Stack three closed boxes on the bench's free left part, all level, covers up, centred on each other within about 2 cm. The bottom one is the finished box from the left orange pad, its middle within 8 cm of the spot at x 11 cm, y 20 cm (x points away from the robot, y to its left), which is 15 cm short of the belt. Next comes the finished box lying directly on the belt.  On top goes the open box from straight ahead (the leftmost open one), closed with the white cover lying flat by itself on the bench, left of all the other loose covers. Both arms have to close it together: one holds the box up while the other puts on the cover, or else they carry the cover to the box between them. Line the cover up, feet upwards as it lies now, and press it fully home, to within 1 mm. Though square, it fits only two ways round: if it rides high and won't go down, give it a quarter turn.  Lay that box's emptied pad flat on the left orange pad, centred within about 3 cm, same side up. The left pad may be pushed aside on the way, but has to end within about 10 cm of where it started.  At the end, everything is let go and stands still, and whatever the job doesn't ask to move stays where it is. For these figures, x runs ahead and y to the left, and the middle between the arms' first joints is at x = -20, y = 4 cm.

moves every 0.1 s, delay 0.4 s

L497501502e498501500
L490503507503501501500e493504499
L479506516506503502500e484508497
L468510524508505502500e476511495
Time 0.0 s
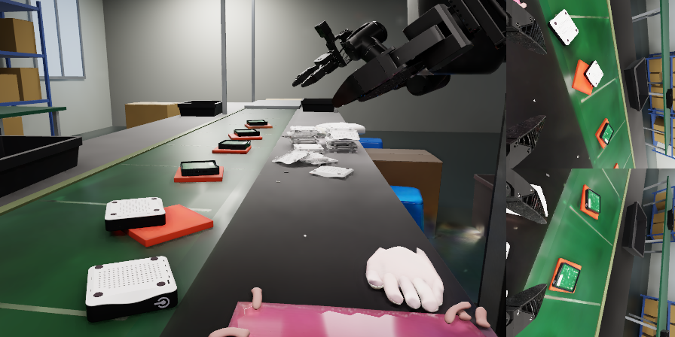C513 R536510608421559482478501598092e629502556 L529511387432557545554498584092e642491402

L459512534509507503500e468513494
L452513543510508502500e461513493
L448514552511510501500e455513493
L445514559510512500500e449511493
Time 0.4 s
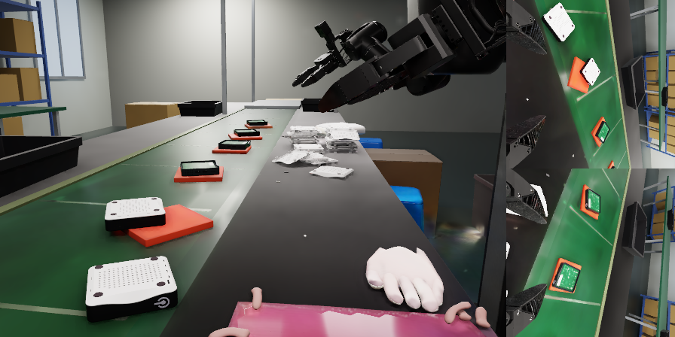C513 R536510608421559482478501598092e629502556 L522513392432553551556493582092e636493401

L445516564508512499500e445507493
L448516567506513498500e443503493
L453519567503514497500e441498493
L457522562499513496500e441493493
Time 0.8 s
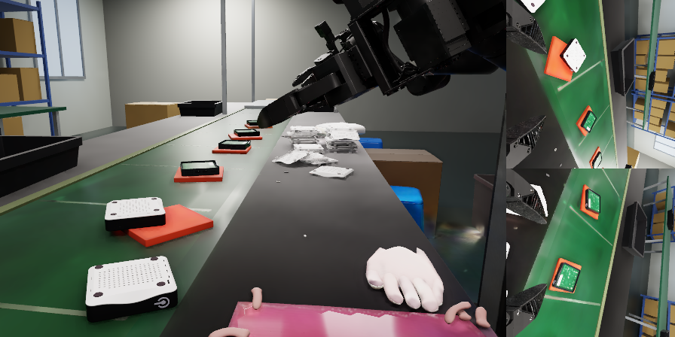C513 R536510608421559482478501598092e629502556 L502519411438544565566484573092e620497398

L462526554495511495500e442488493
L467529541491510494500e444484493
L471533526488508494500e447480493
L473534509486506495500e452476492
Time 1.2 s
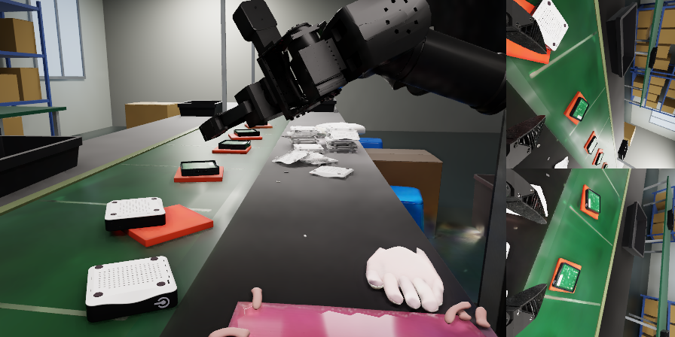C513 R536510608421559482478501598092e629502556 L482526436452543577577478560092e597497395

L475535492484504495500e457474492
L476534475482501495500e462473492
L477529462482498496500e468473492
L479524452482497497500e473474491
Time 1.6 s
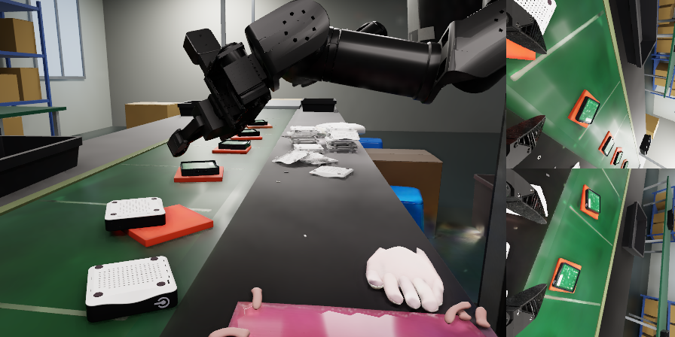C513 R536510608421559482478501598092e629502556 L470539448464557574581480555092e577490393

L481518447483496498500e478475492
L484512448486496499500e483479493
L488508454488496499500e487483495
L491505463491496499500e490487496
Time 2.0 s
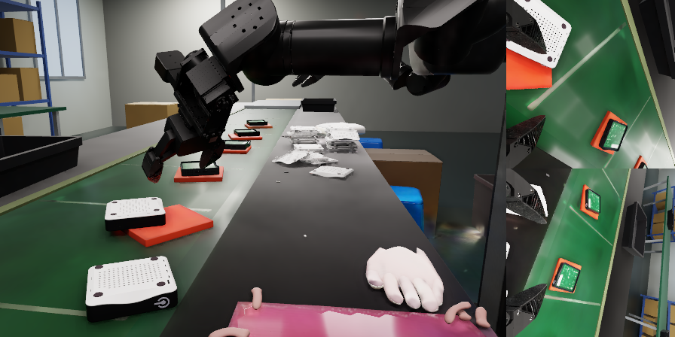C513 R536510608421559482478501598092e629502556 L461551435467575557579490560092e564480390

L495502478495498499500e494492498
L498501490e497496499
L499500497
hold
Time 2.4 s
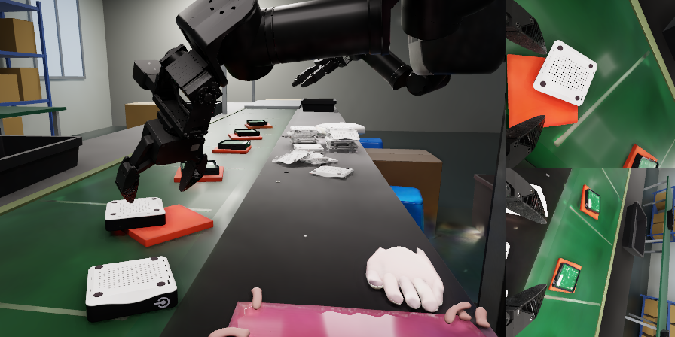C513 R536510608421559482478501598092e629502556 L455555417465584542576499565092e558474387

hold
hold
R497500498e499500500
R488499493500498502500e496500501
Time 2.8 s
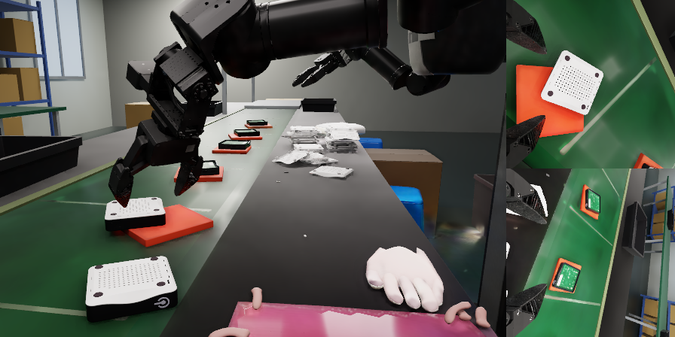C513 R536510608421559482478501598092e629502556 L455555415465585540575500566092e557472387

R475497486500495504500e492500502
R462495477499493505500e487500504
R451493468499491507500e483500505
R443491458498489509500e480499505
R437488448498487509500e477498505
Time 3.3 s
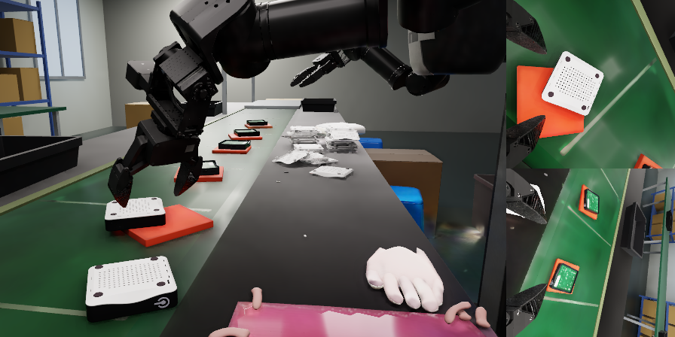C513 R531510605420556480475500597092e627502556 L455555414465585540575500566092e557472387

R434485439497487509500e474497506
R433483428497486510500e472496506
R436483420496486510500e472495505
R441483412496485509500e470494505
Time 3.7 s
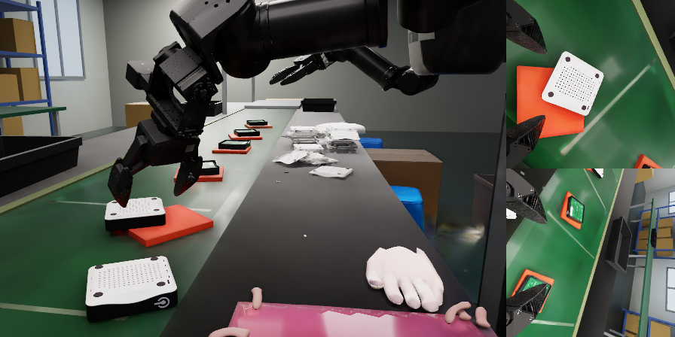C513 R509507590418547467462499593092e620502558 L455555414465585540575500566092e557472387

R447484407496486507500e469492506
R455488404496487505500e469491506
R464493403496488503500e470490505
R473501406496489501500e471489505
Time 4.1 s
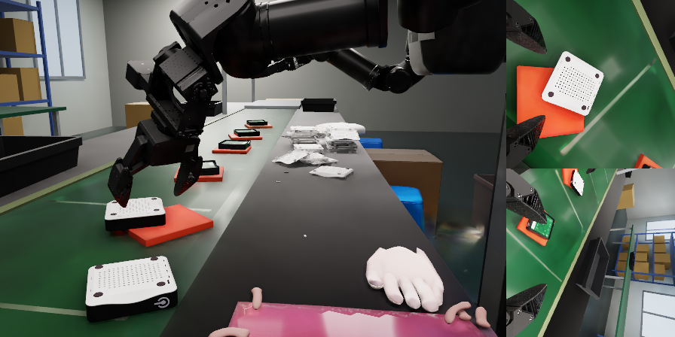C513 R483500560420533450447497584092e609500560 L455555414465585540575500566092e557472387

R481509411497491499500e473488505
R488519419499493497500e474487505
R494527428501495495500e475486505
R498536440503497493500e477486505
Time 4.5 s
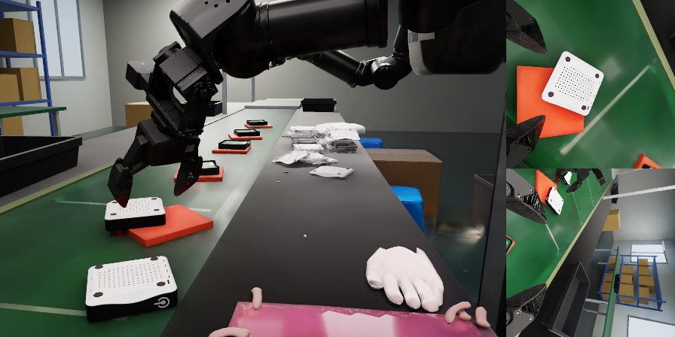C513 R467496522427524436434499576092e598496562 L455555414465585540575500566092e557472387

R501542452504499492500e479486505
R503548465505501492500e481486505
R504552479507502492500e483487506
R505554492509504492500e485487506
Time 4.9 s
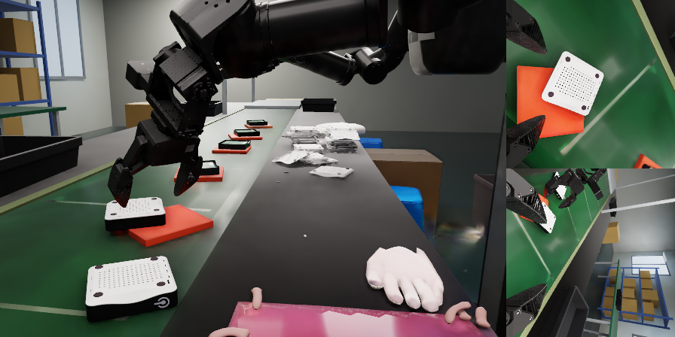C513 R463506493432528432431504572092e588491564 L455555414465585540575500566092e557472387

R505551502509505493500e487488506
R505548509509505493500e489489505
R504544515509506494500e491490504
R502535517508506496500e492492504
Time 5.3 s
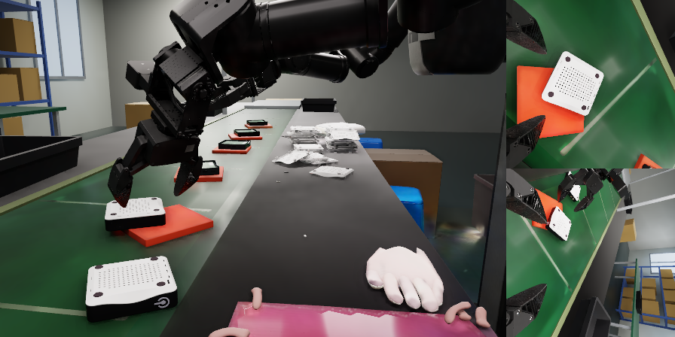C513 R464525484433541438435506575092e582486566 L455555414465585540575500566092e557472387

R502529517507505496500e494493503
R501521515506503497500e496495502
R501512510504502499500e498497502
R501505505e499498502
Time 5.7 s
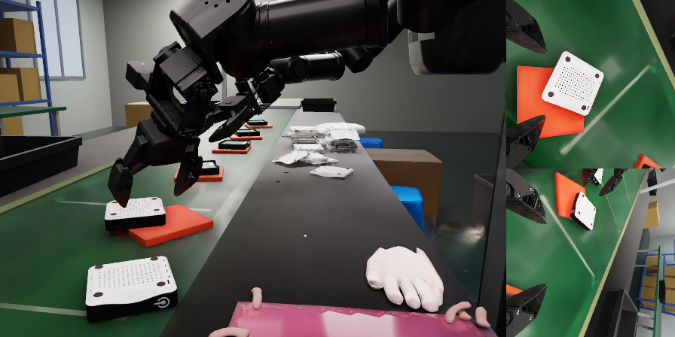C513 R465542489432553450442503581092e578483568 L455555414465585540575500566092e557472387

R501502501
hold
hold
hold
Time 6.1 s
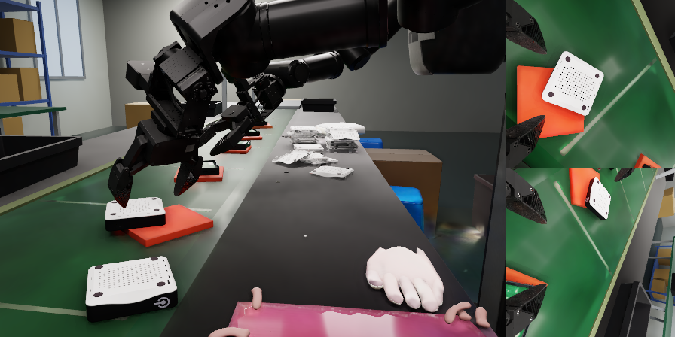C513 R466548493432558455445500583092e577481568 L455555414465585540575500566092e557472387

L498506502
L496511504499500501500
L496515506
L496514507
R500501500 L496514505499500501500
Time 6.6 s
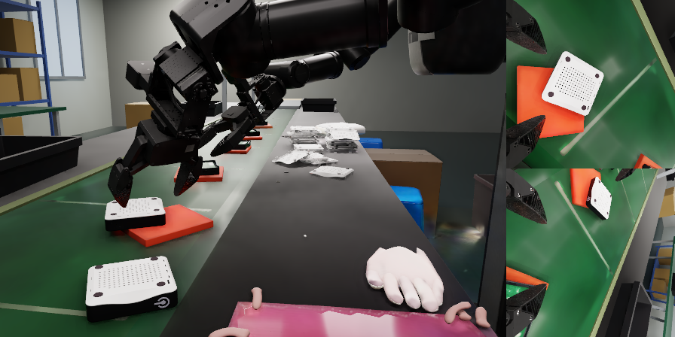C513 R466548493432557455445499583092e577481568 L454555414465585540575500566092e557472388

L496511505
L498512504
L498513503
L500512502
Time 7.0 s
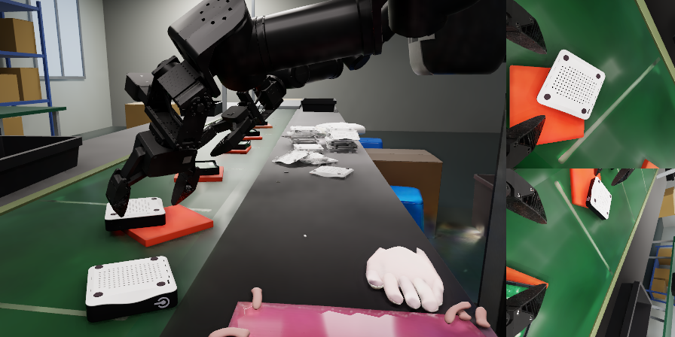C513 R466548493431557455445499583092e577481568 L452561416464585539575502566092e555473392

L496508504
L492504505
L490501510501501501500
L491500511501502502500
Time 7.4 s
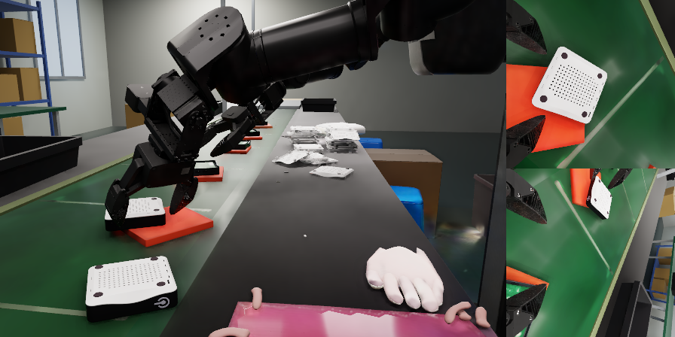C513 R466548493431557455445499583092e577481568 L452565417464585539575502566092e553474396

L493500513501503502500
L495499516501503502500
L496499517501503502500
R501500500500500500488 L498500517501503502500
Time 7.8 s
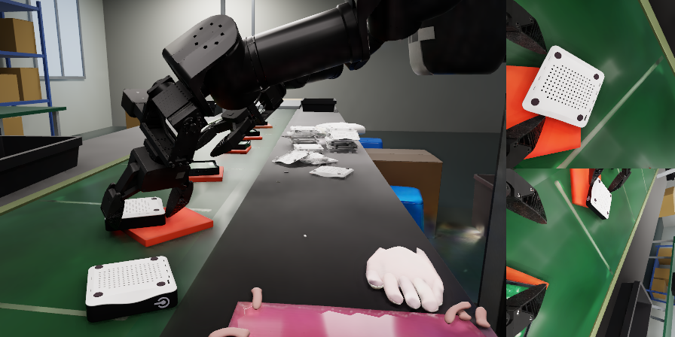C513 R466548493431557455445499583092e577481568 L448566419463584539576503565093e550473400

R501501500500500500488 L499501518500503501500
R501501500500500500490 L500501518500503500500
L500500521500504499500
R501501500 L500500519500503499500
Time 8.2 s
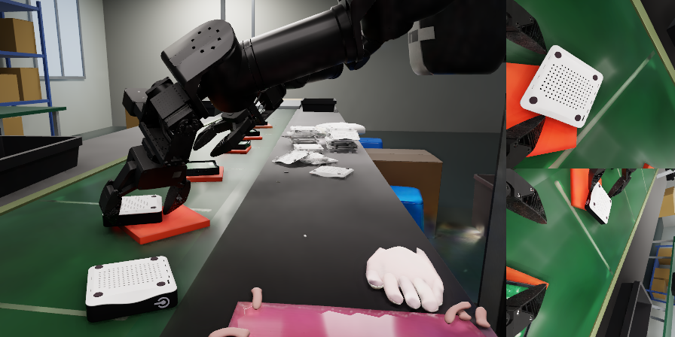C513 R466548493431557455445499583091e577481568 L447566424462583542578505562093e548473403

R501502500 L500500519500503500500
L501501514
R500503500500500500470 L502500515499503499500
R500504499500500500470 L503500517498504499500
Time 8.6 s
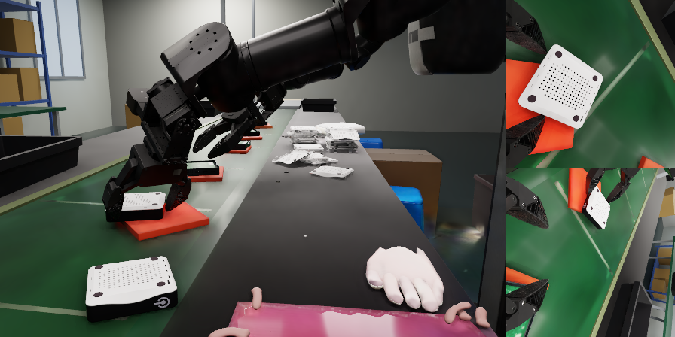C513 R466549493431557455445500583081e577481568 L446566430464583543581505559093e547473406

R501505498500499500476 L503499520499505500500
R501505497499499500491 L503500520499504500500
R500505498 L504501517498503499500
R500506497500500499477 L505502518499503499500
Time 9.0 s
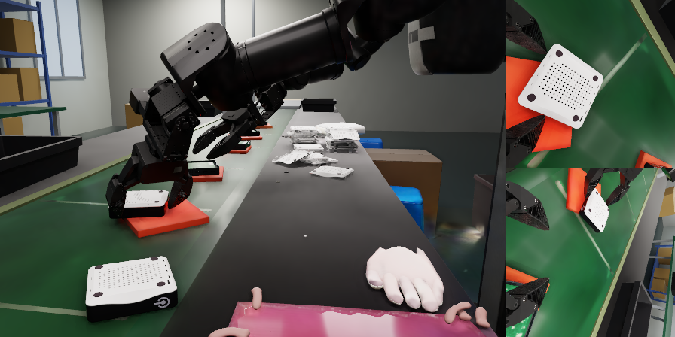C513 R466550493431557455445499584059e577482568 L447566434466584542583505556093e547473408

R499506496500500499477 L504501519501503499500
R498507496500500500482 L505502518501503499500
R497505497500500500493 L505502516
R498506497500500500478 L505504516500503500500
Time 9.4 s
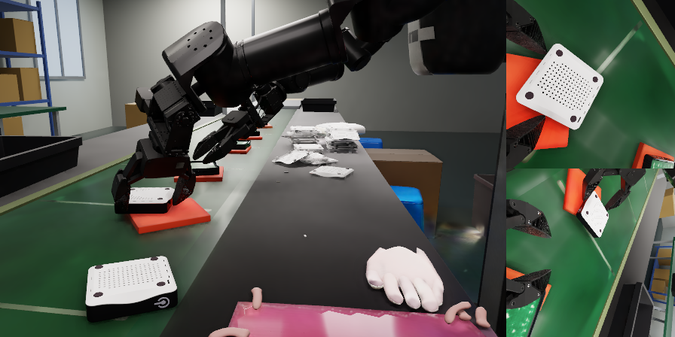C513 R466552492432557455445500583047e577482567 L448566440468585542585506553093e546473409

R498507497500500500480 L506506517499504500500
R498508496500500500485 L507508517499505500500
R498509496 L506508517499505500500
R499505497 L507508514500503499500
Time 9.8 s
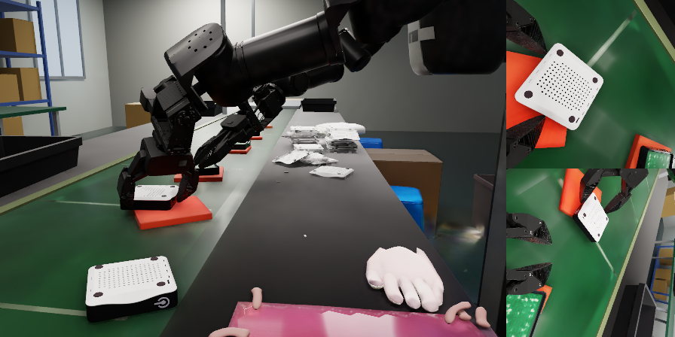C513 R465554491432557455445500583024e576483564 L449566445470585544586505550093e546474411

R500506499500500500493 L509507518500504498500
R500508499500499500494 L512508522499506498500
R501511498 L514508526499507498500
R500510498 L516508525499507497500
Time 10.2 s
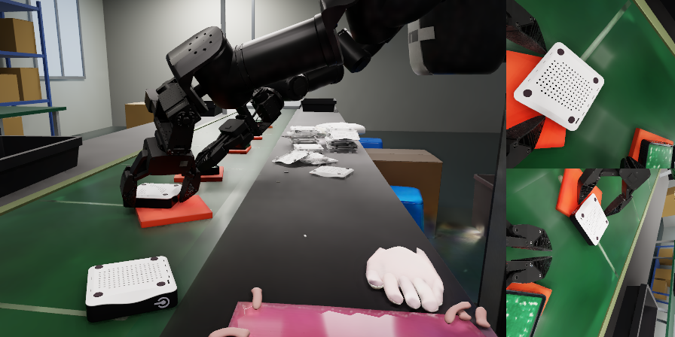C513 R464557490432557455445500583007e575483561 L449567448471585544588507546093e545473413

R500509498 L516509525499507497500
R500506499 L514508519499505498500
R501505499 L513508516499504498500
R500504499 L514508516499504497500
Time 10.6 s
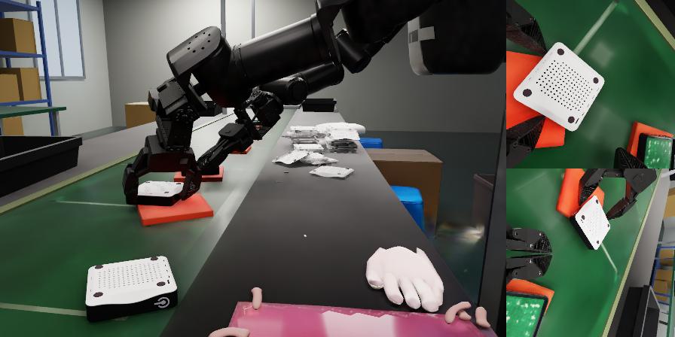C513 R464560490432557454444499583000e575484559 L450567453474586544591507541093e545473415

R501505499 L514508515499504497500
R501505499 L513508515499503498500
R501504498 L513508514499503498500
R501504498e496497499 L513508515499503498500
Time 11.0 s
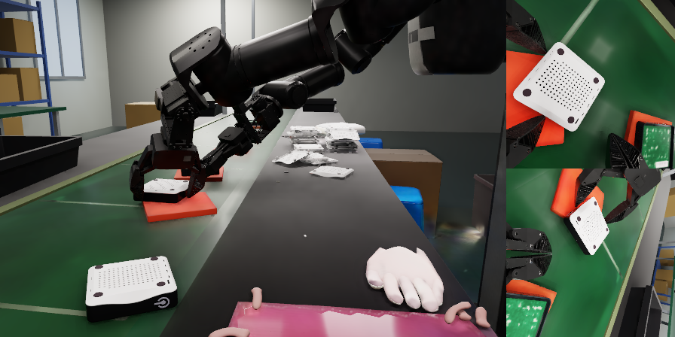C513 R464562490432557454444500583000e575484558 L452567457476587544593507536093e545473417

R500503499e496497500 L513508514499503497500
R499503501 L513508514500503497500
L512508512500503498500
L511508510501501498500
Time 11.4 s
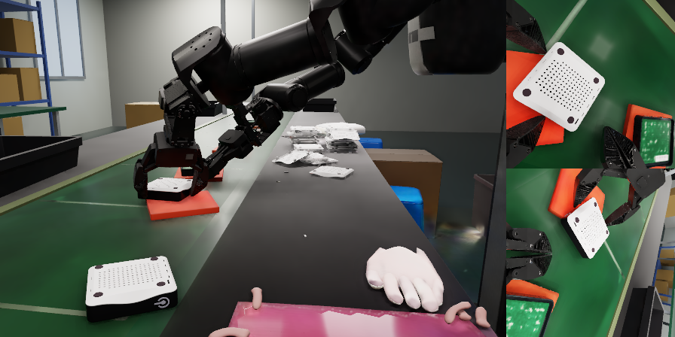C513 R464564489432557454444500583000e575484557 L454567460478588543594507534093e545473418

L511508511
L511508510502500498500
L511508511502500498500
L512508511503500498500
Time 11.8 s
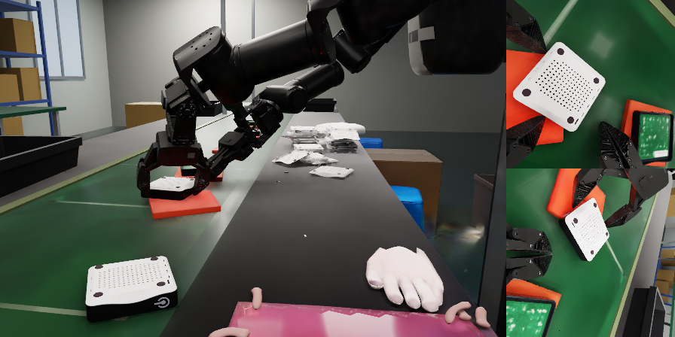C513 R464565490432558455444500583000e574484556 L455567462479588543594506533093e544473418

L512508511503500498500
L512508510
L511508509502500498500
L511508510
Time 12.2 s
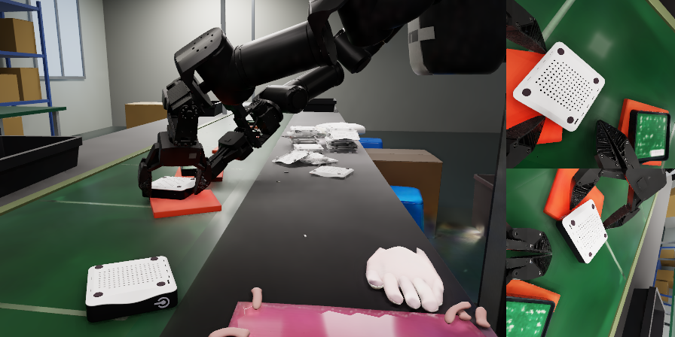C513 R464565490432557454444500583000e574484556 L455567464479587545594505534093e545474418

L511508509502499498500
L511508510502499498500
L511508510502500498500
L511508508
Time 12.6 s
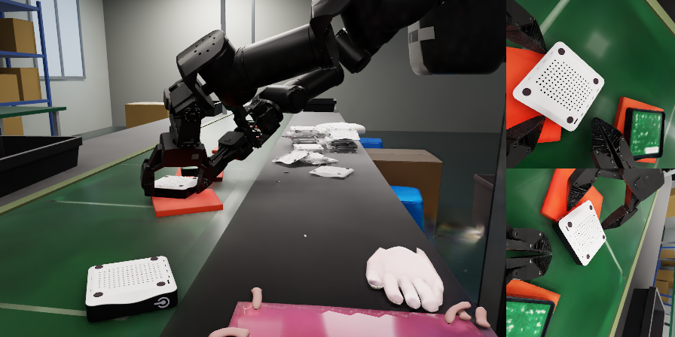C513 R464565490432557454444500583000e574484556 L456567466478586547593505535093e546475417

L511508507
L510508507
L510508505
L509508505
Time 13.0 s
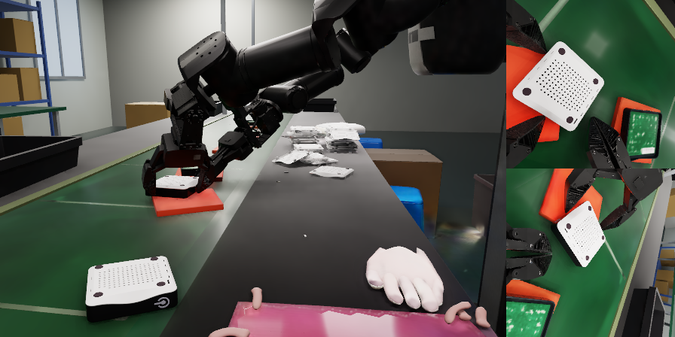C513 R464565490432557454444500583000e574484556 L456567467477585548593504537093e546476417

L509508505
L509507504
L509507504
R495499497 L507506504501499498500
R490499493500501500500 L504505504501497497500
R487497491 L502504504501496497500
R487497492 L500502504500496498500
R491497496 L500501505
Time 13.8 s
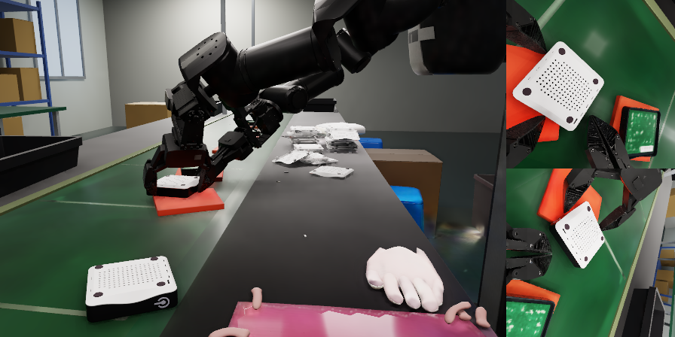C513 R463565489432558454444500583000e573483555 L456567467478584549593503537093e547476417

R496498496 L501501506
R499498496 L501500507
R500497494 L502500509
R500495491 L502499511
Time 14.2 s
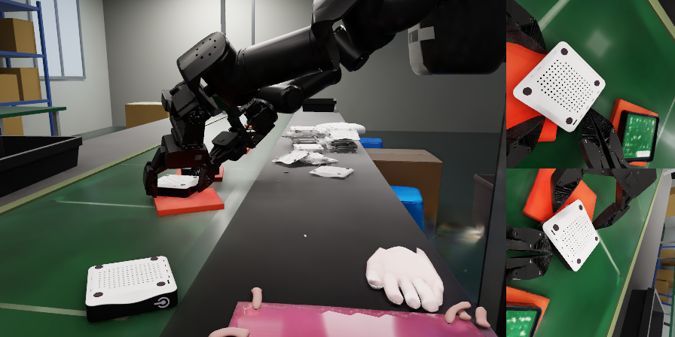C513 R459564486432557455445500583000e571482550 L456568468478585548591500542093e546476419

R501495488 L502498513
R501494487 L503498514
R502493486 L503497515
R502490486 L503494515
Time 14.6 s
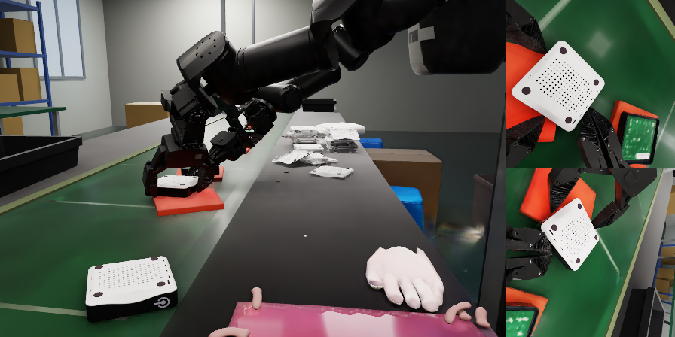C513 R459564486431558456446499584000e570482549 L456568468477585547590500543093e546476419

R502487486 L503491515502502500500
R503485487497499500500e497495509 L504488515503503500500
R504484487497499501500e497495511 L506486515503503501500
R509484486499498501500 L511486513503502501500
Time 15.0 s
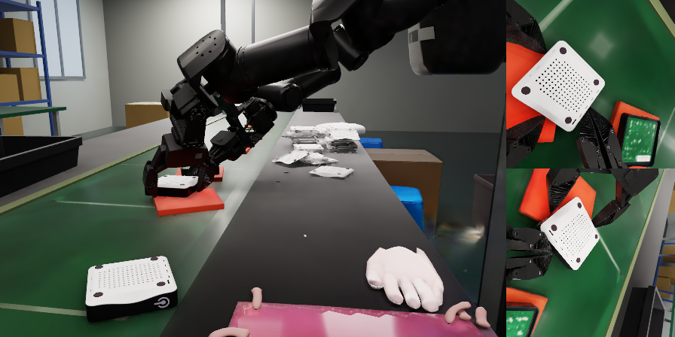C513 R459564486431559458446498584000e570482550 L456568468477586545590501544093e546476418

R514484486 L516487513503502500500
R516484485498498501500 L518486512503502500500
R517484485497498501500 L519486511503502500500
R512489486497498500500 L514491512503503500500
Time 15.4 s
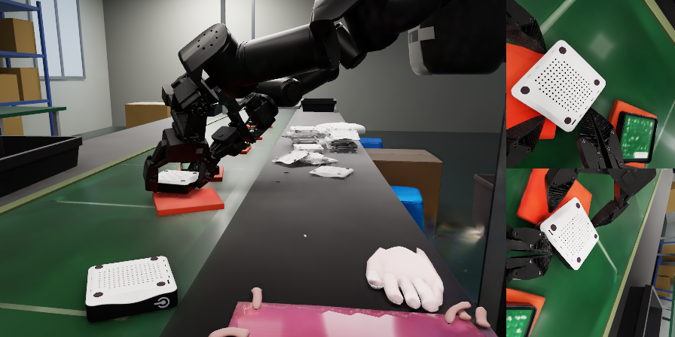C513 R460560485431559458447498585000e570481554 L457564467477586545590502544093e548477414

R506493488498498500500 L508495514502503500500e500498496
R502495489 L505496515502502500500
R502494489 L504495515502503500500
R502494489 L504496516503503500500
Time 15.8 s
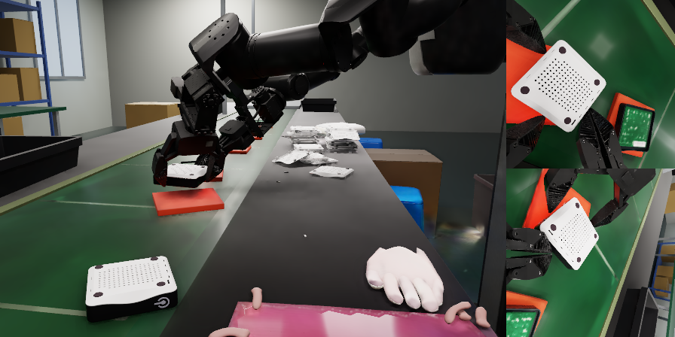C513 R465557484431558457447498585000e572481559 L462561466476586546590502544093e551479408

R502494489 L504496516503503500500
R502495490 L504496516503502499500
R502495489 L505496516503502499500
R502495489 L505496516503502500500
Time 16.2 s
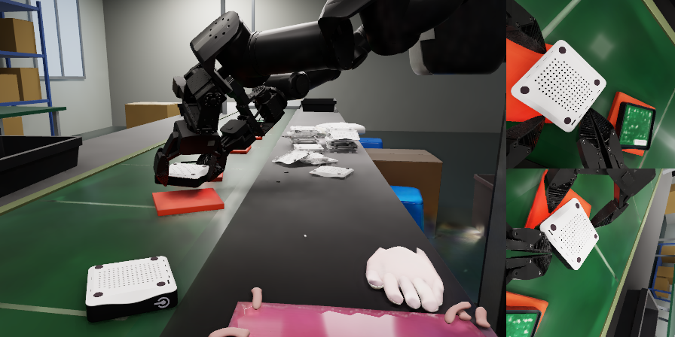C513 R465557484431558458447498585000e572481560 L462561465476586545590502544093e551478407

R502495490 L504496516503502500500
R502495489 L504496515503503500500
R502495489 L504496515503503500500
R502495489 L505496515503502499500
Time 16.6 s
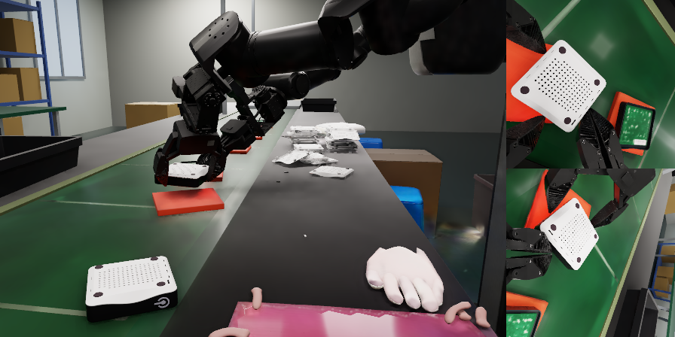C513 R465557484431558458447498585000e572481560 L462561466476586545590502544093e551478407

R502495489 L505496515502502499500
R502495489 L505496515502502500500
R502495490 L504496516503503500500
R502495490 L504496516503503500500
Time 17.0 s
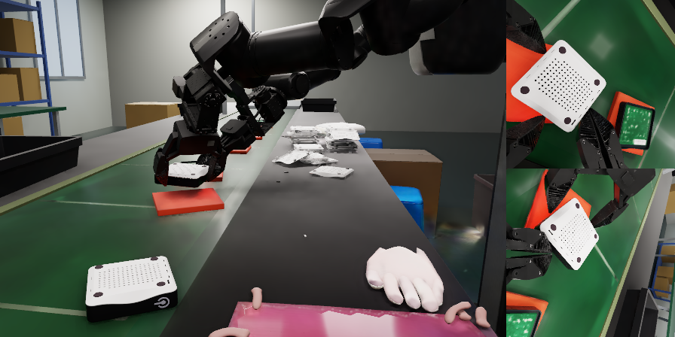C513 R465557484431558458447498585000e572481560 L462561466476586546590502544093e551478406

R502494490 L504496516503503500500
R502494490 L504496516503502500500
R502495490 L504496516503502500500
R507495488 L510496514502502500500
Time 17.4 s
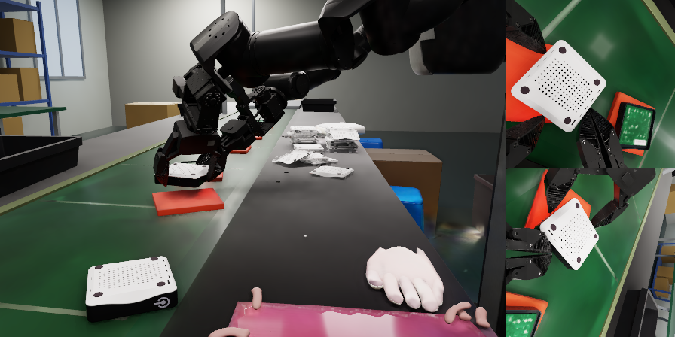C513 R465557484431558458447498585000e572481560 L462561465476586545590502544093e551478406

R513495487498497500500 L516497513
R517496486498497500500 L520498512503501499500
R517497486498497500500 L520498512503501499500
R517497485498497500500 L520497511503501499500
R517497486498497500500 L520497512503501500500
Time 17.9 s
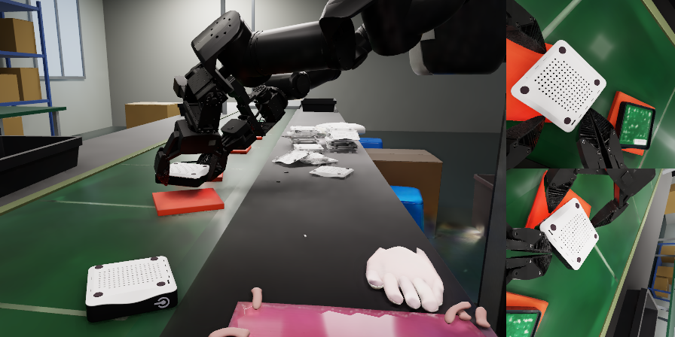C513 R467556483431558457446498584000e573481561 L464561465476586545590502544093e553479405

R518497486498497500500 L520497512503501500500
R518497486498497500500 L521497512503501500500
R512496487498497500500 L515497513503502499500
R512496488498497500500 L514497513503502499500
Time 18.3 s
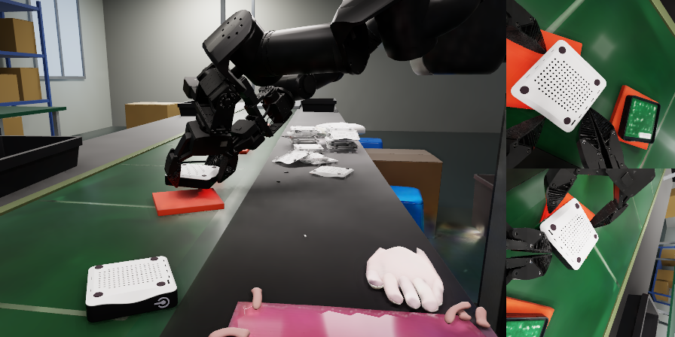C513 R472557482432558456445498583000e575482563 L470561464475586544589502546093e557481400

R515496487498497500500 L517496513503501500500
R518497486498497500500 L520497511503501500500
R518497486498497500500 L521497511503501499500
R518496487498497500500 L520497511503501499500
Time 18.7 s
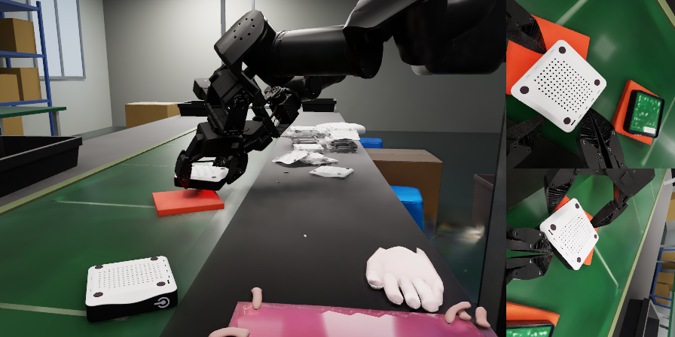C513 R477557481433558455443498582000e577483566 L474562463475586544588502547093e561482397

R518496487498497500500 L520497511503501500500
R518497486498497500500 L520497511503501500500
R518497486498497500500 L520497510503501500500
R518497487498497500500 L520497511503501499500
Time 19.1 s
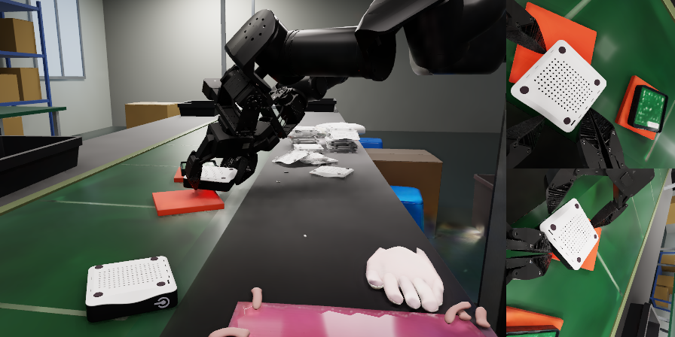C513 R482557479434558453442499581000e579483568 L480562461474586543587502549093e565484394

R518497487498497500500 L520497511503501499500
R518496487499497500500 L520496510503501500500
R518496487498497500500 L520496510503501500500
R518496487498497500500 L520497510503501499500
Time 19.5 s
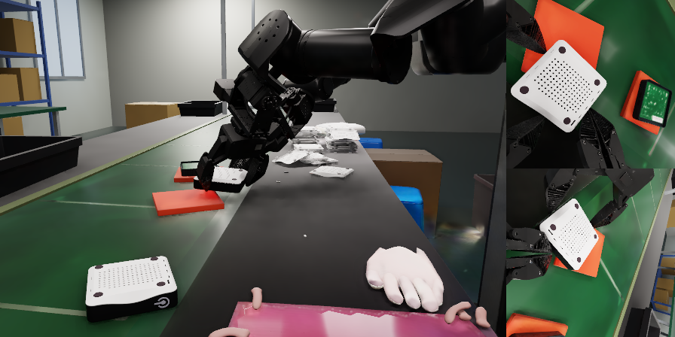C513 R488558478435558452440499580000e581484570 L486563460473586543586502550093e569485390

R518497487498497500500 L520497510503501499500
R518497487498497500500 L519497510503500500500
R518497487498498500500 L519497510503500500500
R518496487498498500500 L520496510504501500500
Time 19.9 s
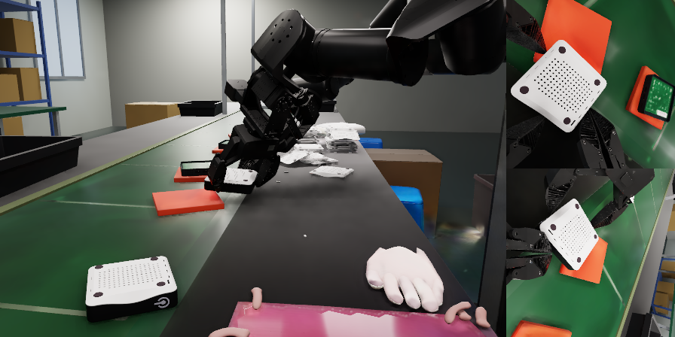C513 R493558477435558451439499579000e583484572 L492563458472586543586502552093e574486388

R518496487498497500500 L519496509503501500500
R518496488498497500500 L519496510503501500500
R518496488498497500500 L519496510503501499500
R518497487498497500500 L520497509503500499500
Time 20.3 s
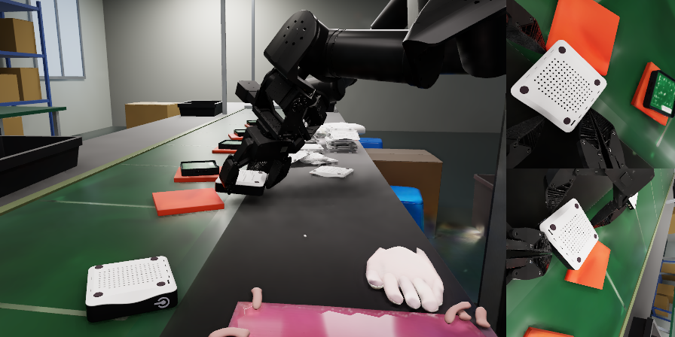C513 R498558475436558450438499578000e585485573 L498563457471586542584502553093e579487385

R518497487498497500500 L519497509503500500500
R519497487498497500500 L520497509503501500500
R518496488498497500500 L519496509503501500500
R518496488498497500500 L519496509503500499500
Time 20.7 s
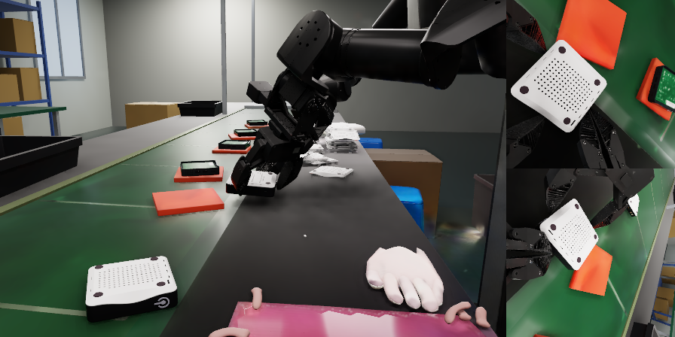C513 R504559474437558449436498577000e587485575 L503563455470586541584502555093e584487383

R518496488498498500500 L519496509503500499500
R518496488498498500500 L519496509503501500500
R519496488498497500500 L519496509504501500500
R518496488498497500500 L519496509504500500500
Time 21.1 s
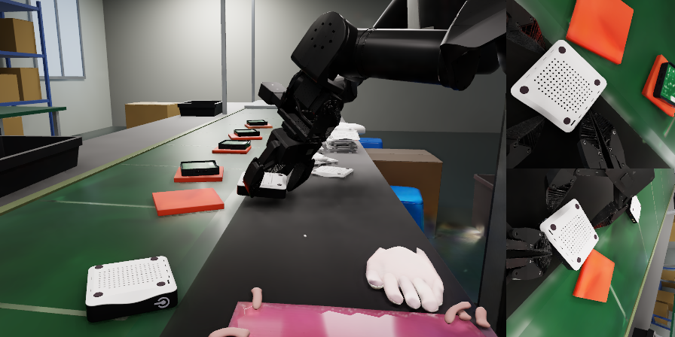C513 R509559472438558447434498575000e589486576 L509564454470586541583502556093e589487381

R518496488498497500500 L519496509503500500500
R518496488498498499500 L519496509
R518496488498498499500 L519496509503500499500
R518496488498497500500 L518496509503500499500
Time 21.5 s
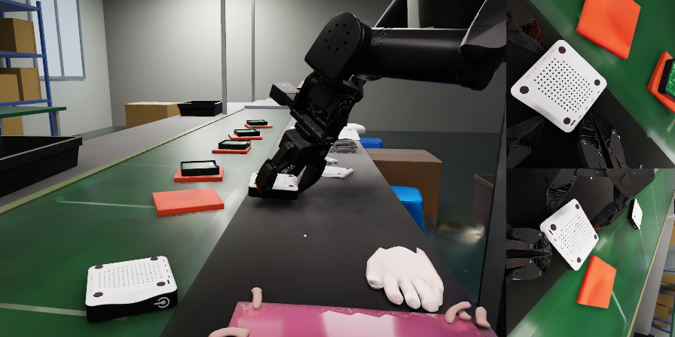C513 R515559471439558446433498574000e591486577 L515564453469586541582502558093e595487379

R517497489498497500500 L517496509503500500500
R516497489497498500500 L516496509504501500500
R514496490498498500500 L514496510504501500500
R513496490 L513496510503501500500
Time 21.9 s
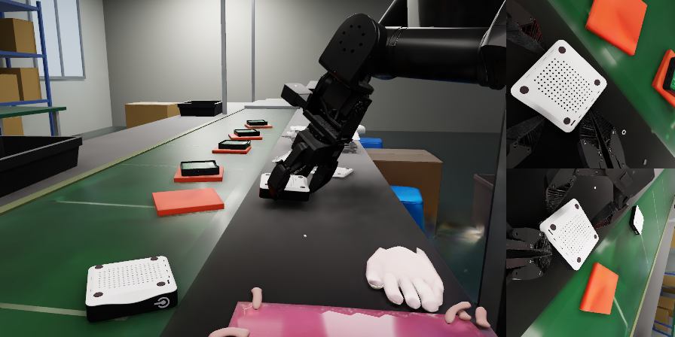C513 R520560469440558445431498573000e592487577 L521565451468586540581502559093e600486377

R512496491 L512496511503500500500
R511496491498498499500 L511496511503500500500
R510496491498498499500 L510496511503501499500
R510496491498498500500 L509495511503501499500
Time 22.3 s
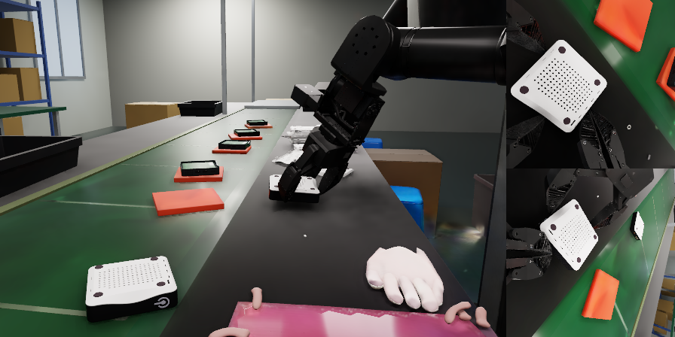C513 R524560468441558444431498572000e594487578 L525565450468586540580502560093e604485376

R509498491 L509497511503501500500
R509499491 L508498511504501500500
R507499491 L506498511504501500500
R506499491 L506499511503501500500
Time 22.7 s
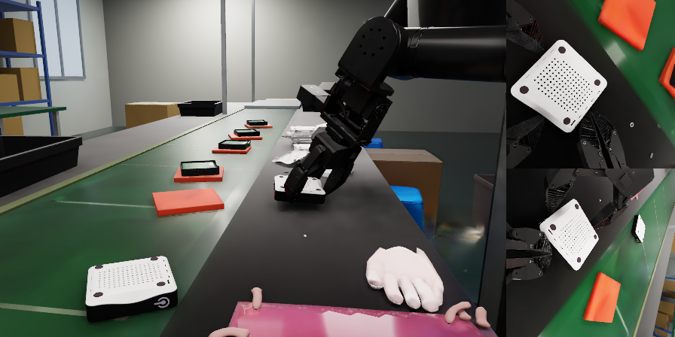C513 R526560468441558444430498571000e594487578 L527565450468586539579502561093e606485375

R506499491 L505498511503501500500
R505499492 L504499512503501500500
R505500492 L504500512503501500500
R505500492 L504500512503501500500
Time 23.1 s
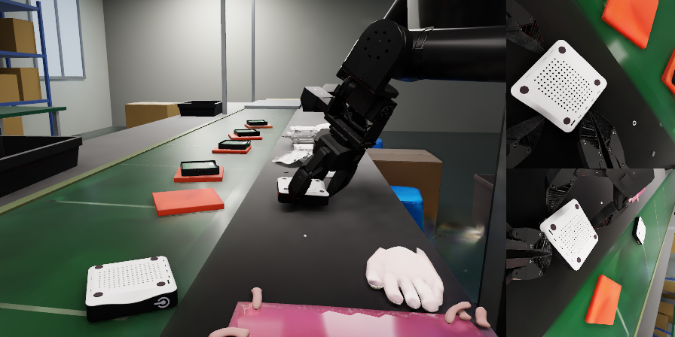C513 R528561467441558444430498571000e595488578 L529566449467586539579502561093e608484375

R505500492 L504500512503501499500
R505499492 L503500512503501499500
R504500492 L503500512503501500500
R504500491 L503500512503501500500
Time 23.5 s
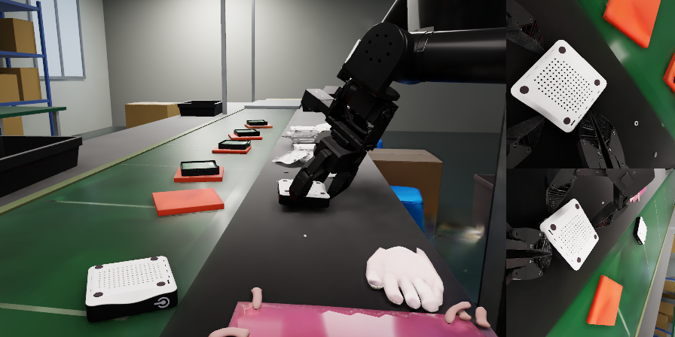C513 R528563467441558444430498571000e595488577 L529568449467586539579503561093e608485375

R505500491 L503500512503501500500
R505499492 L503499512503501500500
R504497491 L503497512503502500500
R504496491 L503496512503501500500
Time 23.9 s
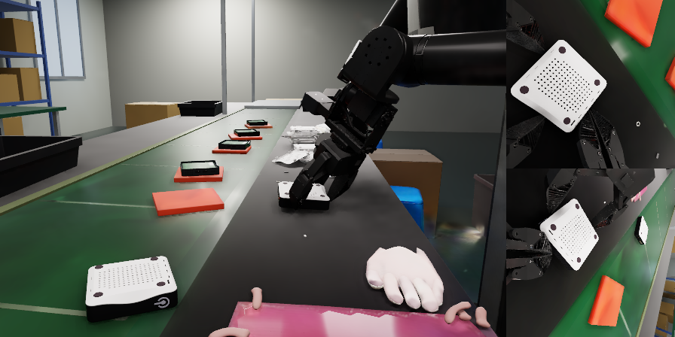C513 R528564467441558444430498571000e595488577 L529569449467586539579502561093e608485375

R504496491 L503496512503501500500
R504496491 L503496512503501500500
R505495491498498499500 L503496512503501500500
R505495491498498499500 L503496512504501500500
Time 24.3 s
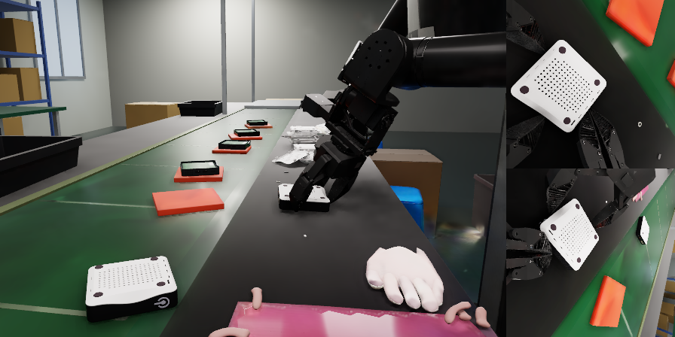C513 R528565467441558444430498571000e596489577 L529570449467586539579503561093e608485376

R505495491 L503496512504501500500
R505495491 L503496512503501499500
R504496493 L503497510503501499500
R502497495 L503498509503501500500
R501498497 L503498507503501500500
R500498498 L503499505
R500498499 L503499504
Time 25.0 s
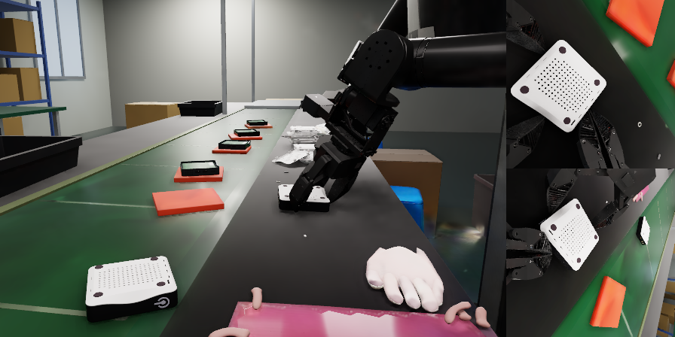C513 R528565467442559444429498571000e595489577 L529570449468586539579502561093e608485375

R499499500 L503499504
R499497503 L505498501
R500495506 L507496498
R498484508 L506485496
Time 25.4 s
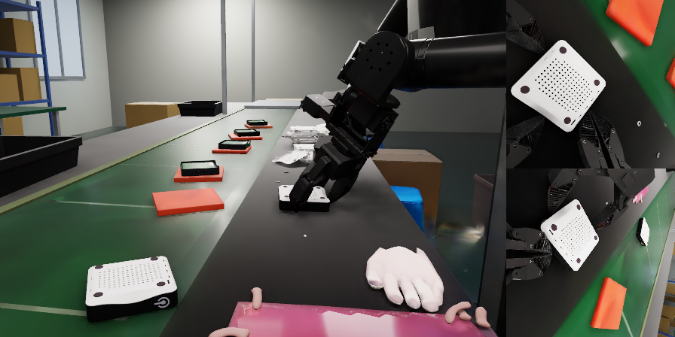C513 R528565468443558442429499570000e596488577 L529570449467585541579501561093e609484375

R497475509 L503475494
R478465508 L486466485
R462462507 L470462476
R449459507 L457460470
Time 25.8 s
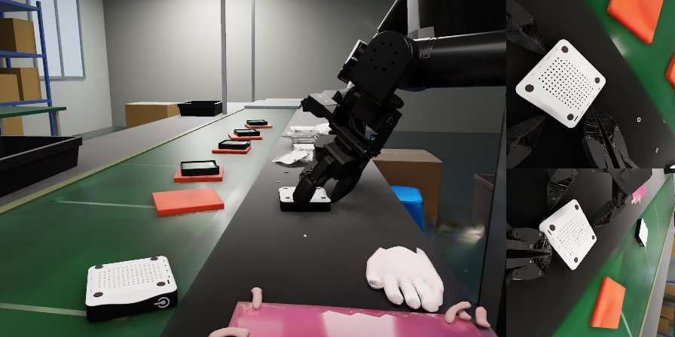C513 R529563469444558441428500570000e595487579 L532568449469585542580499560093e609482373

R448461507 L455461470
R456468505 L462469474
R464474504 L469476478
R482487503 L484488489
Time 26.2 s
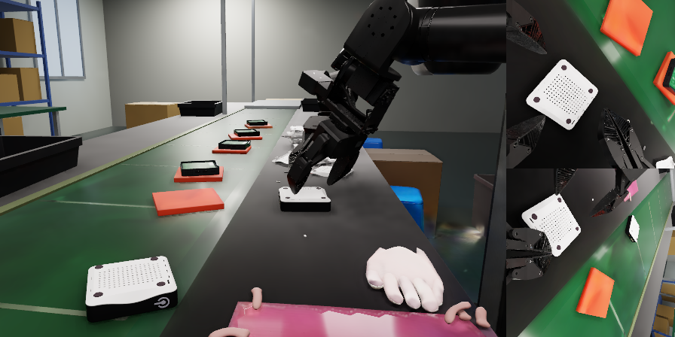C513 R518550472444558441428501570000e590482582 L524554442470585543580498560093e606478369

R493494502 L493495495
hold
hold
L497502499e499501501
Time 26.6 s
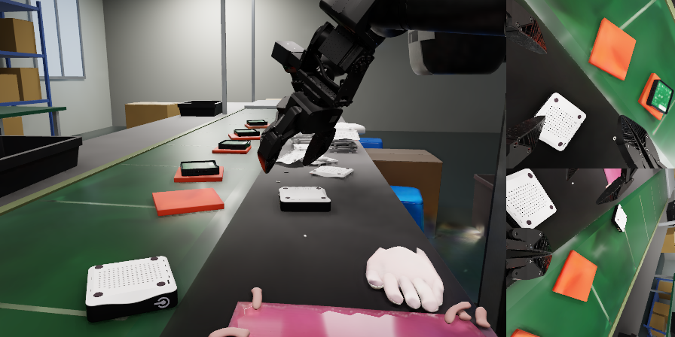C513 R504540473443557441428500570000e584477582 L512545434468585542580500560093e599475366

L489506500e493505505
L478512503502499499500e486511511
L469517507503499499500e478515517
L463520510502500499500e470516521
L460521514500502498500e463515525
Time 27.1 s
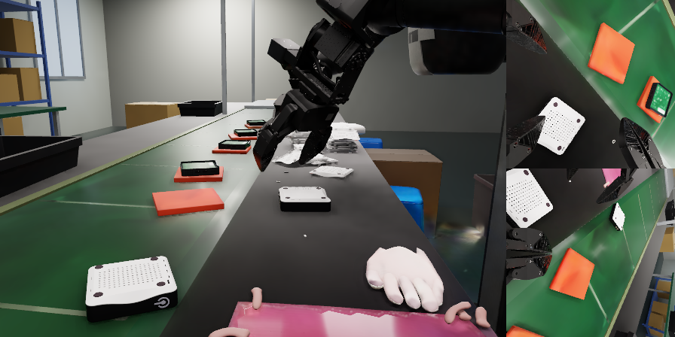C513 R504540473443558441428500570000e583477582 L511546434468585542580500560093e597476368

L458519517499504498500e458512528
L459515519498505499500e457507528
L463511517496505499500e460502527
L468507514495505499500e464498524
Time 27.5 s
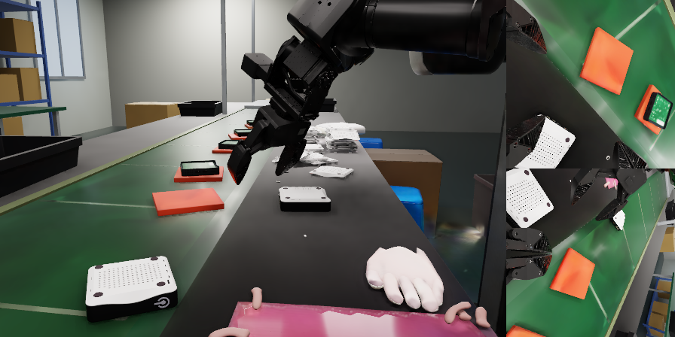C513 R504540473443558442428500570000e583477582 L497553436470585544580497560093e587480375

L474503511496505500500e472496519
L484501507497503500500e483497511
L494501503e493499505
L499501502
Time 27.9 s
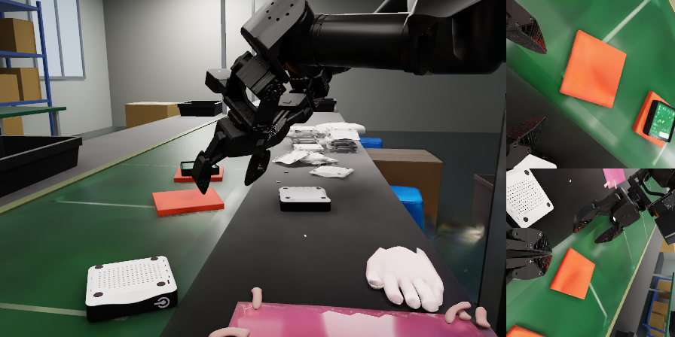C513 R504540473443558442428500570000e583477582 L482558442475587541584499554093e572482384

hold
hold
hold
hold
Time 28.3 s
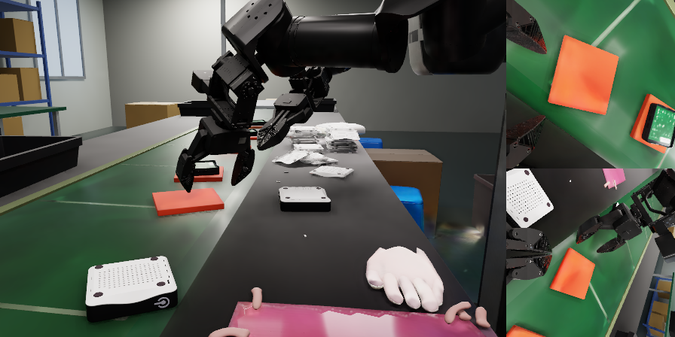C513 R504540473443558442428500570000e583477582 L478558444476588540585500552093e566481388

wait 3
L499506502
L498511504
L498514505
L497514505
L496514505
L498510504
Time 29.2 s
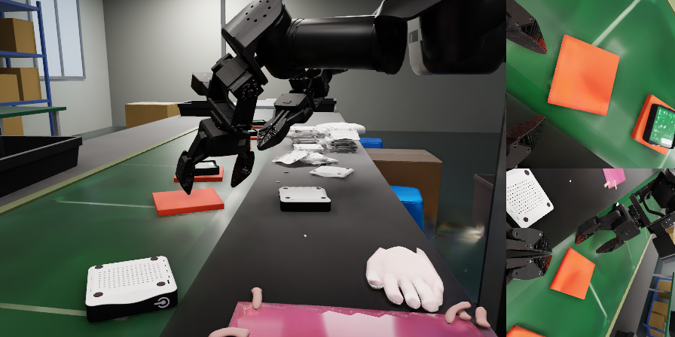C513 R504540473443558442428500570000e583477582 L478561444476589540585500552093e566482389

L498511502
L498513501
L500510501
L497505502
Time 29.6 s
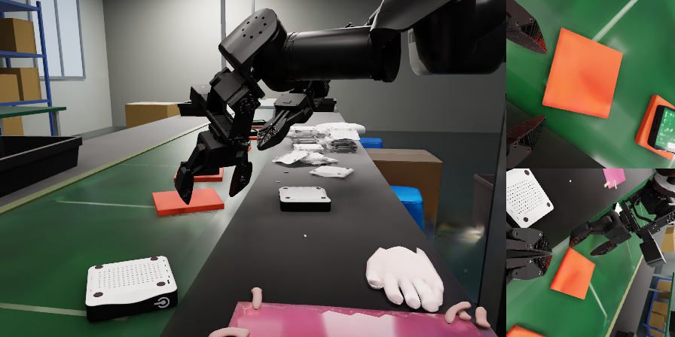C513 R504540473443558442428500570000e583477582 L477566446476589540585500552093e565483392

L493502503
L490501506501504501500
L488500508501508501500
L487500506500509500500
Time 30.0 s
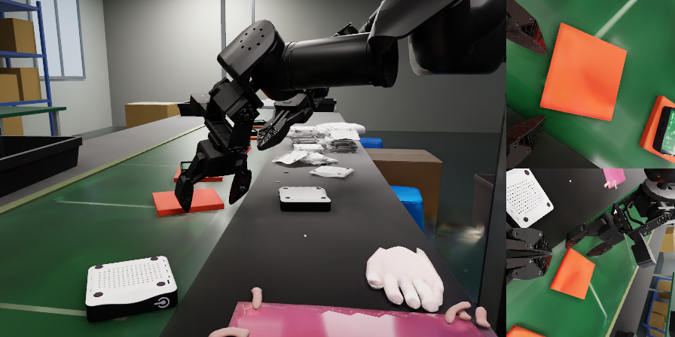C513 R504540473443558442428500570000e583477582 L476569446476589539585500552093e564484394

L488500506499507500500
L488500507499504500500
L489500510
L489499512501502500500
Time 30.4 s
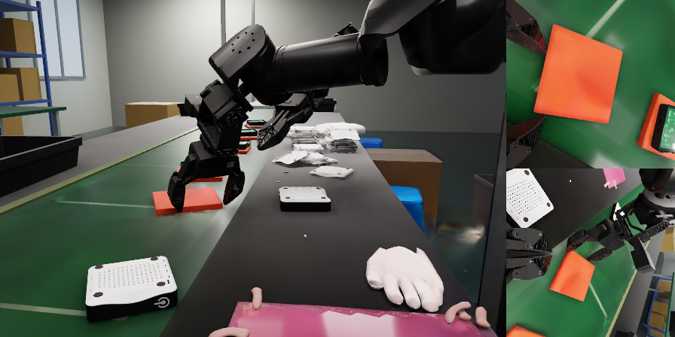C513 R504540473443558442428500570000e583477582 L472570449479588542590500544093e560483398

L489499512
L489499510
L492499509
L492499510501501501500
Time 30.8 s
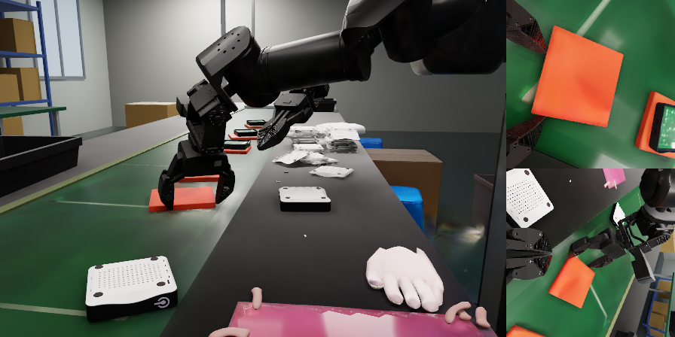C513 R504540473443558442428500570000e583477582 L467570453481588543591500540093e555481403

L492500511
L491499512502500501500
L490499513503500501500
L490499512503500501500
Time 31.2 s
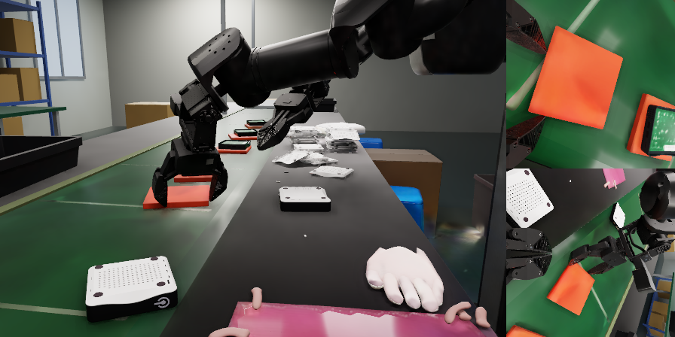C513 R504540473443558442428500570000e583477582 L464570456481588544592500540093e552479408

L490499512
L490498513503500501500
L491498512503500502500
L492499511503500502500
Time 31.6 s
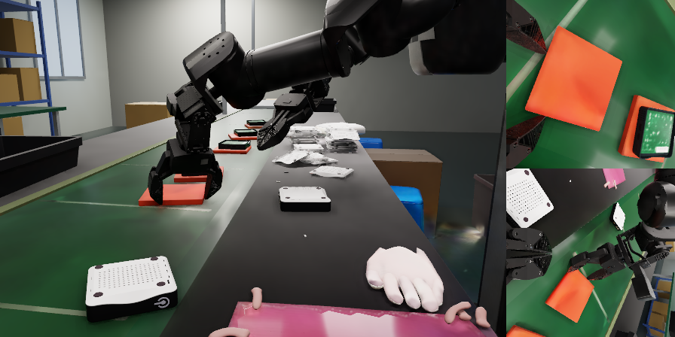C513 R504540473443558442428500570000e583477582 L460570461480587546592500539093e549478413

L491499513504500503500
L491498514504499503500
L494499510503499502500
L495499511
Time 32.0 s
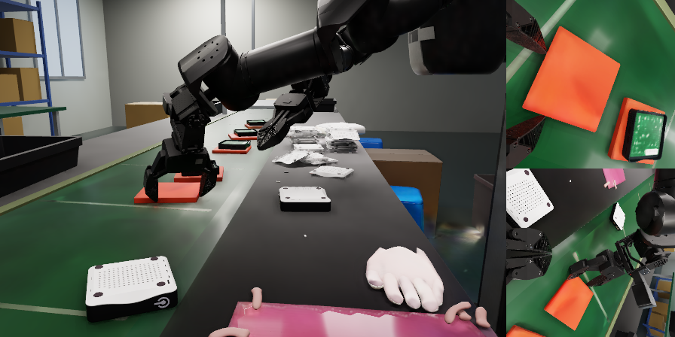C513 R504540473443558442428500570000e583477582 L457569465479585549592501539093e547477418

L495499512501498501500
L498497506
L502497498
L505484484
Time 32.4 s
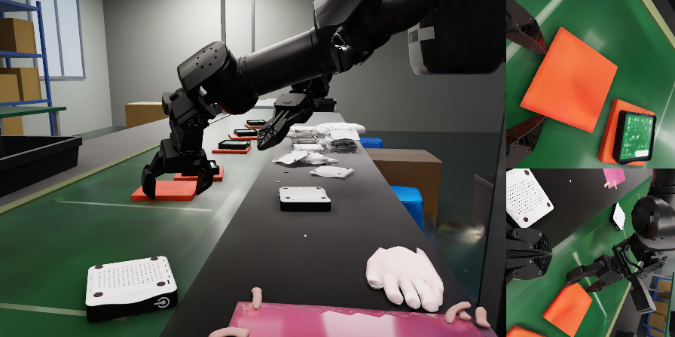C513 R504540473443558442428500570000e583477582 L455569470476582552592502540093e546476422

L507470477
L504462465
L503463457
L503466449
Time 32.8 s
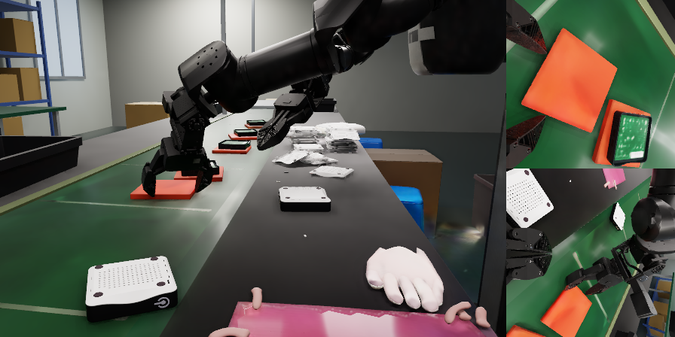C513 R504540473443558442428500570000e583477582 L455567469475582552591501541093e547476418

L502466450
L501480470e505489474
L499493489e501493489
L502501501
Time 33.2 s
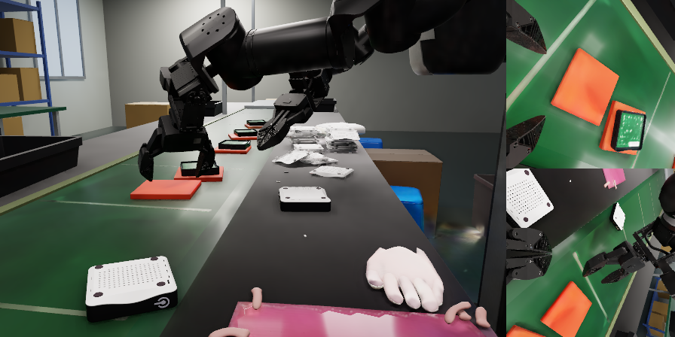C513 R504540473443558442428500570000e583477582 L457553454475582552591502541093e552476402

hold
hold
hold
hold
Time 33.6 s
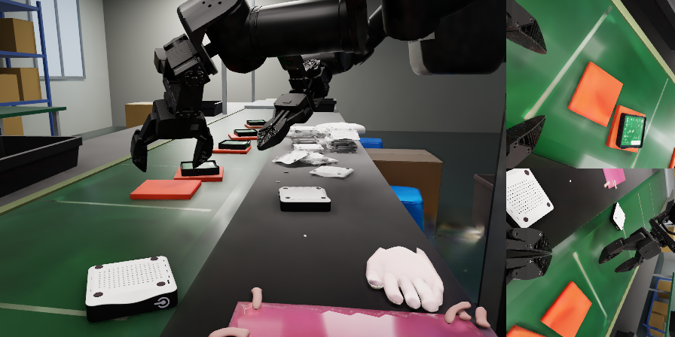C513 R504540473443558442428500570000e583477582 L458548446475582552591502541093e554474393

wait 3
L499502491500498500500e502501498
L498507466500493499500e508503492
L498514430499486498500e516505484
L503520397497479497500e524505477
L511521376496476497500e529504472
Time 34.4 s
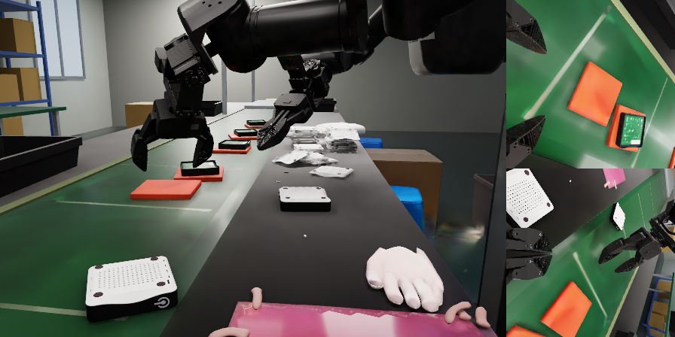C513 R504540473443558442428500570000e583477582 L457548446474581552591502541093e555474392

L520518366495475497500e531502471
L528513366494475497500e531499472
L532506380493478498500e528497476
L530502404494483499500e522496481
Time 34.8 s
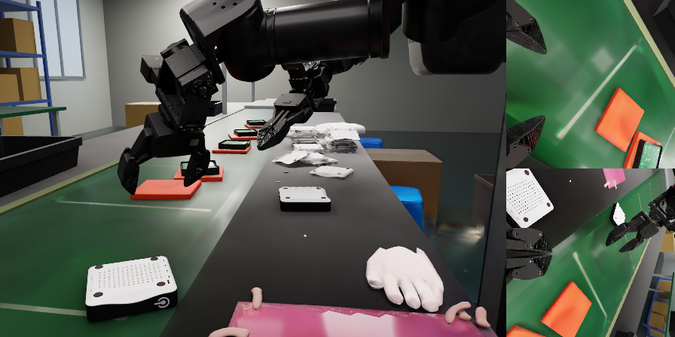C513 R504540473443558442428500570000e583477582 L458554411465584542579502562093e562475385

L521500441497490499500e513497488
L509500475499496499500e505498496
L502500495
hold
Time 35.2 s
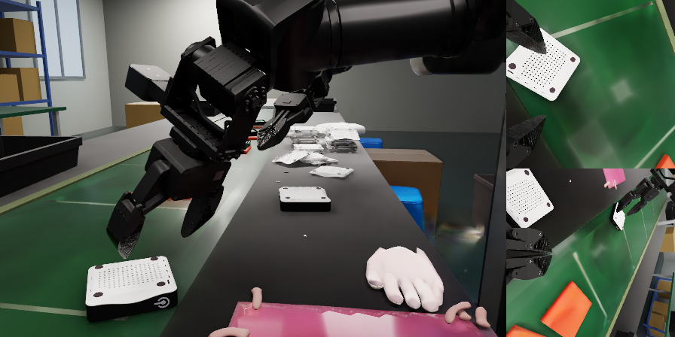C513 R504540473443558442428500570000e583477582 L469558363457588523557507582093e572475377

hold
hold
R499500500 L498506501
L496511502
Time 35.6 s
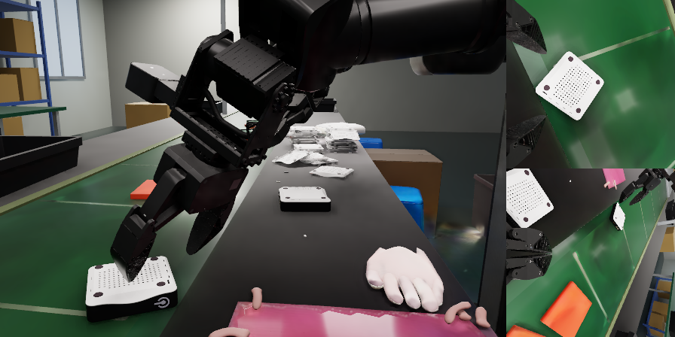C513 R504540473443558442428500570000e583477582 L471557357457588520555507584093e574474375

R498500500 L496515504
L496515504
R498498500 L495515504
R498498499 L496512503
R499498499 L498512502
L498514501
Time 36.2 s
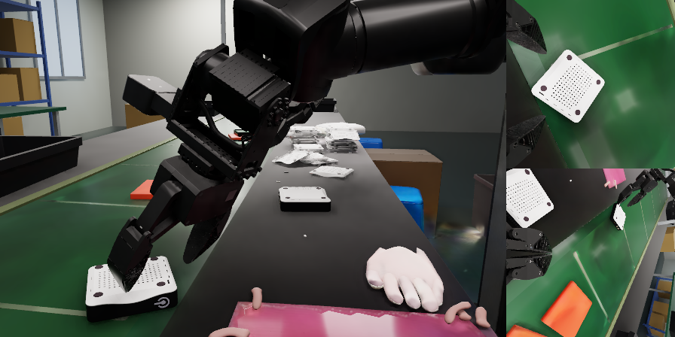C513 R504540474443558442429500570000e583477582 L470562358457588520555507583093e571475377

L499512502
L497506504
L493502503
L490501507
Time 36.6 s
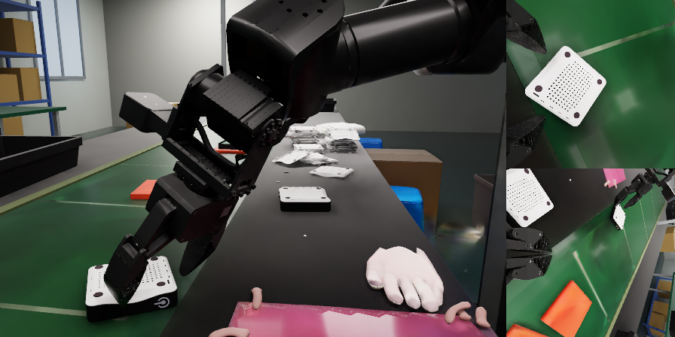C513 R504540474443558442429500570000e583477582 L468567358457588520555507583093e567475380

L490501509500502500500
L492501513500504500500
L495501516500504500500
L496501518500504499500
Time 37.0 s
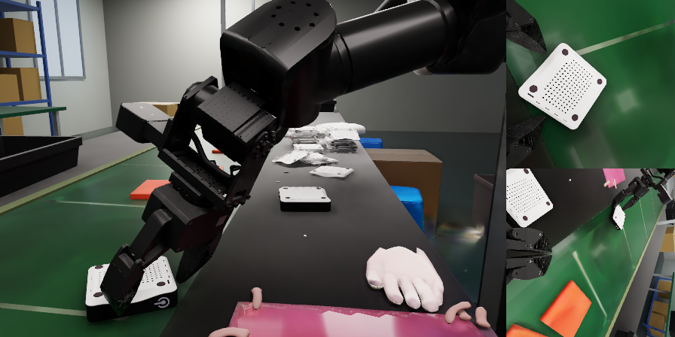C513 R503540474443558442428500570000e583477582 L466568360457588520554507584093e563474383

L496501516500504499500
L496501516499505498500
L497502517498507497500
L497502519498508496500
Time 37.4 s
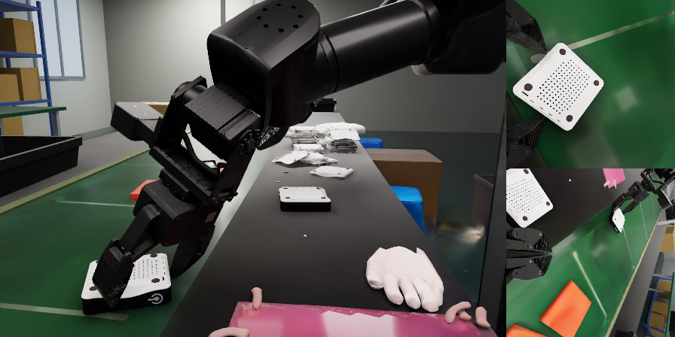C513 R503540474443558442428500570000e583477582 L464569364459588522558507581093e560474385

L497501517498507496500
R498501500 L498500516498506498500
R497502499 L498500518499507499500
R496503500 L500501518499507499500
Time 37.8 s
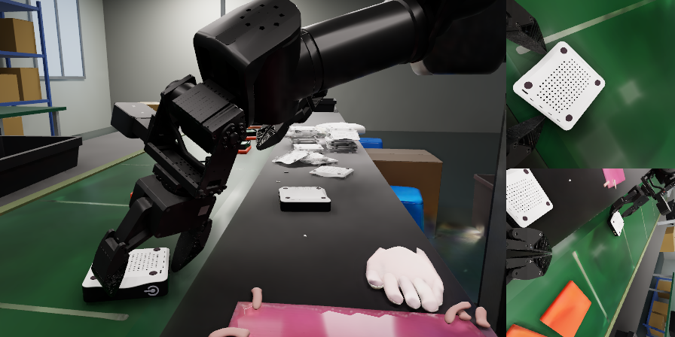C513 R503540474443558442428500570000e583477582 L463569370464590523566507575093e558473388

R496502500 L499501518499506499500
R496502500 L499501519500507500500
R497501499 L500501512500505500500
R496503499 L501502511498506498500
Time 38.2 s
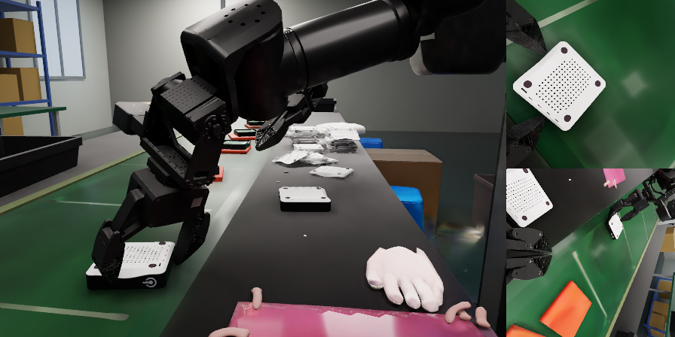C513 R503540473443558442428500570000e582477581 L462569375468592524572507569093e556473390

R493504498 L502502514496508496500
R492506499500501501500 L500501519496510496500
R493505499 L500501516496508497500
R495506499 L500501515496509497500
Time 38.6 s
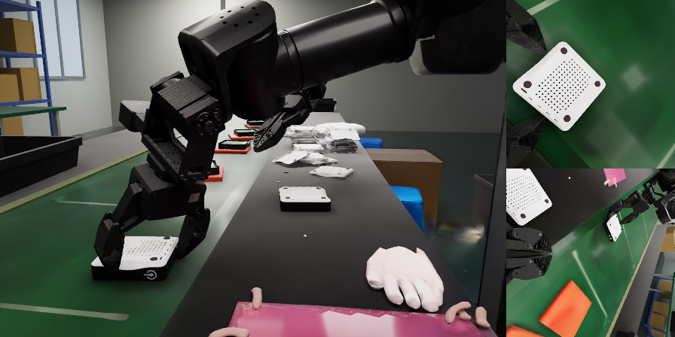C513 R502541473443558442428500570000e582477580 L462569380471593524577508563093e555473391

R495507498 L501500516496511497500
R496505499 L500500514498507498500
R496505499 L502501512500503498500
R494505498 L504501514
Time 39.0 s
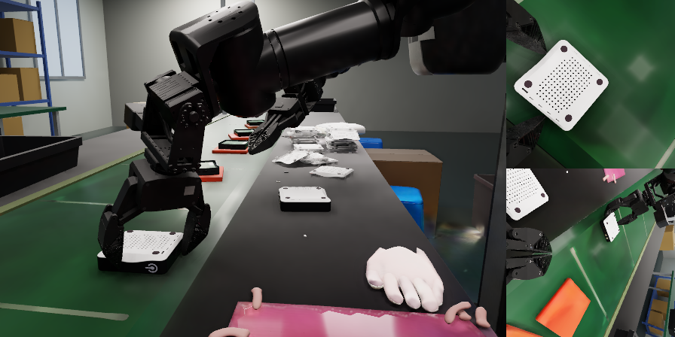C513 R498543472442557442429500571000e581478579 L463569385478595521585508553093e553472393

R493506498 L504501518502501499500
R493506499500501500500 L505501518503501499500
R493506499 L505501514503500499500
R493506498 L506501515503500498500
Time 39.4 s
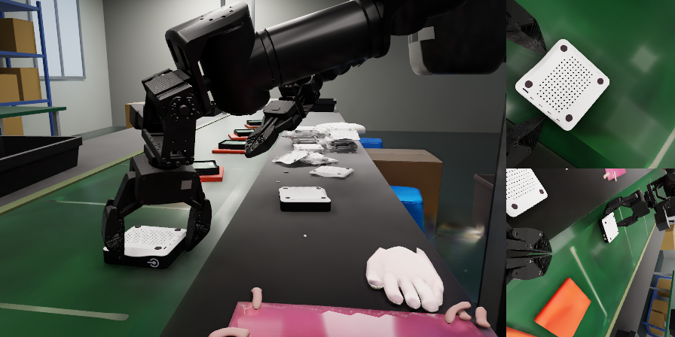C513 R496544472442557442429500571000e580479577 L463569390482596521588506547093e552473395

R493506498 L506501515503500498500
R493506499 L505501517503501499500
R492505499 L504501517504501500500
R492506499 L504501518505500501500
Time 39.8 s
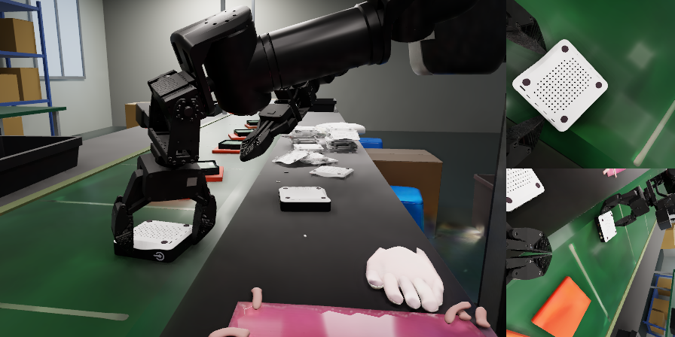C513 R494546471442557442430500571000e579479574 L465569396484596525588503547093e554475394

R493506498 L505501517505500502500
R493506499500501500500 L505500516505500503500
R493506499 L504500514505500502500
R493506498 L504500515505500502500
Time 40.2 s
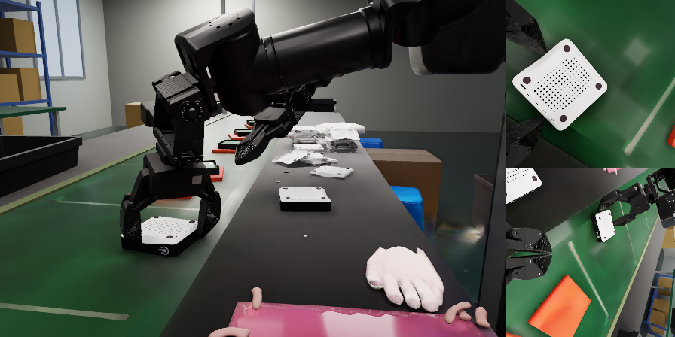C513 R490548470442557442430500571000e578480572 L467569402484594530588500547093e557477393

R493506498 L504500516505500502500
R495504499 L503500511503500502500
R494504500 L503500510
R493504499 L503500513501500500500
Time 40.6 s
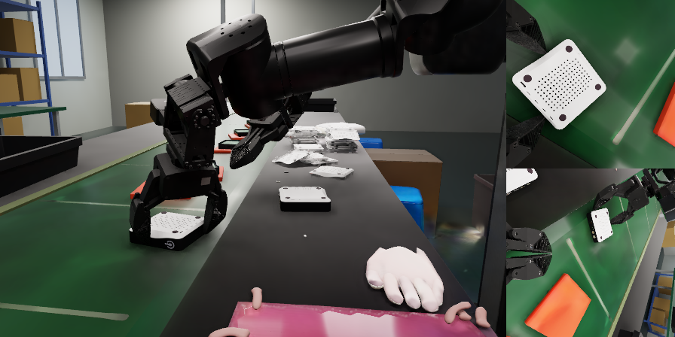C513 R488551469441557443430500572000e576481569 L468569408481591536588500547093e561479392

R492505499 L504500516502500500500
R492506499500501500500 L504500517
R493506499 L505501518502500501500
R493506498 L504501519
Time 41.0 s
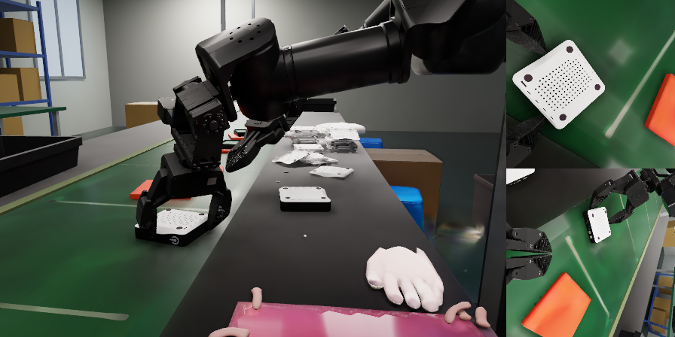C513 R485552469441557443430500572000e575481567 L469569412479590538588501547093e564481391

R492506498 L505501518
R492505499 L504500517502501500500
R493506499 L504500517
R494507500 L504500516
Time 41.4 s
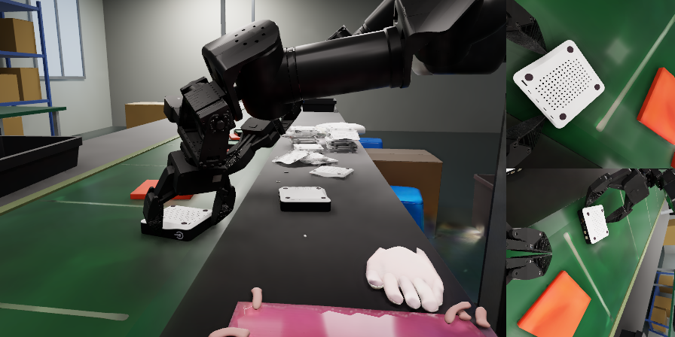C513 R483554468441557443431501572000e574481563 L471569418478589540588501547093e566483391

R496508500 L504500517
R498509500 L504501517
R501510500 L505501517
R502511500 L506502519
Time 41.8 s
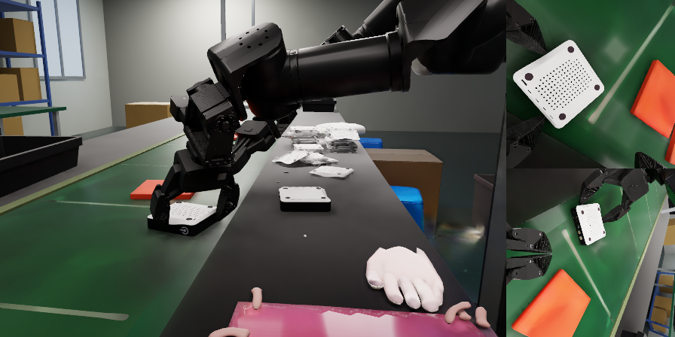C513 R480556467441557443431501573000e573482560 L472569423478588541588500547093e567485392

R501511500501501500500 L506501518
R501510500 L506501518500500500500
R502509500 L505501517
R502509501 L505501516
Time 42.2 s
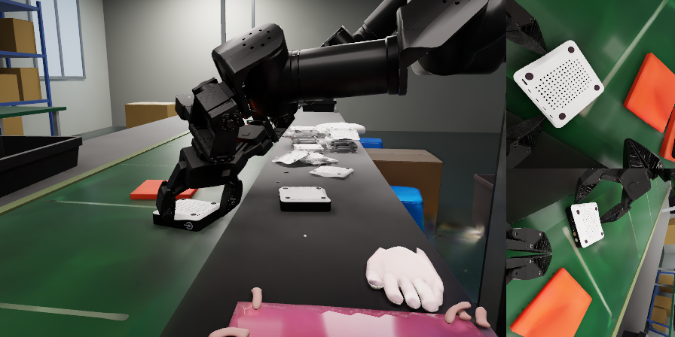C513 R479559467441557443431501573000e573483558 L473569429478588541588500547093e568486394

R502509500 L505501515
R501508500 L504501513
R501506500 L503501509
R501503500 L503501508500499500500
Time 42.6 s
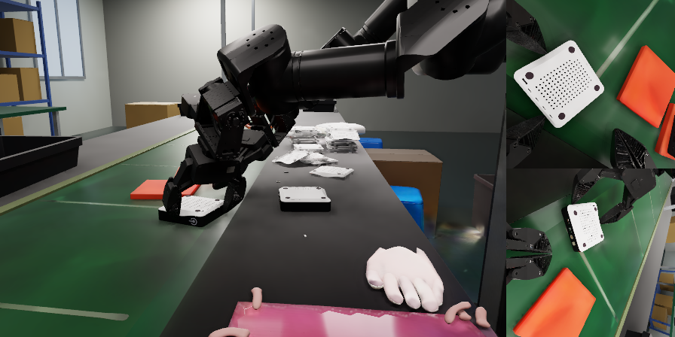C513 R479562467440557444432500573000e573483556 L474569434477588541588501547093e569488395

R502502500 L503502509
R502502500 L503501511
R502502500 L503501510
R502502500 L503501509
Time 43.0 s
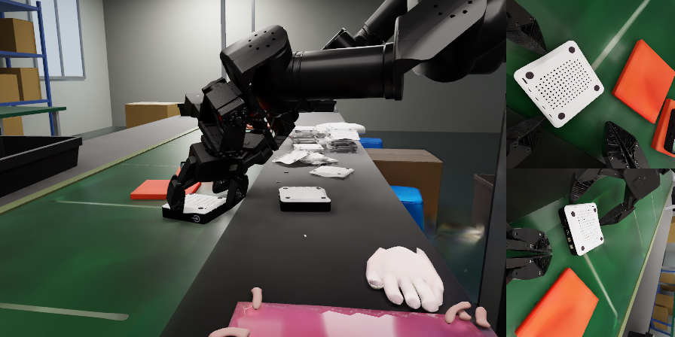C513 R478564467440558444432500573000e574484555 L475569437477588540588501548093e569488396

L503501509
L503501508
L503501508
L503501507
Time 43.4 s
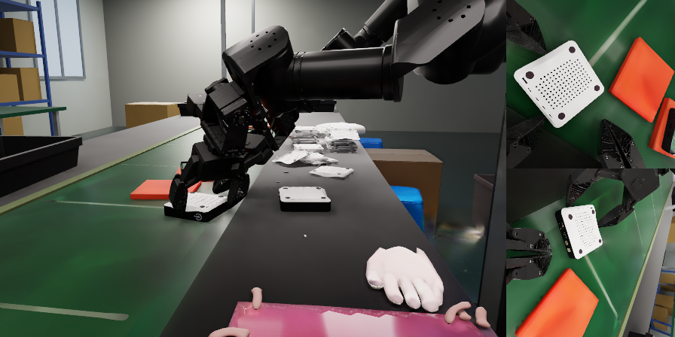C513 R479564467440558444432500573000e574484555 L476569440477588541587501548093e570489397

L503501507
L503501507
L502501507
L502501507
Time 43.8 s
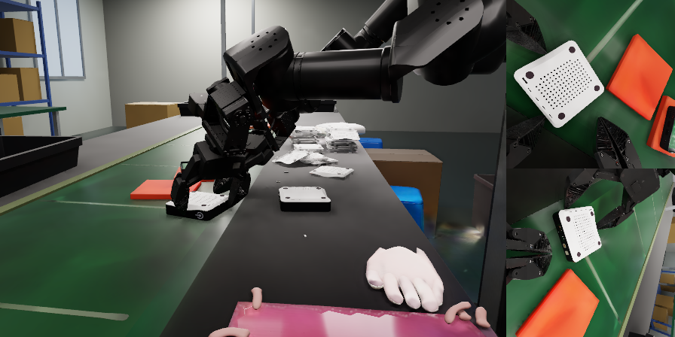C513 R479564467440558444432500573000e574484555 L476569442477588541588501548093e570490398

Re496496501 L502501507
Re496496502 L502501508
R498500502 L502501508
R498499501 L502500508
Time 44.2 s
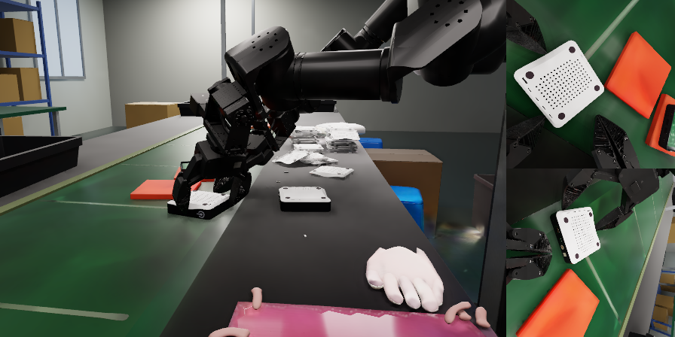C513 R479564467440558444432500573000e574484555 L476569443477588541587501548093e570490399

L502500506
L501500504
L501500503
L501500503
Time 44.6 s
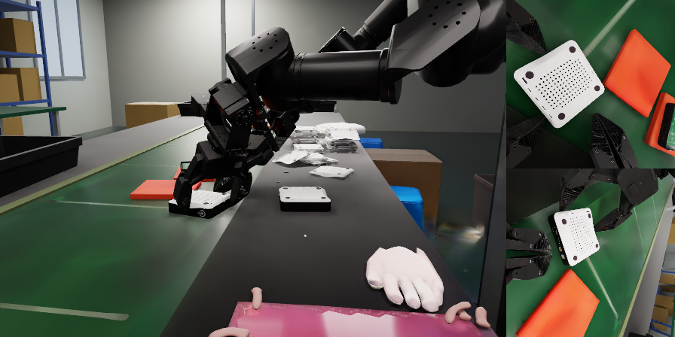C513 R479564467440558444432500573000e573483555 L477569445477588541588501548093e570490399

L501500503
L501500503
L501500502
L501500502
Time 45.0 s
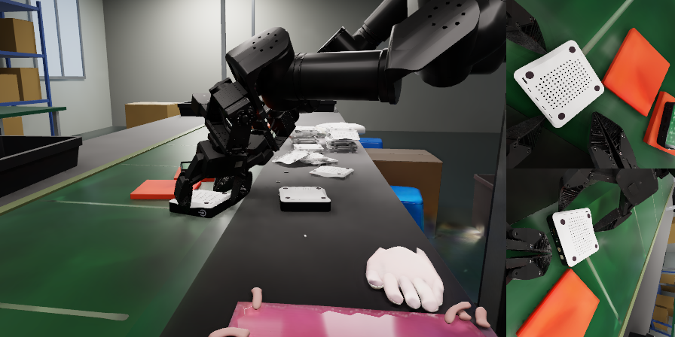C513 R479564467440558444432500573000e573483555 L477569445477588541588501548093e570490400

hold
hold
hold
hold
R501501494 L500501501
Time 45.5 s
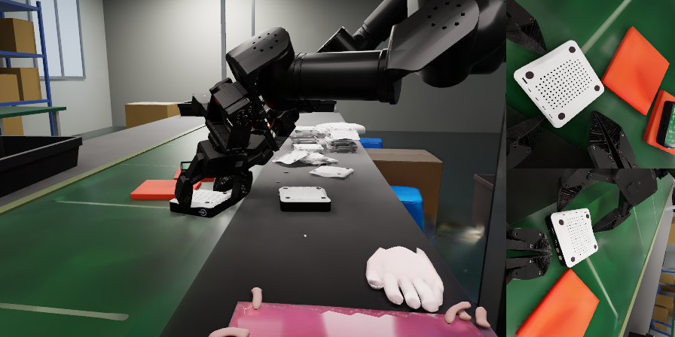C513 R479564467440558444432500573000e572483554 L477569446477588541588501548093e570490400

R501502488 L500501502
R502502484 L500502503
R502502489 L499501501
R501501493 L500501501
R502499491 L501500503
R503497490 L501500505
R504496489 L502500508
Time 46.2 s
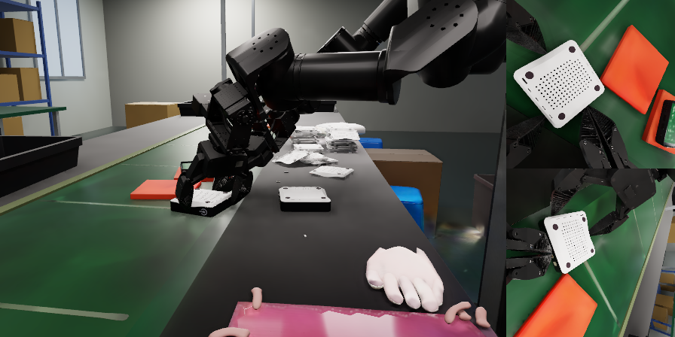C513 R478565464440558445432500574000e572483552 L477569446477588541588501548093e570491400

R504494487 L502499510
R504494486 L502499511
R505493485498497500500 L503499511
R505490486498497500500 L503496511
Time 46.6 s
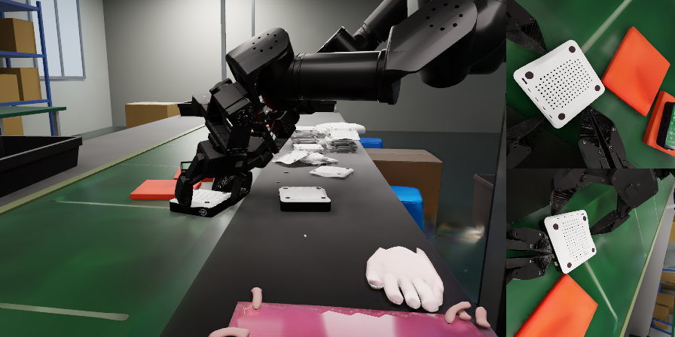C513 R478565463439558446433499574000e572483551 L477569446477589540587501549093e570491400

R504488486498498500500 L502493511
R505485486497498501500 L503490511
R506483486497498501500 L504488511
R517479488497498500500 L515484512
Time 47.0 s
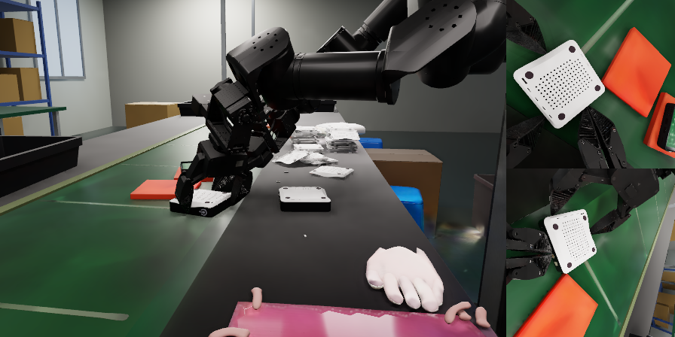C513 R478565463440559447433498574000e572483551 L477569446477589539587501550093e570491400

R527474488497498500500 L525480512
R527476488497497500500 L525481512
R523480487497497500500 L521485511
R520482488497498500500 L518487511
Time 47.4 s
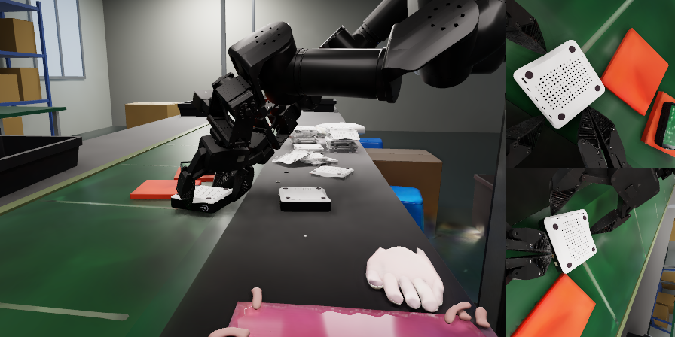C513 R480561464439559447433498574000e572482555 L479566446476589538587501550093e572491399

R520483488497498500500 L518487511
R514487488497498500500 L512491510
R508490487497498500500 L506495510
R506493487498498500500 L504497510
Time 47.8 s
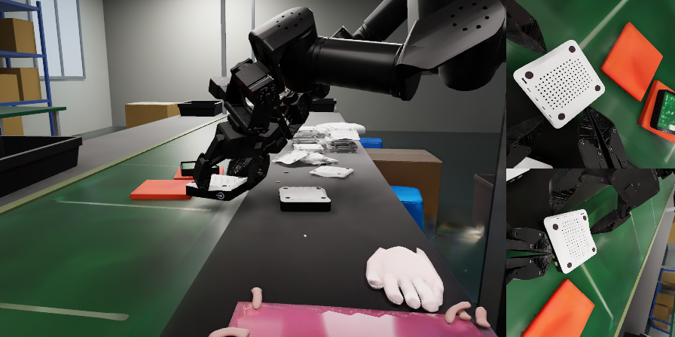C513 R488556464439559447433498574000e574482562 L487560447476589539587502550093e577492395

R505493487498498500500 L503497510
R505492487497498500500 L503497510
R504492487497498500500 L503497510
R504493487497498500500 L503497510
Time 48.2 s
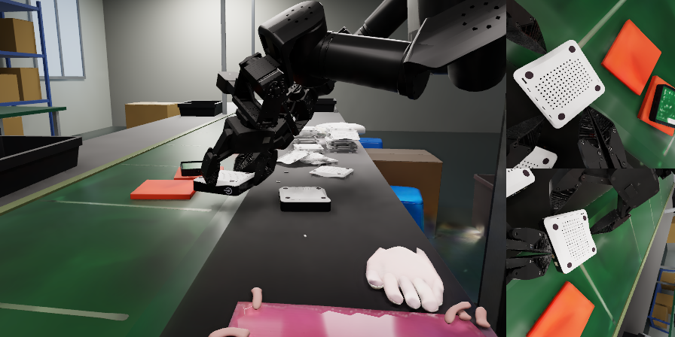C513 R491554464439559447433498574000e575482565 L489559447476589539587502550093e579492393

R504493487497498500500 L503497510
R510493489497496500500 L508497510502500500500
R515493490497494500500 L514497510502498500500
R517494491498494500500 L517498510502498500500
R517494491498494501500 L517498509502498500500
R517494492498494501500 L517498509502497500500
R517495492498494500500 L517498509502497500500
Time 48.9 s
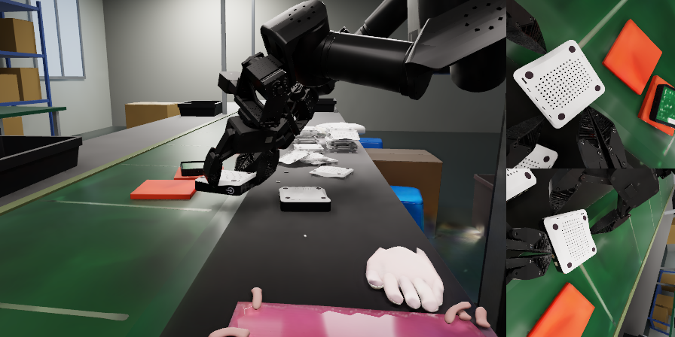C513 R493554465441559445431499572000e576482566 L492559447475589538585501552093e581492393

R516495492498494500500 L516498508502498500500
R516495493498494500500 L515497508502498501500
R516495493498495500500 L515497509502498501500
R517495493498495500500 L516498509502497500500
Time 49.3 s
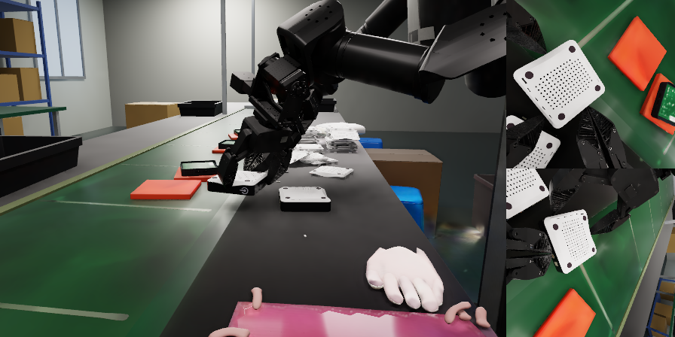C513 R498554465444559442427499568000e577481570 L498559447474589537582501557093e586495393

R517495493498494500500 L516498509502497500500
R517495493498494500500 L516498508502498500500
R517495493498495500500 L515497508501498500500
R517495493498495500500 L515497508501497500500
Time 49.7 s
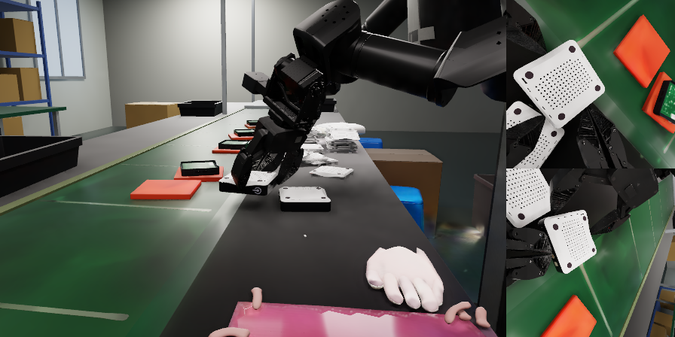C513 R503554465447559438424499564000e578480573 L504559448471589536579501561093e592496394

R517495493498494500500 L515497508501497501500e518506510
R517496493498494500500 L515498508502497501500
R517496493498495500500 L515498508502497500500
R518496493499495500500 L516498508502498500500
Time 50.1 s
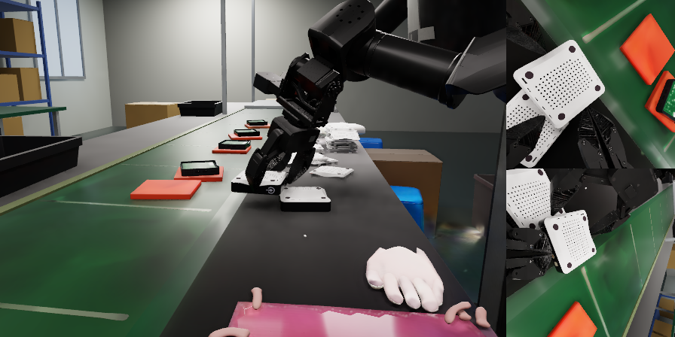C513 R508554466451558436420499560000e580479575 L510559449470589534576501565093e598498396

R518495493499494500500 L515497508501498500500
R519496493498494500500 L516498508501497500500
R518495493498494500500 L515497508502497501500e520503512
R519496493498494499500 L516498508502497500500
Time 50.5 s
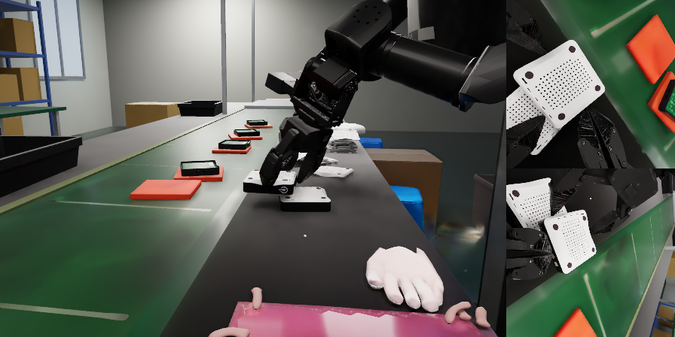C513 R512554466454558433417499556000e581479578 L515559449468589533572501569093e605500399

R517496493498495500500 L514498508
R512496493498496500500 L508497507501499501500
R513497493499496499500 L508498507
R513496493499496500500 L509498507502499500500
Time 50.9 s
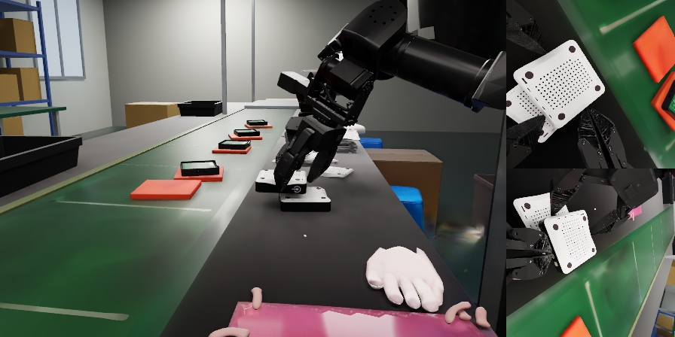C513 R518554467458558430414499551000e582478580 L522559450466589531568501573093e611500401

R514496493499496500500 L510498507502498500500
R513496493498496500500 L509498507e513501511
R512496494498496500500 L507498507501499501500
R512497494498497499500 L507499508
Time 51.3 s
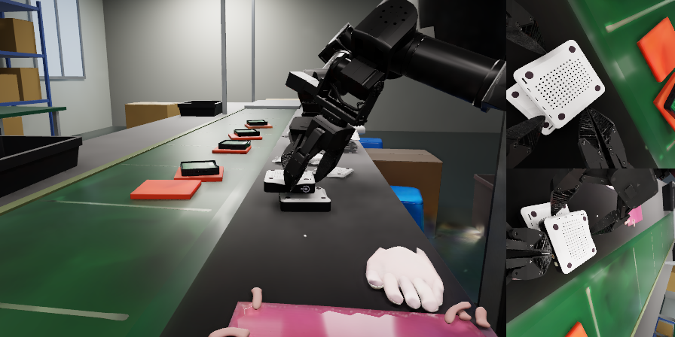C513 R521554467460558429412499548000e583477582 L525559450465589530566501575093e616501404

R511496493498497499500 L506498507501500500500
R510496493498497500500 L505497506501500500500
R510496493499497500500 L505498507501499501500
R509496493499497499500 L504498507
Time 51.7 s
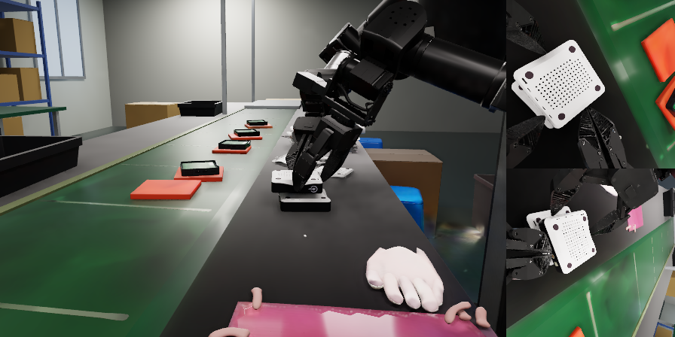C513 R523554467463558428411499545000e583477583 L529559451464589529564501577093e620501406

R509497493499497499500 L503499507
R508498493498498500500 L502500506
R508499493 L502501506
R508499493498498500500 L502501506502500500500
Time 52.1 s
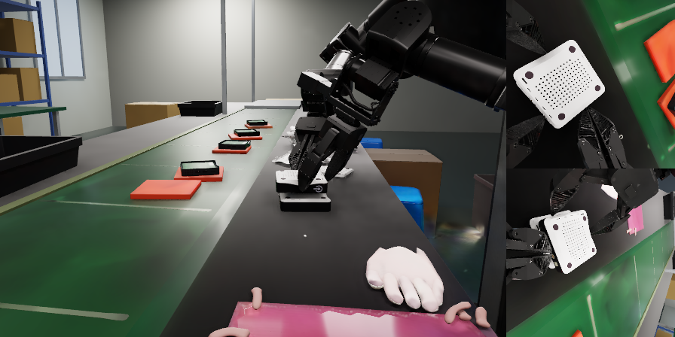C513 R525554467464559427410499544000e584476583 L531559451463589527562501579093e623500408

R508499494498497499500 L502501507
R508499494499497499500 L502500507
R507499493 L501501506
R506500493 L500502506
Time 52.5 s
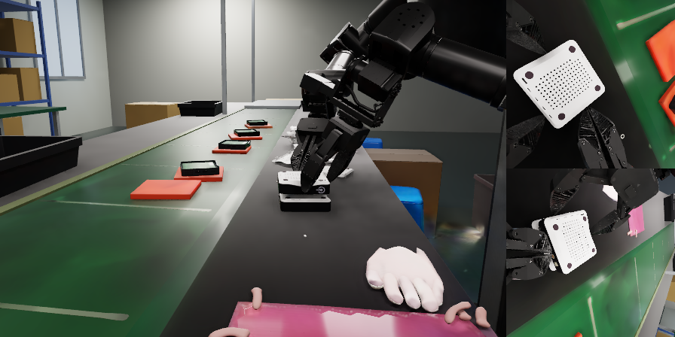C513 R526555467464558427410498543000e584477583 L531560451463589527561501579093e624500408

R506501493 L500503505
R506501492 L500503505
R506501492 L500502505
R506499492 L500501505
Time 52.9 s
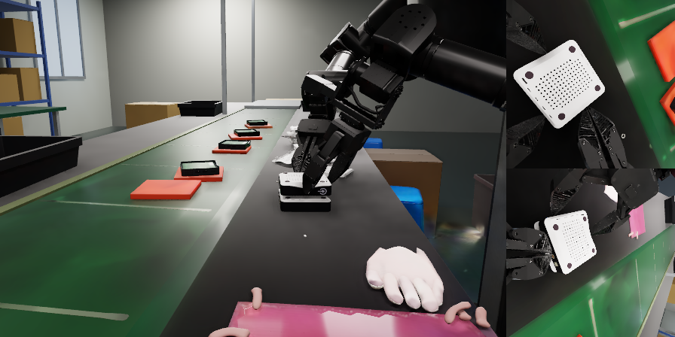C513 R527556467465559427409499542000e584477583 L532561451463589527561501579093e626500409

R506498493 L499500506
R505497493 L499499506
R505496492 L499499505
R505496492 L499498505
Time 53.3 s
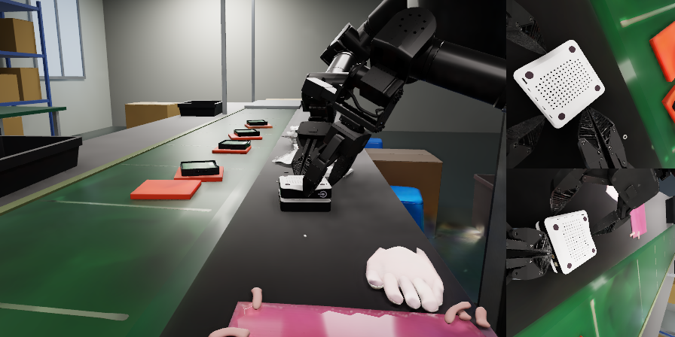C513 R527558467465559427409499542000e584477583 L532562451463589527561501579093e626500410

R505496492 L499498505
R505496492 L499498505
R505496492 L499498505
R505496492 L499498505
R504497494 L499499504
R503498496 L499499502
R502499497 L499500501
R502499498 L499500500
R502498501 L502499498
R503497504 L504498496
R502487506 L505487494
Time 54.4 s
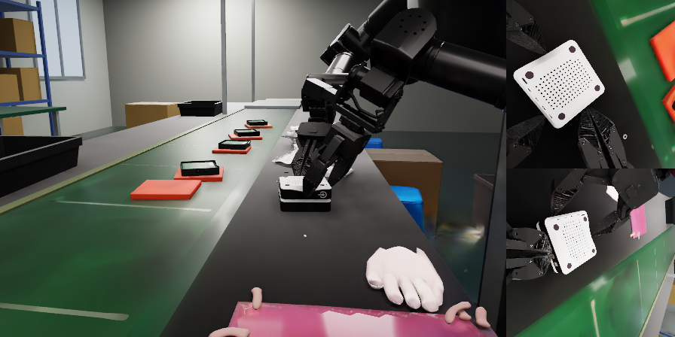C513 R527558467466558426409499541000e584477583 L532562451463588528561500579093e627500410

R501477508 L504478492
R502472512499500501514 L502471501499500501482
R504472516499500501508 L501470510499500501482
R507478518500500500511 L499473518500501502468
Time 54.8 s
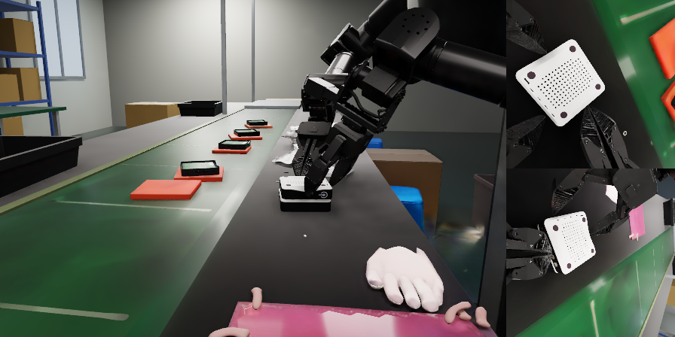C513 R528556469467558425409500541000e585476585 L534560451464588530562499578093e627499409

R507479517500500500505 L502480524501501500476
R508481517500500500510 L503485524501501499468
R507482517500500500508 L500487522500500500477e497505534
R507483517500500500511 L499488520500500500469e498503533
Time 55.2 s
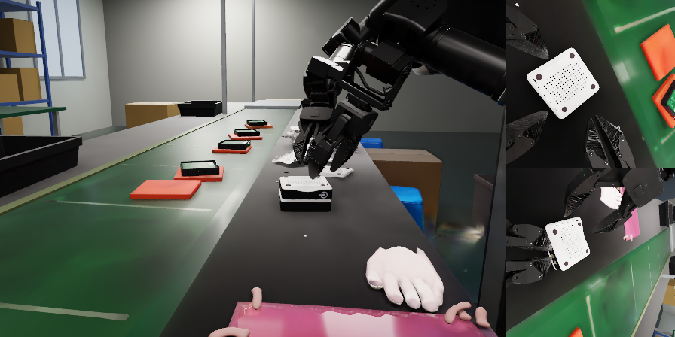C513 R530546475467557425409500541008e588470592 L535549452462588528561501579073e624500410

R504489510500500501508e508492509 L500494513500500500478e494502514
R504489510500500501505 L499494511499500500486
R503493506 L498496505499500500495
R501497504 L498499504
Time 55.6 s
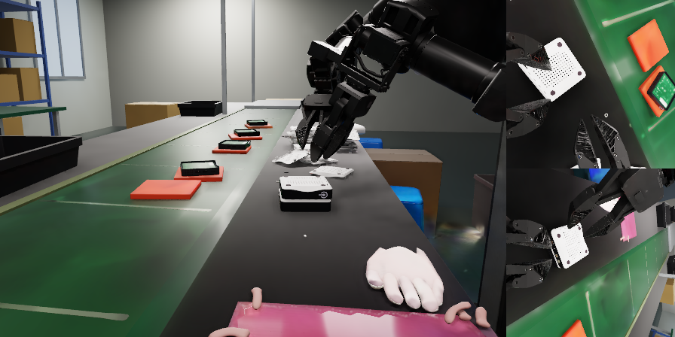C513 R533539481467557425409500541019e592465598 L536542461463588529562500578039e623503422

L499501498
L499501497
L499501497
L499501498
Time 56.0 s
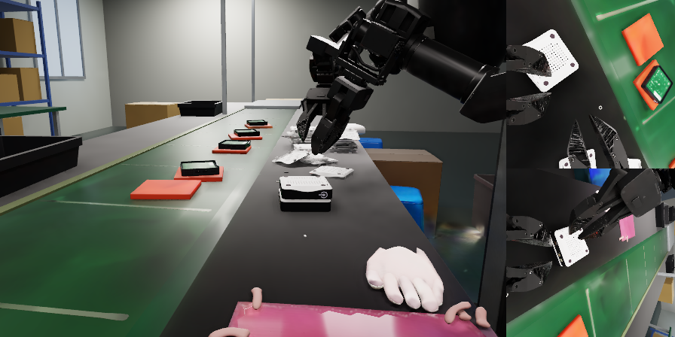C513 R534537484466557425409500541023e594462601 L536541465463588530562499578025e621503426

L499501498
L499501498
hold
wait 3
R502507506503499497500e497497500
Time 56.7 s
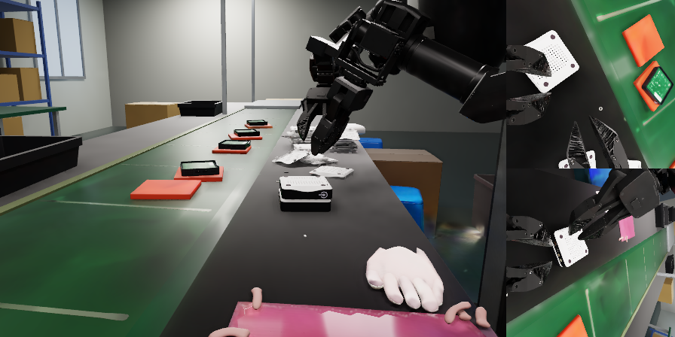C513 R534536484466557425409500541023e594462601 L535541464463588529562500579025e621503426

R507525522509496491500e491490501
R513543546516493483500e484482501
R518549570521493476500e480474502
R519539587522496472500e479468502
R519520592521500471500e481466502
R517502586518504472500e485467501
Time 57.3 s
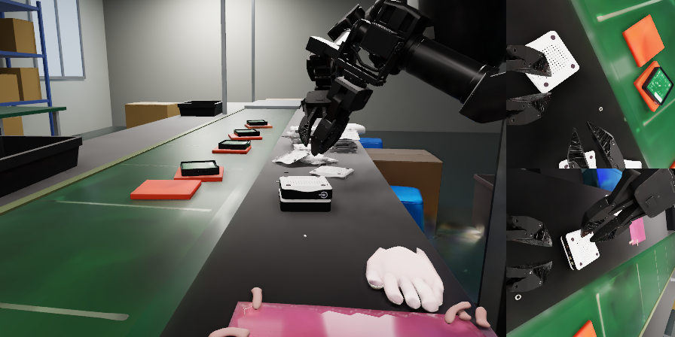C513 R539546493480569431407508535023e591458601 L535541464463588529562500579025e621503426

R512489566513506478500e489472501
R505489541507505487500e494481500
R501494516503502495500e497492500
R501499505
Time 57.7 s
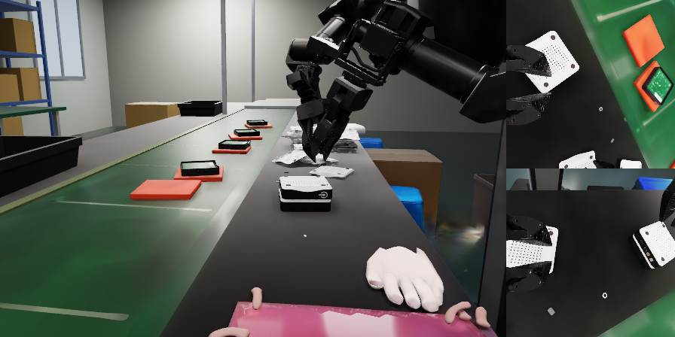C513 R549556528516587453416537540023e585447602 L535541464463588529562500579025e621503426

hold
hold
hold
Le500500500
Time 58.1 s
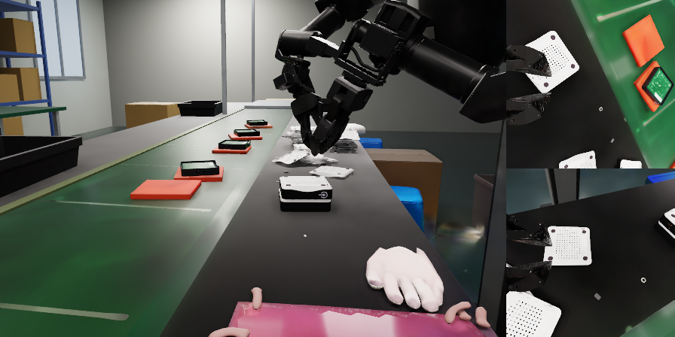C513 R551553538524587458423543546023e583441603 L535541464463588529562500579025e621503426

L499500501e500500500
L498501502500502500500e499500499
L498503504499503501500e498500498
L497503505499504501500e497500497
L497503508500505501500e496501497
L495504508500505501500e495501496
L494504510500506501500e495501496
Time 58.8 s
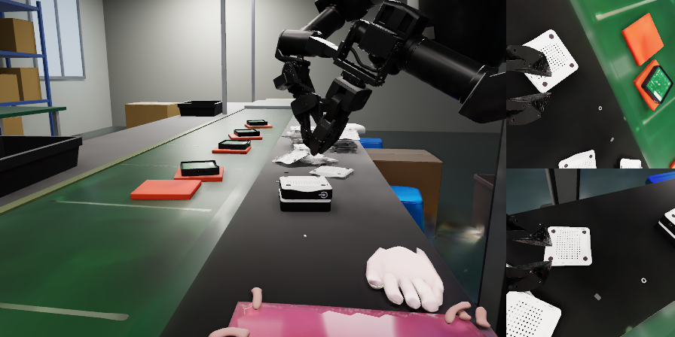C513 R551553538524587458423544546023e583441602 L534542464463588529563501578025e621503425

L493504512500507502500e494501496
L494505513500508502500e494501494
L494504515500508503500e493501493
L493504517500508503500e492501493
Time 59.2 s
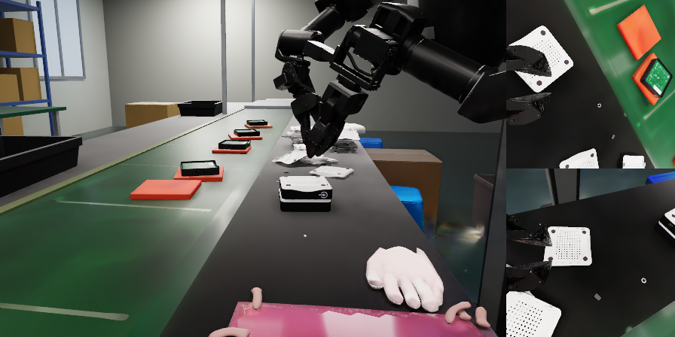C513 R551553538524587458423544546023e583441602 L533543468464588532568501573025e619504424

L493504520501509503500e492501493
L493504521501509504500e492500493
L494504522501509504500e492500491
L496503525502509504500e491500491
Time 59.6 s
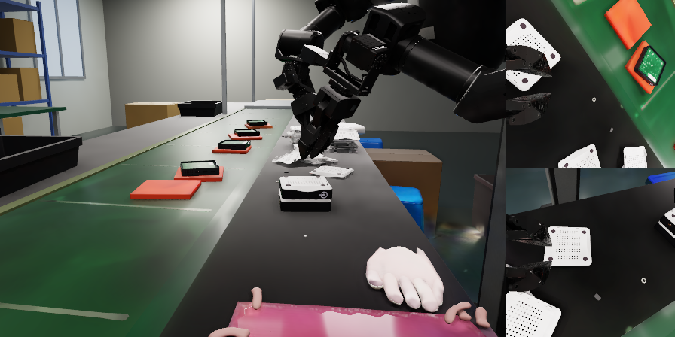C513 R551553538524587458423544546023e583441602 L530545474465586536576503565025e616504421

L496502527503509504500e490500491
L497501528504509504500e490500490
L498500529505508505500e490499490
L499498529505508505500e490499489
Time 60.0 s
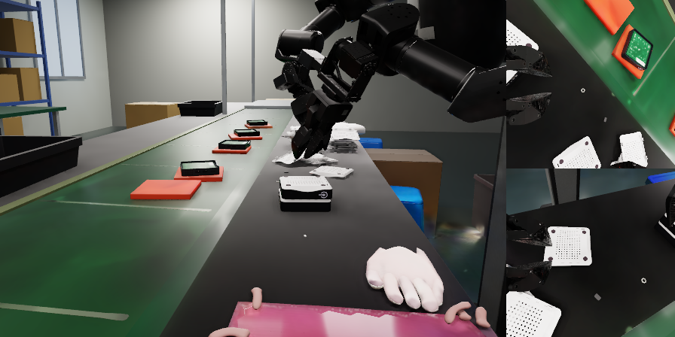C513 R551553538524587458423544546023e583441602 L528547483465583543583506556025e613504418

L502497529506507504500e489499490
L503495530507506503500e488499491
L505495529507506503500e488498490
L505493529507505503500e488498490
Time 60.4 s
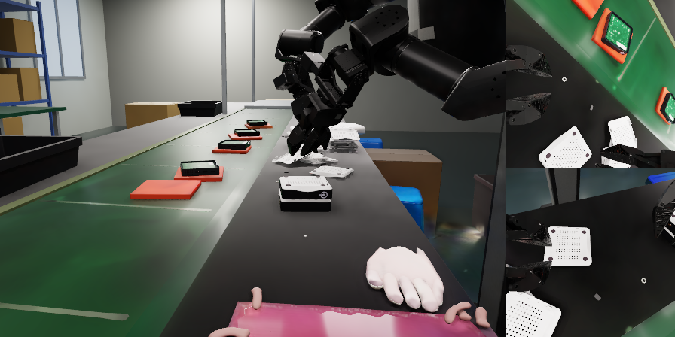C513 R551553538524587458423544546023e583441602 L527547496466578553589507546025e609504414

L507493527508503501500e488498490
L509491526508502500500e488497490
L508490523508501500500e488497490
L509489522508500499500e488496489
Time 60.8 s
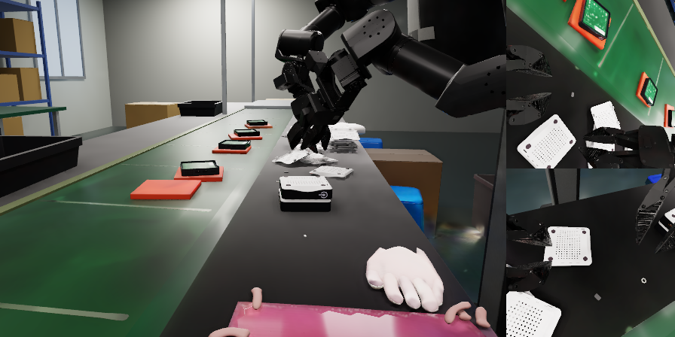C513 R551553538524587458423544546023e583441602 L529544508467570563591506540025e604503410

L509490517508499498500e489496489
L509489514508498497500e489496489
L508490511507497496500e489495489
L507491509506496495500e488495490
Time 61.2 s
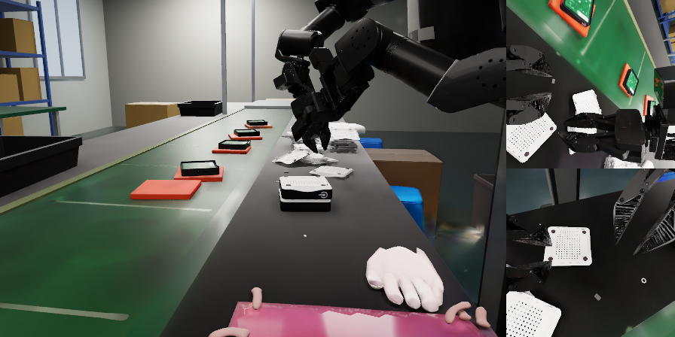C513 R551553538524587458423544546023e583441602 L533540518469562572592500540025e600502406

L507492506505495493500e489495491
L506494503505494492500e490495490
L504495500504493492500e490494490
L504498496502493491500e490494490
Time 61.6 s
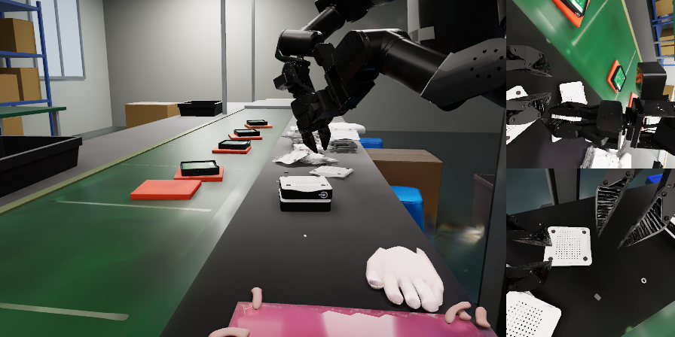C513 R551553538524587458423544546023e583441602 L536535523469556577589490544025e595500402

L504499495501493491500e491494491
L502501492501492491500e491494491
L503503490500492490500e492494490
L503505488498492489500e491494492
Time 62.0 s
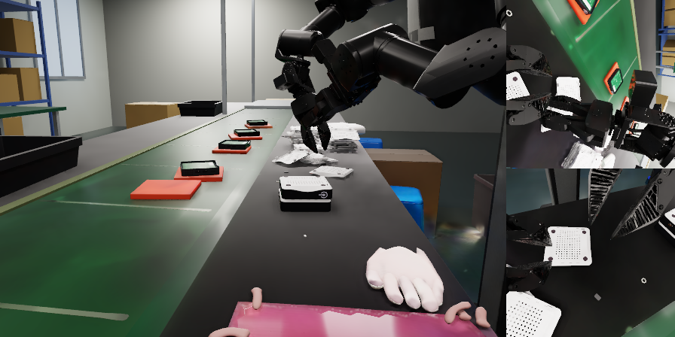C513 R551553538524587458423544546023e583441602 L539533524469555577582475551025e591498398

L503505488498492489500e491494493
L503507486497493489500e492494492
L504509484496493489500e493494493
L503508484495493490500e494495493
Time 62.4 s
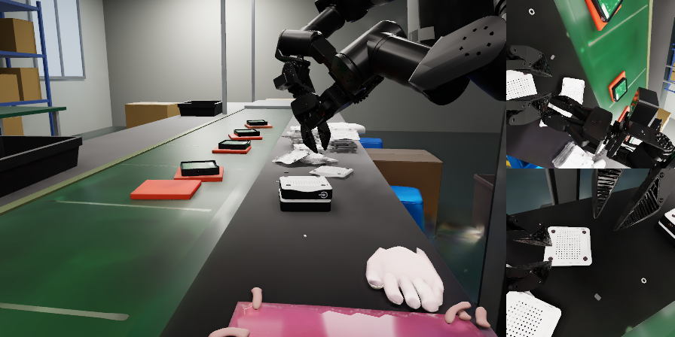C513 R551553538524587458423544546023e583441602 L541534520468560573571464560025e588495394

L505508484495494490500e494495494
L505508485495494491500e495495494
L505509484495494491500e495495494
L507508486496495491500e496495494
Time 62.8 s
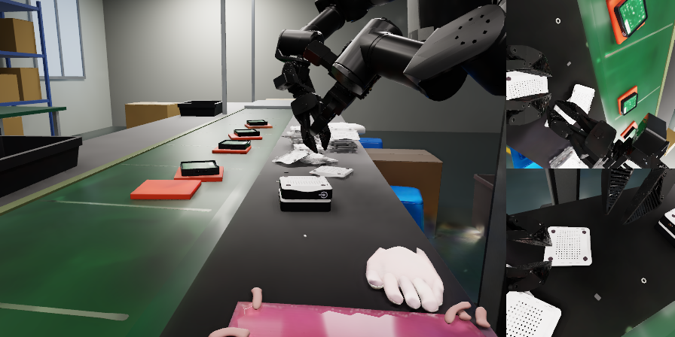C513 R551553538524587458423544546023e583441602 L542537514471569566558457569025e585493392

L505507486495496493500e496496495
L505507487495497494500e496496496
L505506489496497494500e497497497
L504505490497497495500e498497497
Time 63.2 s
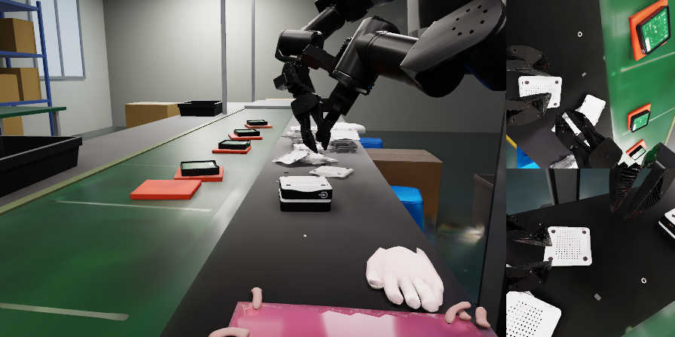C513 R551553538524587458423544546023e583441602 L545540507476577560546455577025e583491390

L503503492498498496500e499498498
L503503494498499497500e499499499
L501502497e499499500
Le499500500
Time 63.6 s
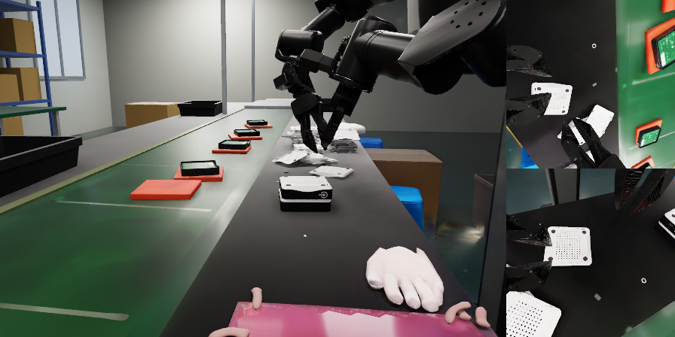C513 R551553538524587458423544546023e583441602 L547542503481582554539456581025e582490388

hold
hold
hold
hold
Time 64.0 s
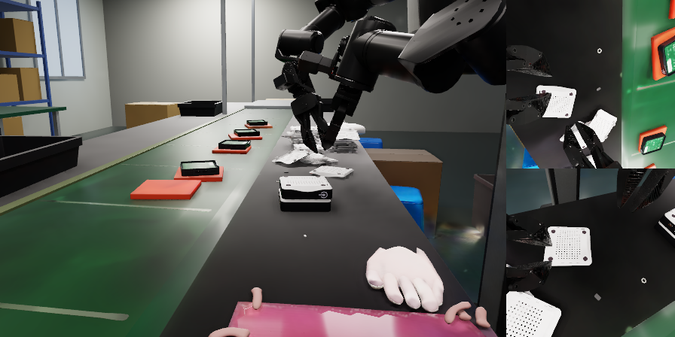C513 R551553538524587458423544546023e583441602 L548542501482583552537456582025e582490388

L504502504498494495500
L508505508497488490500
L510503510499491492500
L510504509499492492500
L509505509498488490500
L508503509499491492500
L510503510500491491500
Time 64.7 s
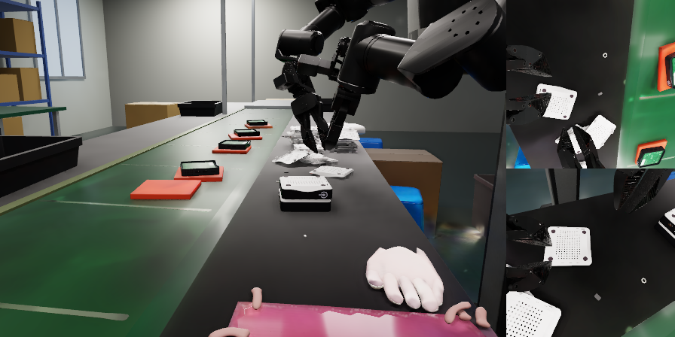C513 R551553538524587458423544546023e583441602 L549544503484586548524456587025e583493392

L509505509500488489500
L508504508501491492500e504504508
L508504508501491492500e504503506
L509505509501488490500
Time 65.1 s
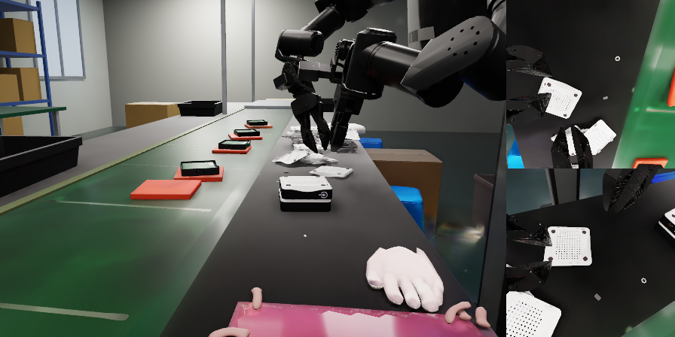C513 R551553538524587458423544546024e583441602 L552545505488589543506457590025e587496397

L509504508501491492500
L509504508502491492500
L508505509503488490500e510504505
L508504507503491492500e505502502
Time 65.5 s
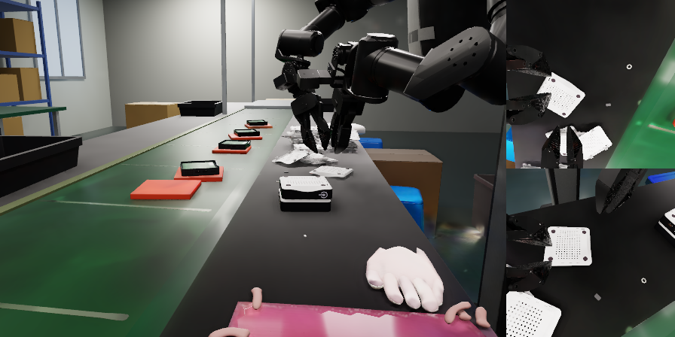C513 R551553538524587458423544546024e583441602 L555547509493590543485456589025e590499401

L508504506503492493500
L509504507504489492500
L508504507503491493500
L507504507503492493500
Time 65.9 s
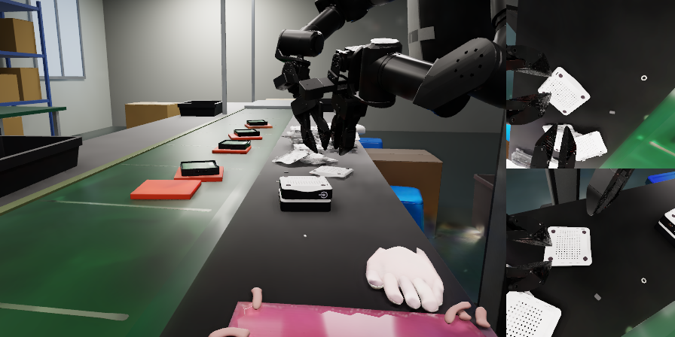C513 R551553538524587458423544546024e583441602 L558549512497589545469456584025e594501404

L506503507505491493500
L507504507505490493500e510500499
L505503504503493495500e504500498
L506502503502495497500
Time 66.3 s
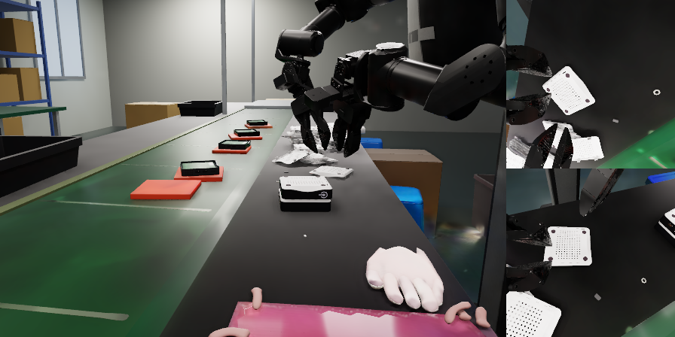C513 R551553538524587458423544546024e583441602 L561551514500587549454456577025e598501405

L505502504503494497500
L507502505504494496500
L505501505504495496500
L504501504504495496500
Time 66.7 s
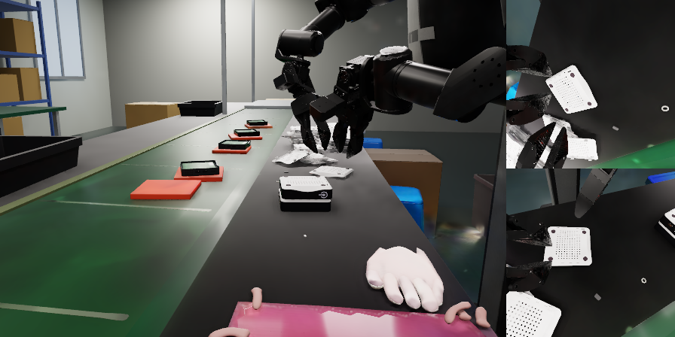C513 R551553538524587458423544546024e583441602 L562552516500584553443456569025e602502405

L502501503502496497500
L502502502502497498500
L502501503503496498500
L503502502502496498500
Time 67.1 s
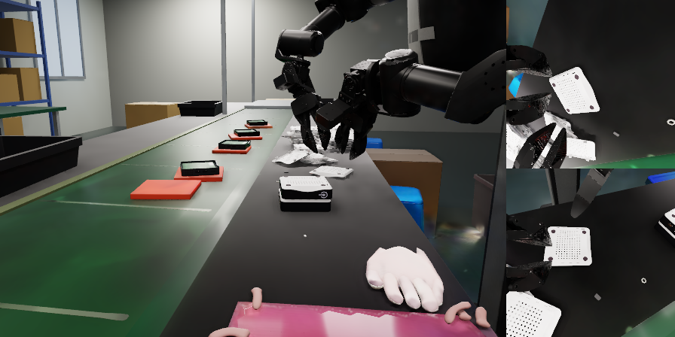C513 R551553538524587458423544546024e583441602 L565553518501581558435456562025e606502405

L503502502502496498500
L502501503503496498500
L502501502502497498500
L502501502502497498500
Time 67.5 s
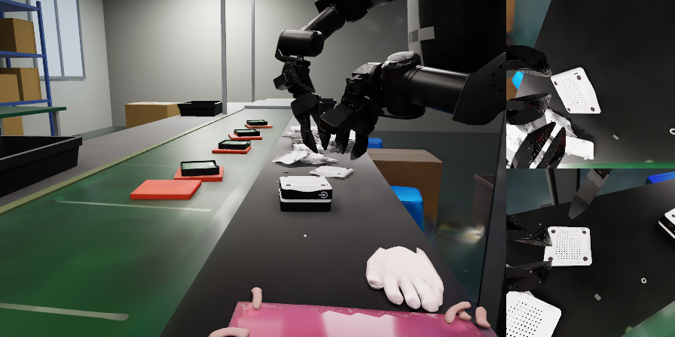C513 R551553538524587458423544546024e583441602 L566554519500580560431456558025e609502405

L502501503503496498500
L503502502503496498500
L503502502502496498500
L503502502502496497500
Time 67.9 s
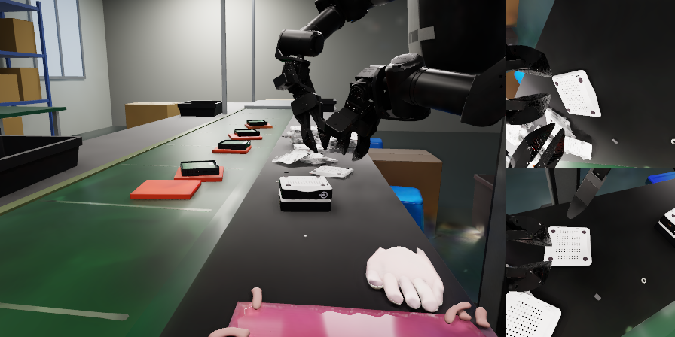C513 R551553538524587458423544546024e583441602 L566554520499578563428456553025e612502405

L502501503503497498500
hold
hold
hold
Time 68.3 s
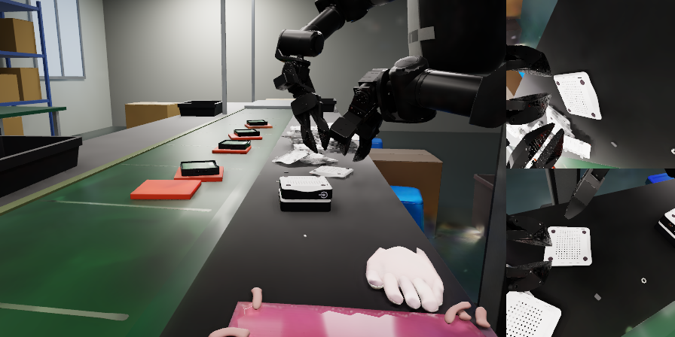C513 R551553538524587458423544546024e583441602 L567555521498575566424456548025e614501405

hold
R497504495 L500503500
R495507492 L500505500
R496509490 L500507500
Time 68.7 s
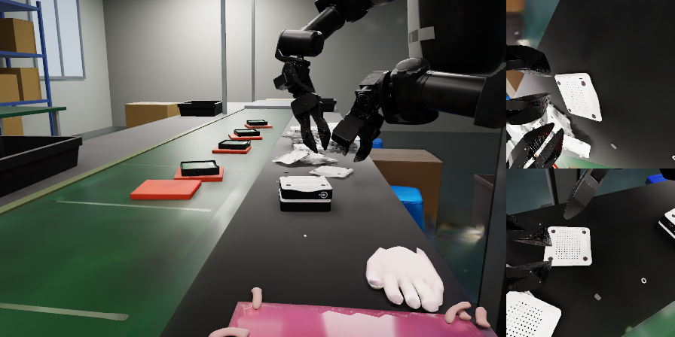C513 R551553538524587458423544546024e582442602 L567555521497574567423456546025e615501405

R496508491 L499506500
R496507491 L499506500
R496507492 L498504500
R497506494 L499503500
R497505495 L498504500
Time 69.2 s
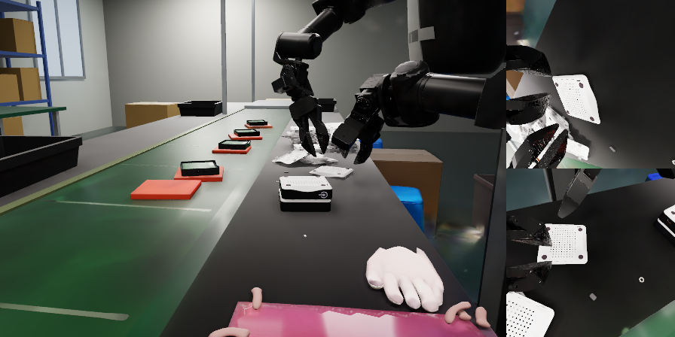C513 R549556535524588458423543546024e580443600 L568557521498574567423456546025e615501405

R497505496 L499505500
R497505496 L499504500
R498505496 L499503500
R498503497 L499502500
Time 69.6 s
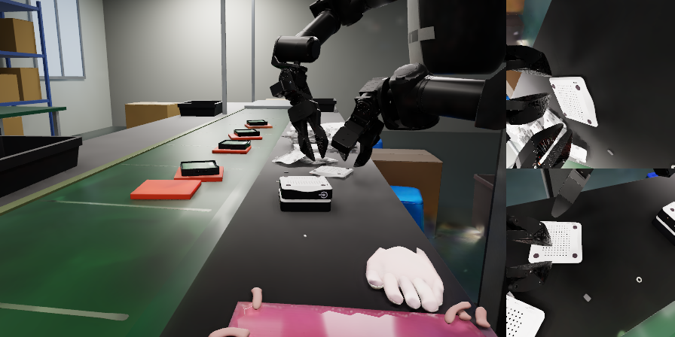C513 R548559533524588458423543546024e578445598 L568559521498574567423456546025e615501405

R499503498 L499503500
R499504499 L499504500
R500505499 L499504500e493500498
R500505500 L498504500e493500498
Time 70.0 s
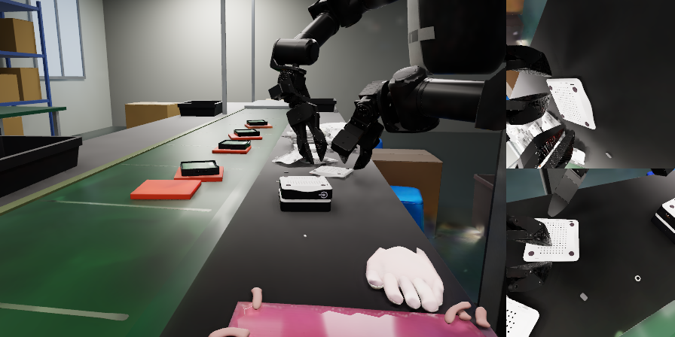C513 R547560531524588458422543546024e576446597 L568560521498574567423456546025e615501405

R500505500 L499504500
R500505500 L500504500
R501505500 L501504501
R501505500 L500504501
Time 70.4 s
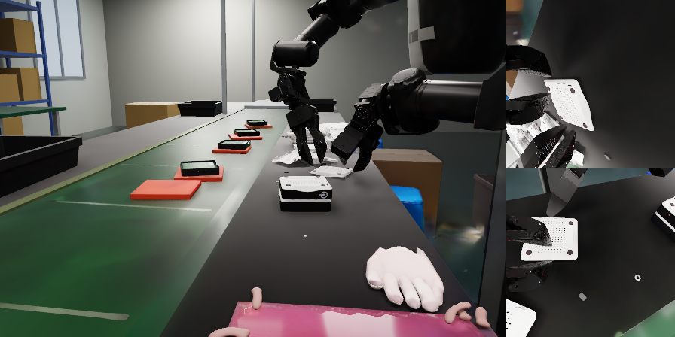C513 R547562531524587458423544546024e576447596 L567562521497574567423456546025e614501405

R501505500 L500504501
R501505500 L500503501
R501505500 L500503501
R501505500 L500503501
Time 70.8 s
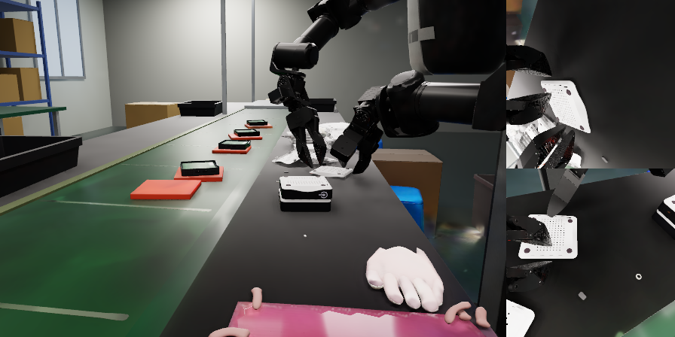C513 R547563531524587458423543546024e576448596 L567564521497575567423456546025e613501405

R500504501 L500503501
R501502501 L501502500
R501502501 L501502499
R501502501 L501502499
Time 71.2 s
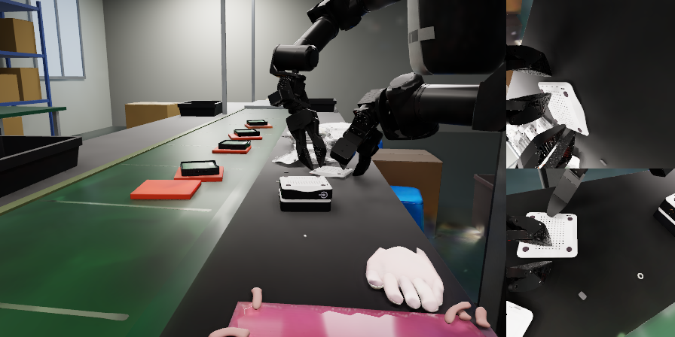C513 R547565531524587458423543546024e576449595 L567565521497574567423456546025e613501405

R501502501 L501502499
R501502501 L501502499
R501502501 L501502499
R501502501 L501502499
R501502501 L501502499
R501500500 L500500500
R501498500 L499499500
R505498499 L496498502
R507499498 L493498504
R506500497 L492498504
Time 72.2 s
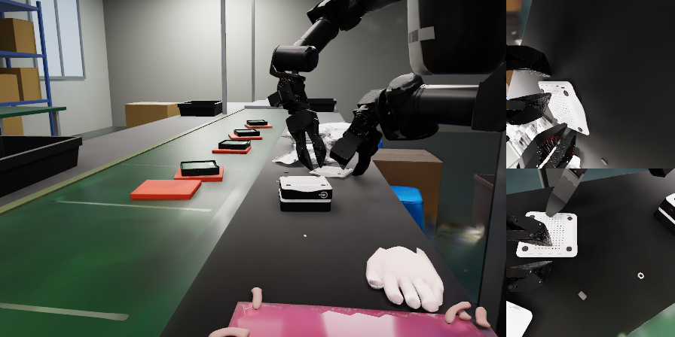C513 R547565531524587458423544546024e576449595 L567565521497574567423456546025e612501405

R504500498 L495498503
R504500498499501500500 L495497502
R506500497 L495497501500500501500
R506500498498507500500 L494497499497503503500
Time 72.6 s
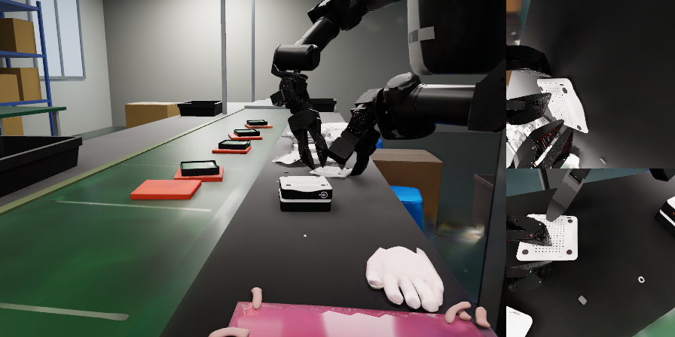C513 R548565530524588458422543546024e576449596 L566565522498575567423456546025e612502406

R506500499496513501500 L493497497494506505500
R506500500495515501500 L491497497493508506500
R506500500495514501500 L491497497493508507500e480500500
R506499499495514502500 L491497497494507507500
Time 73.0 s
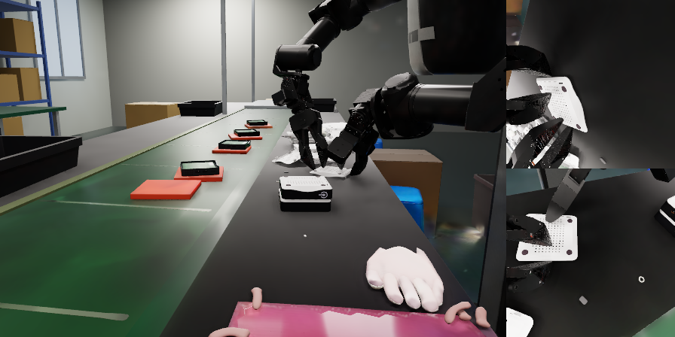C513 R548564530520588457424542549024e579449598 L566565522499576565424457549025e610502407

R507499499496514502500 L492497497494507507500
R508500499496514502500 L492496497495508507500
R507500498496514503500 L492496497495508508500
R508500499496514502500 L492497498495508508500
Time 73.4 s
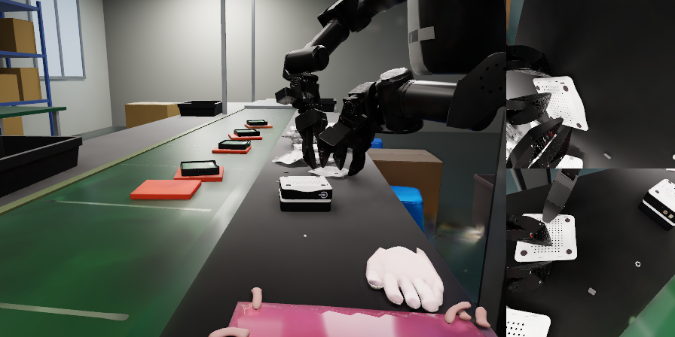C513 R548564531507586449434542562024e588450603 L564565520500582557434457562025e604502407

R508499498496514502500 L494496499496508508500
R508500498496514503500 L493496499496508508500
R509500498496514503500 L493497498496508508500
R510501498497514502500 L493497499497508509500
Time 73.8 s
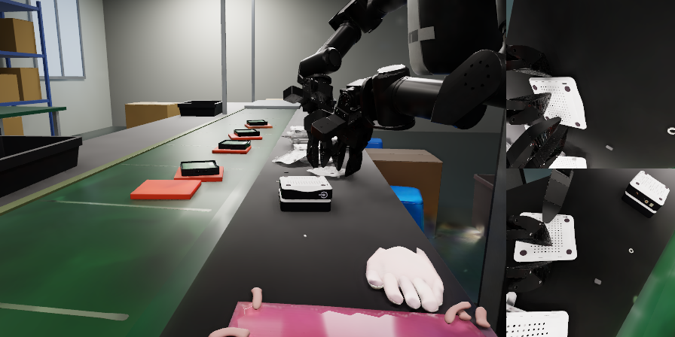C513 R549564531491583445445542572024e598450608 L562565518498587549445458572025e599502407

R511501497497514502500 L494497499497508509500
R512501497497514502500 L494497499497509509500
R511501498497514502500 L494497499497509509500
R511501497497513503500 L493497499498508509500
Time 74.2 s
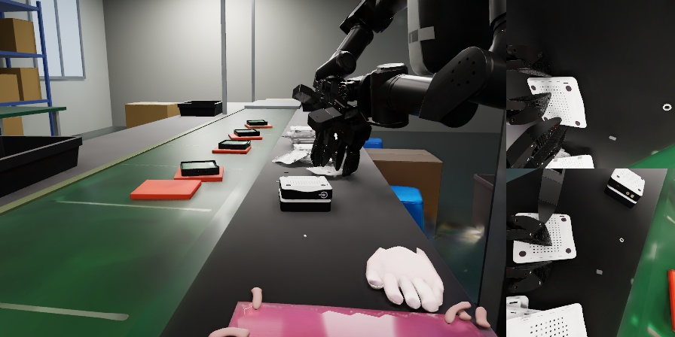C513 R549564532474580446459542581024e607450610 L560565517493589544459457580025e595502407

R511501497497513503500 L494497499498508509500
R512502497498514503500 L494497500499508509500
R511502497498514503500 L494496500499508509500
R510502496498507501500 L497497501500505505500
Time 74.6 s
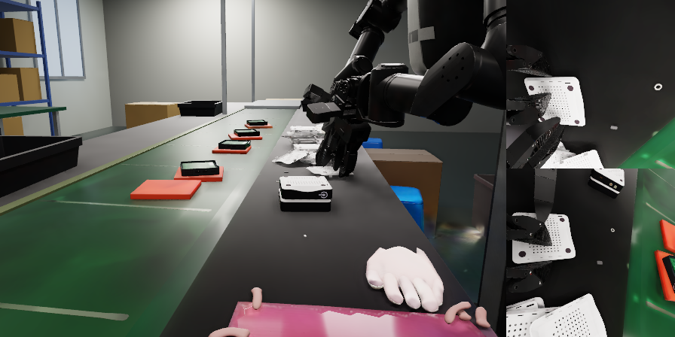C513 R550564532458576451474542587024e614451611 L558565515487590541473457586025e591501406

R509502496499506501500 L497496502500505505500
R505500497499510503500 L496496503501506507500
R508502495499508502500 L497497501500506506500
R509502495499507501500 L499497501500506505500
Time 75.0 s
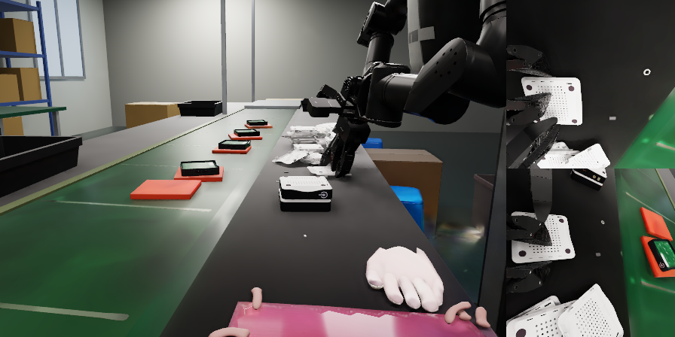C513 R552564532447573457488543589024e617454611 L556565514482590540486457589025e588500405

R506500496499509503500 L496495503501506507500
R507501496499508502500 L497496502501505506500
R507503496499506501500 L499497502501505504500
R504501497499505502500 L499496503502504504500
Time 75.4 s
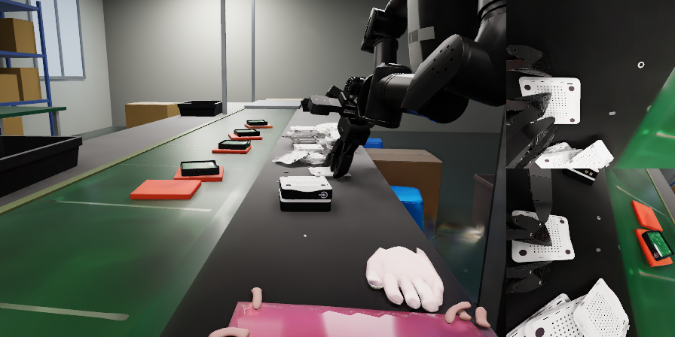C513 R552564533438570465497543590024e618457609 L554565514477588541496457590025e587499404

R504501497 L499497502501503503500
R504502498 L501498501
R501500501 L501497500
R501500502 L500497499
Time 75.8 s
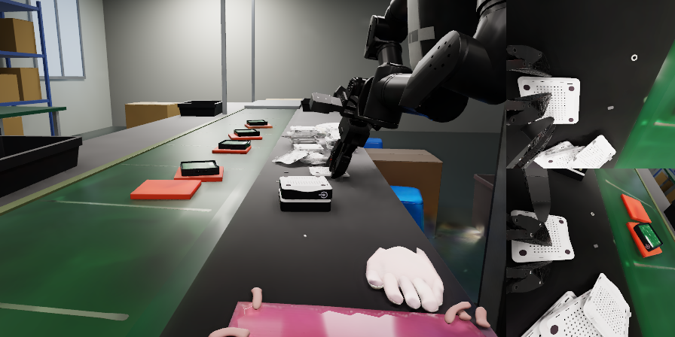C513 R553564532432568472506543590025e619461608 L553565514474587543505457590025e586498402

R501501505 L500498498
R501501505 L500498499
R501501504 L500497500
R500501503 L501497501
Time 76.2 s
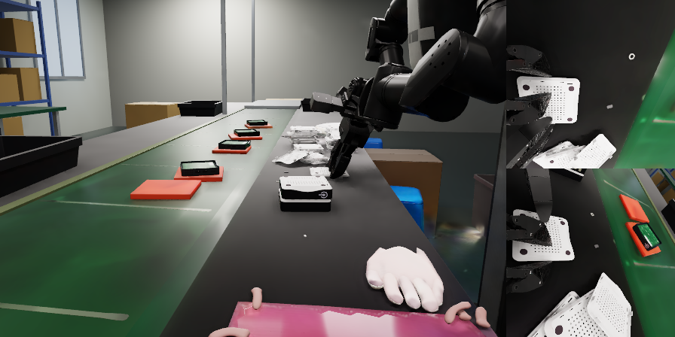C513 R554564532432567471505544590025e619462607 L553565513473586543506457590025e585498401

R500500503 L501498501
R500500503 L500498501
L500498501
L500498501
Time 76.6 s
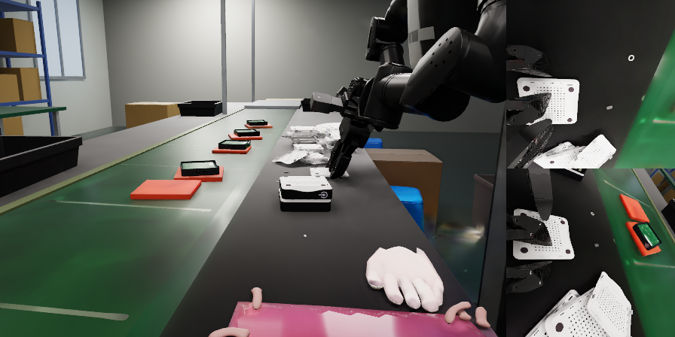C513 R554564533432568471505544590025e619462608 L553565512473586543506457590025e585497401

hold
hold
hold
R498500498500501500500 L498500500
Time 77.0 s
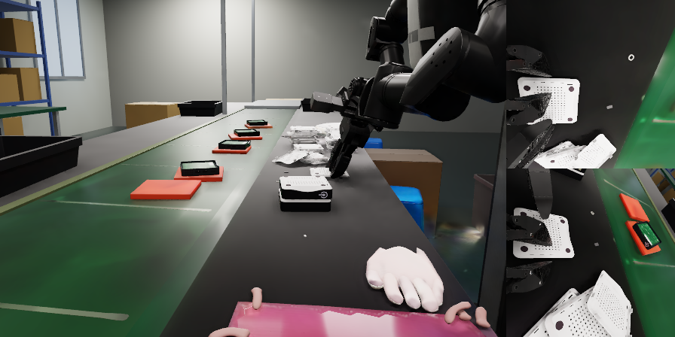C513 R554564533432568471506544590025e619462608 L553564513473586543507457590025e585497401

R497500496500502500500 L496501501500501500500
R497499493 L496501502
R498499493 L497501502
R499499495 L499500503
R499499495 L500500503
R499498494 L500498503
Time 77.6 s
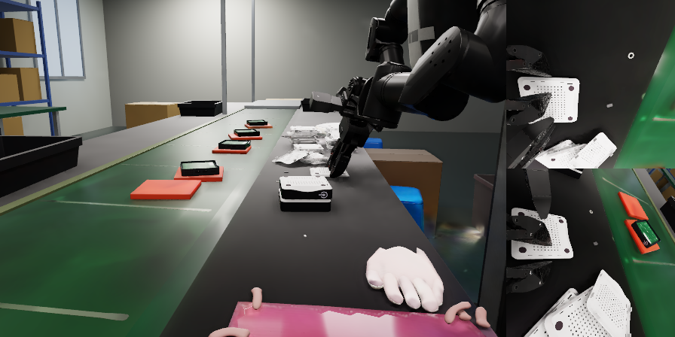C513 R554564533432568473508544590024e619462607 L552564513474586544507457590025e585497401

R500497493 L501497504
R500494494 L501494504
R500491494 L501491504
R498489495 L499489505
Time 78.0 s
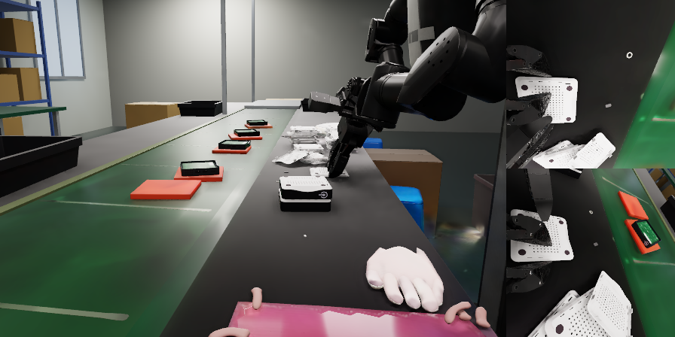C513 R554564532432568473508543590024e619463607 L552565513474586543507457590025e584497401

R496489494 L497488504
R485484494 L486484504
R475479494 L476479503
R467475495 L468475504
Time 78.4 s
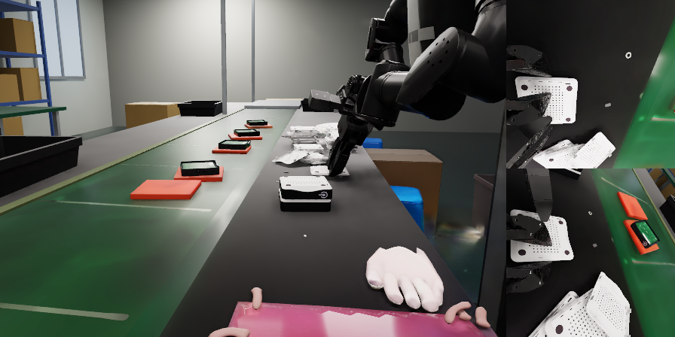C513 R554562532432568474509543590025e619462607 L552563513474587543507458590025e583497401

R468475495 L469476503
R480483495 L481484504
R491491495 L492493503
R500498495 L502499503
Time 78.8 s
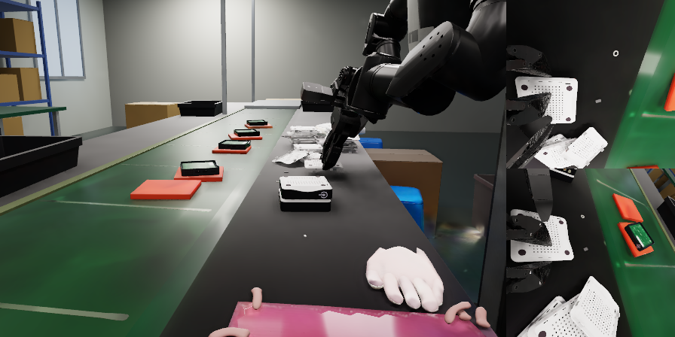C513 R546557532432569474509543590025e618459609 L545557513474587543507458590025e580496402

R500498495 L502499503
R500498495 L502499503
R500498495 L502499503
R500498495 L502499503
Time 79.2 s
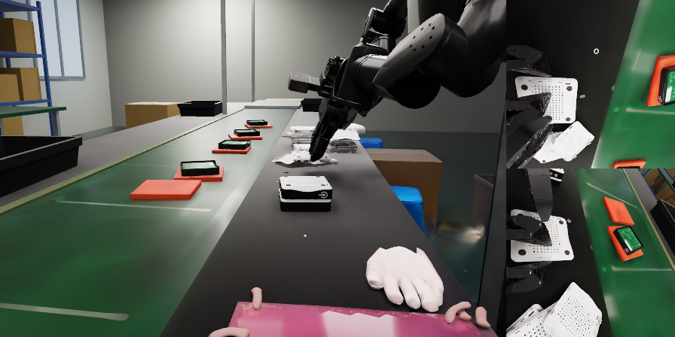C513 R541553532432568474508543590025e616457609 L540553513473586543507457590025e576494402

R500498495 L502499503
R494498495 L496499503
R488498494 L491499503
R483497494499498501500 L486498502501499500500
R483497494499497501500 L485498503
R483497495500497501500 L486498503501498500500
R483497495 L486498503
R484497494499497501500 L486498503501498500500
R484498494499497500500 L486498503
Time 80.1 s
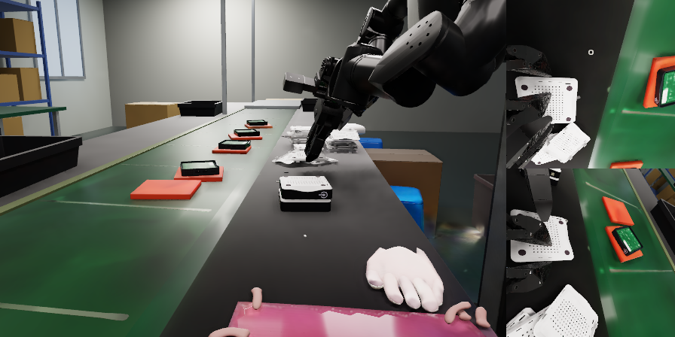C513 R536553532432569473507543590025e614457609 L535553513474587543506457590025e574494402

R484498495 L486497504
R483497495499498501500 L486497503501499500500
R483497495499497501500 L486497503501498500500
R484498495 L486498504
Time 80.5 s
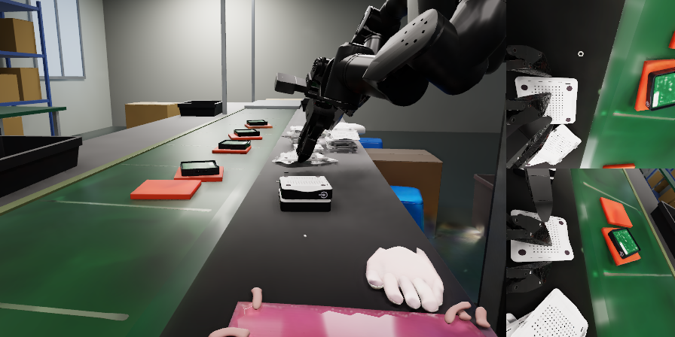C513 R531553531433569471505543590025e611457609 L530554512473587542504457590025e572493404

R484497495499498501500 L486498504501498500500
R484497494 L486498503
R484498495499497501500 L486498503
R484498495500497501500 L486497504501499500500
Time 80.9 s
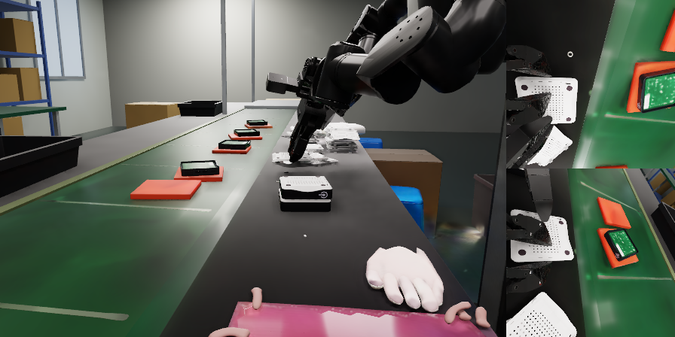C513 R524553531434569470503543590025e608457608 L524553512472587541502457590025e570493405

R484498495 L486497504
R484498494499498500500 L486497504501498500500
R484497494499497500500 L486497504
R484497495499497501500 L486497504501498500500
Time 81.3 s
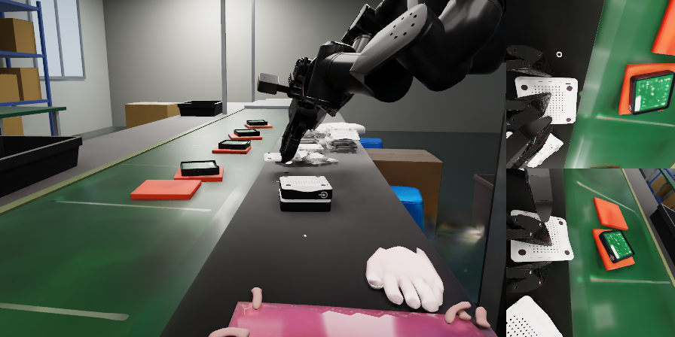C513 R519553531434568468501543590025e605458607 L519554512471587541500457590025e568492406

R484497494 L485497504
R485498495499498500500 L486498504501499500500
R484498494499497500500 L486497504501499501500
R484498494 L486497504
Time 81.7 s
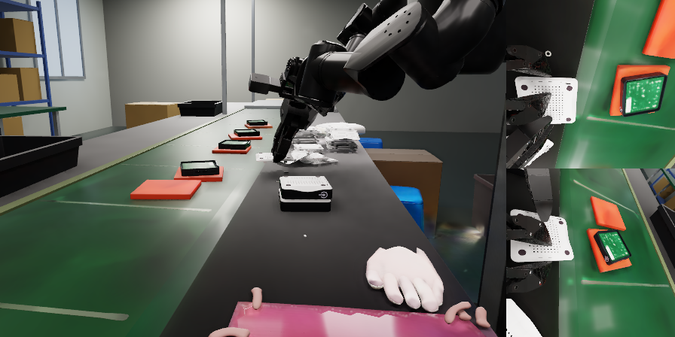C513 R512553531435568467499543590025e601458606 L513553512470587540498458591025e566491408

R485498494500498501500 L486497504501499500500
R485498494500497500500 L486497504501498500500
R485498494 L486497504
R484497495 L486497504501499500500
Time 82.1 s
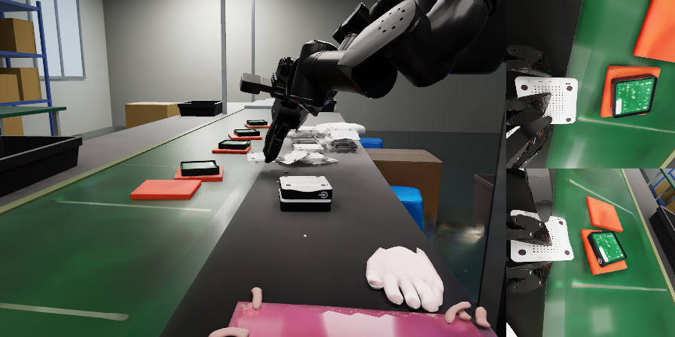C513 R506553531436568465497543590025e598458604 L507554512469587539496458590025e564490410

R484498494499498501500 L486497504501498500500
R484498494499497501500 L486497504
R485498494499497500500 L486498504
R485498494 L486497504501499500500
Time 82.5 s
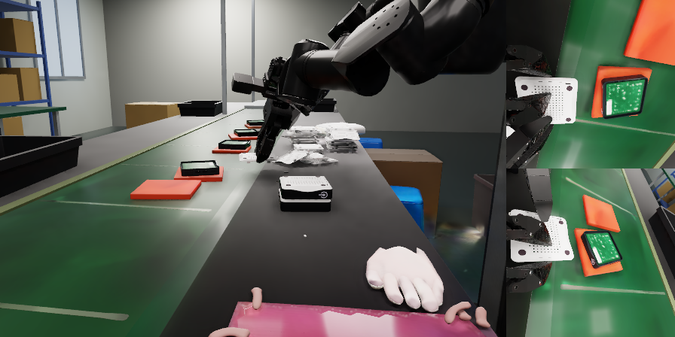C513 R501553530437569465496543590025e594458603 L502553512468587539494458590025e562489411

R485498494499498500500 L486497504
R485498494499497500500 L486497504501498500500
R484498494 L486497504
R484498494 L486497505
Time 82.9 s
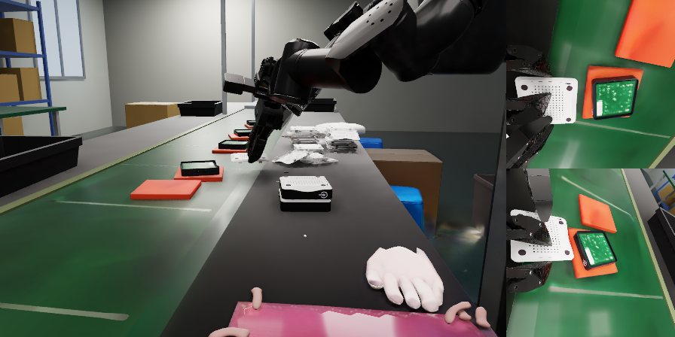C513 R495553530437569463494543590025e590459601 L496554511467587538492458590025e559488413

R485498494499498501500 L486497504501499500500
R485498494499497501500 L486497505501498500500
R485498494 L486497505
R485498494499498500500 L486497505501499501500
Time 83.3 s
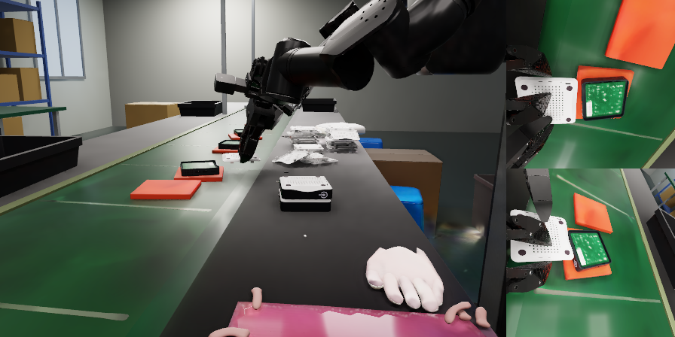C513 R489553530438569462492543590025e586459598 L491554511467587537490458590025e557486416

R485498493499497500500 L486497504
R486498494 L487497504501499500500
R485498494 L486496504501498500500
R485498494499498500500 L486497505
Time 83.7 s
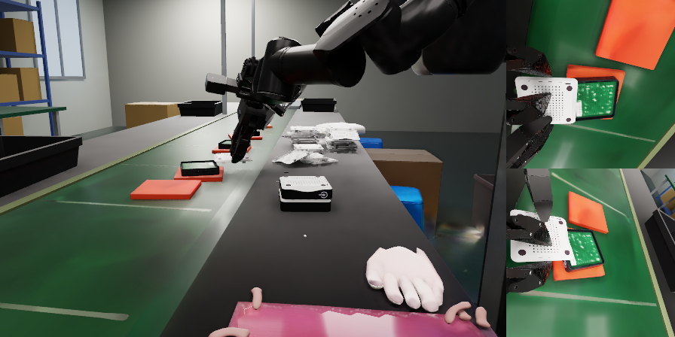C513 R483553530439568460490543590025e582459596 L485554511466587536488458590025e555485418

R485498494499497500500 L486497505
R486498494 L487497504501499500500
R487499493499498500500 L488497504
R488499493 L489497505501499500500
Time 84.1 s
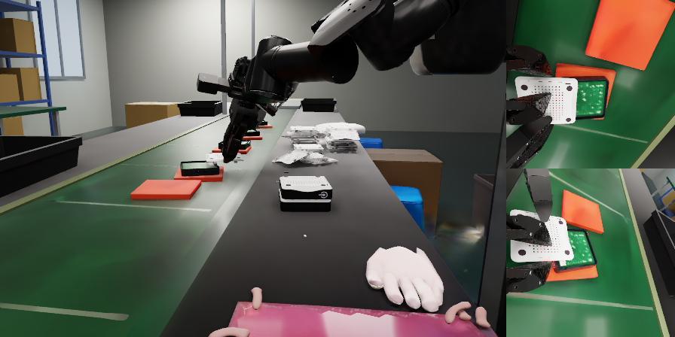C513 R477553530440568459488543589025e578459592 L480554511465587536486457589025e553483421

R490498494500498500500 L491497505
R492499494 L492497505501499500500e493492504
R492499494 L492497505e492492503
R493500493499498500500 L492497504
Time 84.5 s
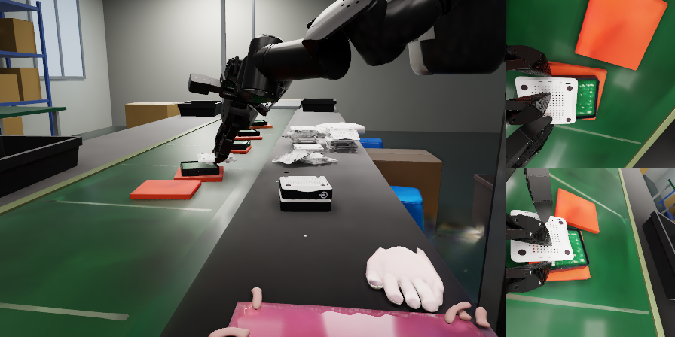C513 R471553529440568458486543589025e574459589 L474554511464587535485458589025e550481423

R494500493 L494498504
R495500494 L495498505501500500500
R496500494499498500500 L496498505
R496500494 L496498505501499500500
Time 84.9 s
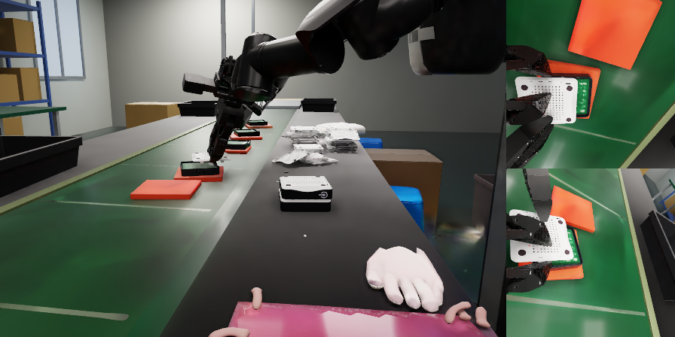C513 R468553529441568457485543589025e572459586 L471553511464587535483457589025e548479425

R496500494 L496498505
R497500494 L497498505
R497499494500498499500 L496497505
R498500494 L497497505e495493501
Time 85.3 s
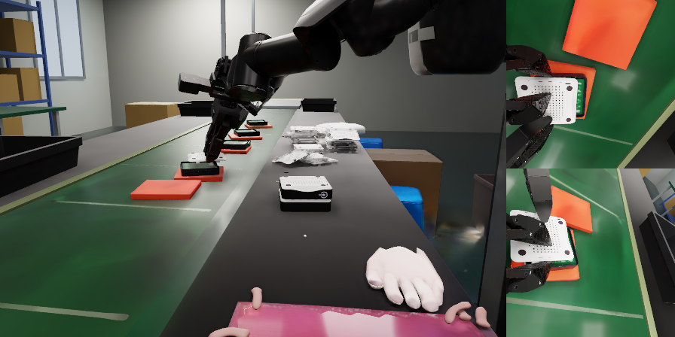C513 R465553529441568456484543589025e570459584 L469553511464587534482457589025e547477427

R497499494 L497497505e494493501
R498500492 L496498503
R498500492 L496498503
R498500493499498500500 L497498504501500501500
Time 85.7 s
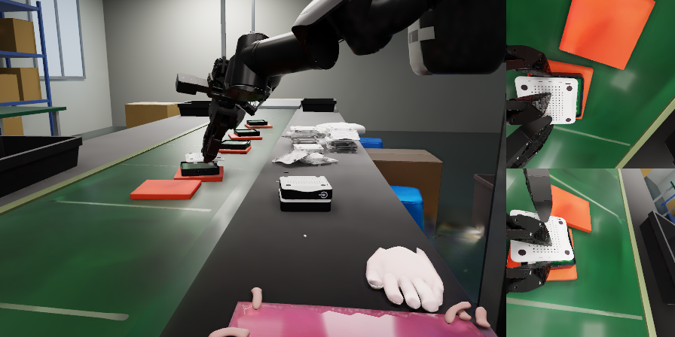C513 R463553530442569457484543589025e568459582 L467553511464586535481457588025e546476428

R498500494 L497498505
R497500494 L497498505
R497500494 L497498505500500500500
R499500494 L498497505
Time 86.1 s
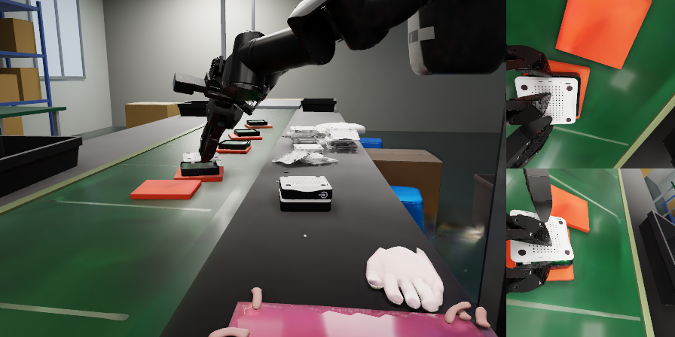C513 R462553529442568456483543589025e567459580 L466553511463586534482457588025e545475428

R501500494 L500498505
R502501494 L501498504
R502501494 L501498505
R502500494 L501498505
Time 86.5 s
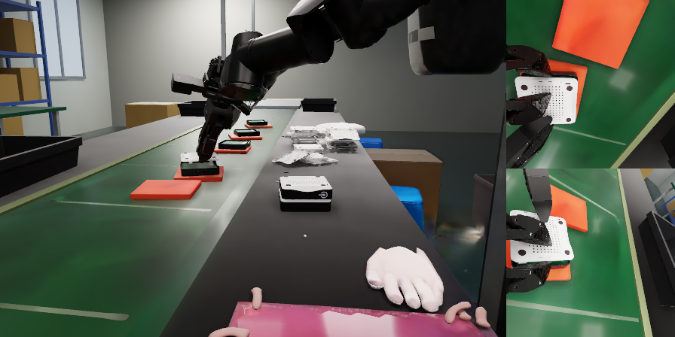C513 R460553529442568456483543589025e566459579 L464553511463586534481457588025e544474429

R502500494 L501498505
R502500494 L501498505
R502500494 L501497505
R502500495 L501497505
R501504495 L501502506
R500508496 L501506507
R501508496 L501507507
R501507497 L502504506
R500503498 L501501504
R500502500 L500500502
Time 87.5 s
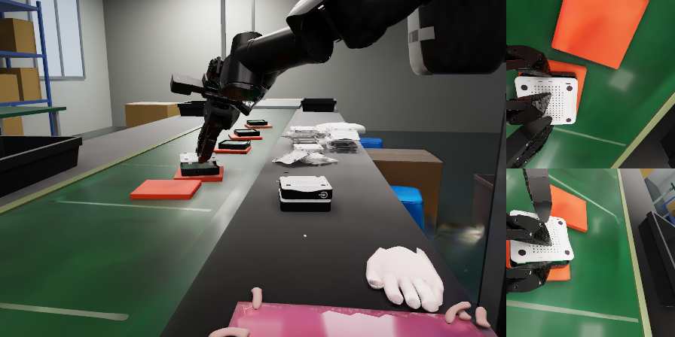C513 R460554529442568455482543589025e566460578 L464555511463586534481457588025e544474430

R500501502 L501500499
R500501505 L502499495
R500501505 L502499496
R498503505501500500514 L500503497500500500513
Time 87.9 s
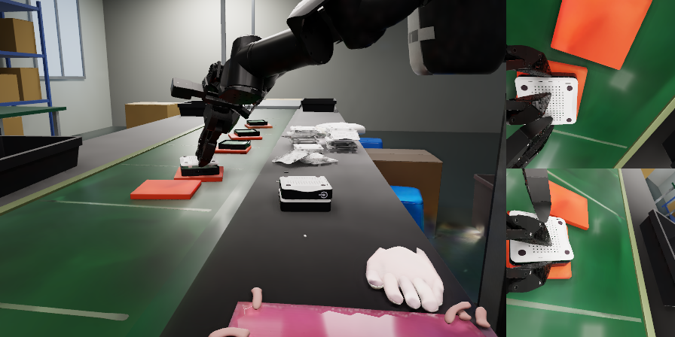C513 R460555529442568455482543588025e565461577 L464556511463586534481457588025e545474431

R498505503501501500514 L498505498500500500513e496494501
R498506503501501500511 L498506497499500500510e495493501
R499506503 L497505495
R499505503 L498506496
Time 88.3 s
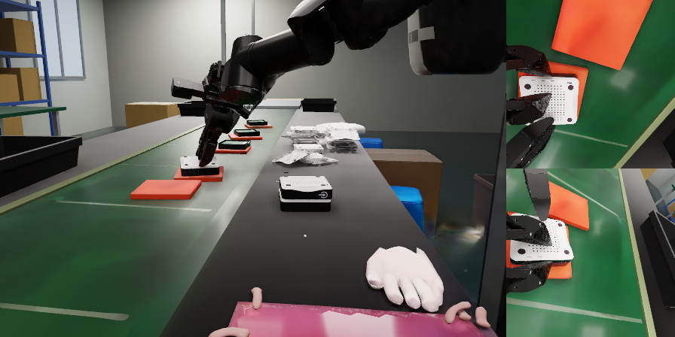C513 R460556530443568454481544588027e565461576 L465556511463586536482456588027e544474429

R500504503 L498504497
R501504503 L499503498
R501504504 L500503497
R501505504 L501505497
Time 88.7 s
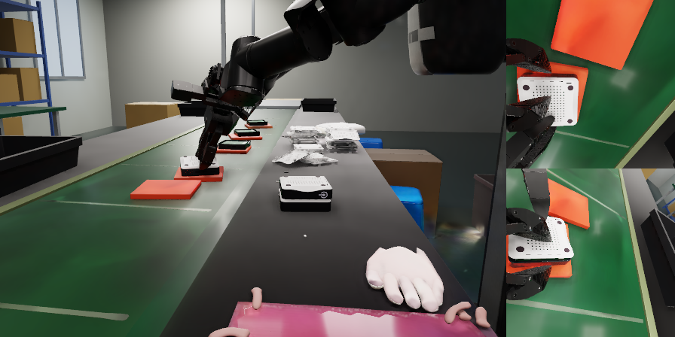C513 R460557530443568454482544588038e564462575 L464558511463586536482456588037e544473430

R501505504 L501505496
R502505504 L501505495
R503506505 L501506495
R503507505 L501507495
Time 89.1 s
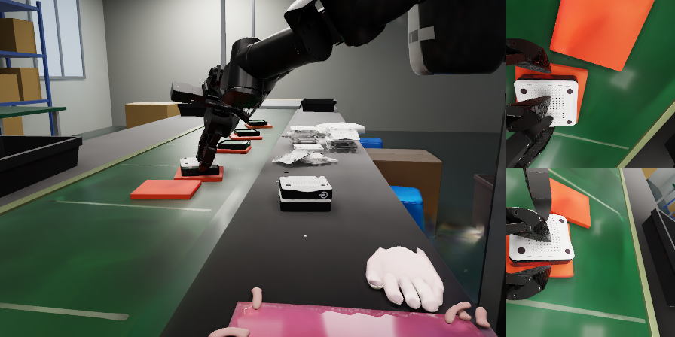C513 R460558530443568454482544588038e565462574 L464558511463586536482456588037e544473430

R503508506 L502508495
R503508506 L502508494
R504509505 L502508494
R503507503 L501507494
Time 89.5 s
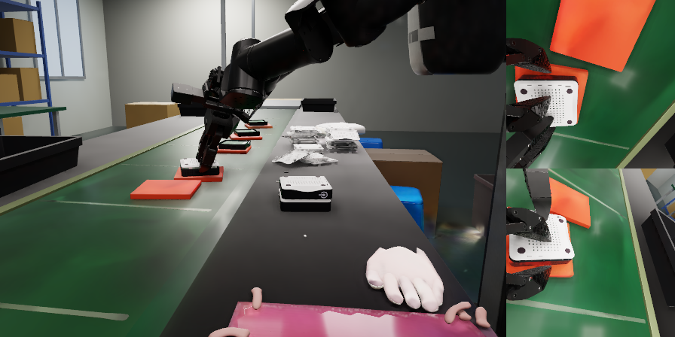C513 R460558529442567454481544588038e565463574 L464559510463585536483455588037e544473430

R504507502 L501508494
R504507502 L501507494e498497498
R504506502 L501507493e498497498
R504506502 L501507493
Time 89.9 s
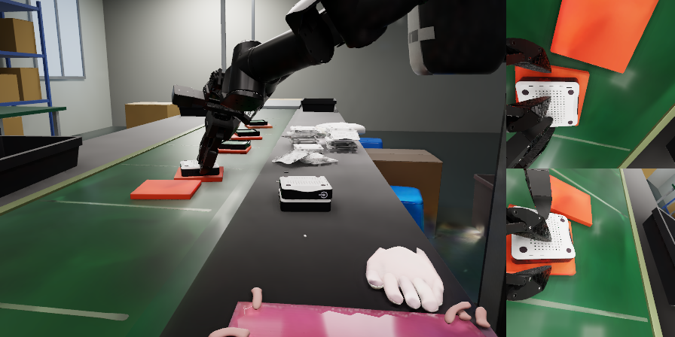C513 R460560530442567454482544588039e565463574 L465560510463585536483455588037e544474429

R504506502 L502507493
R504506502 L502507494
R504506502 L502507494
R504506502 L501507494
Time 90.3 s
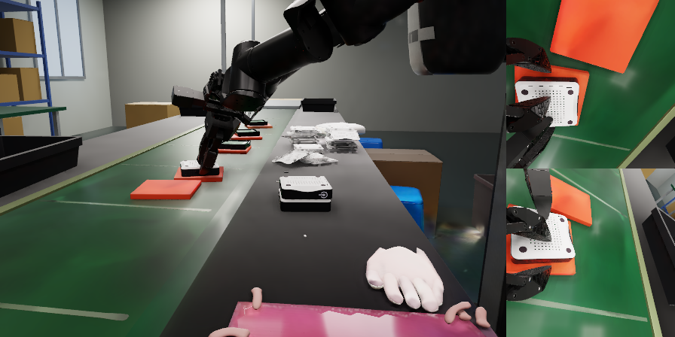C513 R460560530442567454482544588039e565464574 L465560510463585537483455588038e544473429

R504506502 L501507493
R504506502 L502506493
R503505502 L501505494
R502503502 L501503495
R501502502 L500502496
R500500502 L499500498
R499498501 L498499499
R498497501500500498500 L498497501
R498497498501499496500 L497497504
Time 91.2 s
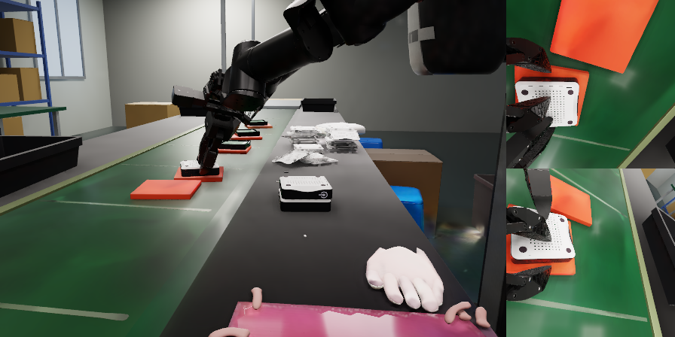C513 R460560530442567454482544588039e565463574 L465560510463585536483455588038e543473429

R498497496502497494500 L497498507500499501500
R498497495501498496500 L498499507
R497498498501500498500 L499500505
R501500496 L501500505
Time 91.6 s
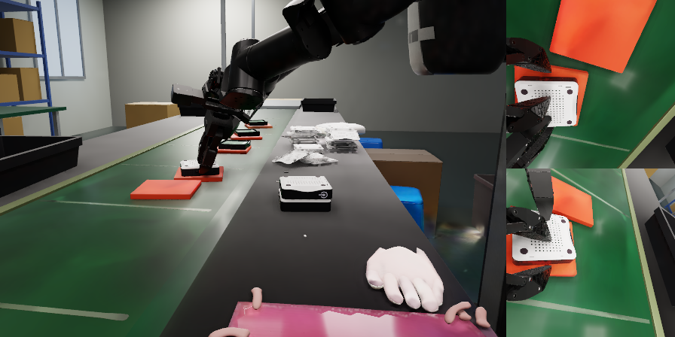C513 R461560529445570454482544588039e564462572 L464559511463586535482456588038e543472430

R501499494 L501499506
R502499491 L502497508
R503499489 L502496510
R503499488 L502496510
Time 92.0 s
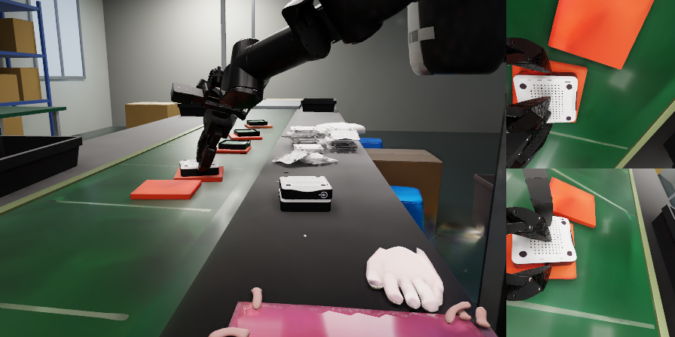C513 R460559528449573455483543589039e561461569 L463559512462586535481456588038e543472432

R503499488 L503495511
R503496489 L503492510
R503493489 L503489510e496494497
R503489488 L503486509e495494494
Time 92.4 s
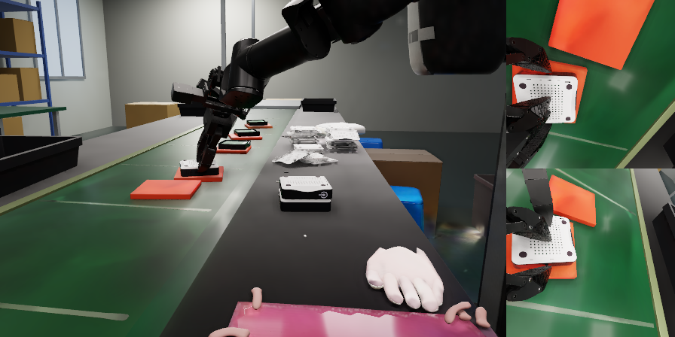C513 R461559528449574456483542589040e561461570 L463559512462586533481457588039e543472433

R503487486 L503485507
R512483479 L511481500
R519479472 L518477492
R522477468497498500500 L521475488
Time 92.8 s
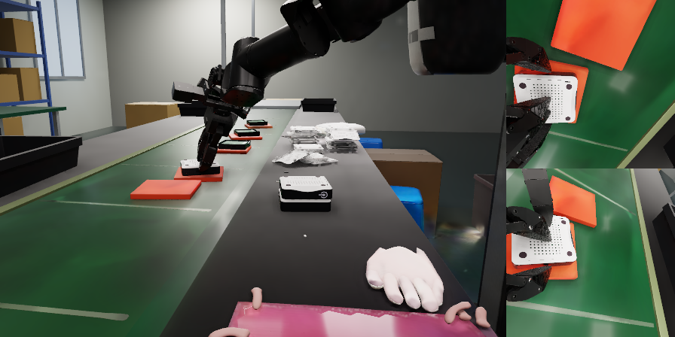C513 R461558528449574456484542589040e562460573 L464557512462586533480458589039e543471430

R522476468497498500500 L521475488
R520479472498498500500 L519478491
R517481474 L516481493
R516482476497498500500 L515482494
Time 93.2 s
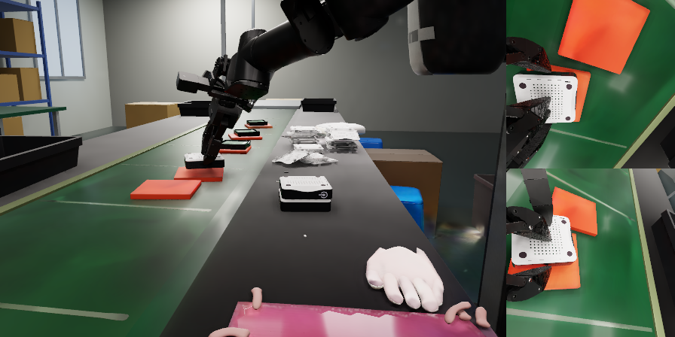C513 R467552522449574456484542590040e565457579 L469551506462587532481458589039e543471420

R516482476497499500500 L514482494
R510488482 L509487500
R505494487 L504492505
R503497490 L502495508
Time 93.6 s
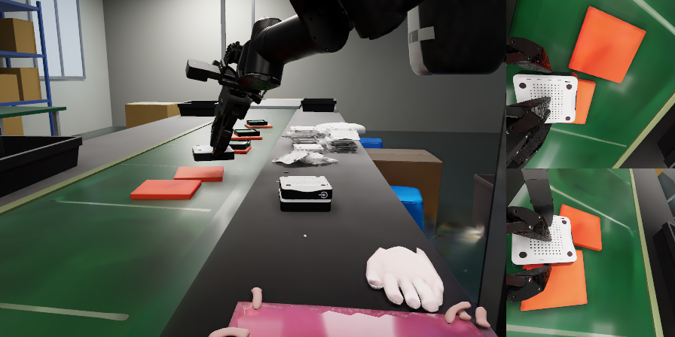C513 R473545516449574456483542589040e568455585 L476545500462586533481458589039e546472408

R503497491 L502495508
R503497491 L502495509
R502497491 L502495509
R502497491 L502495508
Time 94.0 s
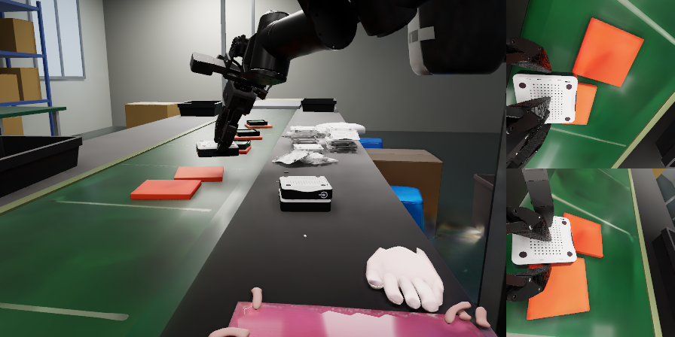C513 R475543513449574456484542589040e570455587 L478543497462586533481458589039e547471403

R502497491 L502495508
R507497486 L506495504
R511497482 L509495500501502501500
R514497480498500500500 L511496497
R514497480 L512496497502503501500
R515497480 L513497496502503500500
R514496480498500499500 L512496496
R514497481 L512495497
R513497481 L511496497502502501500
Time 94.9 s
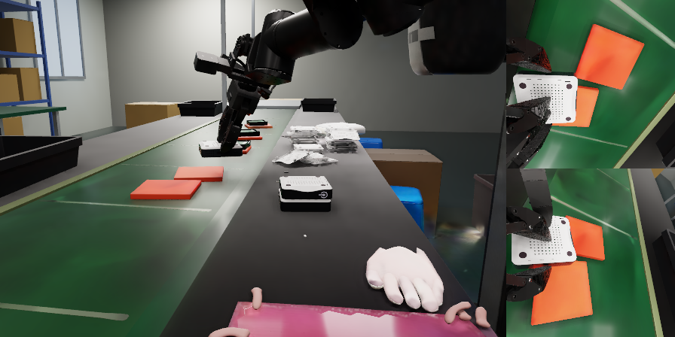C513 R478543510448574457485541590040e571456587 L481543494462586533482458589039e549471400

R514497482498500500500 L511496498502503501500
R514497482 L511496497502502500500
R515498481498500500500 L512496497502502500500
R514498481 L511495497
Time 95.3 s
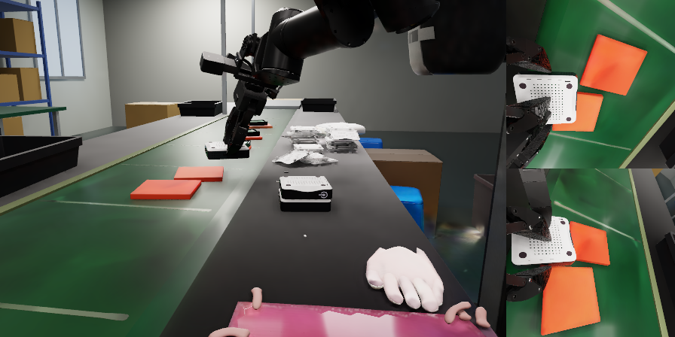C513 R482543505448574457486542590040e572457588 L485543489462586534484458589039e551471394

R514498482 L511495497502502501500
R514498482498500500500 L511495497502503501500
R515498482 L511495497502503501500
R515498482498500499500 L511495498
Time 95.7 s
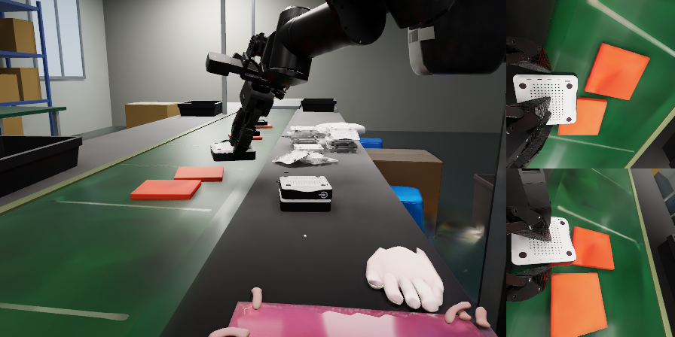C513 R487543501446573458488542590040e573459588 L489543485463587534485458589039e554470389

R514498483 L511495498
R514498482499500500500 L511495497502502500500
R515498481 L511496496502503500500
R516498481498500500500 L511496496
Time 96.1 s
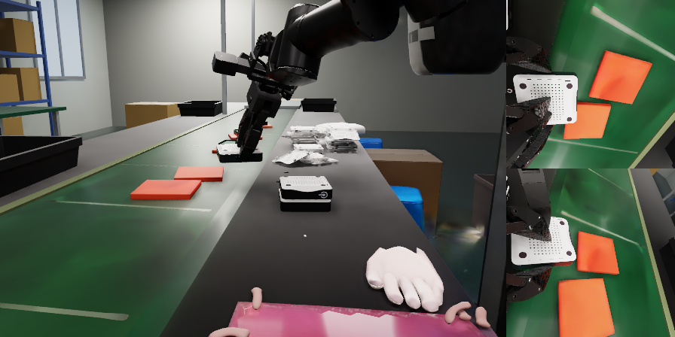C513 R491542497446573459489542590040e574461588 L493543481464586535487458590039e557469384

R516499481 L511496496
R516499481 L511496496501502501500
R515499482499500499500 L510496496
R515499482 L510496497502502501500
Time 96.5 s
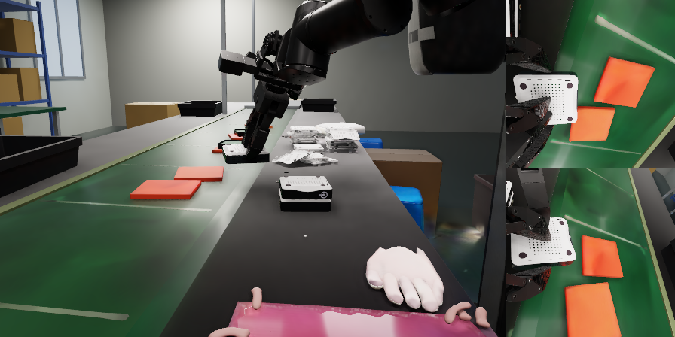C513 R495542493445573460491542590040e575462587 L497543477465586536488458590039e559467380

R515499482 L511496496502502500500
R515499482 L511496496
R516499482499500500500 L512496496502503500500
R516499482 L512496496502503501500
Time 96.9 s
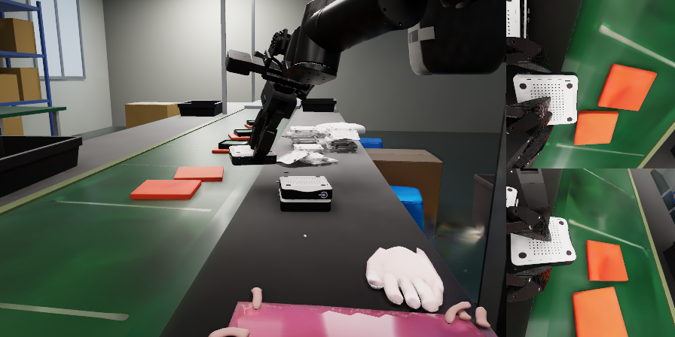C513 R499542489444573461493542590040e575465586 L501543473465586536490458590039e562465376

R516499481 L512497496
R515499482498500500500 L512497496
R515499482 L512497496501502500500
R515499483 L511497497501503500500
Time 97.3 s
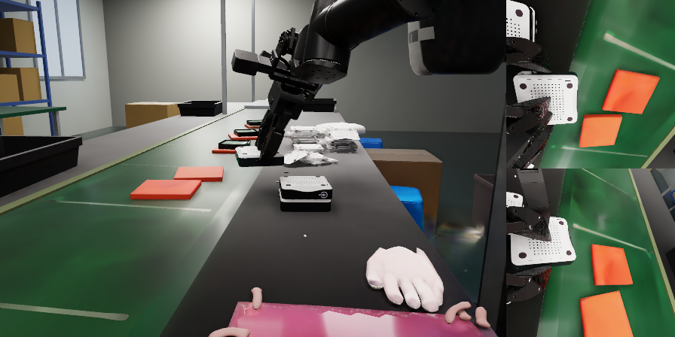C513 R503542485443573462494542590040e576467585 L505543469466586537492458590039e565462372

R515498484499500499500 L511497497502503500500
R515498483 L512497497
R515499482 L513497495
R515498482499500500500 L512497496501502500500
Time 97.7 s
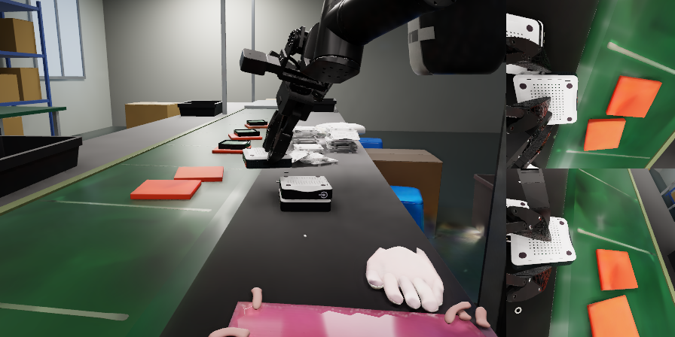C513 R508542481443573462495543590040e576470583 L509543465466586537493458591039e569459368

R515498483 L512497496502503500500
R515499482 L513497496502503500500
R515498483498500500500 L513497496
R514498484 L512497498
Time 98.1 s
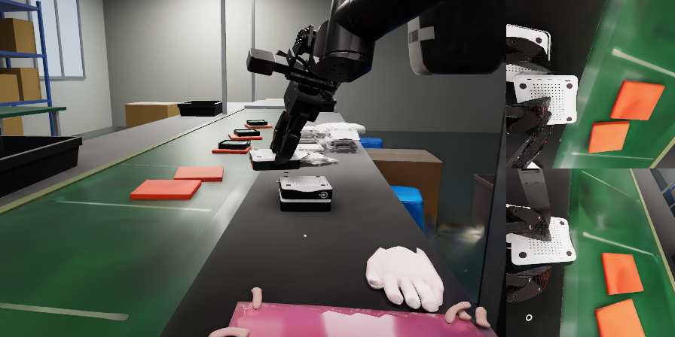C513 R512542477442573464497542591040e576472580 L513543460467586538494458591039e572456365

R514499484 L512498497501502500500
R514498484499500500500 L512497497501503501500
R515498483 L512497496502503501500
R515499483 L513498496
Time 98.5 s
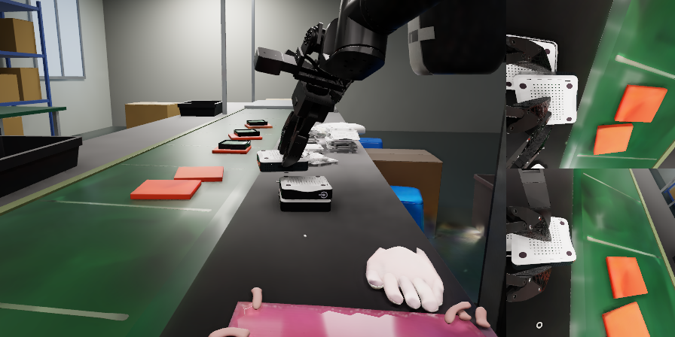C513 R516542473442573464498543590040e576475577 L517543456468586539495458591039e575452361

R513498484499500500500 L512498497
R512498486 L511497499501502500500
R511498487 L510497500
R510498488498500500500 L509497501
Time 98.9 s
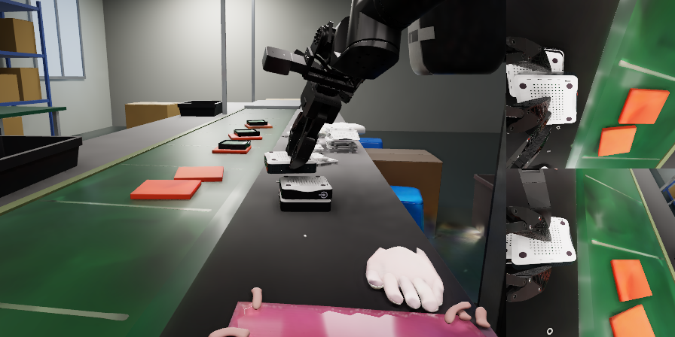C513 R520542468441573465499542591040e577478574 L521543452468586539498458591039e578449359

R509498489 L508498501502502500500
R508498489 L508498502502502500500
R507498490 L507497503
R506499491 L506498504
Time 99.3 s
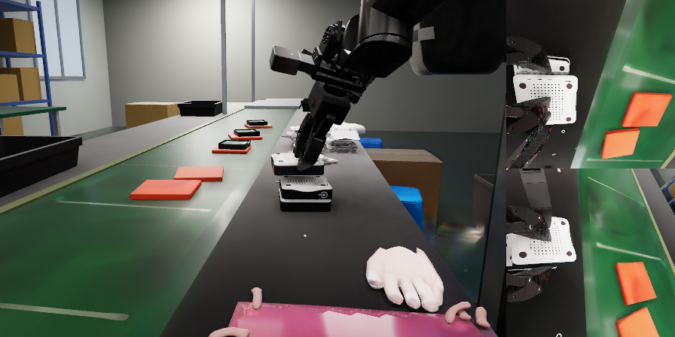C513 R524542465441573466501542591040e577480571 L524543449468586539498458591039e580446357

R505500492 L505500504
R505501492 L505500504
R505501492499500500500 L505500504
R504499493 L504499506
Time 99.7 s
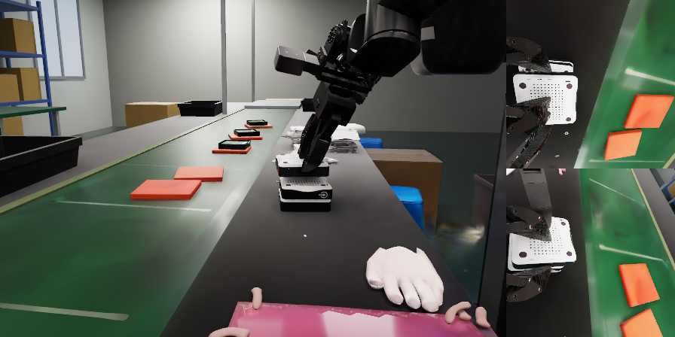C513 R526543464441573466501543590040e578481570 L526543447468586539499458591039e581444356

R503500494 L503500507
R502501495 L502500507
R502502495 L502501507
R502502495 L502502507
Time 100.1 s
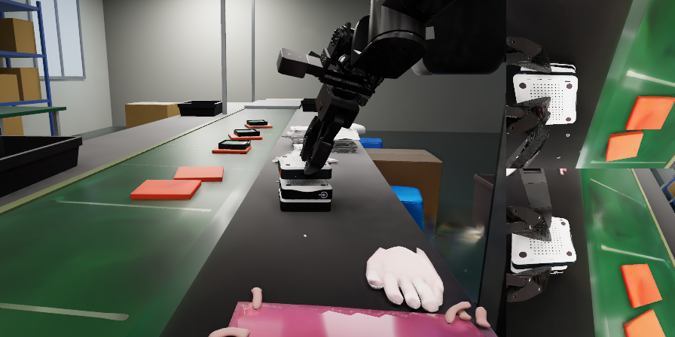C513 R527544462441573466502543590040e578482569 L527545446469586539499458591039e582443356

R502502494 L502502507
R502502494 L502502507502502500500
R502500495 L501500507
R502500495 L501500508
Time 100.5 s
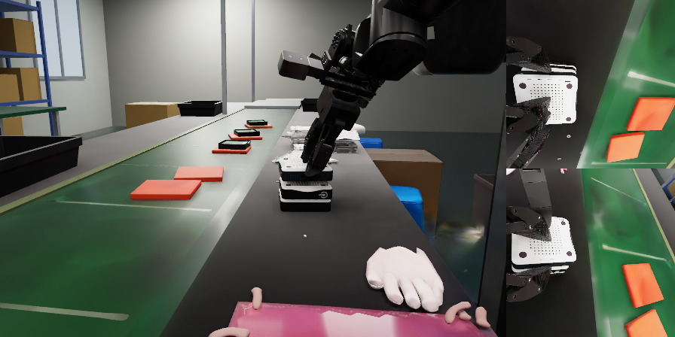C513 R527545462441573466502543590040e579483568 L527546446469586539499458591039e582444356

R501500495 L501501508
R502501495 L501502507
R502501495 L501501507
R502499494 L501500507
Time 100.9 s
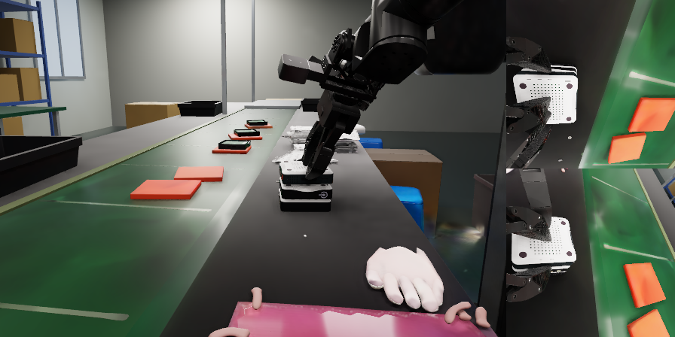C513 R527546462441573467502543590040e579483568 L527547446469586540500458591039e582444356

R501498495 L501498507
R501498495 L501498507
R501498495 L501498507
R501497495 L501498507
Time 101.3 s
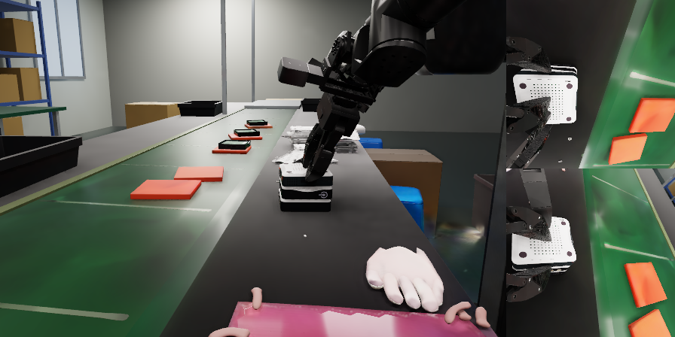C513 R527548462441573467502543590040e579484568 L527548446469586540500458591039e582445357

R502497495 L501498507
R502497495 L501498507
R502497495 L501498507
R501498496 L501498506
R500499498 L500499505
R500500499 L500499503
R500500500 L500500502
R500498503 L500498498
R500497506 L500497495
R499484509 L499484493
R497473512 L497472493
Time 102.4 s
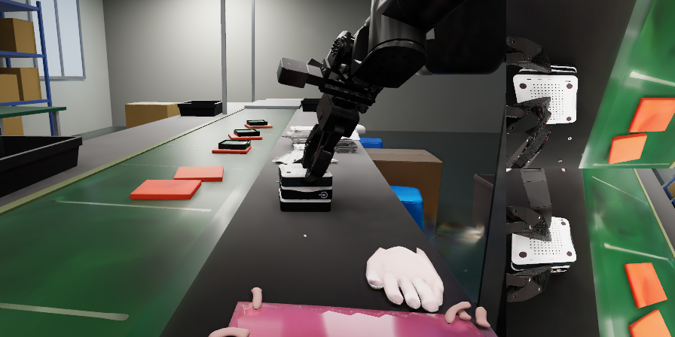C513 R527548462441573466501543590040e579483569 L527548446469586541501457590039e582444356

R490470514 L489468501500500501519
R485475518 L485472508500500501520
R483479520 L483476513500500501533
R483480519 L483478515500500501523
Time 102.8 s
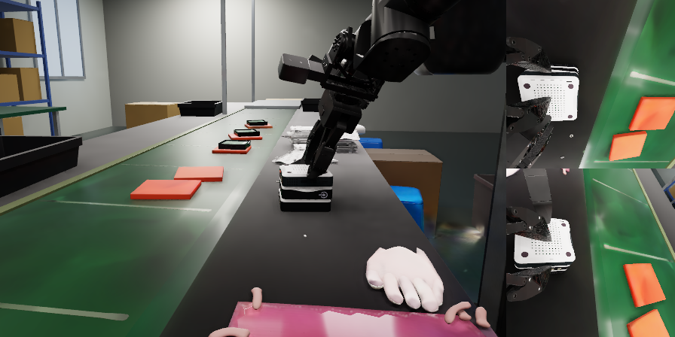C513 R528542465442573465500544590039e579481572 L527543444470586542501456590039e583442356

R485482518500501501504 L483482516500500501532
R485483517 L484484515500500501523
R491490511 L490491508500500501515
R494495505 L494496502500500501506
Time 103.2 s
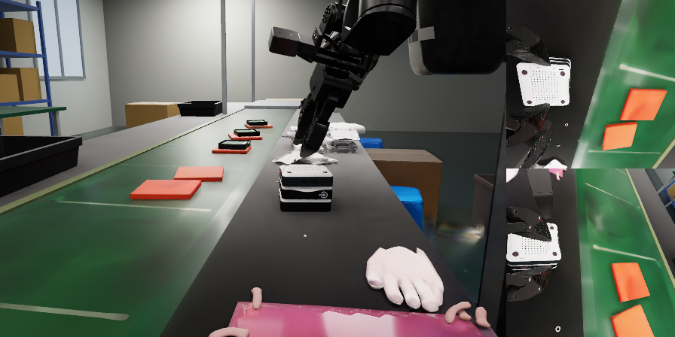C513 R523533471442573464500544590039e578475578 L522533448470586542500456590070e582440356

R498500502 L498501498
R498501502 L498500498
R498501502 L498500499
R498501502 L498500499
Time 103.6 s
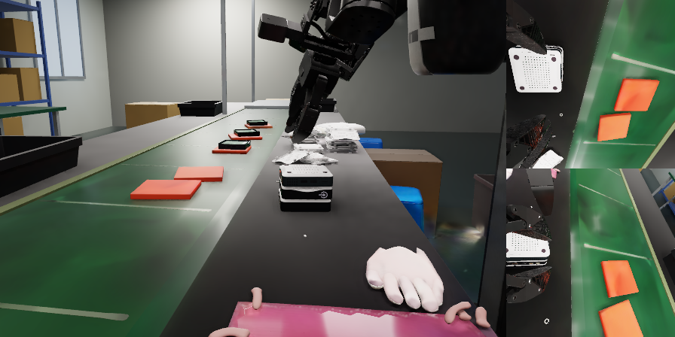C513 R520529474441572464500544590042e577472582 L519529452470586542501456590092e579442357

R499500502 L498500499
hold
hold
hold
hold
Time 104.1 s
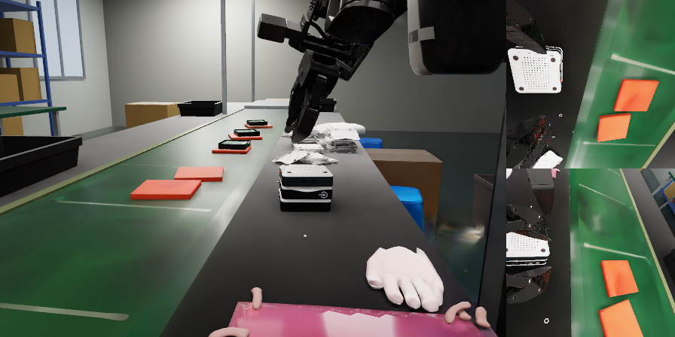C513 R519529474441572465500544590043e577472582 L518529452470586542501456590092e579442357

R496502505 L497503504499500501500
R493503509499500500500 L494505509498501502500
R491504513 L493505512498502502500
R491504513498500501500 L493506512498502502500
R490504512 L493506512498502502500
R491505513499501501500 L494506512498501502500
R491504512498501501500 L493506512498501502500
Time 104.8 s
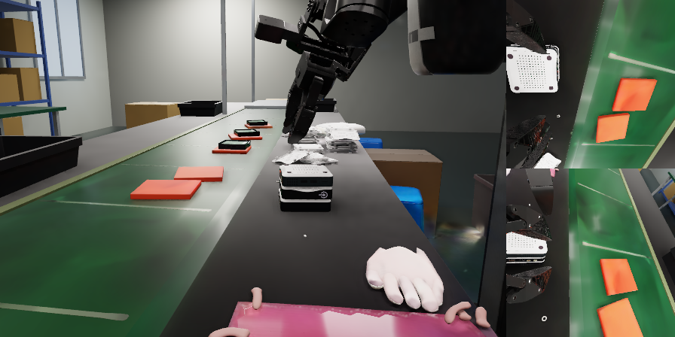C513 R517530478441572464500545589043e578471584 L516530455468586540503459591092e576445359

R491504512 L493506512498502502500
R494504509 L496504507
R495503508499500500500 L496504507499501502500
R493503509498500501500 L494505508498501502500
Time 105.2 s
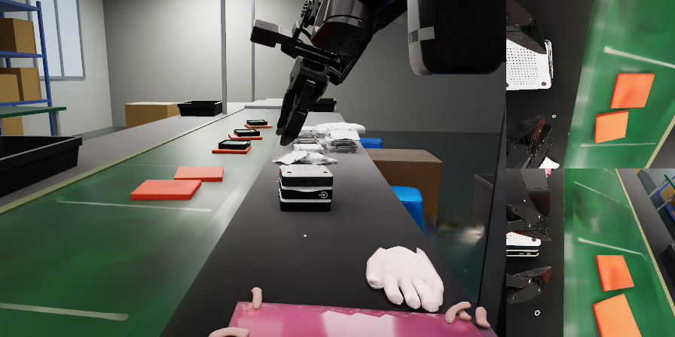C513 R514531482440570462500548588043e580469587 L513533459466586538506462592092e573450362

R490504513498500501500 L494506512498502502500
R491505512 L493506512498502503500
R491505513499500500500 L494506512498502502500
R490504512498500501500 L494506512498502502500
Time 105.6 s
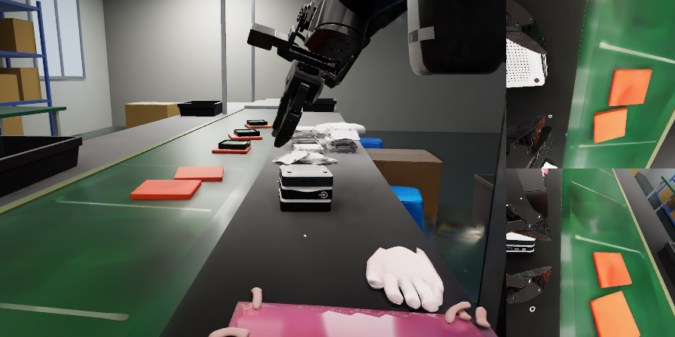C513 R511532486439569461500549587043e582468590 L511534462465586537509464593092e569454365

R490504513 L493506511498502503500
R491505513498501501500 L494507511498502502500
R491504512 L494506511498502502500
R491505513498501500500 L493505512498502503500
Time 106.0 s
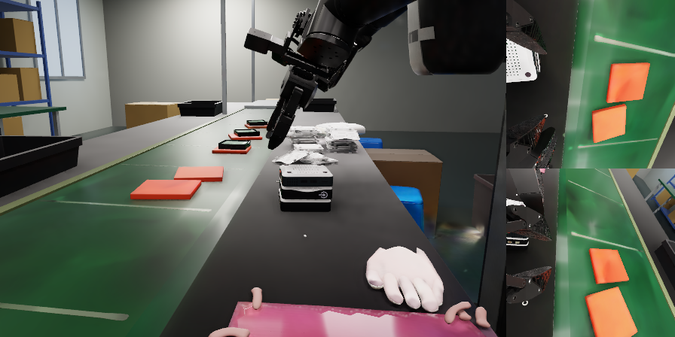C513 R508534490439567458499552586043e584466592 L508536467462586535513467594092e566458369

R492505512 L494506512498502503500
R491505514499500501500 L494507512499502502500
R491504513498500501500 L493507511498502502500
R490504513 L493506511498502502500
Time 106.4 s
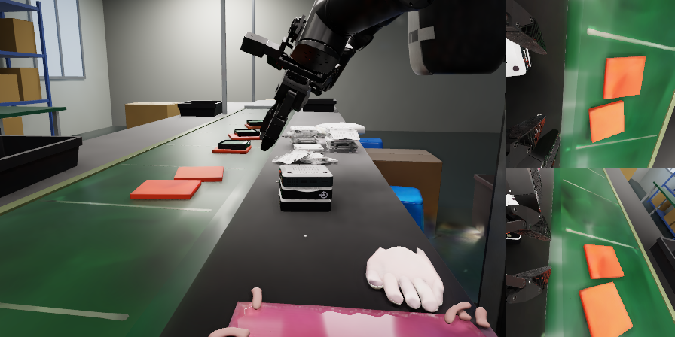C513 R505535494438566457499554584043e586465594 L505538471460585534516471594092e563462373

R491504512498500500500 L494506512498502503500
R491504512 L493506511498502503500
R490505514499501501500 L494507512498502502500
R490504512498501501500 L493506511498502503500
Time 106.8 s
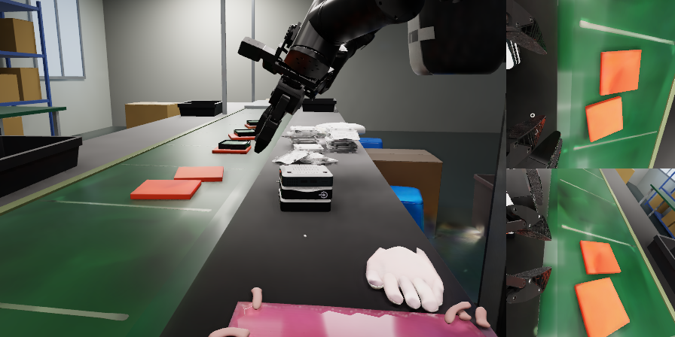C513 R501537499438564456498556583043e587464596 L502540476458585533520473594092e560465378

R491504513 L494506511499502503500
R492505513499500500500 L494507511499502502500
R491504513498500501500 L493507511498502502500
R490504513 L493506512498502503500
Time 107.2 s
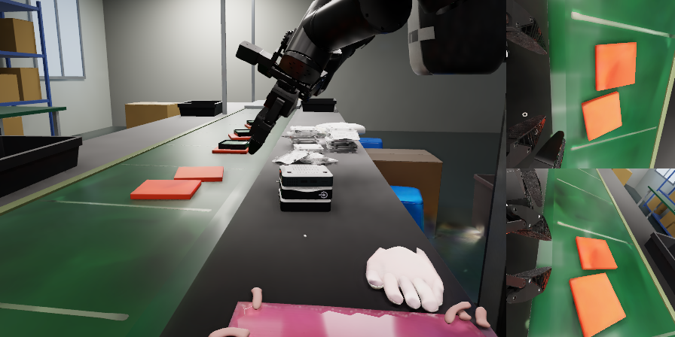C513 R497538504437562454498558581043e588463597 L498542480455583531523477594092e557467383

R491505513498500500500 L494506512498502503500
R491504512 L494507511498503503500
R490504514499501500500 L493506511498503503500
R490504513498501501500 L493506511498502503500
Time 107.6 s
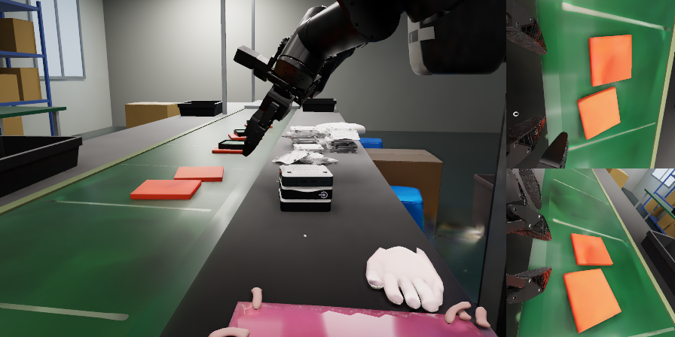C513 R494540509436561452498560580043e588463598 L495545485452582531527480594092e555469387

R491504512 L494506512499502503500
R492506513499500500500 L494507512499502502500
R492505512498500500500 L494507511498502502500
R490504513 L493506512498503503500
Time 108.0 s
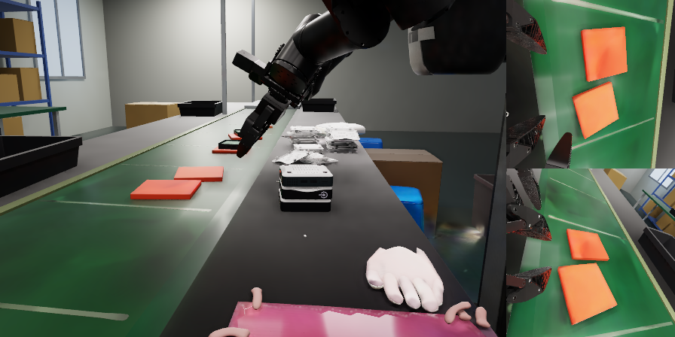C513 R491541513436559450497563578043e588462598 L492547489450581530530484594092e553471392

R491504512498500500500 L494506512499503503500
R490503510 L494506511499502503500
R490503511498500501500 L494506511498502503500
R490503510 L493506512498503503500
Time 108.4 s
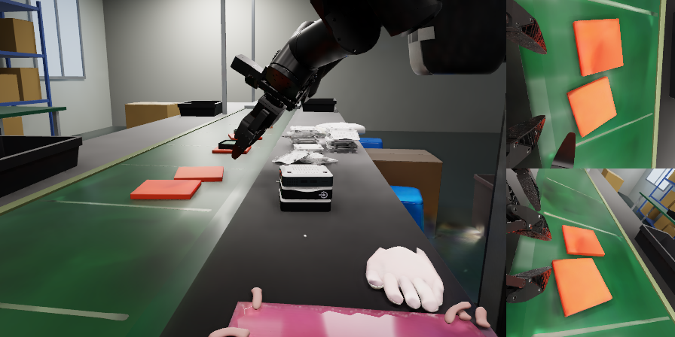C513 R488544518436558449497564577043e588462598 L489549494448580530534487593092e551473397

R491505512498500500500 L493506512499503503500
R491504511 L493506511499503503500
R491503511498501500500 L494507510499502503500
R491503509 L494506510499502503500
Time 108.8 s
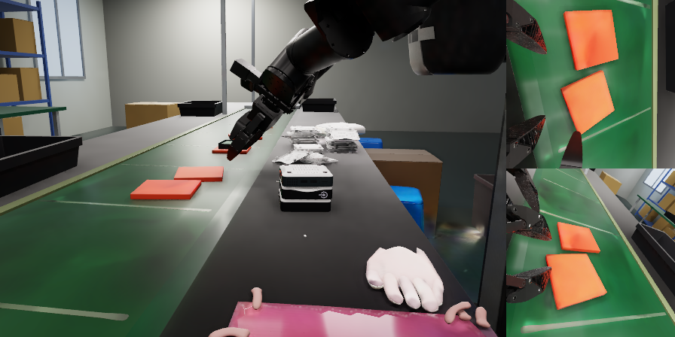C513 R484545523436556448496566575043e587462597 L486551499445578531538490592092e549474402

R493504508499500501500 L495505509499502502500
R494503508 L495504508499502502500
R495503507499500500500 L495504508499502502500
R496502504 L498504505
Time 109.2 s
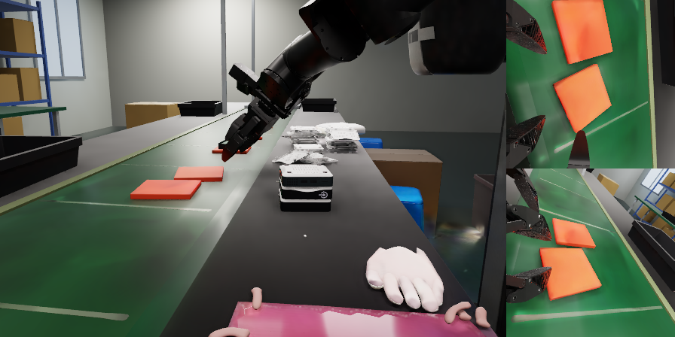C513 R481547527435555447497568573043e586462596 L484553503443576531541493591092e548474407

R496502504 L498503505499501501500
R496501504499499500500 L497503505499501502500
R495502504 L497503506
R495502504499500500500 L498503505499501501500
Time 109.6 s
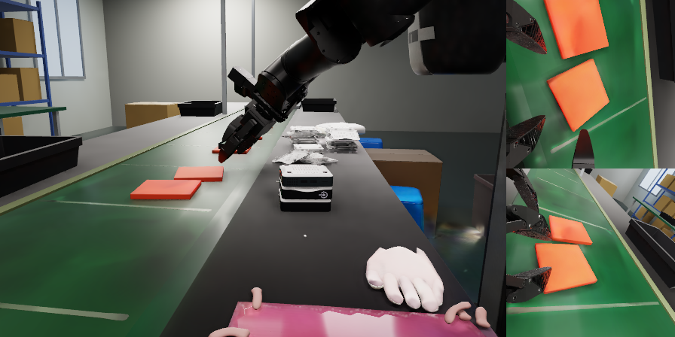C513 R479548530435554446497569572043e585463595 L482554506442575532543495590092e547475410

R497502503 L497502504
R498502503 L498502504500502501500
R498502503499500500500 L498503503
R498501502 L498503502499501501500e503504504
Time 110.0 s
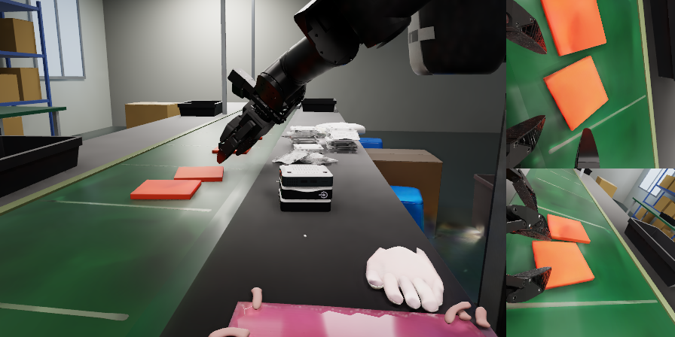C513 R477548532435553445496570571043e584463595 L480555507441574532544497590092e547475413

R498502502 L498502504
R498502501 L500502504500500501500
R498501501499500500500 L499502503
R498501502 L499503503500501501500
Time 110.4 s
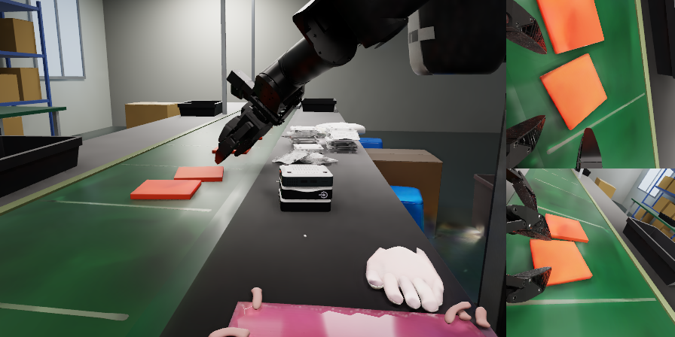C513 R476549534435552445496570571043e583463594 L479556509440573532546498589092e547475414

R498502502 L499503503
R498502502 L499503503
R498502502499499500500 L498502504500501501500
R498502502 L498501504
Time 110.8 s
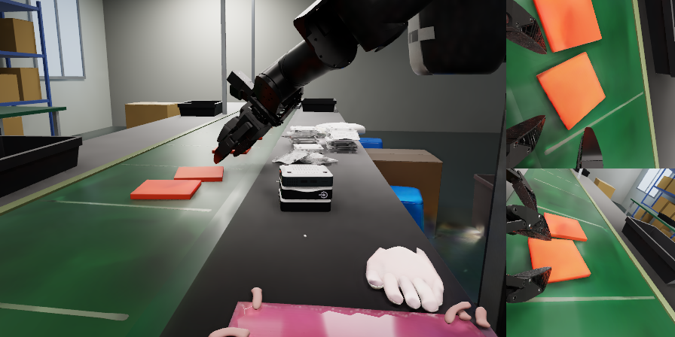C513 R475549535435552444497571570043e583463593 L478556510439573532546499589092e547476416

R498502502 L499501502
hold
hold
R501500498
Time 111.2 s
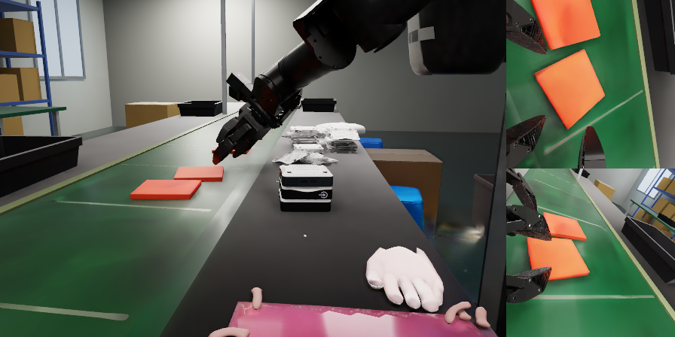C513 R474550536435551444496572570043e582464593 L478557511439572533547500588092e547477417

R501500498
hold
hold
hold
R497505499 L497505502
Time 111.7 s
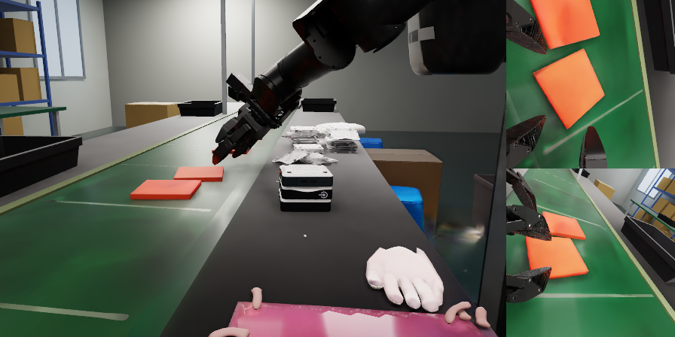C513 R474550536435551443496572570043e581464592 L478557512439572533547500588092e547477418

R494510499 L494510504
R493513500 L494513504
R494515501 L494514503
R494515501 L494515503
R495515501 L494515503
R494514501 L494514503
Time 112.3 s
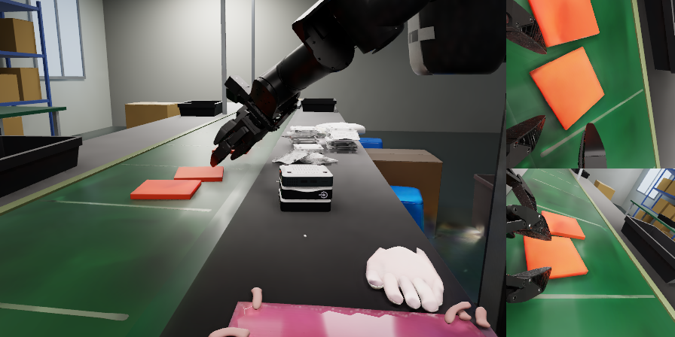C513 R472552536435551443496572569043e579465589 L475560513439572533547499588092e547477421

R497515501 L497515501
R500516500 L499515500
R502512501 L501511500
R502506497 L499505503
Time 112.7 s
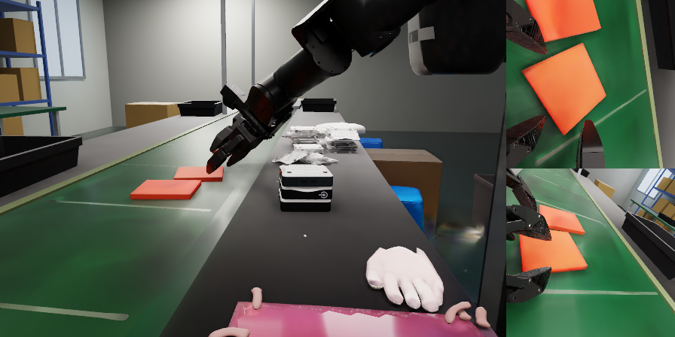C513 R469557536436551443496572569043e576468584 L473565515439572533548499588092e548478426

R501501494 L495501506
R501501494 L495499505
R501501497 L497499503
R501501497 L500499504
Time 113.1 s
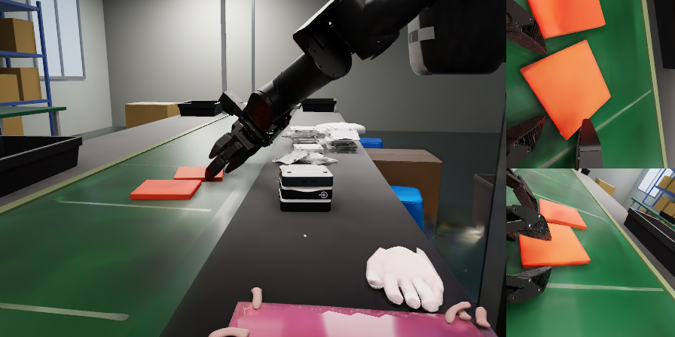C513 R469561535436551443496572570043e574470580 L472569515439572533547500588092e548479429

R501500496 L501498505
R502500493 L501497507
R504500490 L502496509
R504500490 L503495509
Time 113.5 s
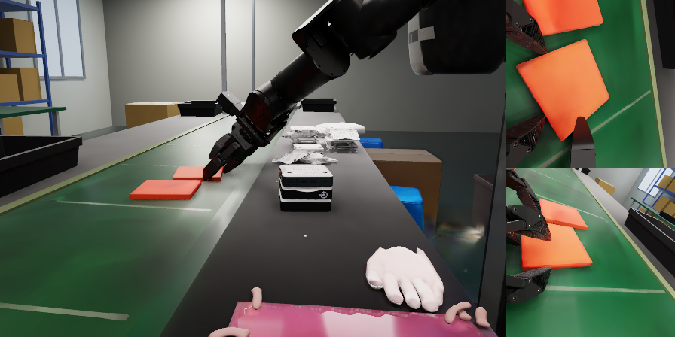C513 R469561534435552444496571570043e575471580 L470569516439572532547500588092e548479431

R504500490 L503494509
R504496491 L503490509
R504492491 L502487510
R501483487 L500479505
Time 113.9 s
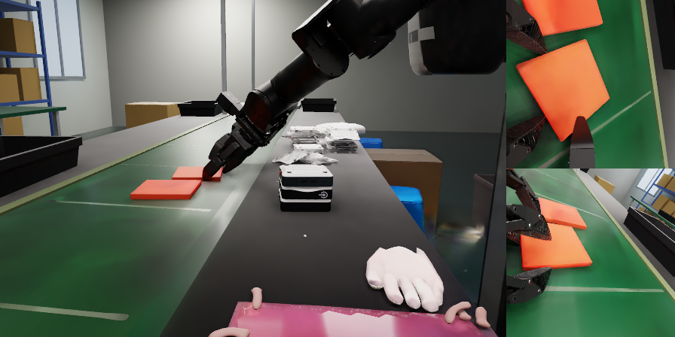C513 R469561534435552445497571571044e575470581 L470569516439572531546501589093e548478432

R499476482 L498472500
R499482484 L498479502
R501492489 L500489506
R503499490 L502495508
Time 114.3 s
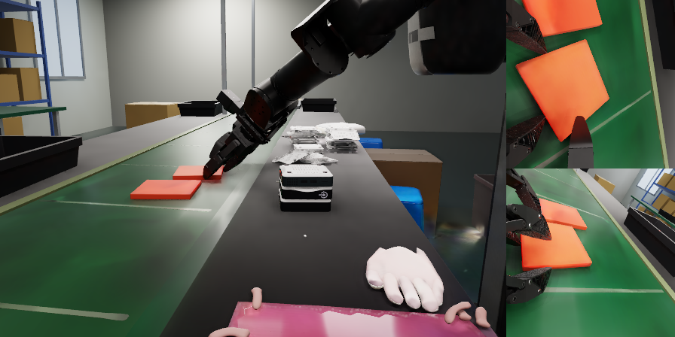C513 R469559533435553445497570571044e576469583 L471566515439573531546501589093e547478430

R503499491 L502495508
R503499491 L503496508
R503499491 L503496508
R503499491 L502496508
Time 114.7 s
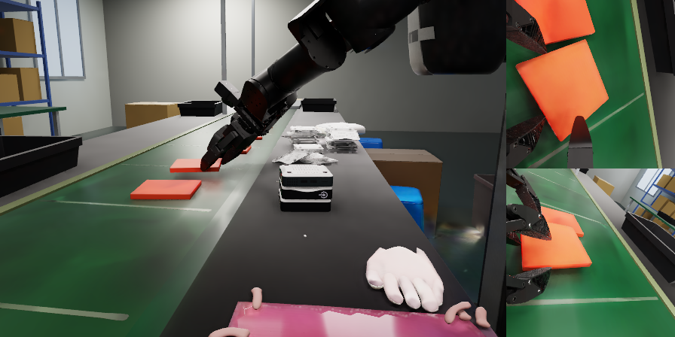C513 R468555532435552445497571571044e576468585 L469562514439573531546501589093e546476426

R503499491 L502496508
R502499485 L501496503501502500500
R500498479498499500500 L499496497
R498498475 L497495493
R498498475498500500500 L497496492
R498498475 L497496493
R498498475 L497496493502502500500
R498497475 L497496493
R498497475 L497496493
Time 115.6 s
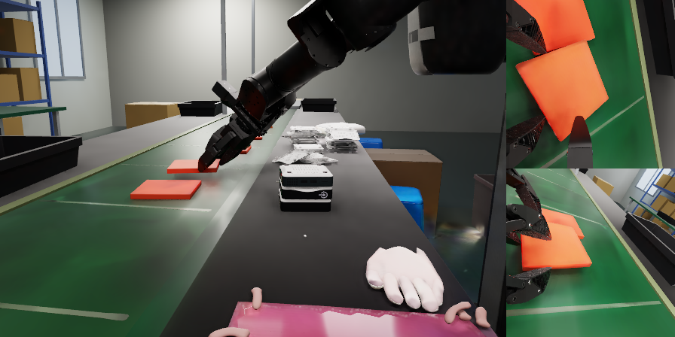C513 R467555527434552446498571571044e575468583 L468562509439573531547502588093e546475423

R498497476498499500500 L497496493501502500500
R498497475 L497496493
R498498475498500500500 L497496493
R499498475 L497497493501502500500
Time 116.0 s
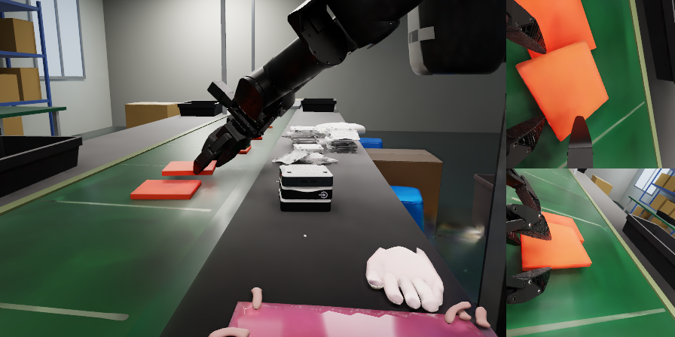C513 R465555521434552446498571571044e574469580 L466562504439573532548501588093e545475419

R499498475 L498497493
R499498474 L497496493
R499498474 L497496493502502500500
R499498475499499500500 L497496494502503500500
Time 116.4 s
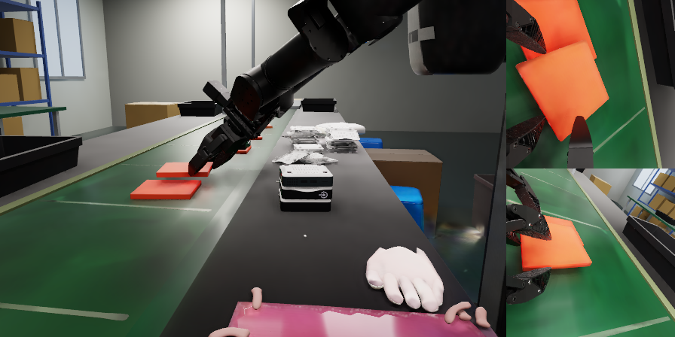C513 R463555516433552447500571571044e572471577 L464562498440573533549501587093e545473415

R499498475 L497496494
R499498475498500500500 L497496494
R499498475 L498496494
R499498475 L498496494
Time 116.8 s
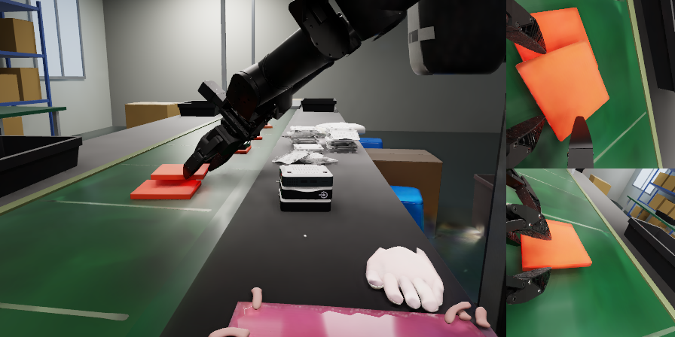C513 R461555510433552448500571571044e571472573 L462562492440573534550501587093e545472411

R499498475 L497496494501502501500
R498498475 L497496494
R498497475498500500500 L497496494
R499497476 L497496495502502500500
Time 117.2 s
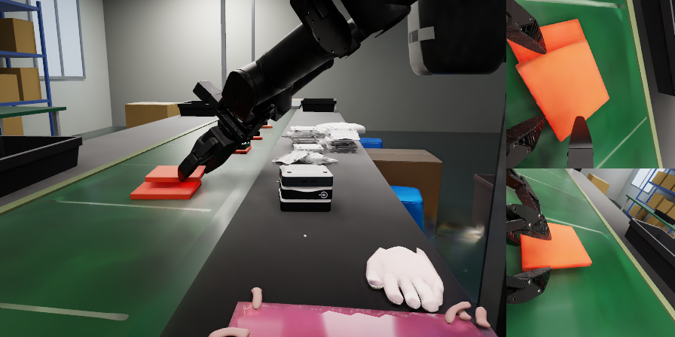C513 R460555504432552449501571571044e569473569 L460562486440573534550501586093e545471408

R499498476 L497497496502503500500
R499500475 L497498495
R500499480 L498498499
R501502484 L500501504
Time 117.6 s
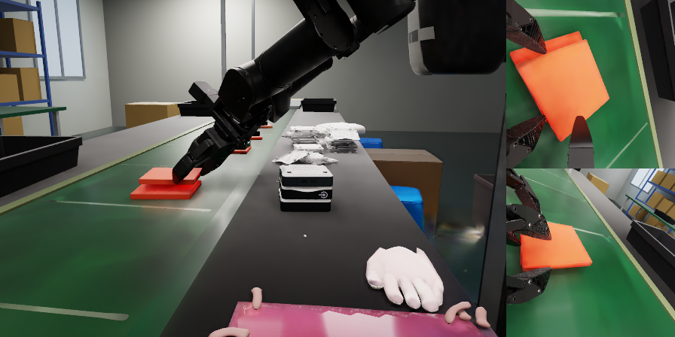C513 R458554499431552449502571571044e567473565 L458562481440572534551502586093e546470405

R501504486 L500503505
R503507487 L502506506
R505509489 L503507508
R504506494 L503505507
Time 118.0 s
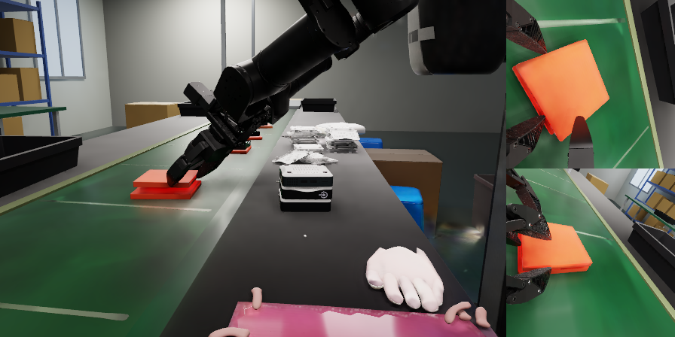C513 R456555495431552449501571570044e566474561 L456563477440572535552502585093e546470403

R502503497 L503502504
R501500499 L502500503
R500500500 L501501501
R501500502500502500500 L505501499
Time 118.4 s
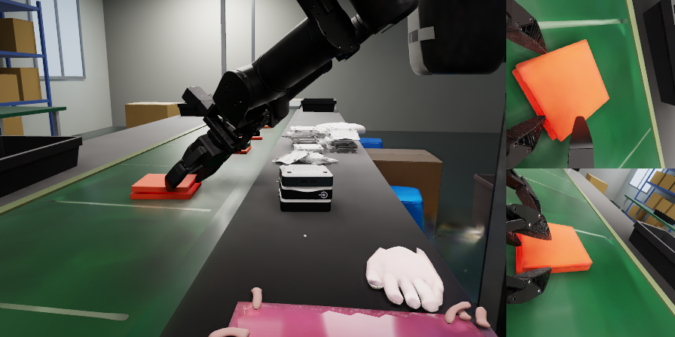C513 R456558494431551449501571570044e566475557 L456566476441572535552502585093e546470404

R500500503500504500500 L509501497
R503502502500503500500 L509503497
R503503503 L506504498
R504506503 L503506499
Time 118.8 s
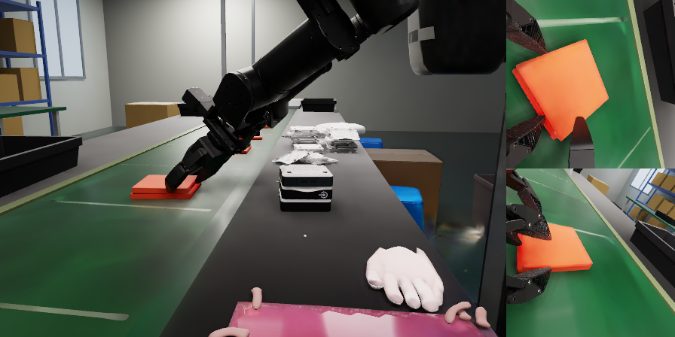C513 R456558494431551449501572570044e566475557 L456565476441572537553501585093e547471403

R505507503 L502507499
R506508502 L502509499
R505506501 L502507500
R503504500 L500504501
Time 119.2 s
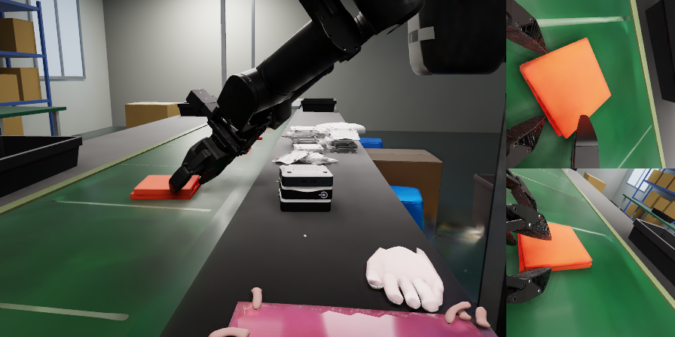C513 R457559494430551450503572570044e567476558 L458566475441571537553500585093e547471402

R501502499 L498503503
R501502497 L497501504
R501501496 L497500504
R501501497 L498499504
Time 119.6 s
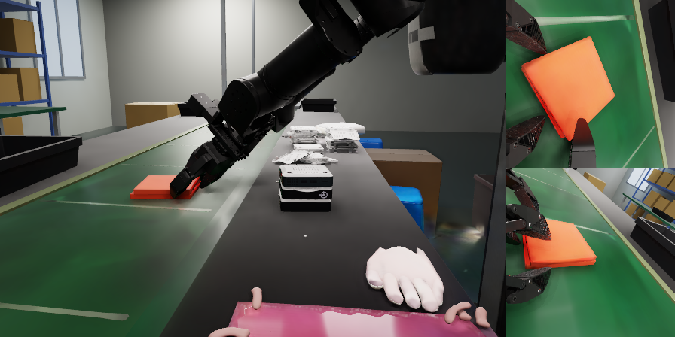C513 R459561494430551450503572570044e568477558 L459569475441572537553500585093e548472403

R501501497 L499500504
R501500495 L500499504
R502500494 L501498505
R503500494 L501498506
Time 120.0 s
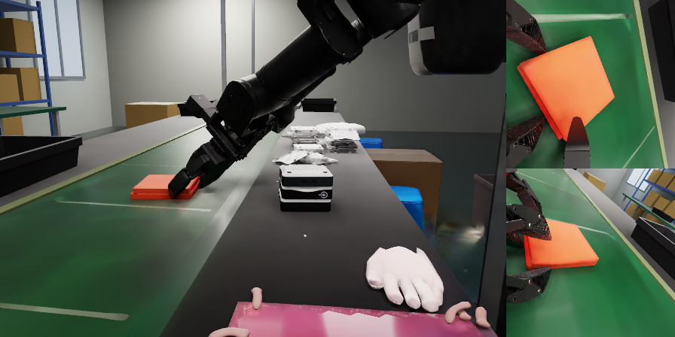C513 R459561494430551451504572570044e568478558 L457569477441572537553501585093e547472405

R503500493 L501498507
R503499492 L501497508
R504499490 L502497510
R505499489 L502496511
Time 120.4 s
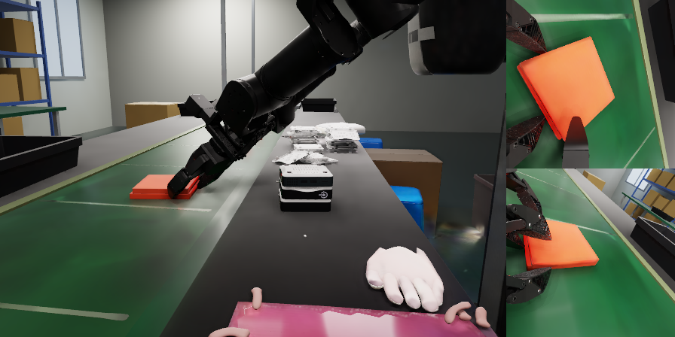C513 R459561493429552452504571570044e568478558 L457569477441572536553501585093e547472405

R505499489 L502496510
R505498489 L502495510
R505498489 L502495510
R505495489 L502492510
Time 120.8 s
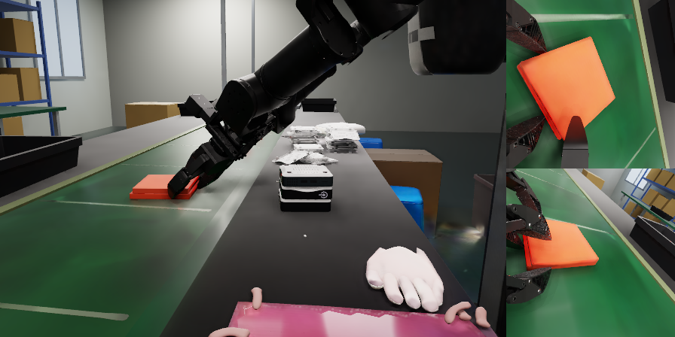C513 R458561493429552453505571571044e568478558 L457569477441572535552502585093e547472406

R505493489 L501489510
R504493489 L500490510
R503495489 L500492510
R503497489 L500494510
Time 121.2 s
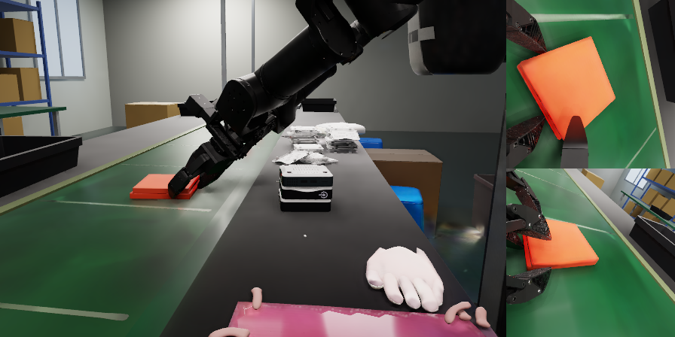C513 R459561493429552453505570571044e568478558 L458569477441573535552502585093e547472406

R503497489 L500494510
R504497489 L500494510
R504498489 L501495510
R504498489 L501495510
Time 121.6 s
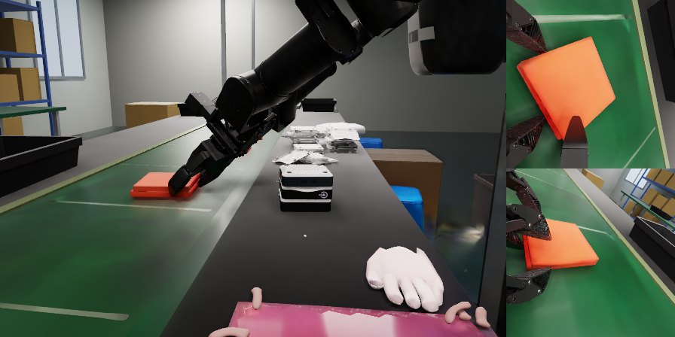C513 R459560493429552453505571571044e569478559 L457568477441573535553502585093e547471404

R504498489 L501495509
R506497484 L503495504
R509497478 L506495499
R511498476 L508496496
R511498475 L509496495
R511498475 L508496495
R511498475 L509497495
R512499476 L509497496
R512499476 L509497495
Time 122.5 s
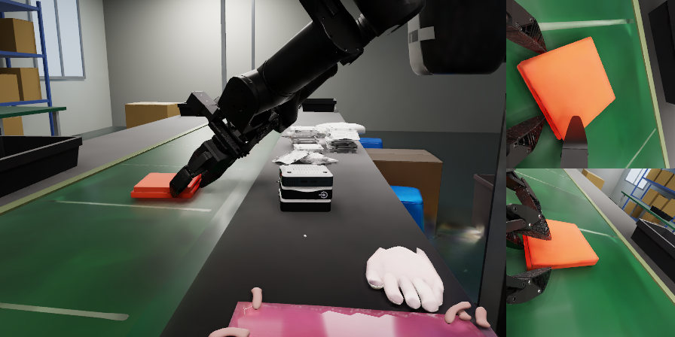C513 R461559489429552453505571571044e569478559 L459567472441572535552502585093e548471400

R512498476 L509497495
R512498476 L509497495
R512499476 L509498495
R512499475 L509498495
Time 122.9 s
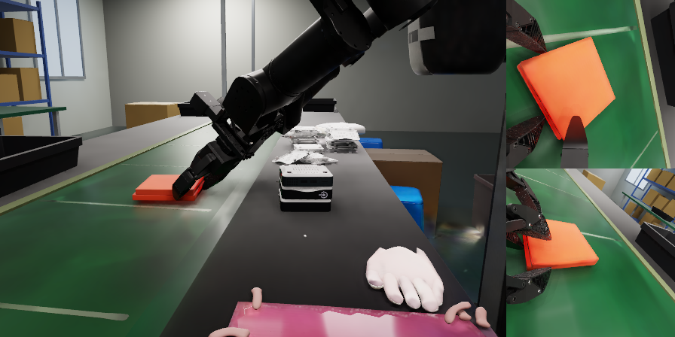C513 R463559484429552453505571571044e570479558 L462567467441572535552502585093e550470395

R512499475 L509498495
R513498475 L509497495
R513498476 L509497495
R513498475 L509497495
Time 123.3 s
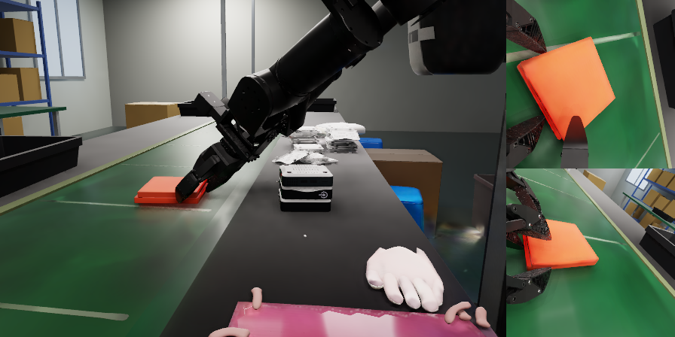C513 R466559478429552453505571571044e570481556 L465567462441572535552502585093e552469390

R512498475 L509497494
R512498475 L509497494
R513498476 L509497495
R513498476 L509498496
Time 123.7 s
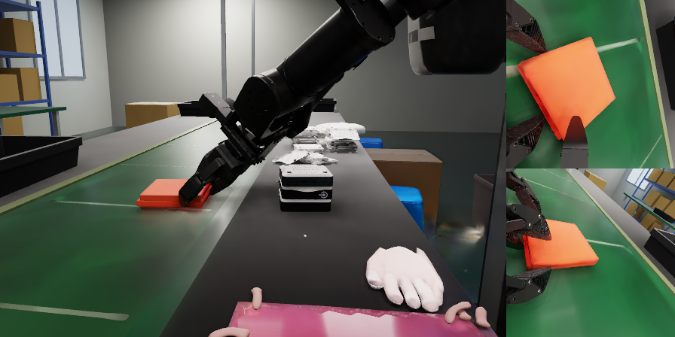C513 R469559473429552453505571571044e571482554 L467567456441572535552502585093e555468386

R513498476 L509498495
R512498476 L508497495
R512498476 L508497494
R512498476 L508497495
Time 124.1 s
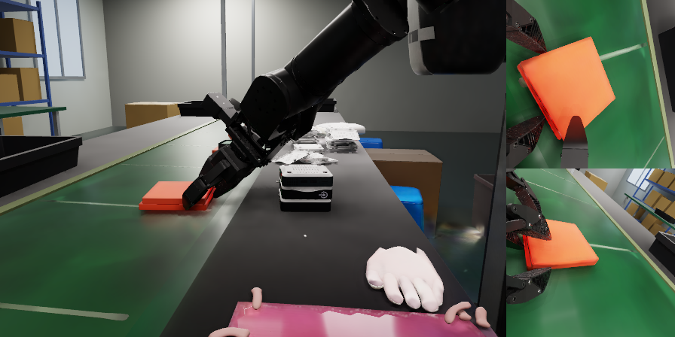C513 R471559468429552453505571571044e572483552 L470568451441572535552502585093e557466382

R510498481 L506497500
R510498483 L505497501
R510497482 L505496501
R511498480 L507497499
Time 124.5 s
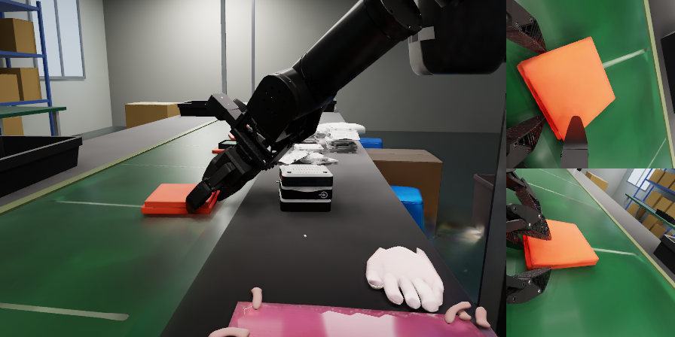C513 R474559462429552453505571571044e572484549 L473568446441572535552502585093e559465378

R510498481 L506497499
R509498482 L505497500
R509497483 L505497501
R509497483 L504497502
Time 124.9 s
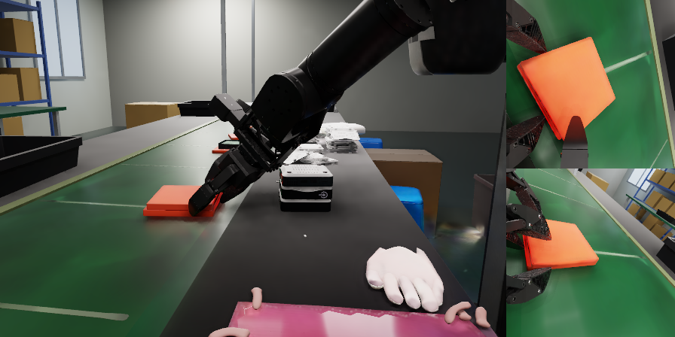C513 R476559459429552453505571571044e573485547 L474568442441572535552502585093e561464376

R508498484 L504497502
R507497486 L503497504
R507497487 L503497505
R507498487 L503497505
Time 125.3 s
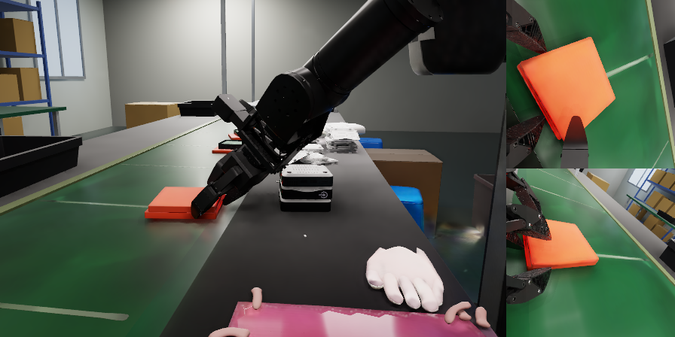C513 R477559456429552453505571571044e573485546 L476568440441572535552502585093e563463374

R508498486 L503497504
R507498486 L503497505
R507498487 L503497505
R507498487 L503497505
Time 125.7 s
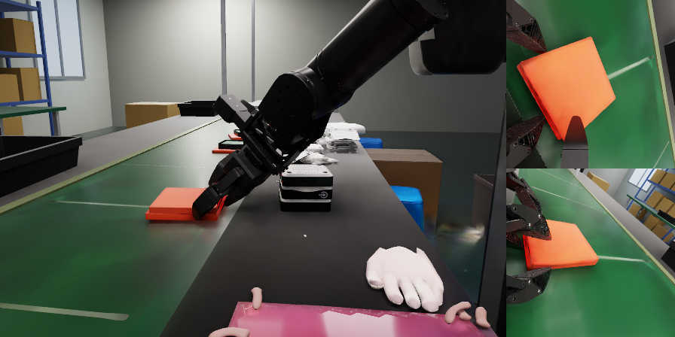C513 R478559455429552452505571570044e573485545 L477568438441572535552502585093e563462373

R508498487 L503497505
R507498487 L503497505
R507498487 L503497505
R507497487 L503497505
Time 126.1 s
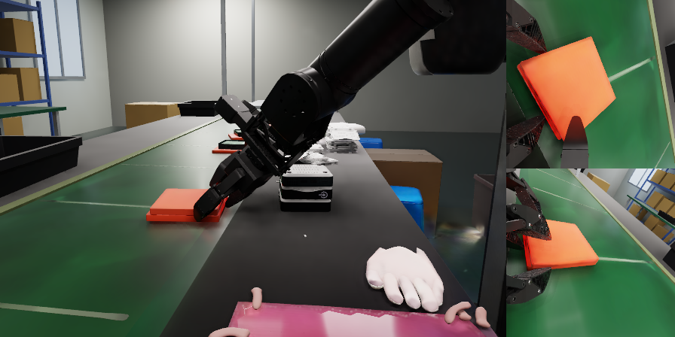C513 R479560453429552452505571570044e573486544 L477568436441573535552502585093e564462372

R507499488 L502498506
R506500488 L502500507
R506501489 L502500507
R505500490 L501499508
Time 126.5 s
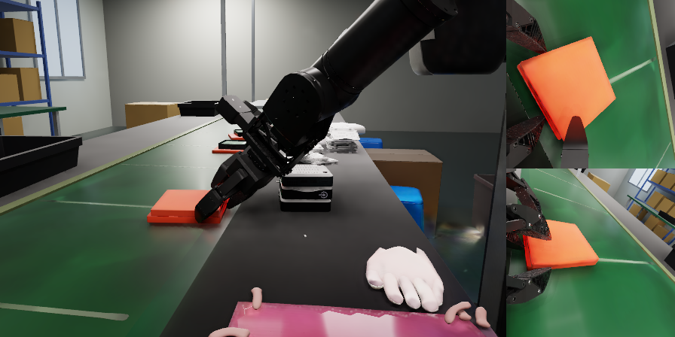C513 R480560452429552452505571571044e574486543 L478568435441573535552502585093e565462372

R505499491 L501498509
R505498491 L501497510
R505498491 L501497510
R505498491 L501497510
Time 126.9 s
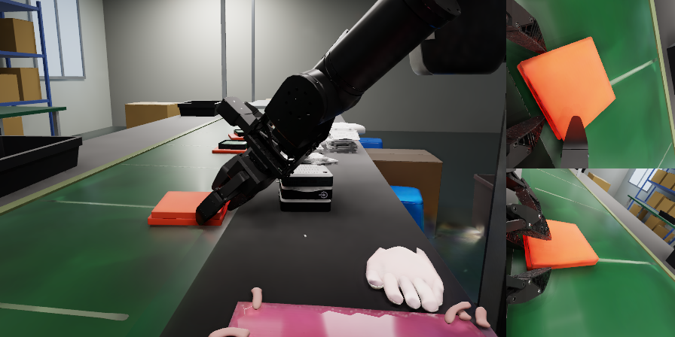C513 R480561451429552452505571570044e574486542 L479569434441573535552502585093e565462371

R505498492 L501497510
R505498492 L501497510
R505497491 L501497510
R504498494 L500498507
R502499497 L500499505
R501500498 L500499503
R500501500 L500499501
R500499503 L502498499
R501497506 L505497496
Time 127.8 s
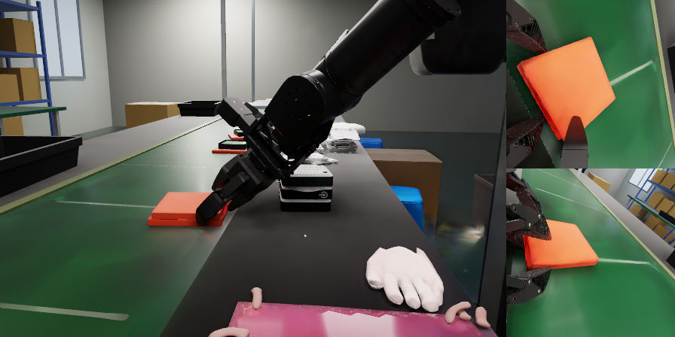C513 R480561451429552452504571570044e574486542 L479569434441572536553501585093e565462371

R500485509 L506485493
R499474511 L507474491
R495461521 L498463477
R493457530 L491458465
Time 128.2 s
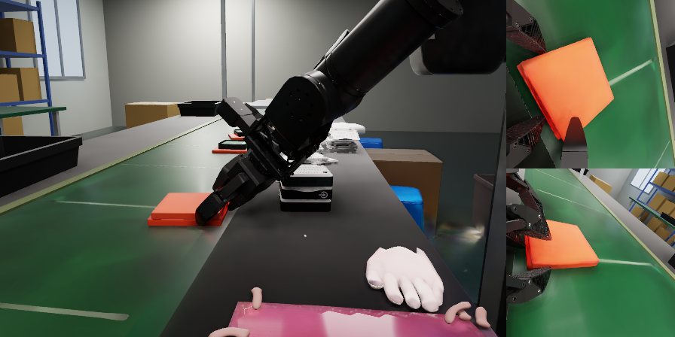C513 R481560451430551450503572570044e574486545 L479568434441572537553500585093e566460370

R491457537 L486457455
R493457536 L486458455
R494465531 L488465462
R494471525 L490471469
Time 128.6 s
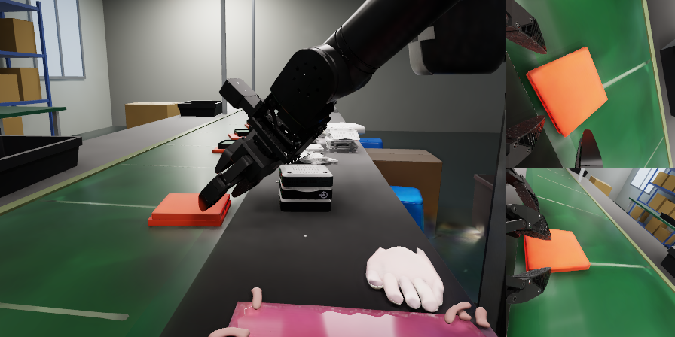C513 R480548459430552451504571570044e573482556 L480556426442572537554500584093e570453364

R497484512 L496484485
R497493505 L498493494
hold
hold
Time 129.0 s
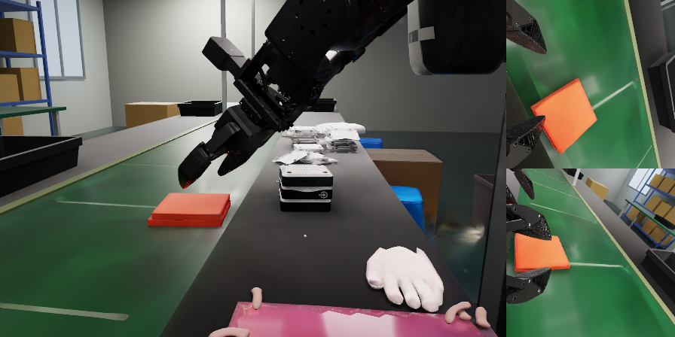C513 R479535471430552450503571570044e573477569 L475543411441572537554500584093e575444359

hold
hold
hold
hold
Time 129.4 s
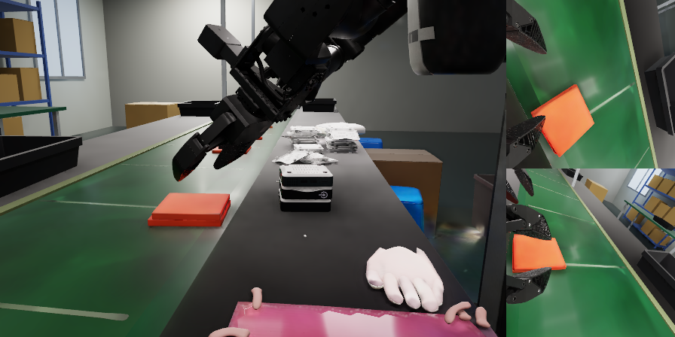C513 R478533472430551450503572570044e573475572 L475541409441572537553501585093e576443358

hold
hold
hold
hold
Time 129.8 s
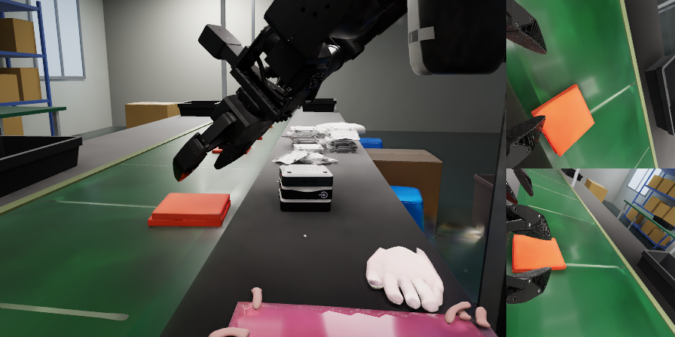C513 R478533472430551451503572570044e573475572 L475541409441572537553500585093e576442358

hold
hold
hold
hold
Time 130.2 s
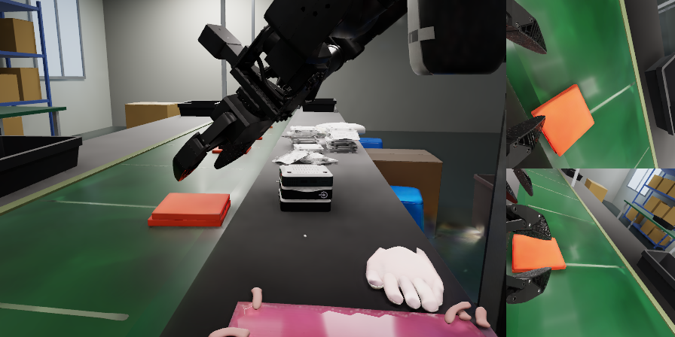C513 R478533472430551451503572570044e573475572 L475541409441572537553500585093e576442358

done
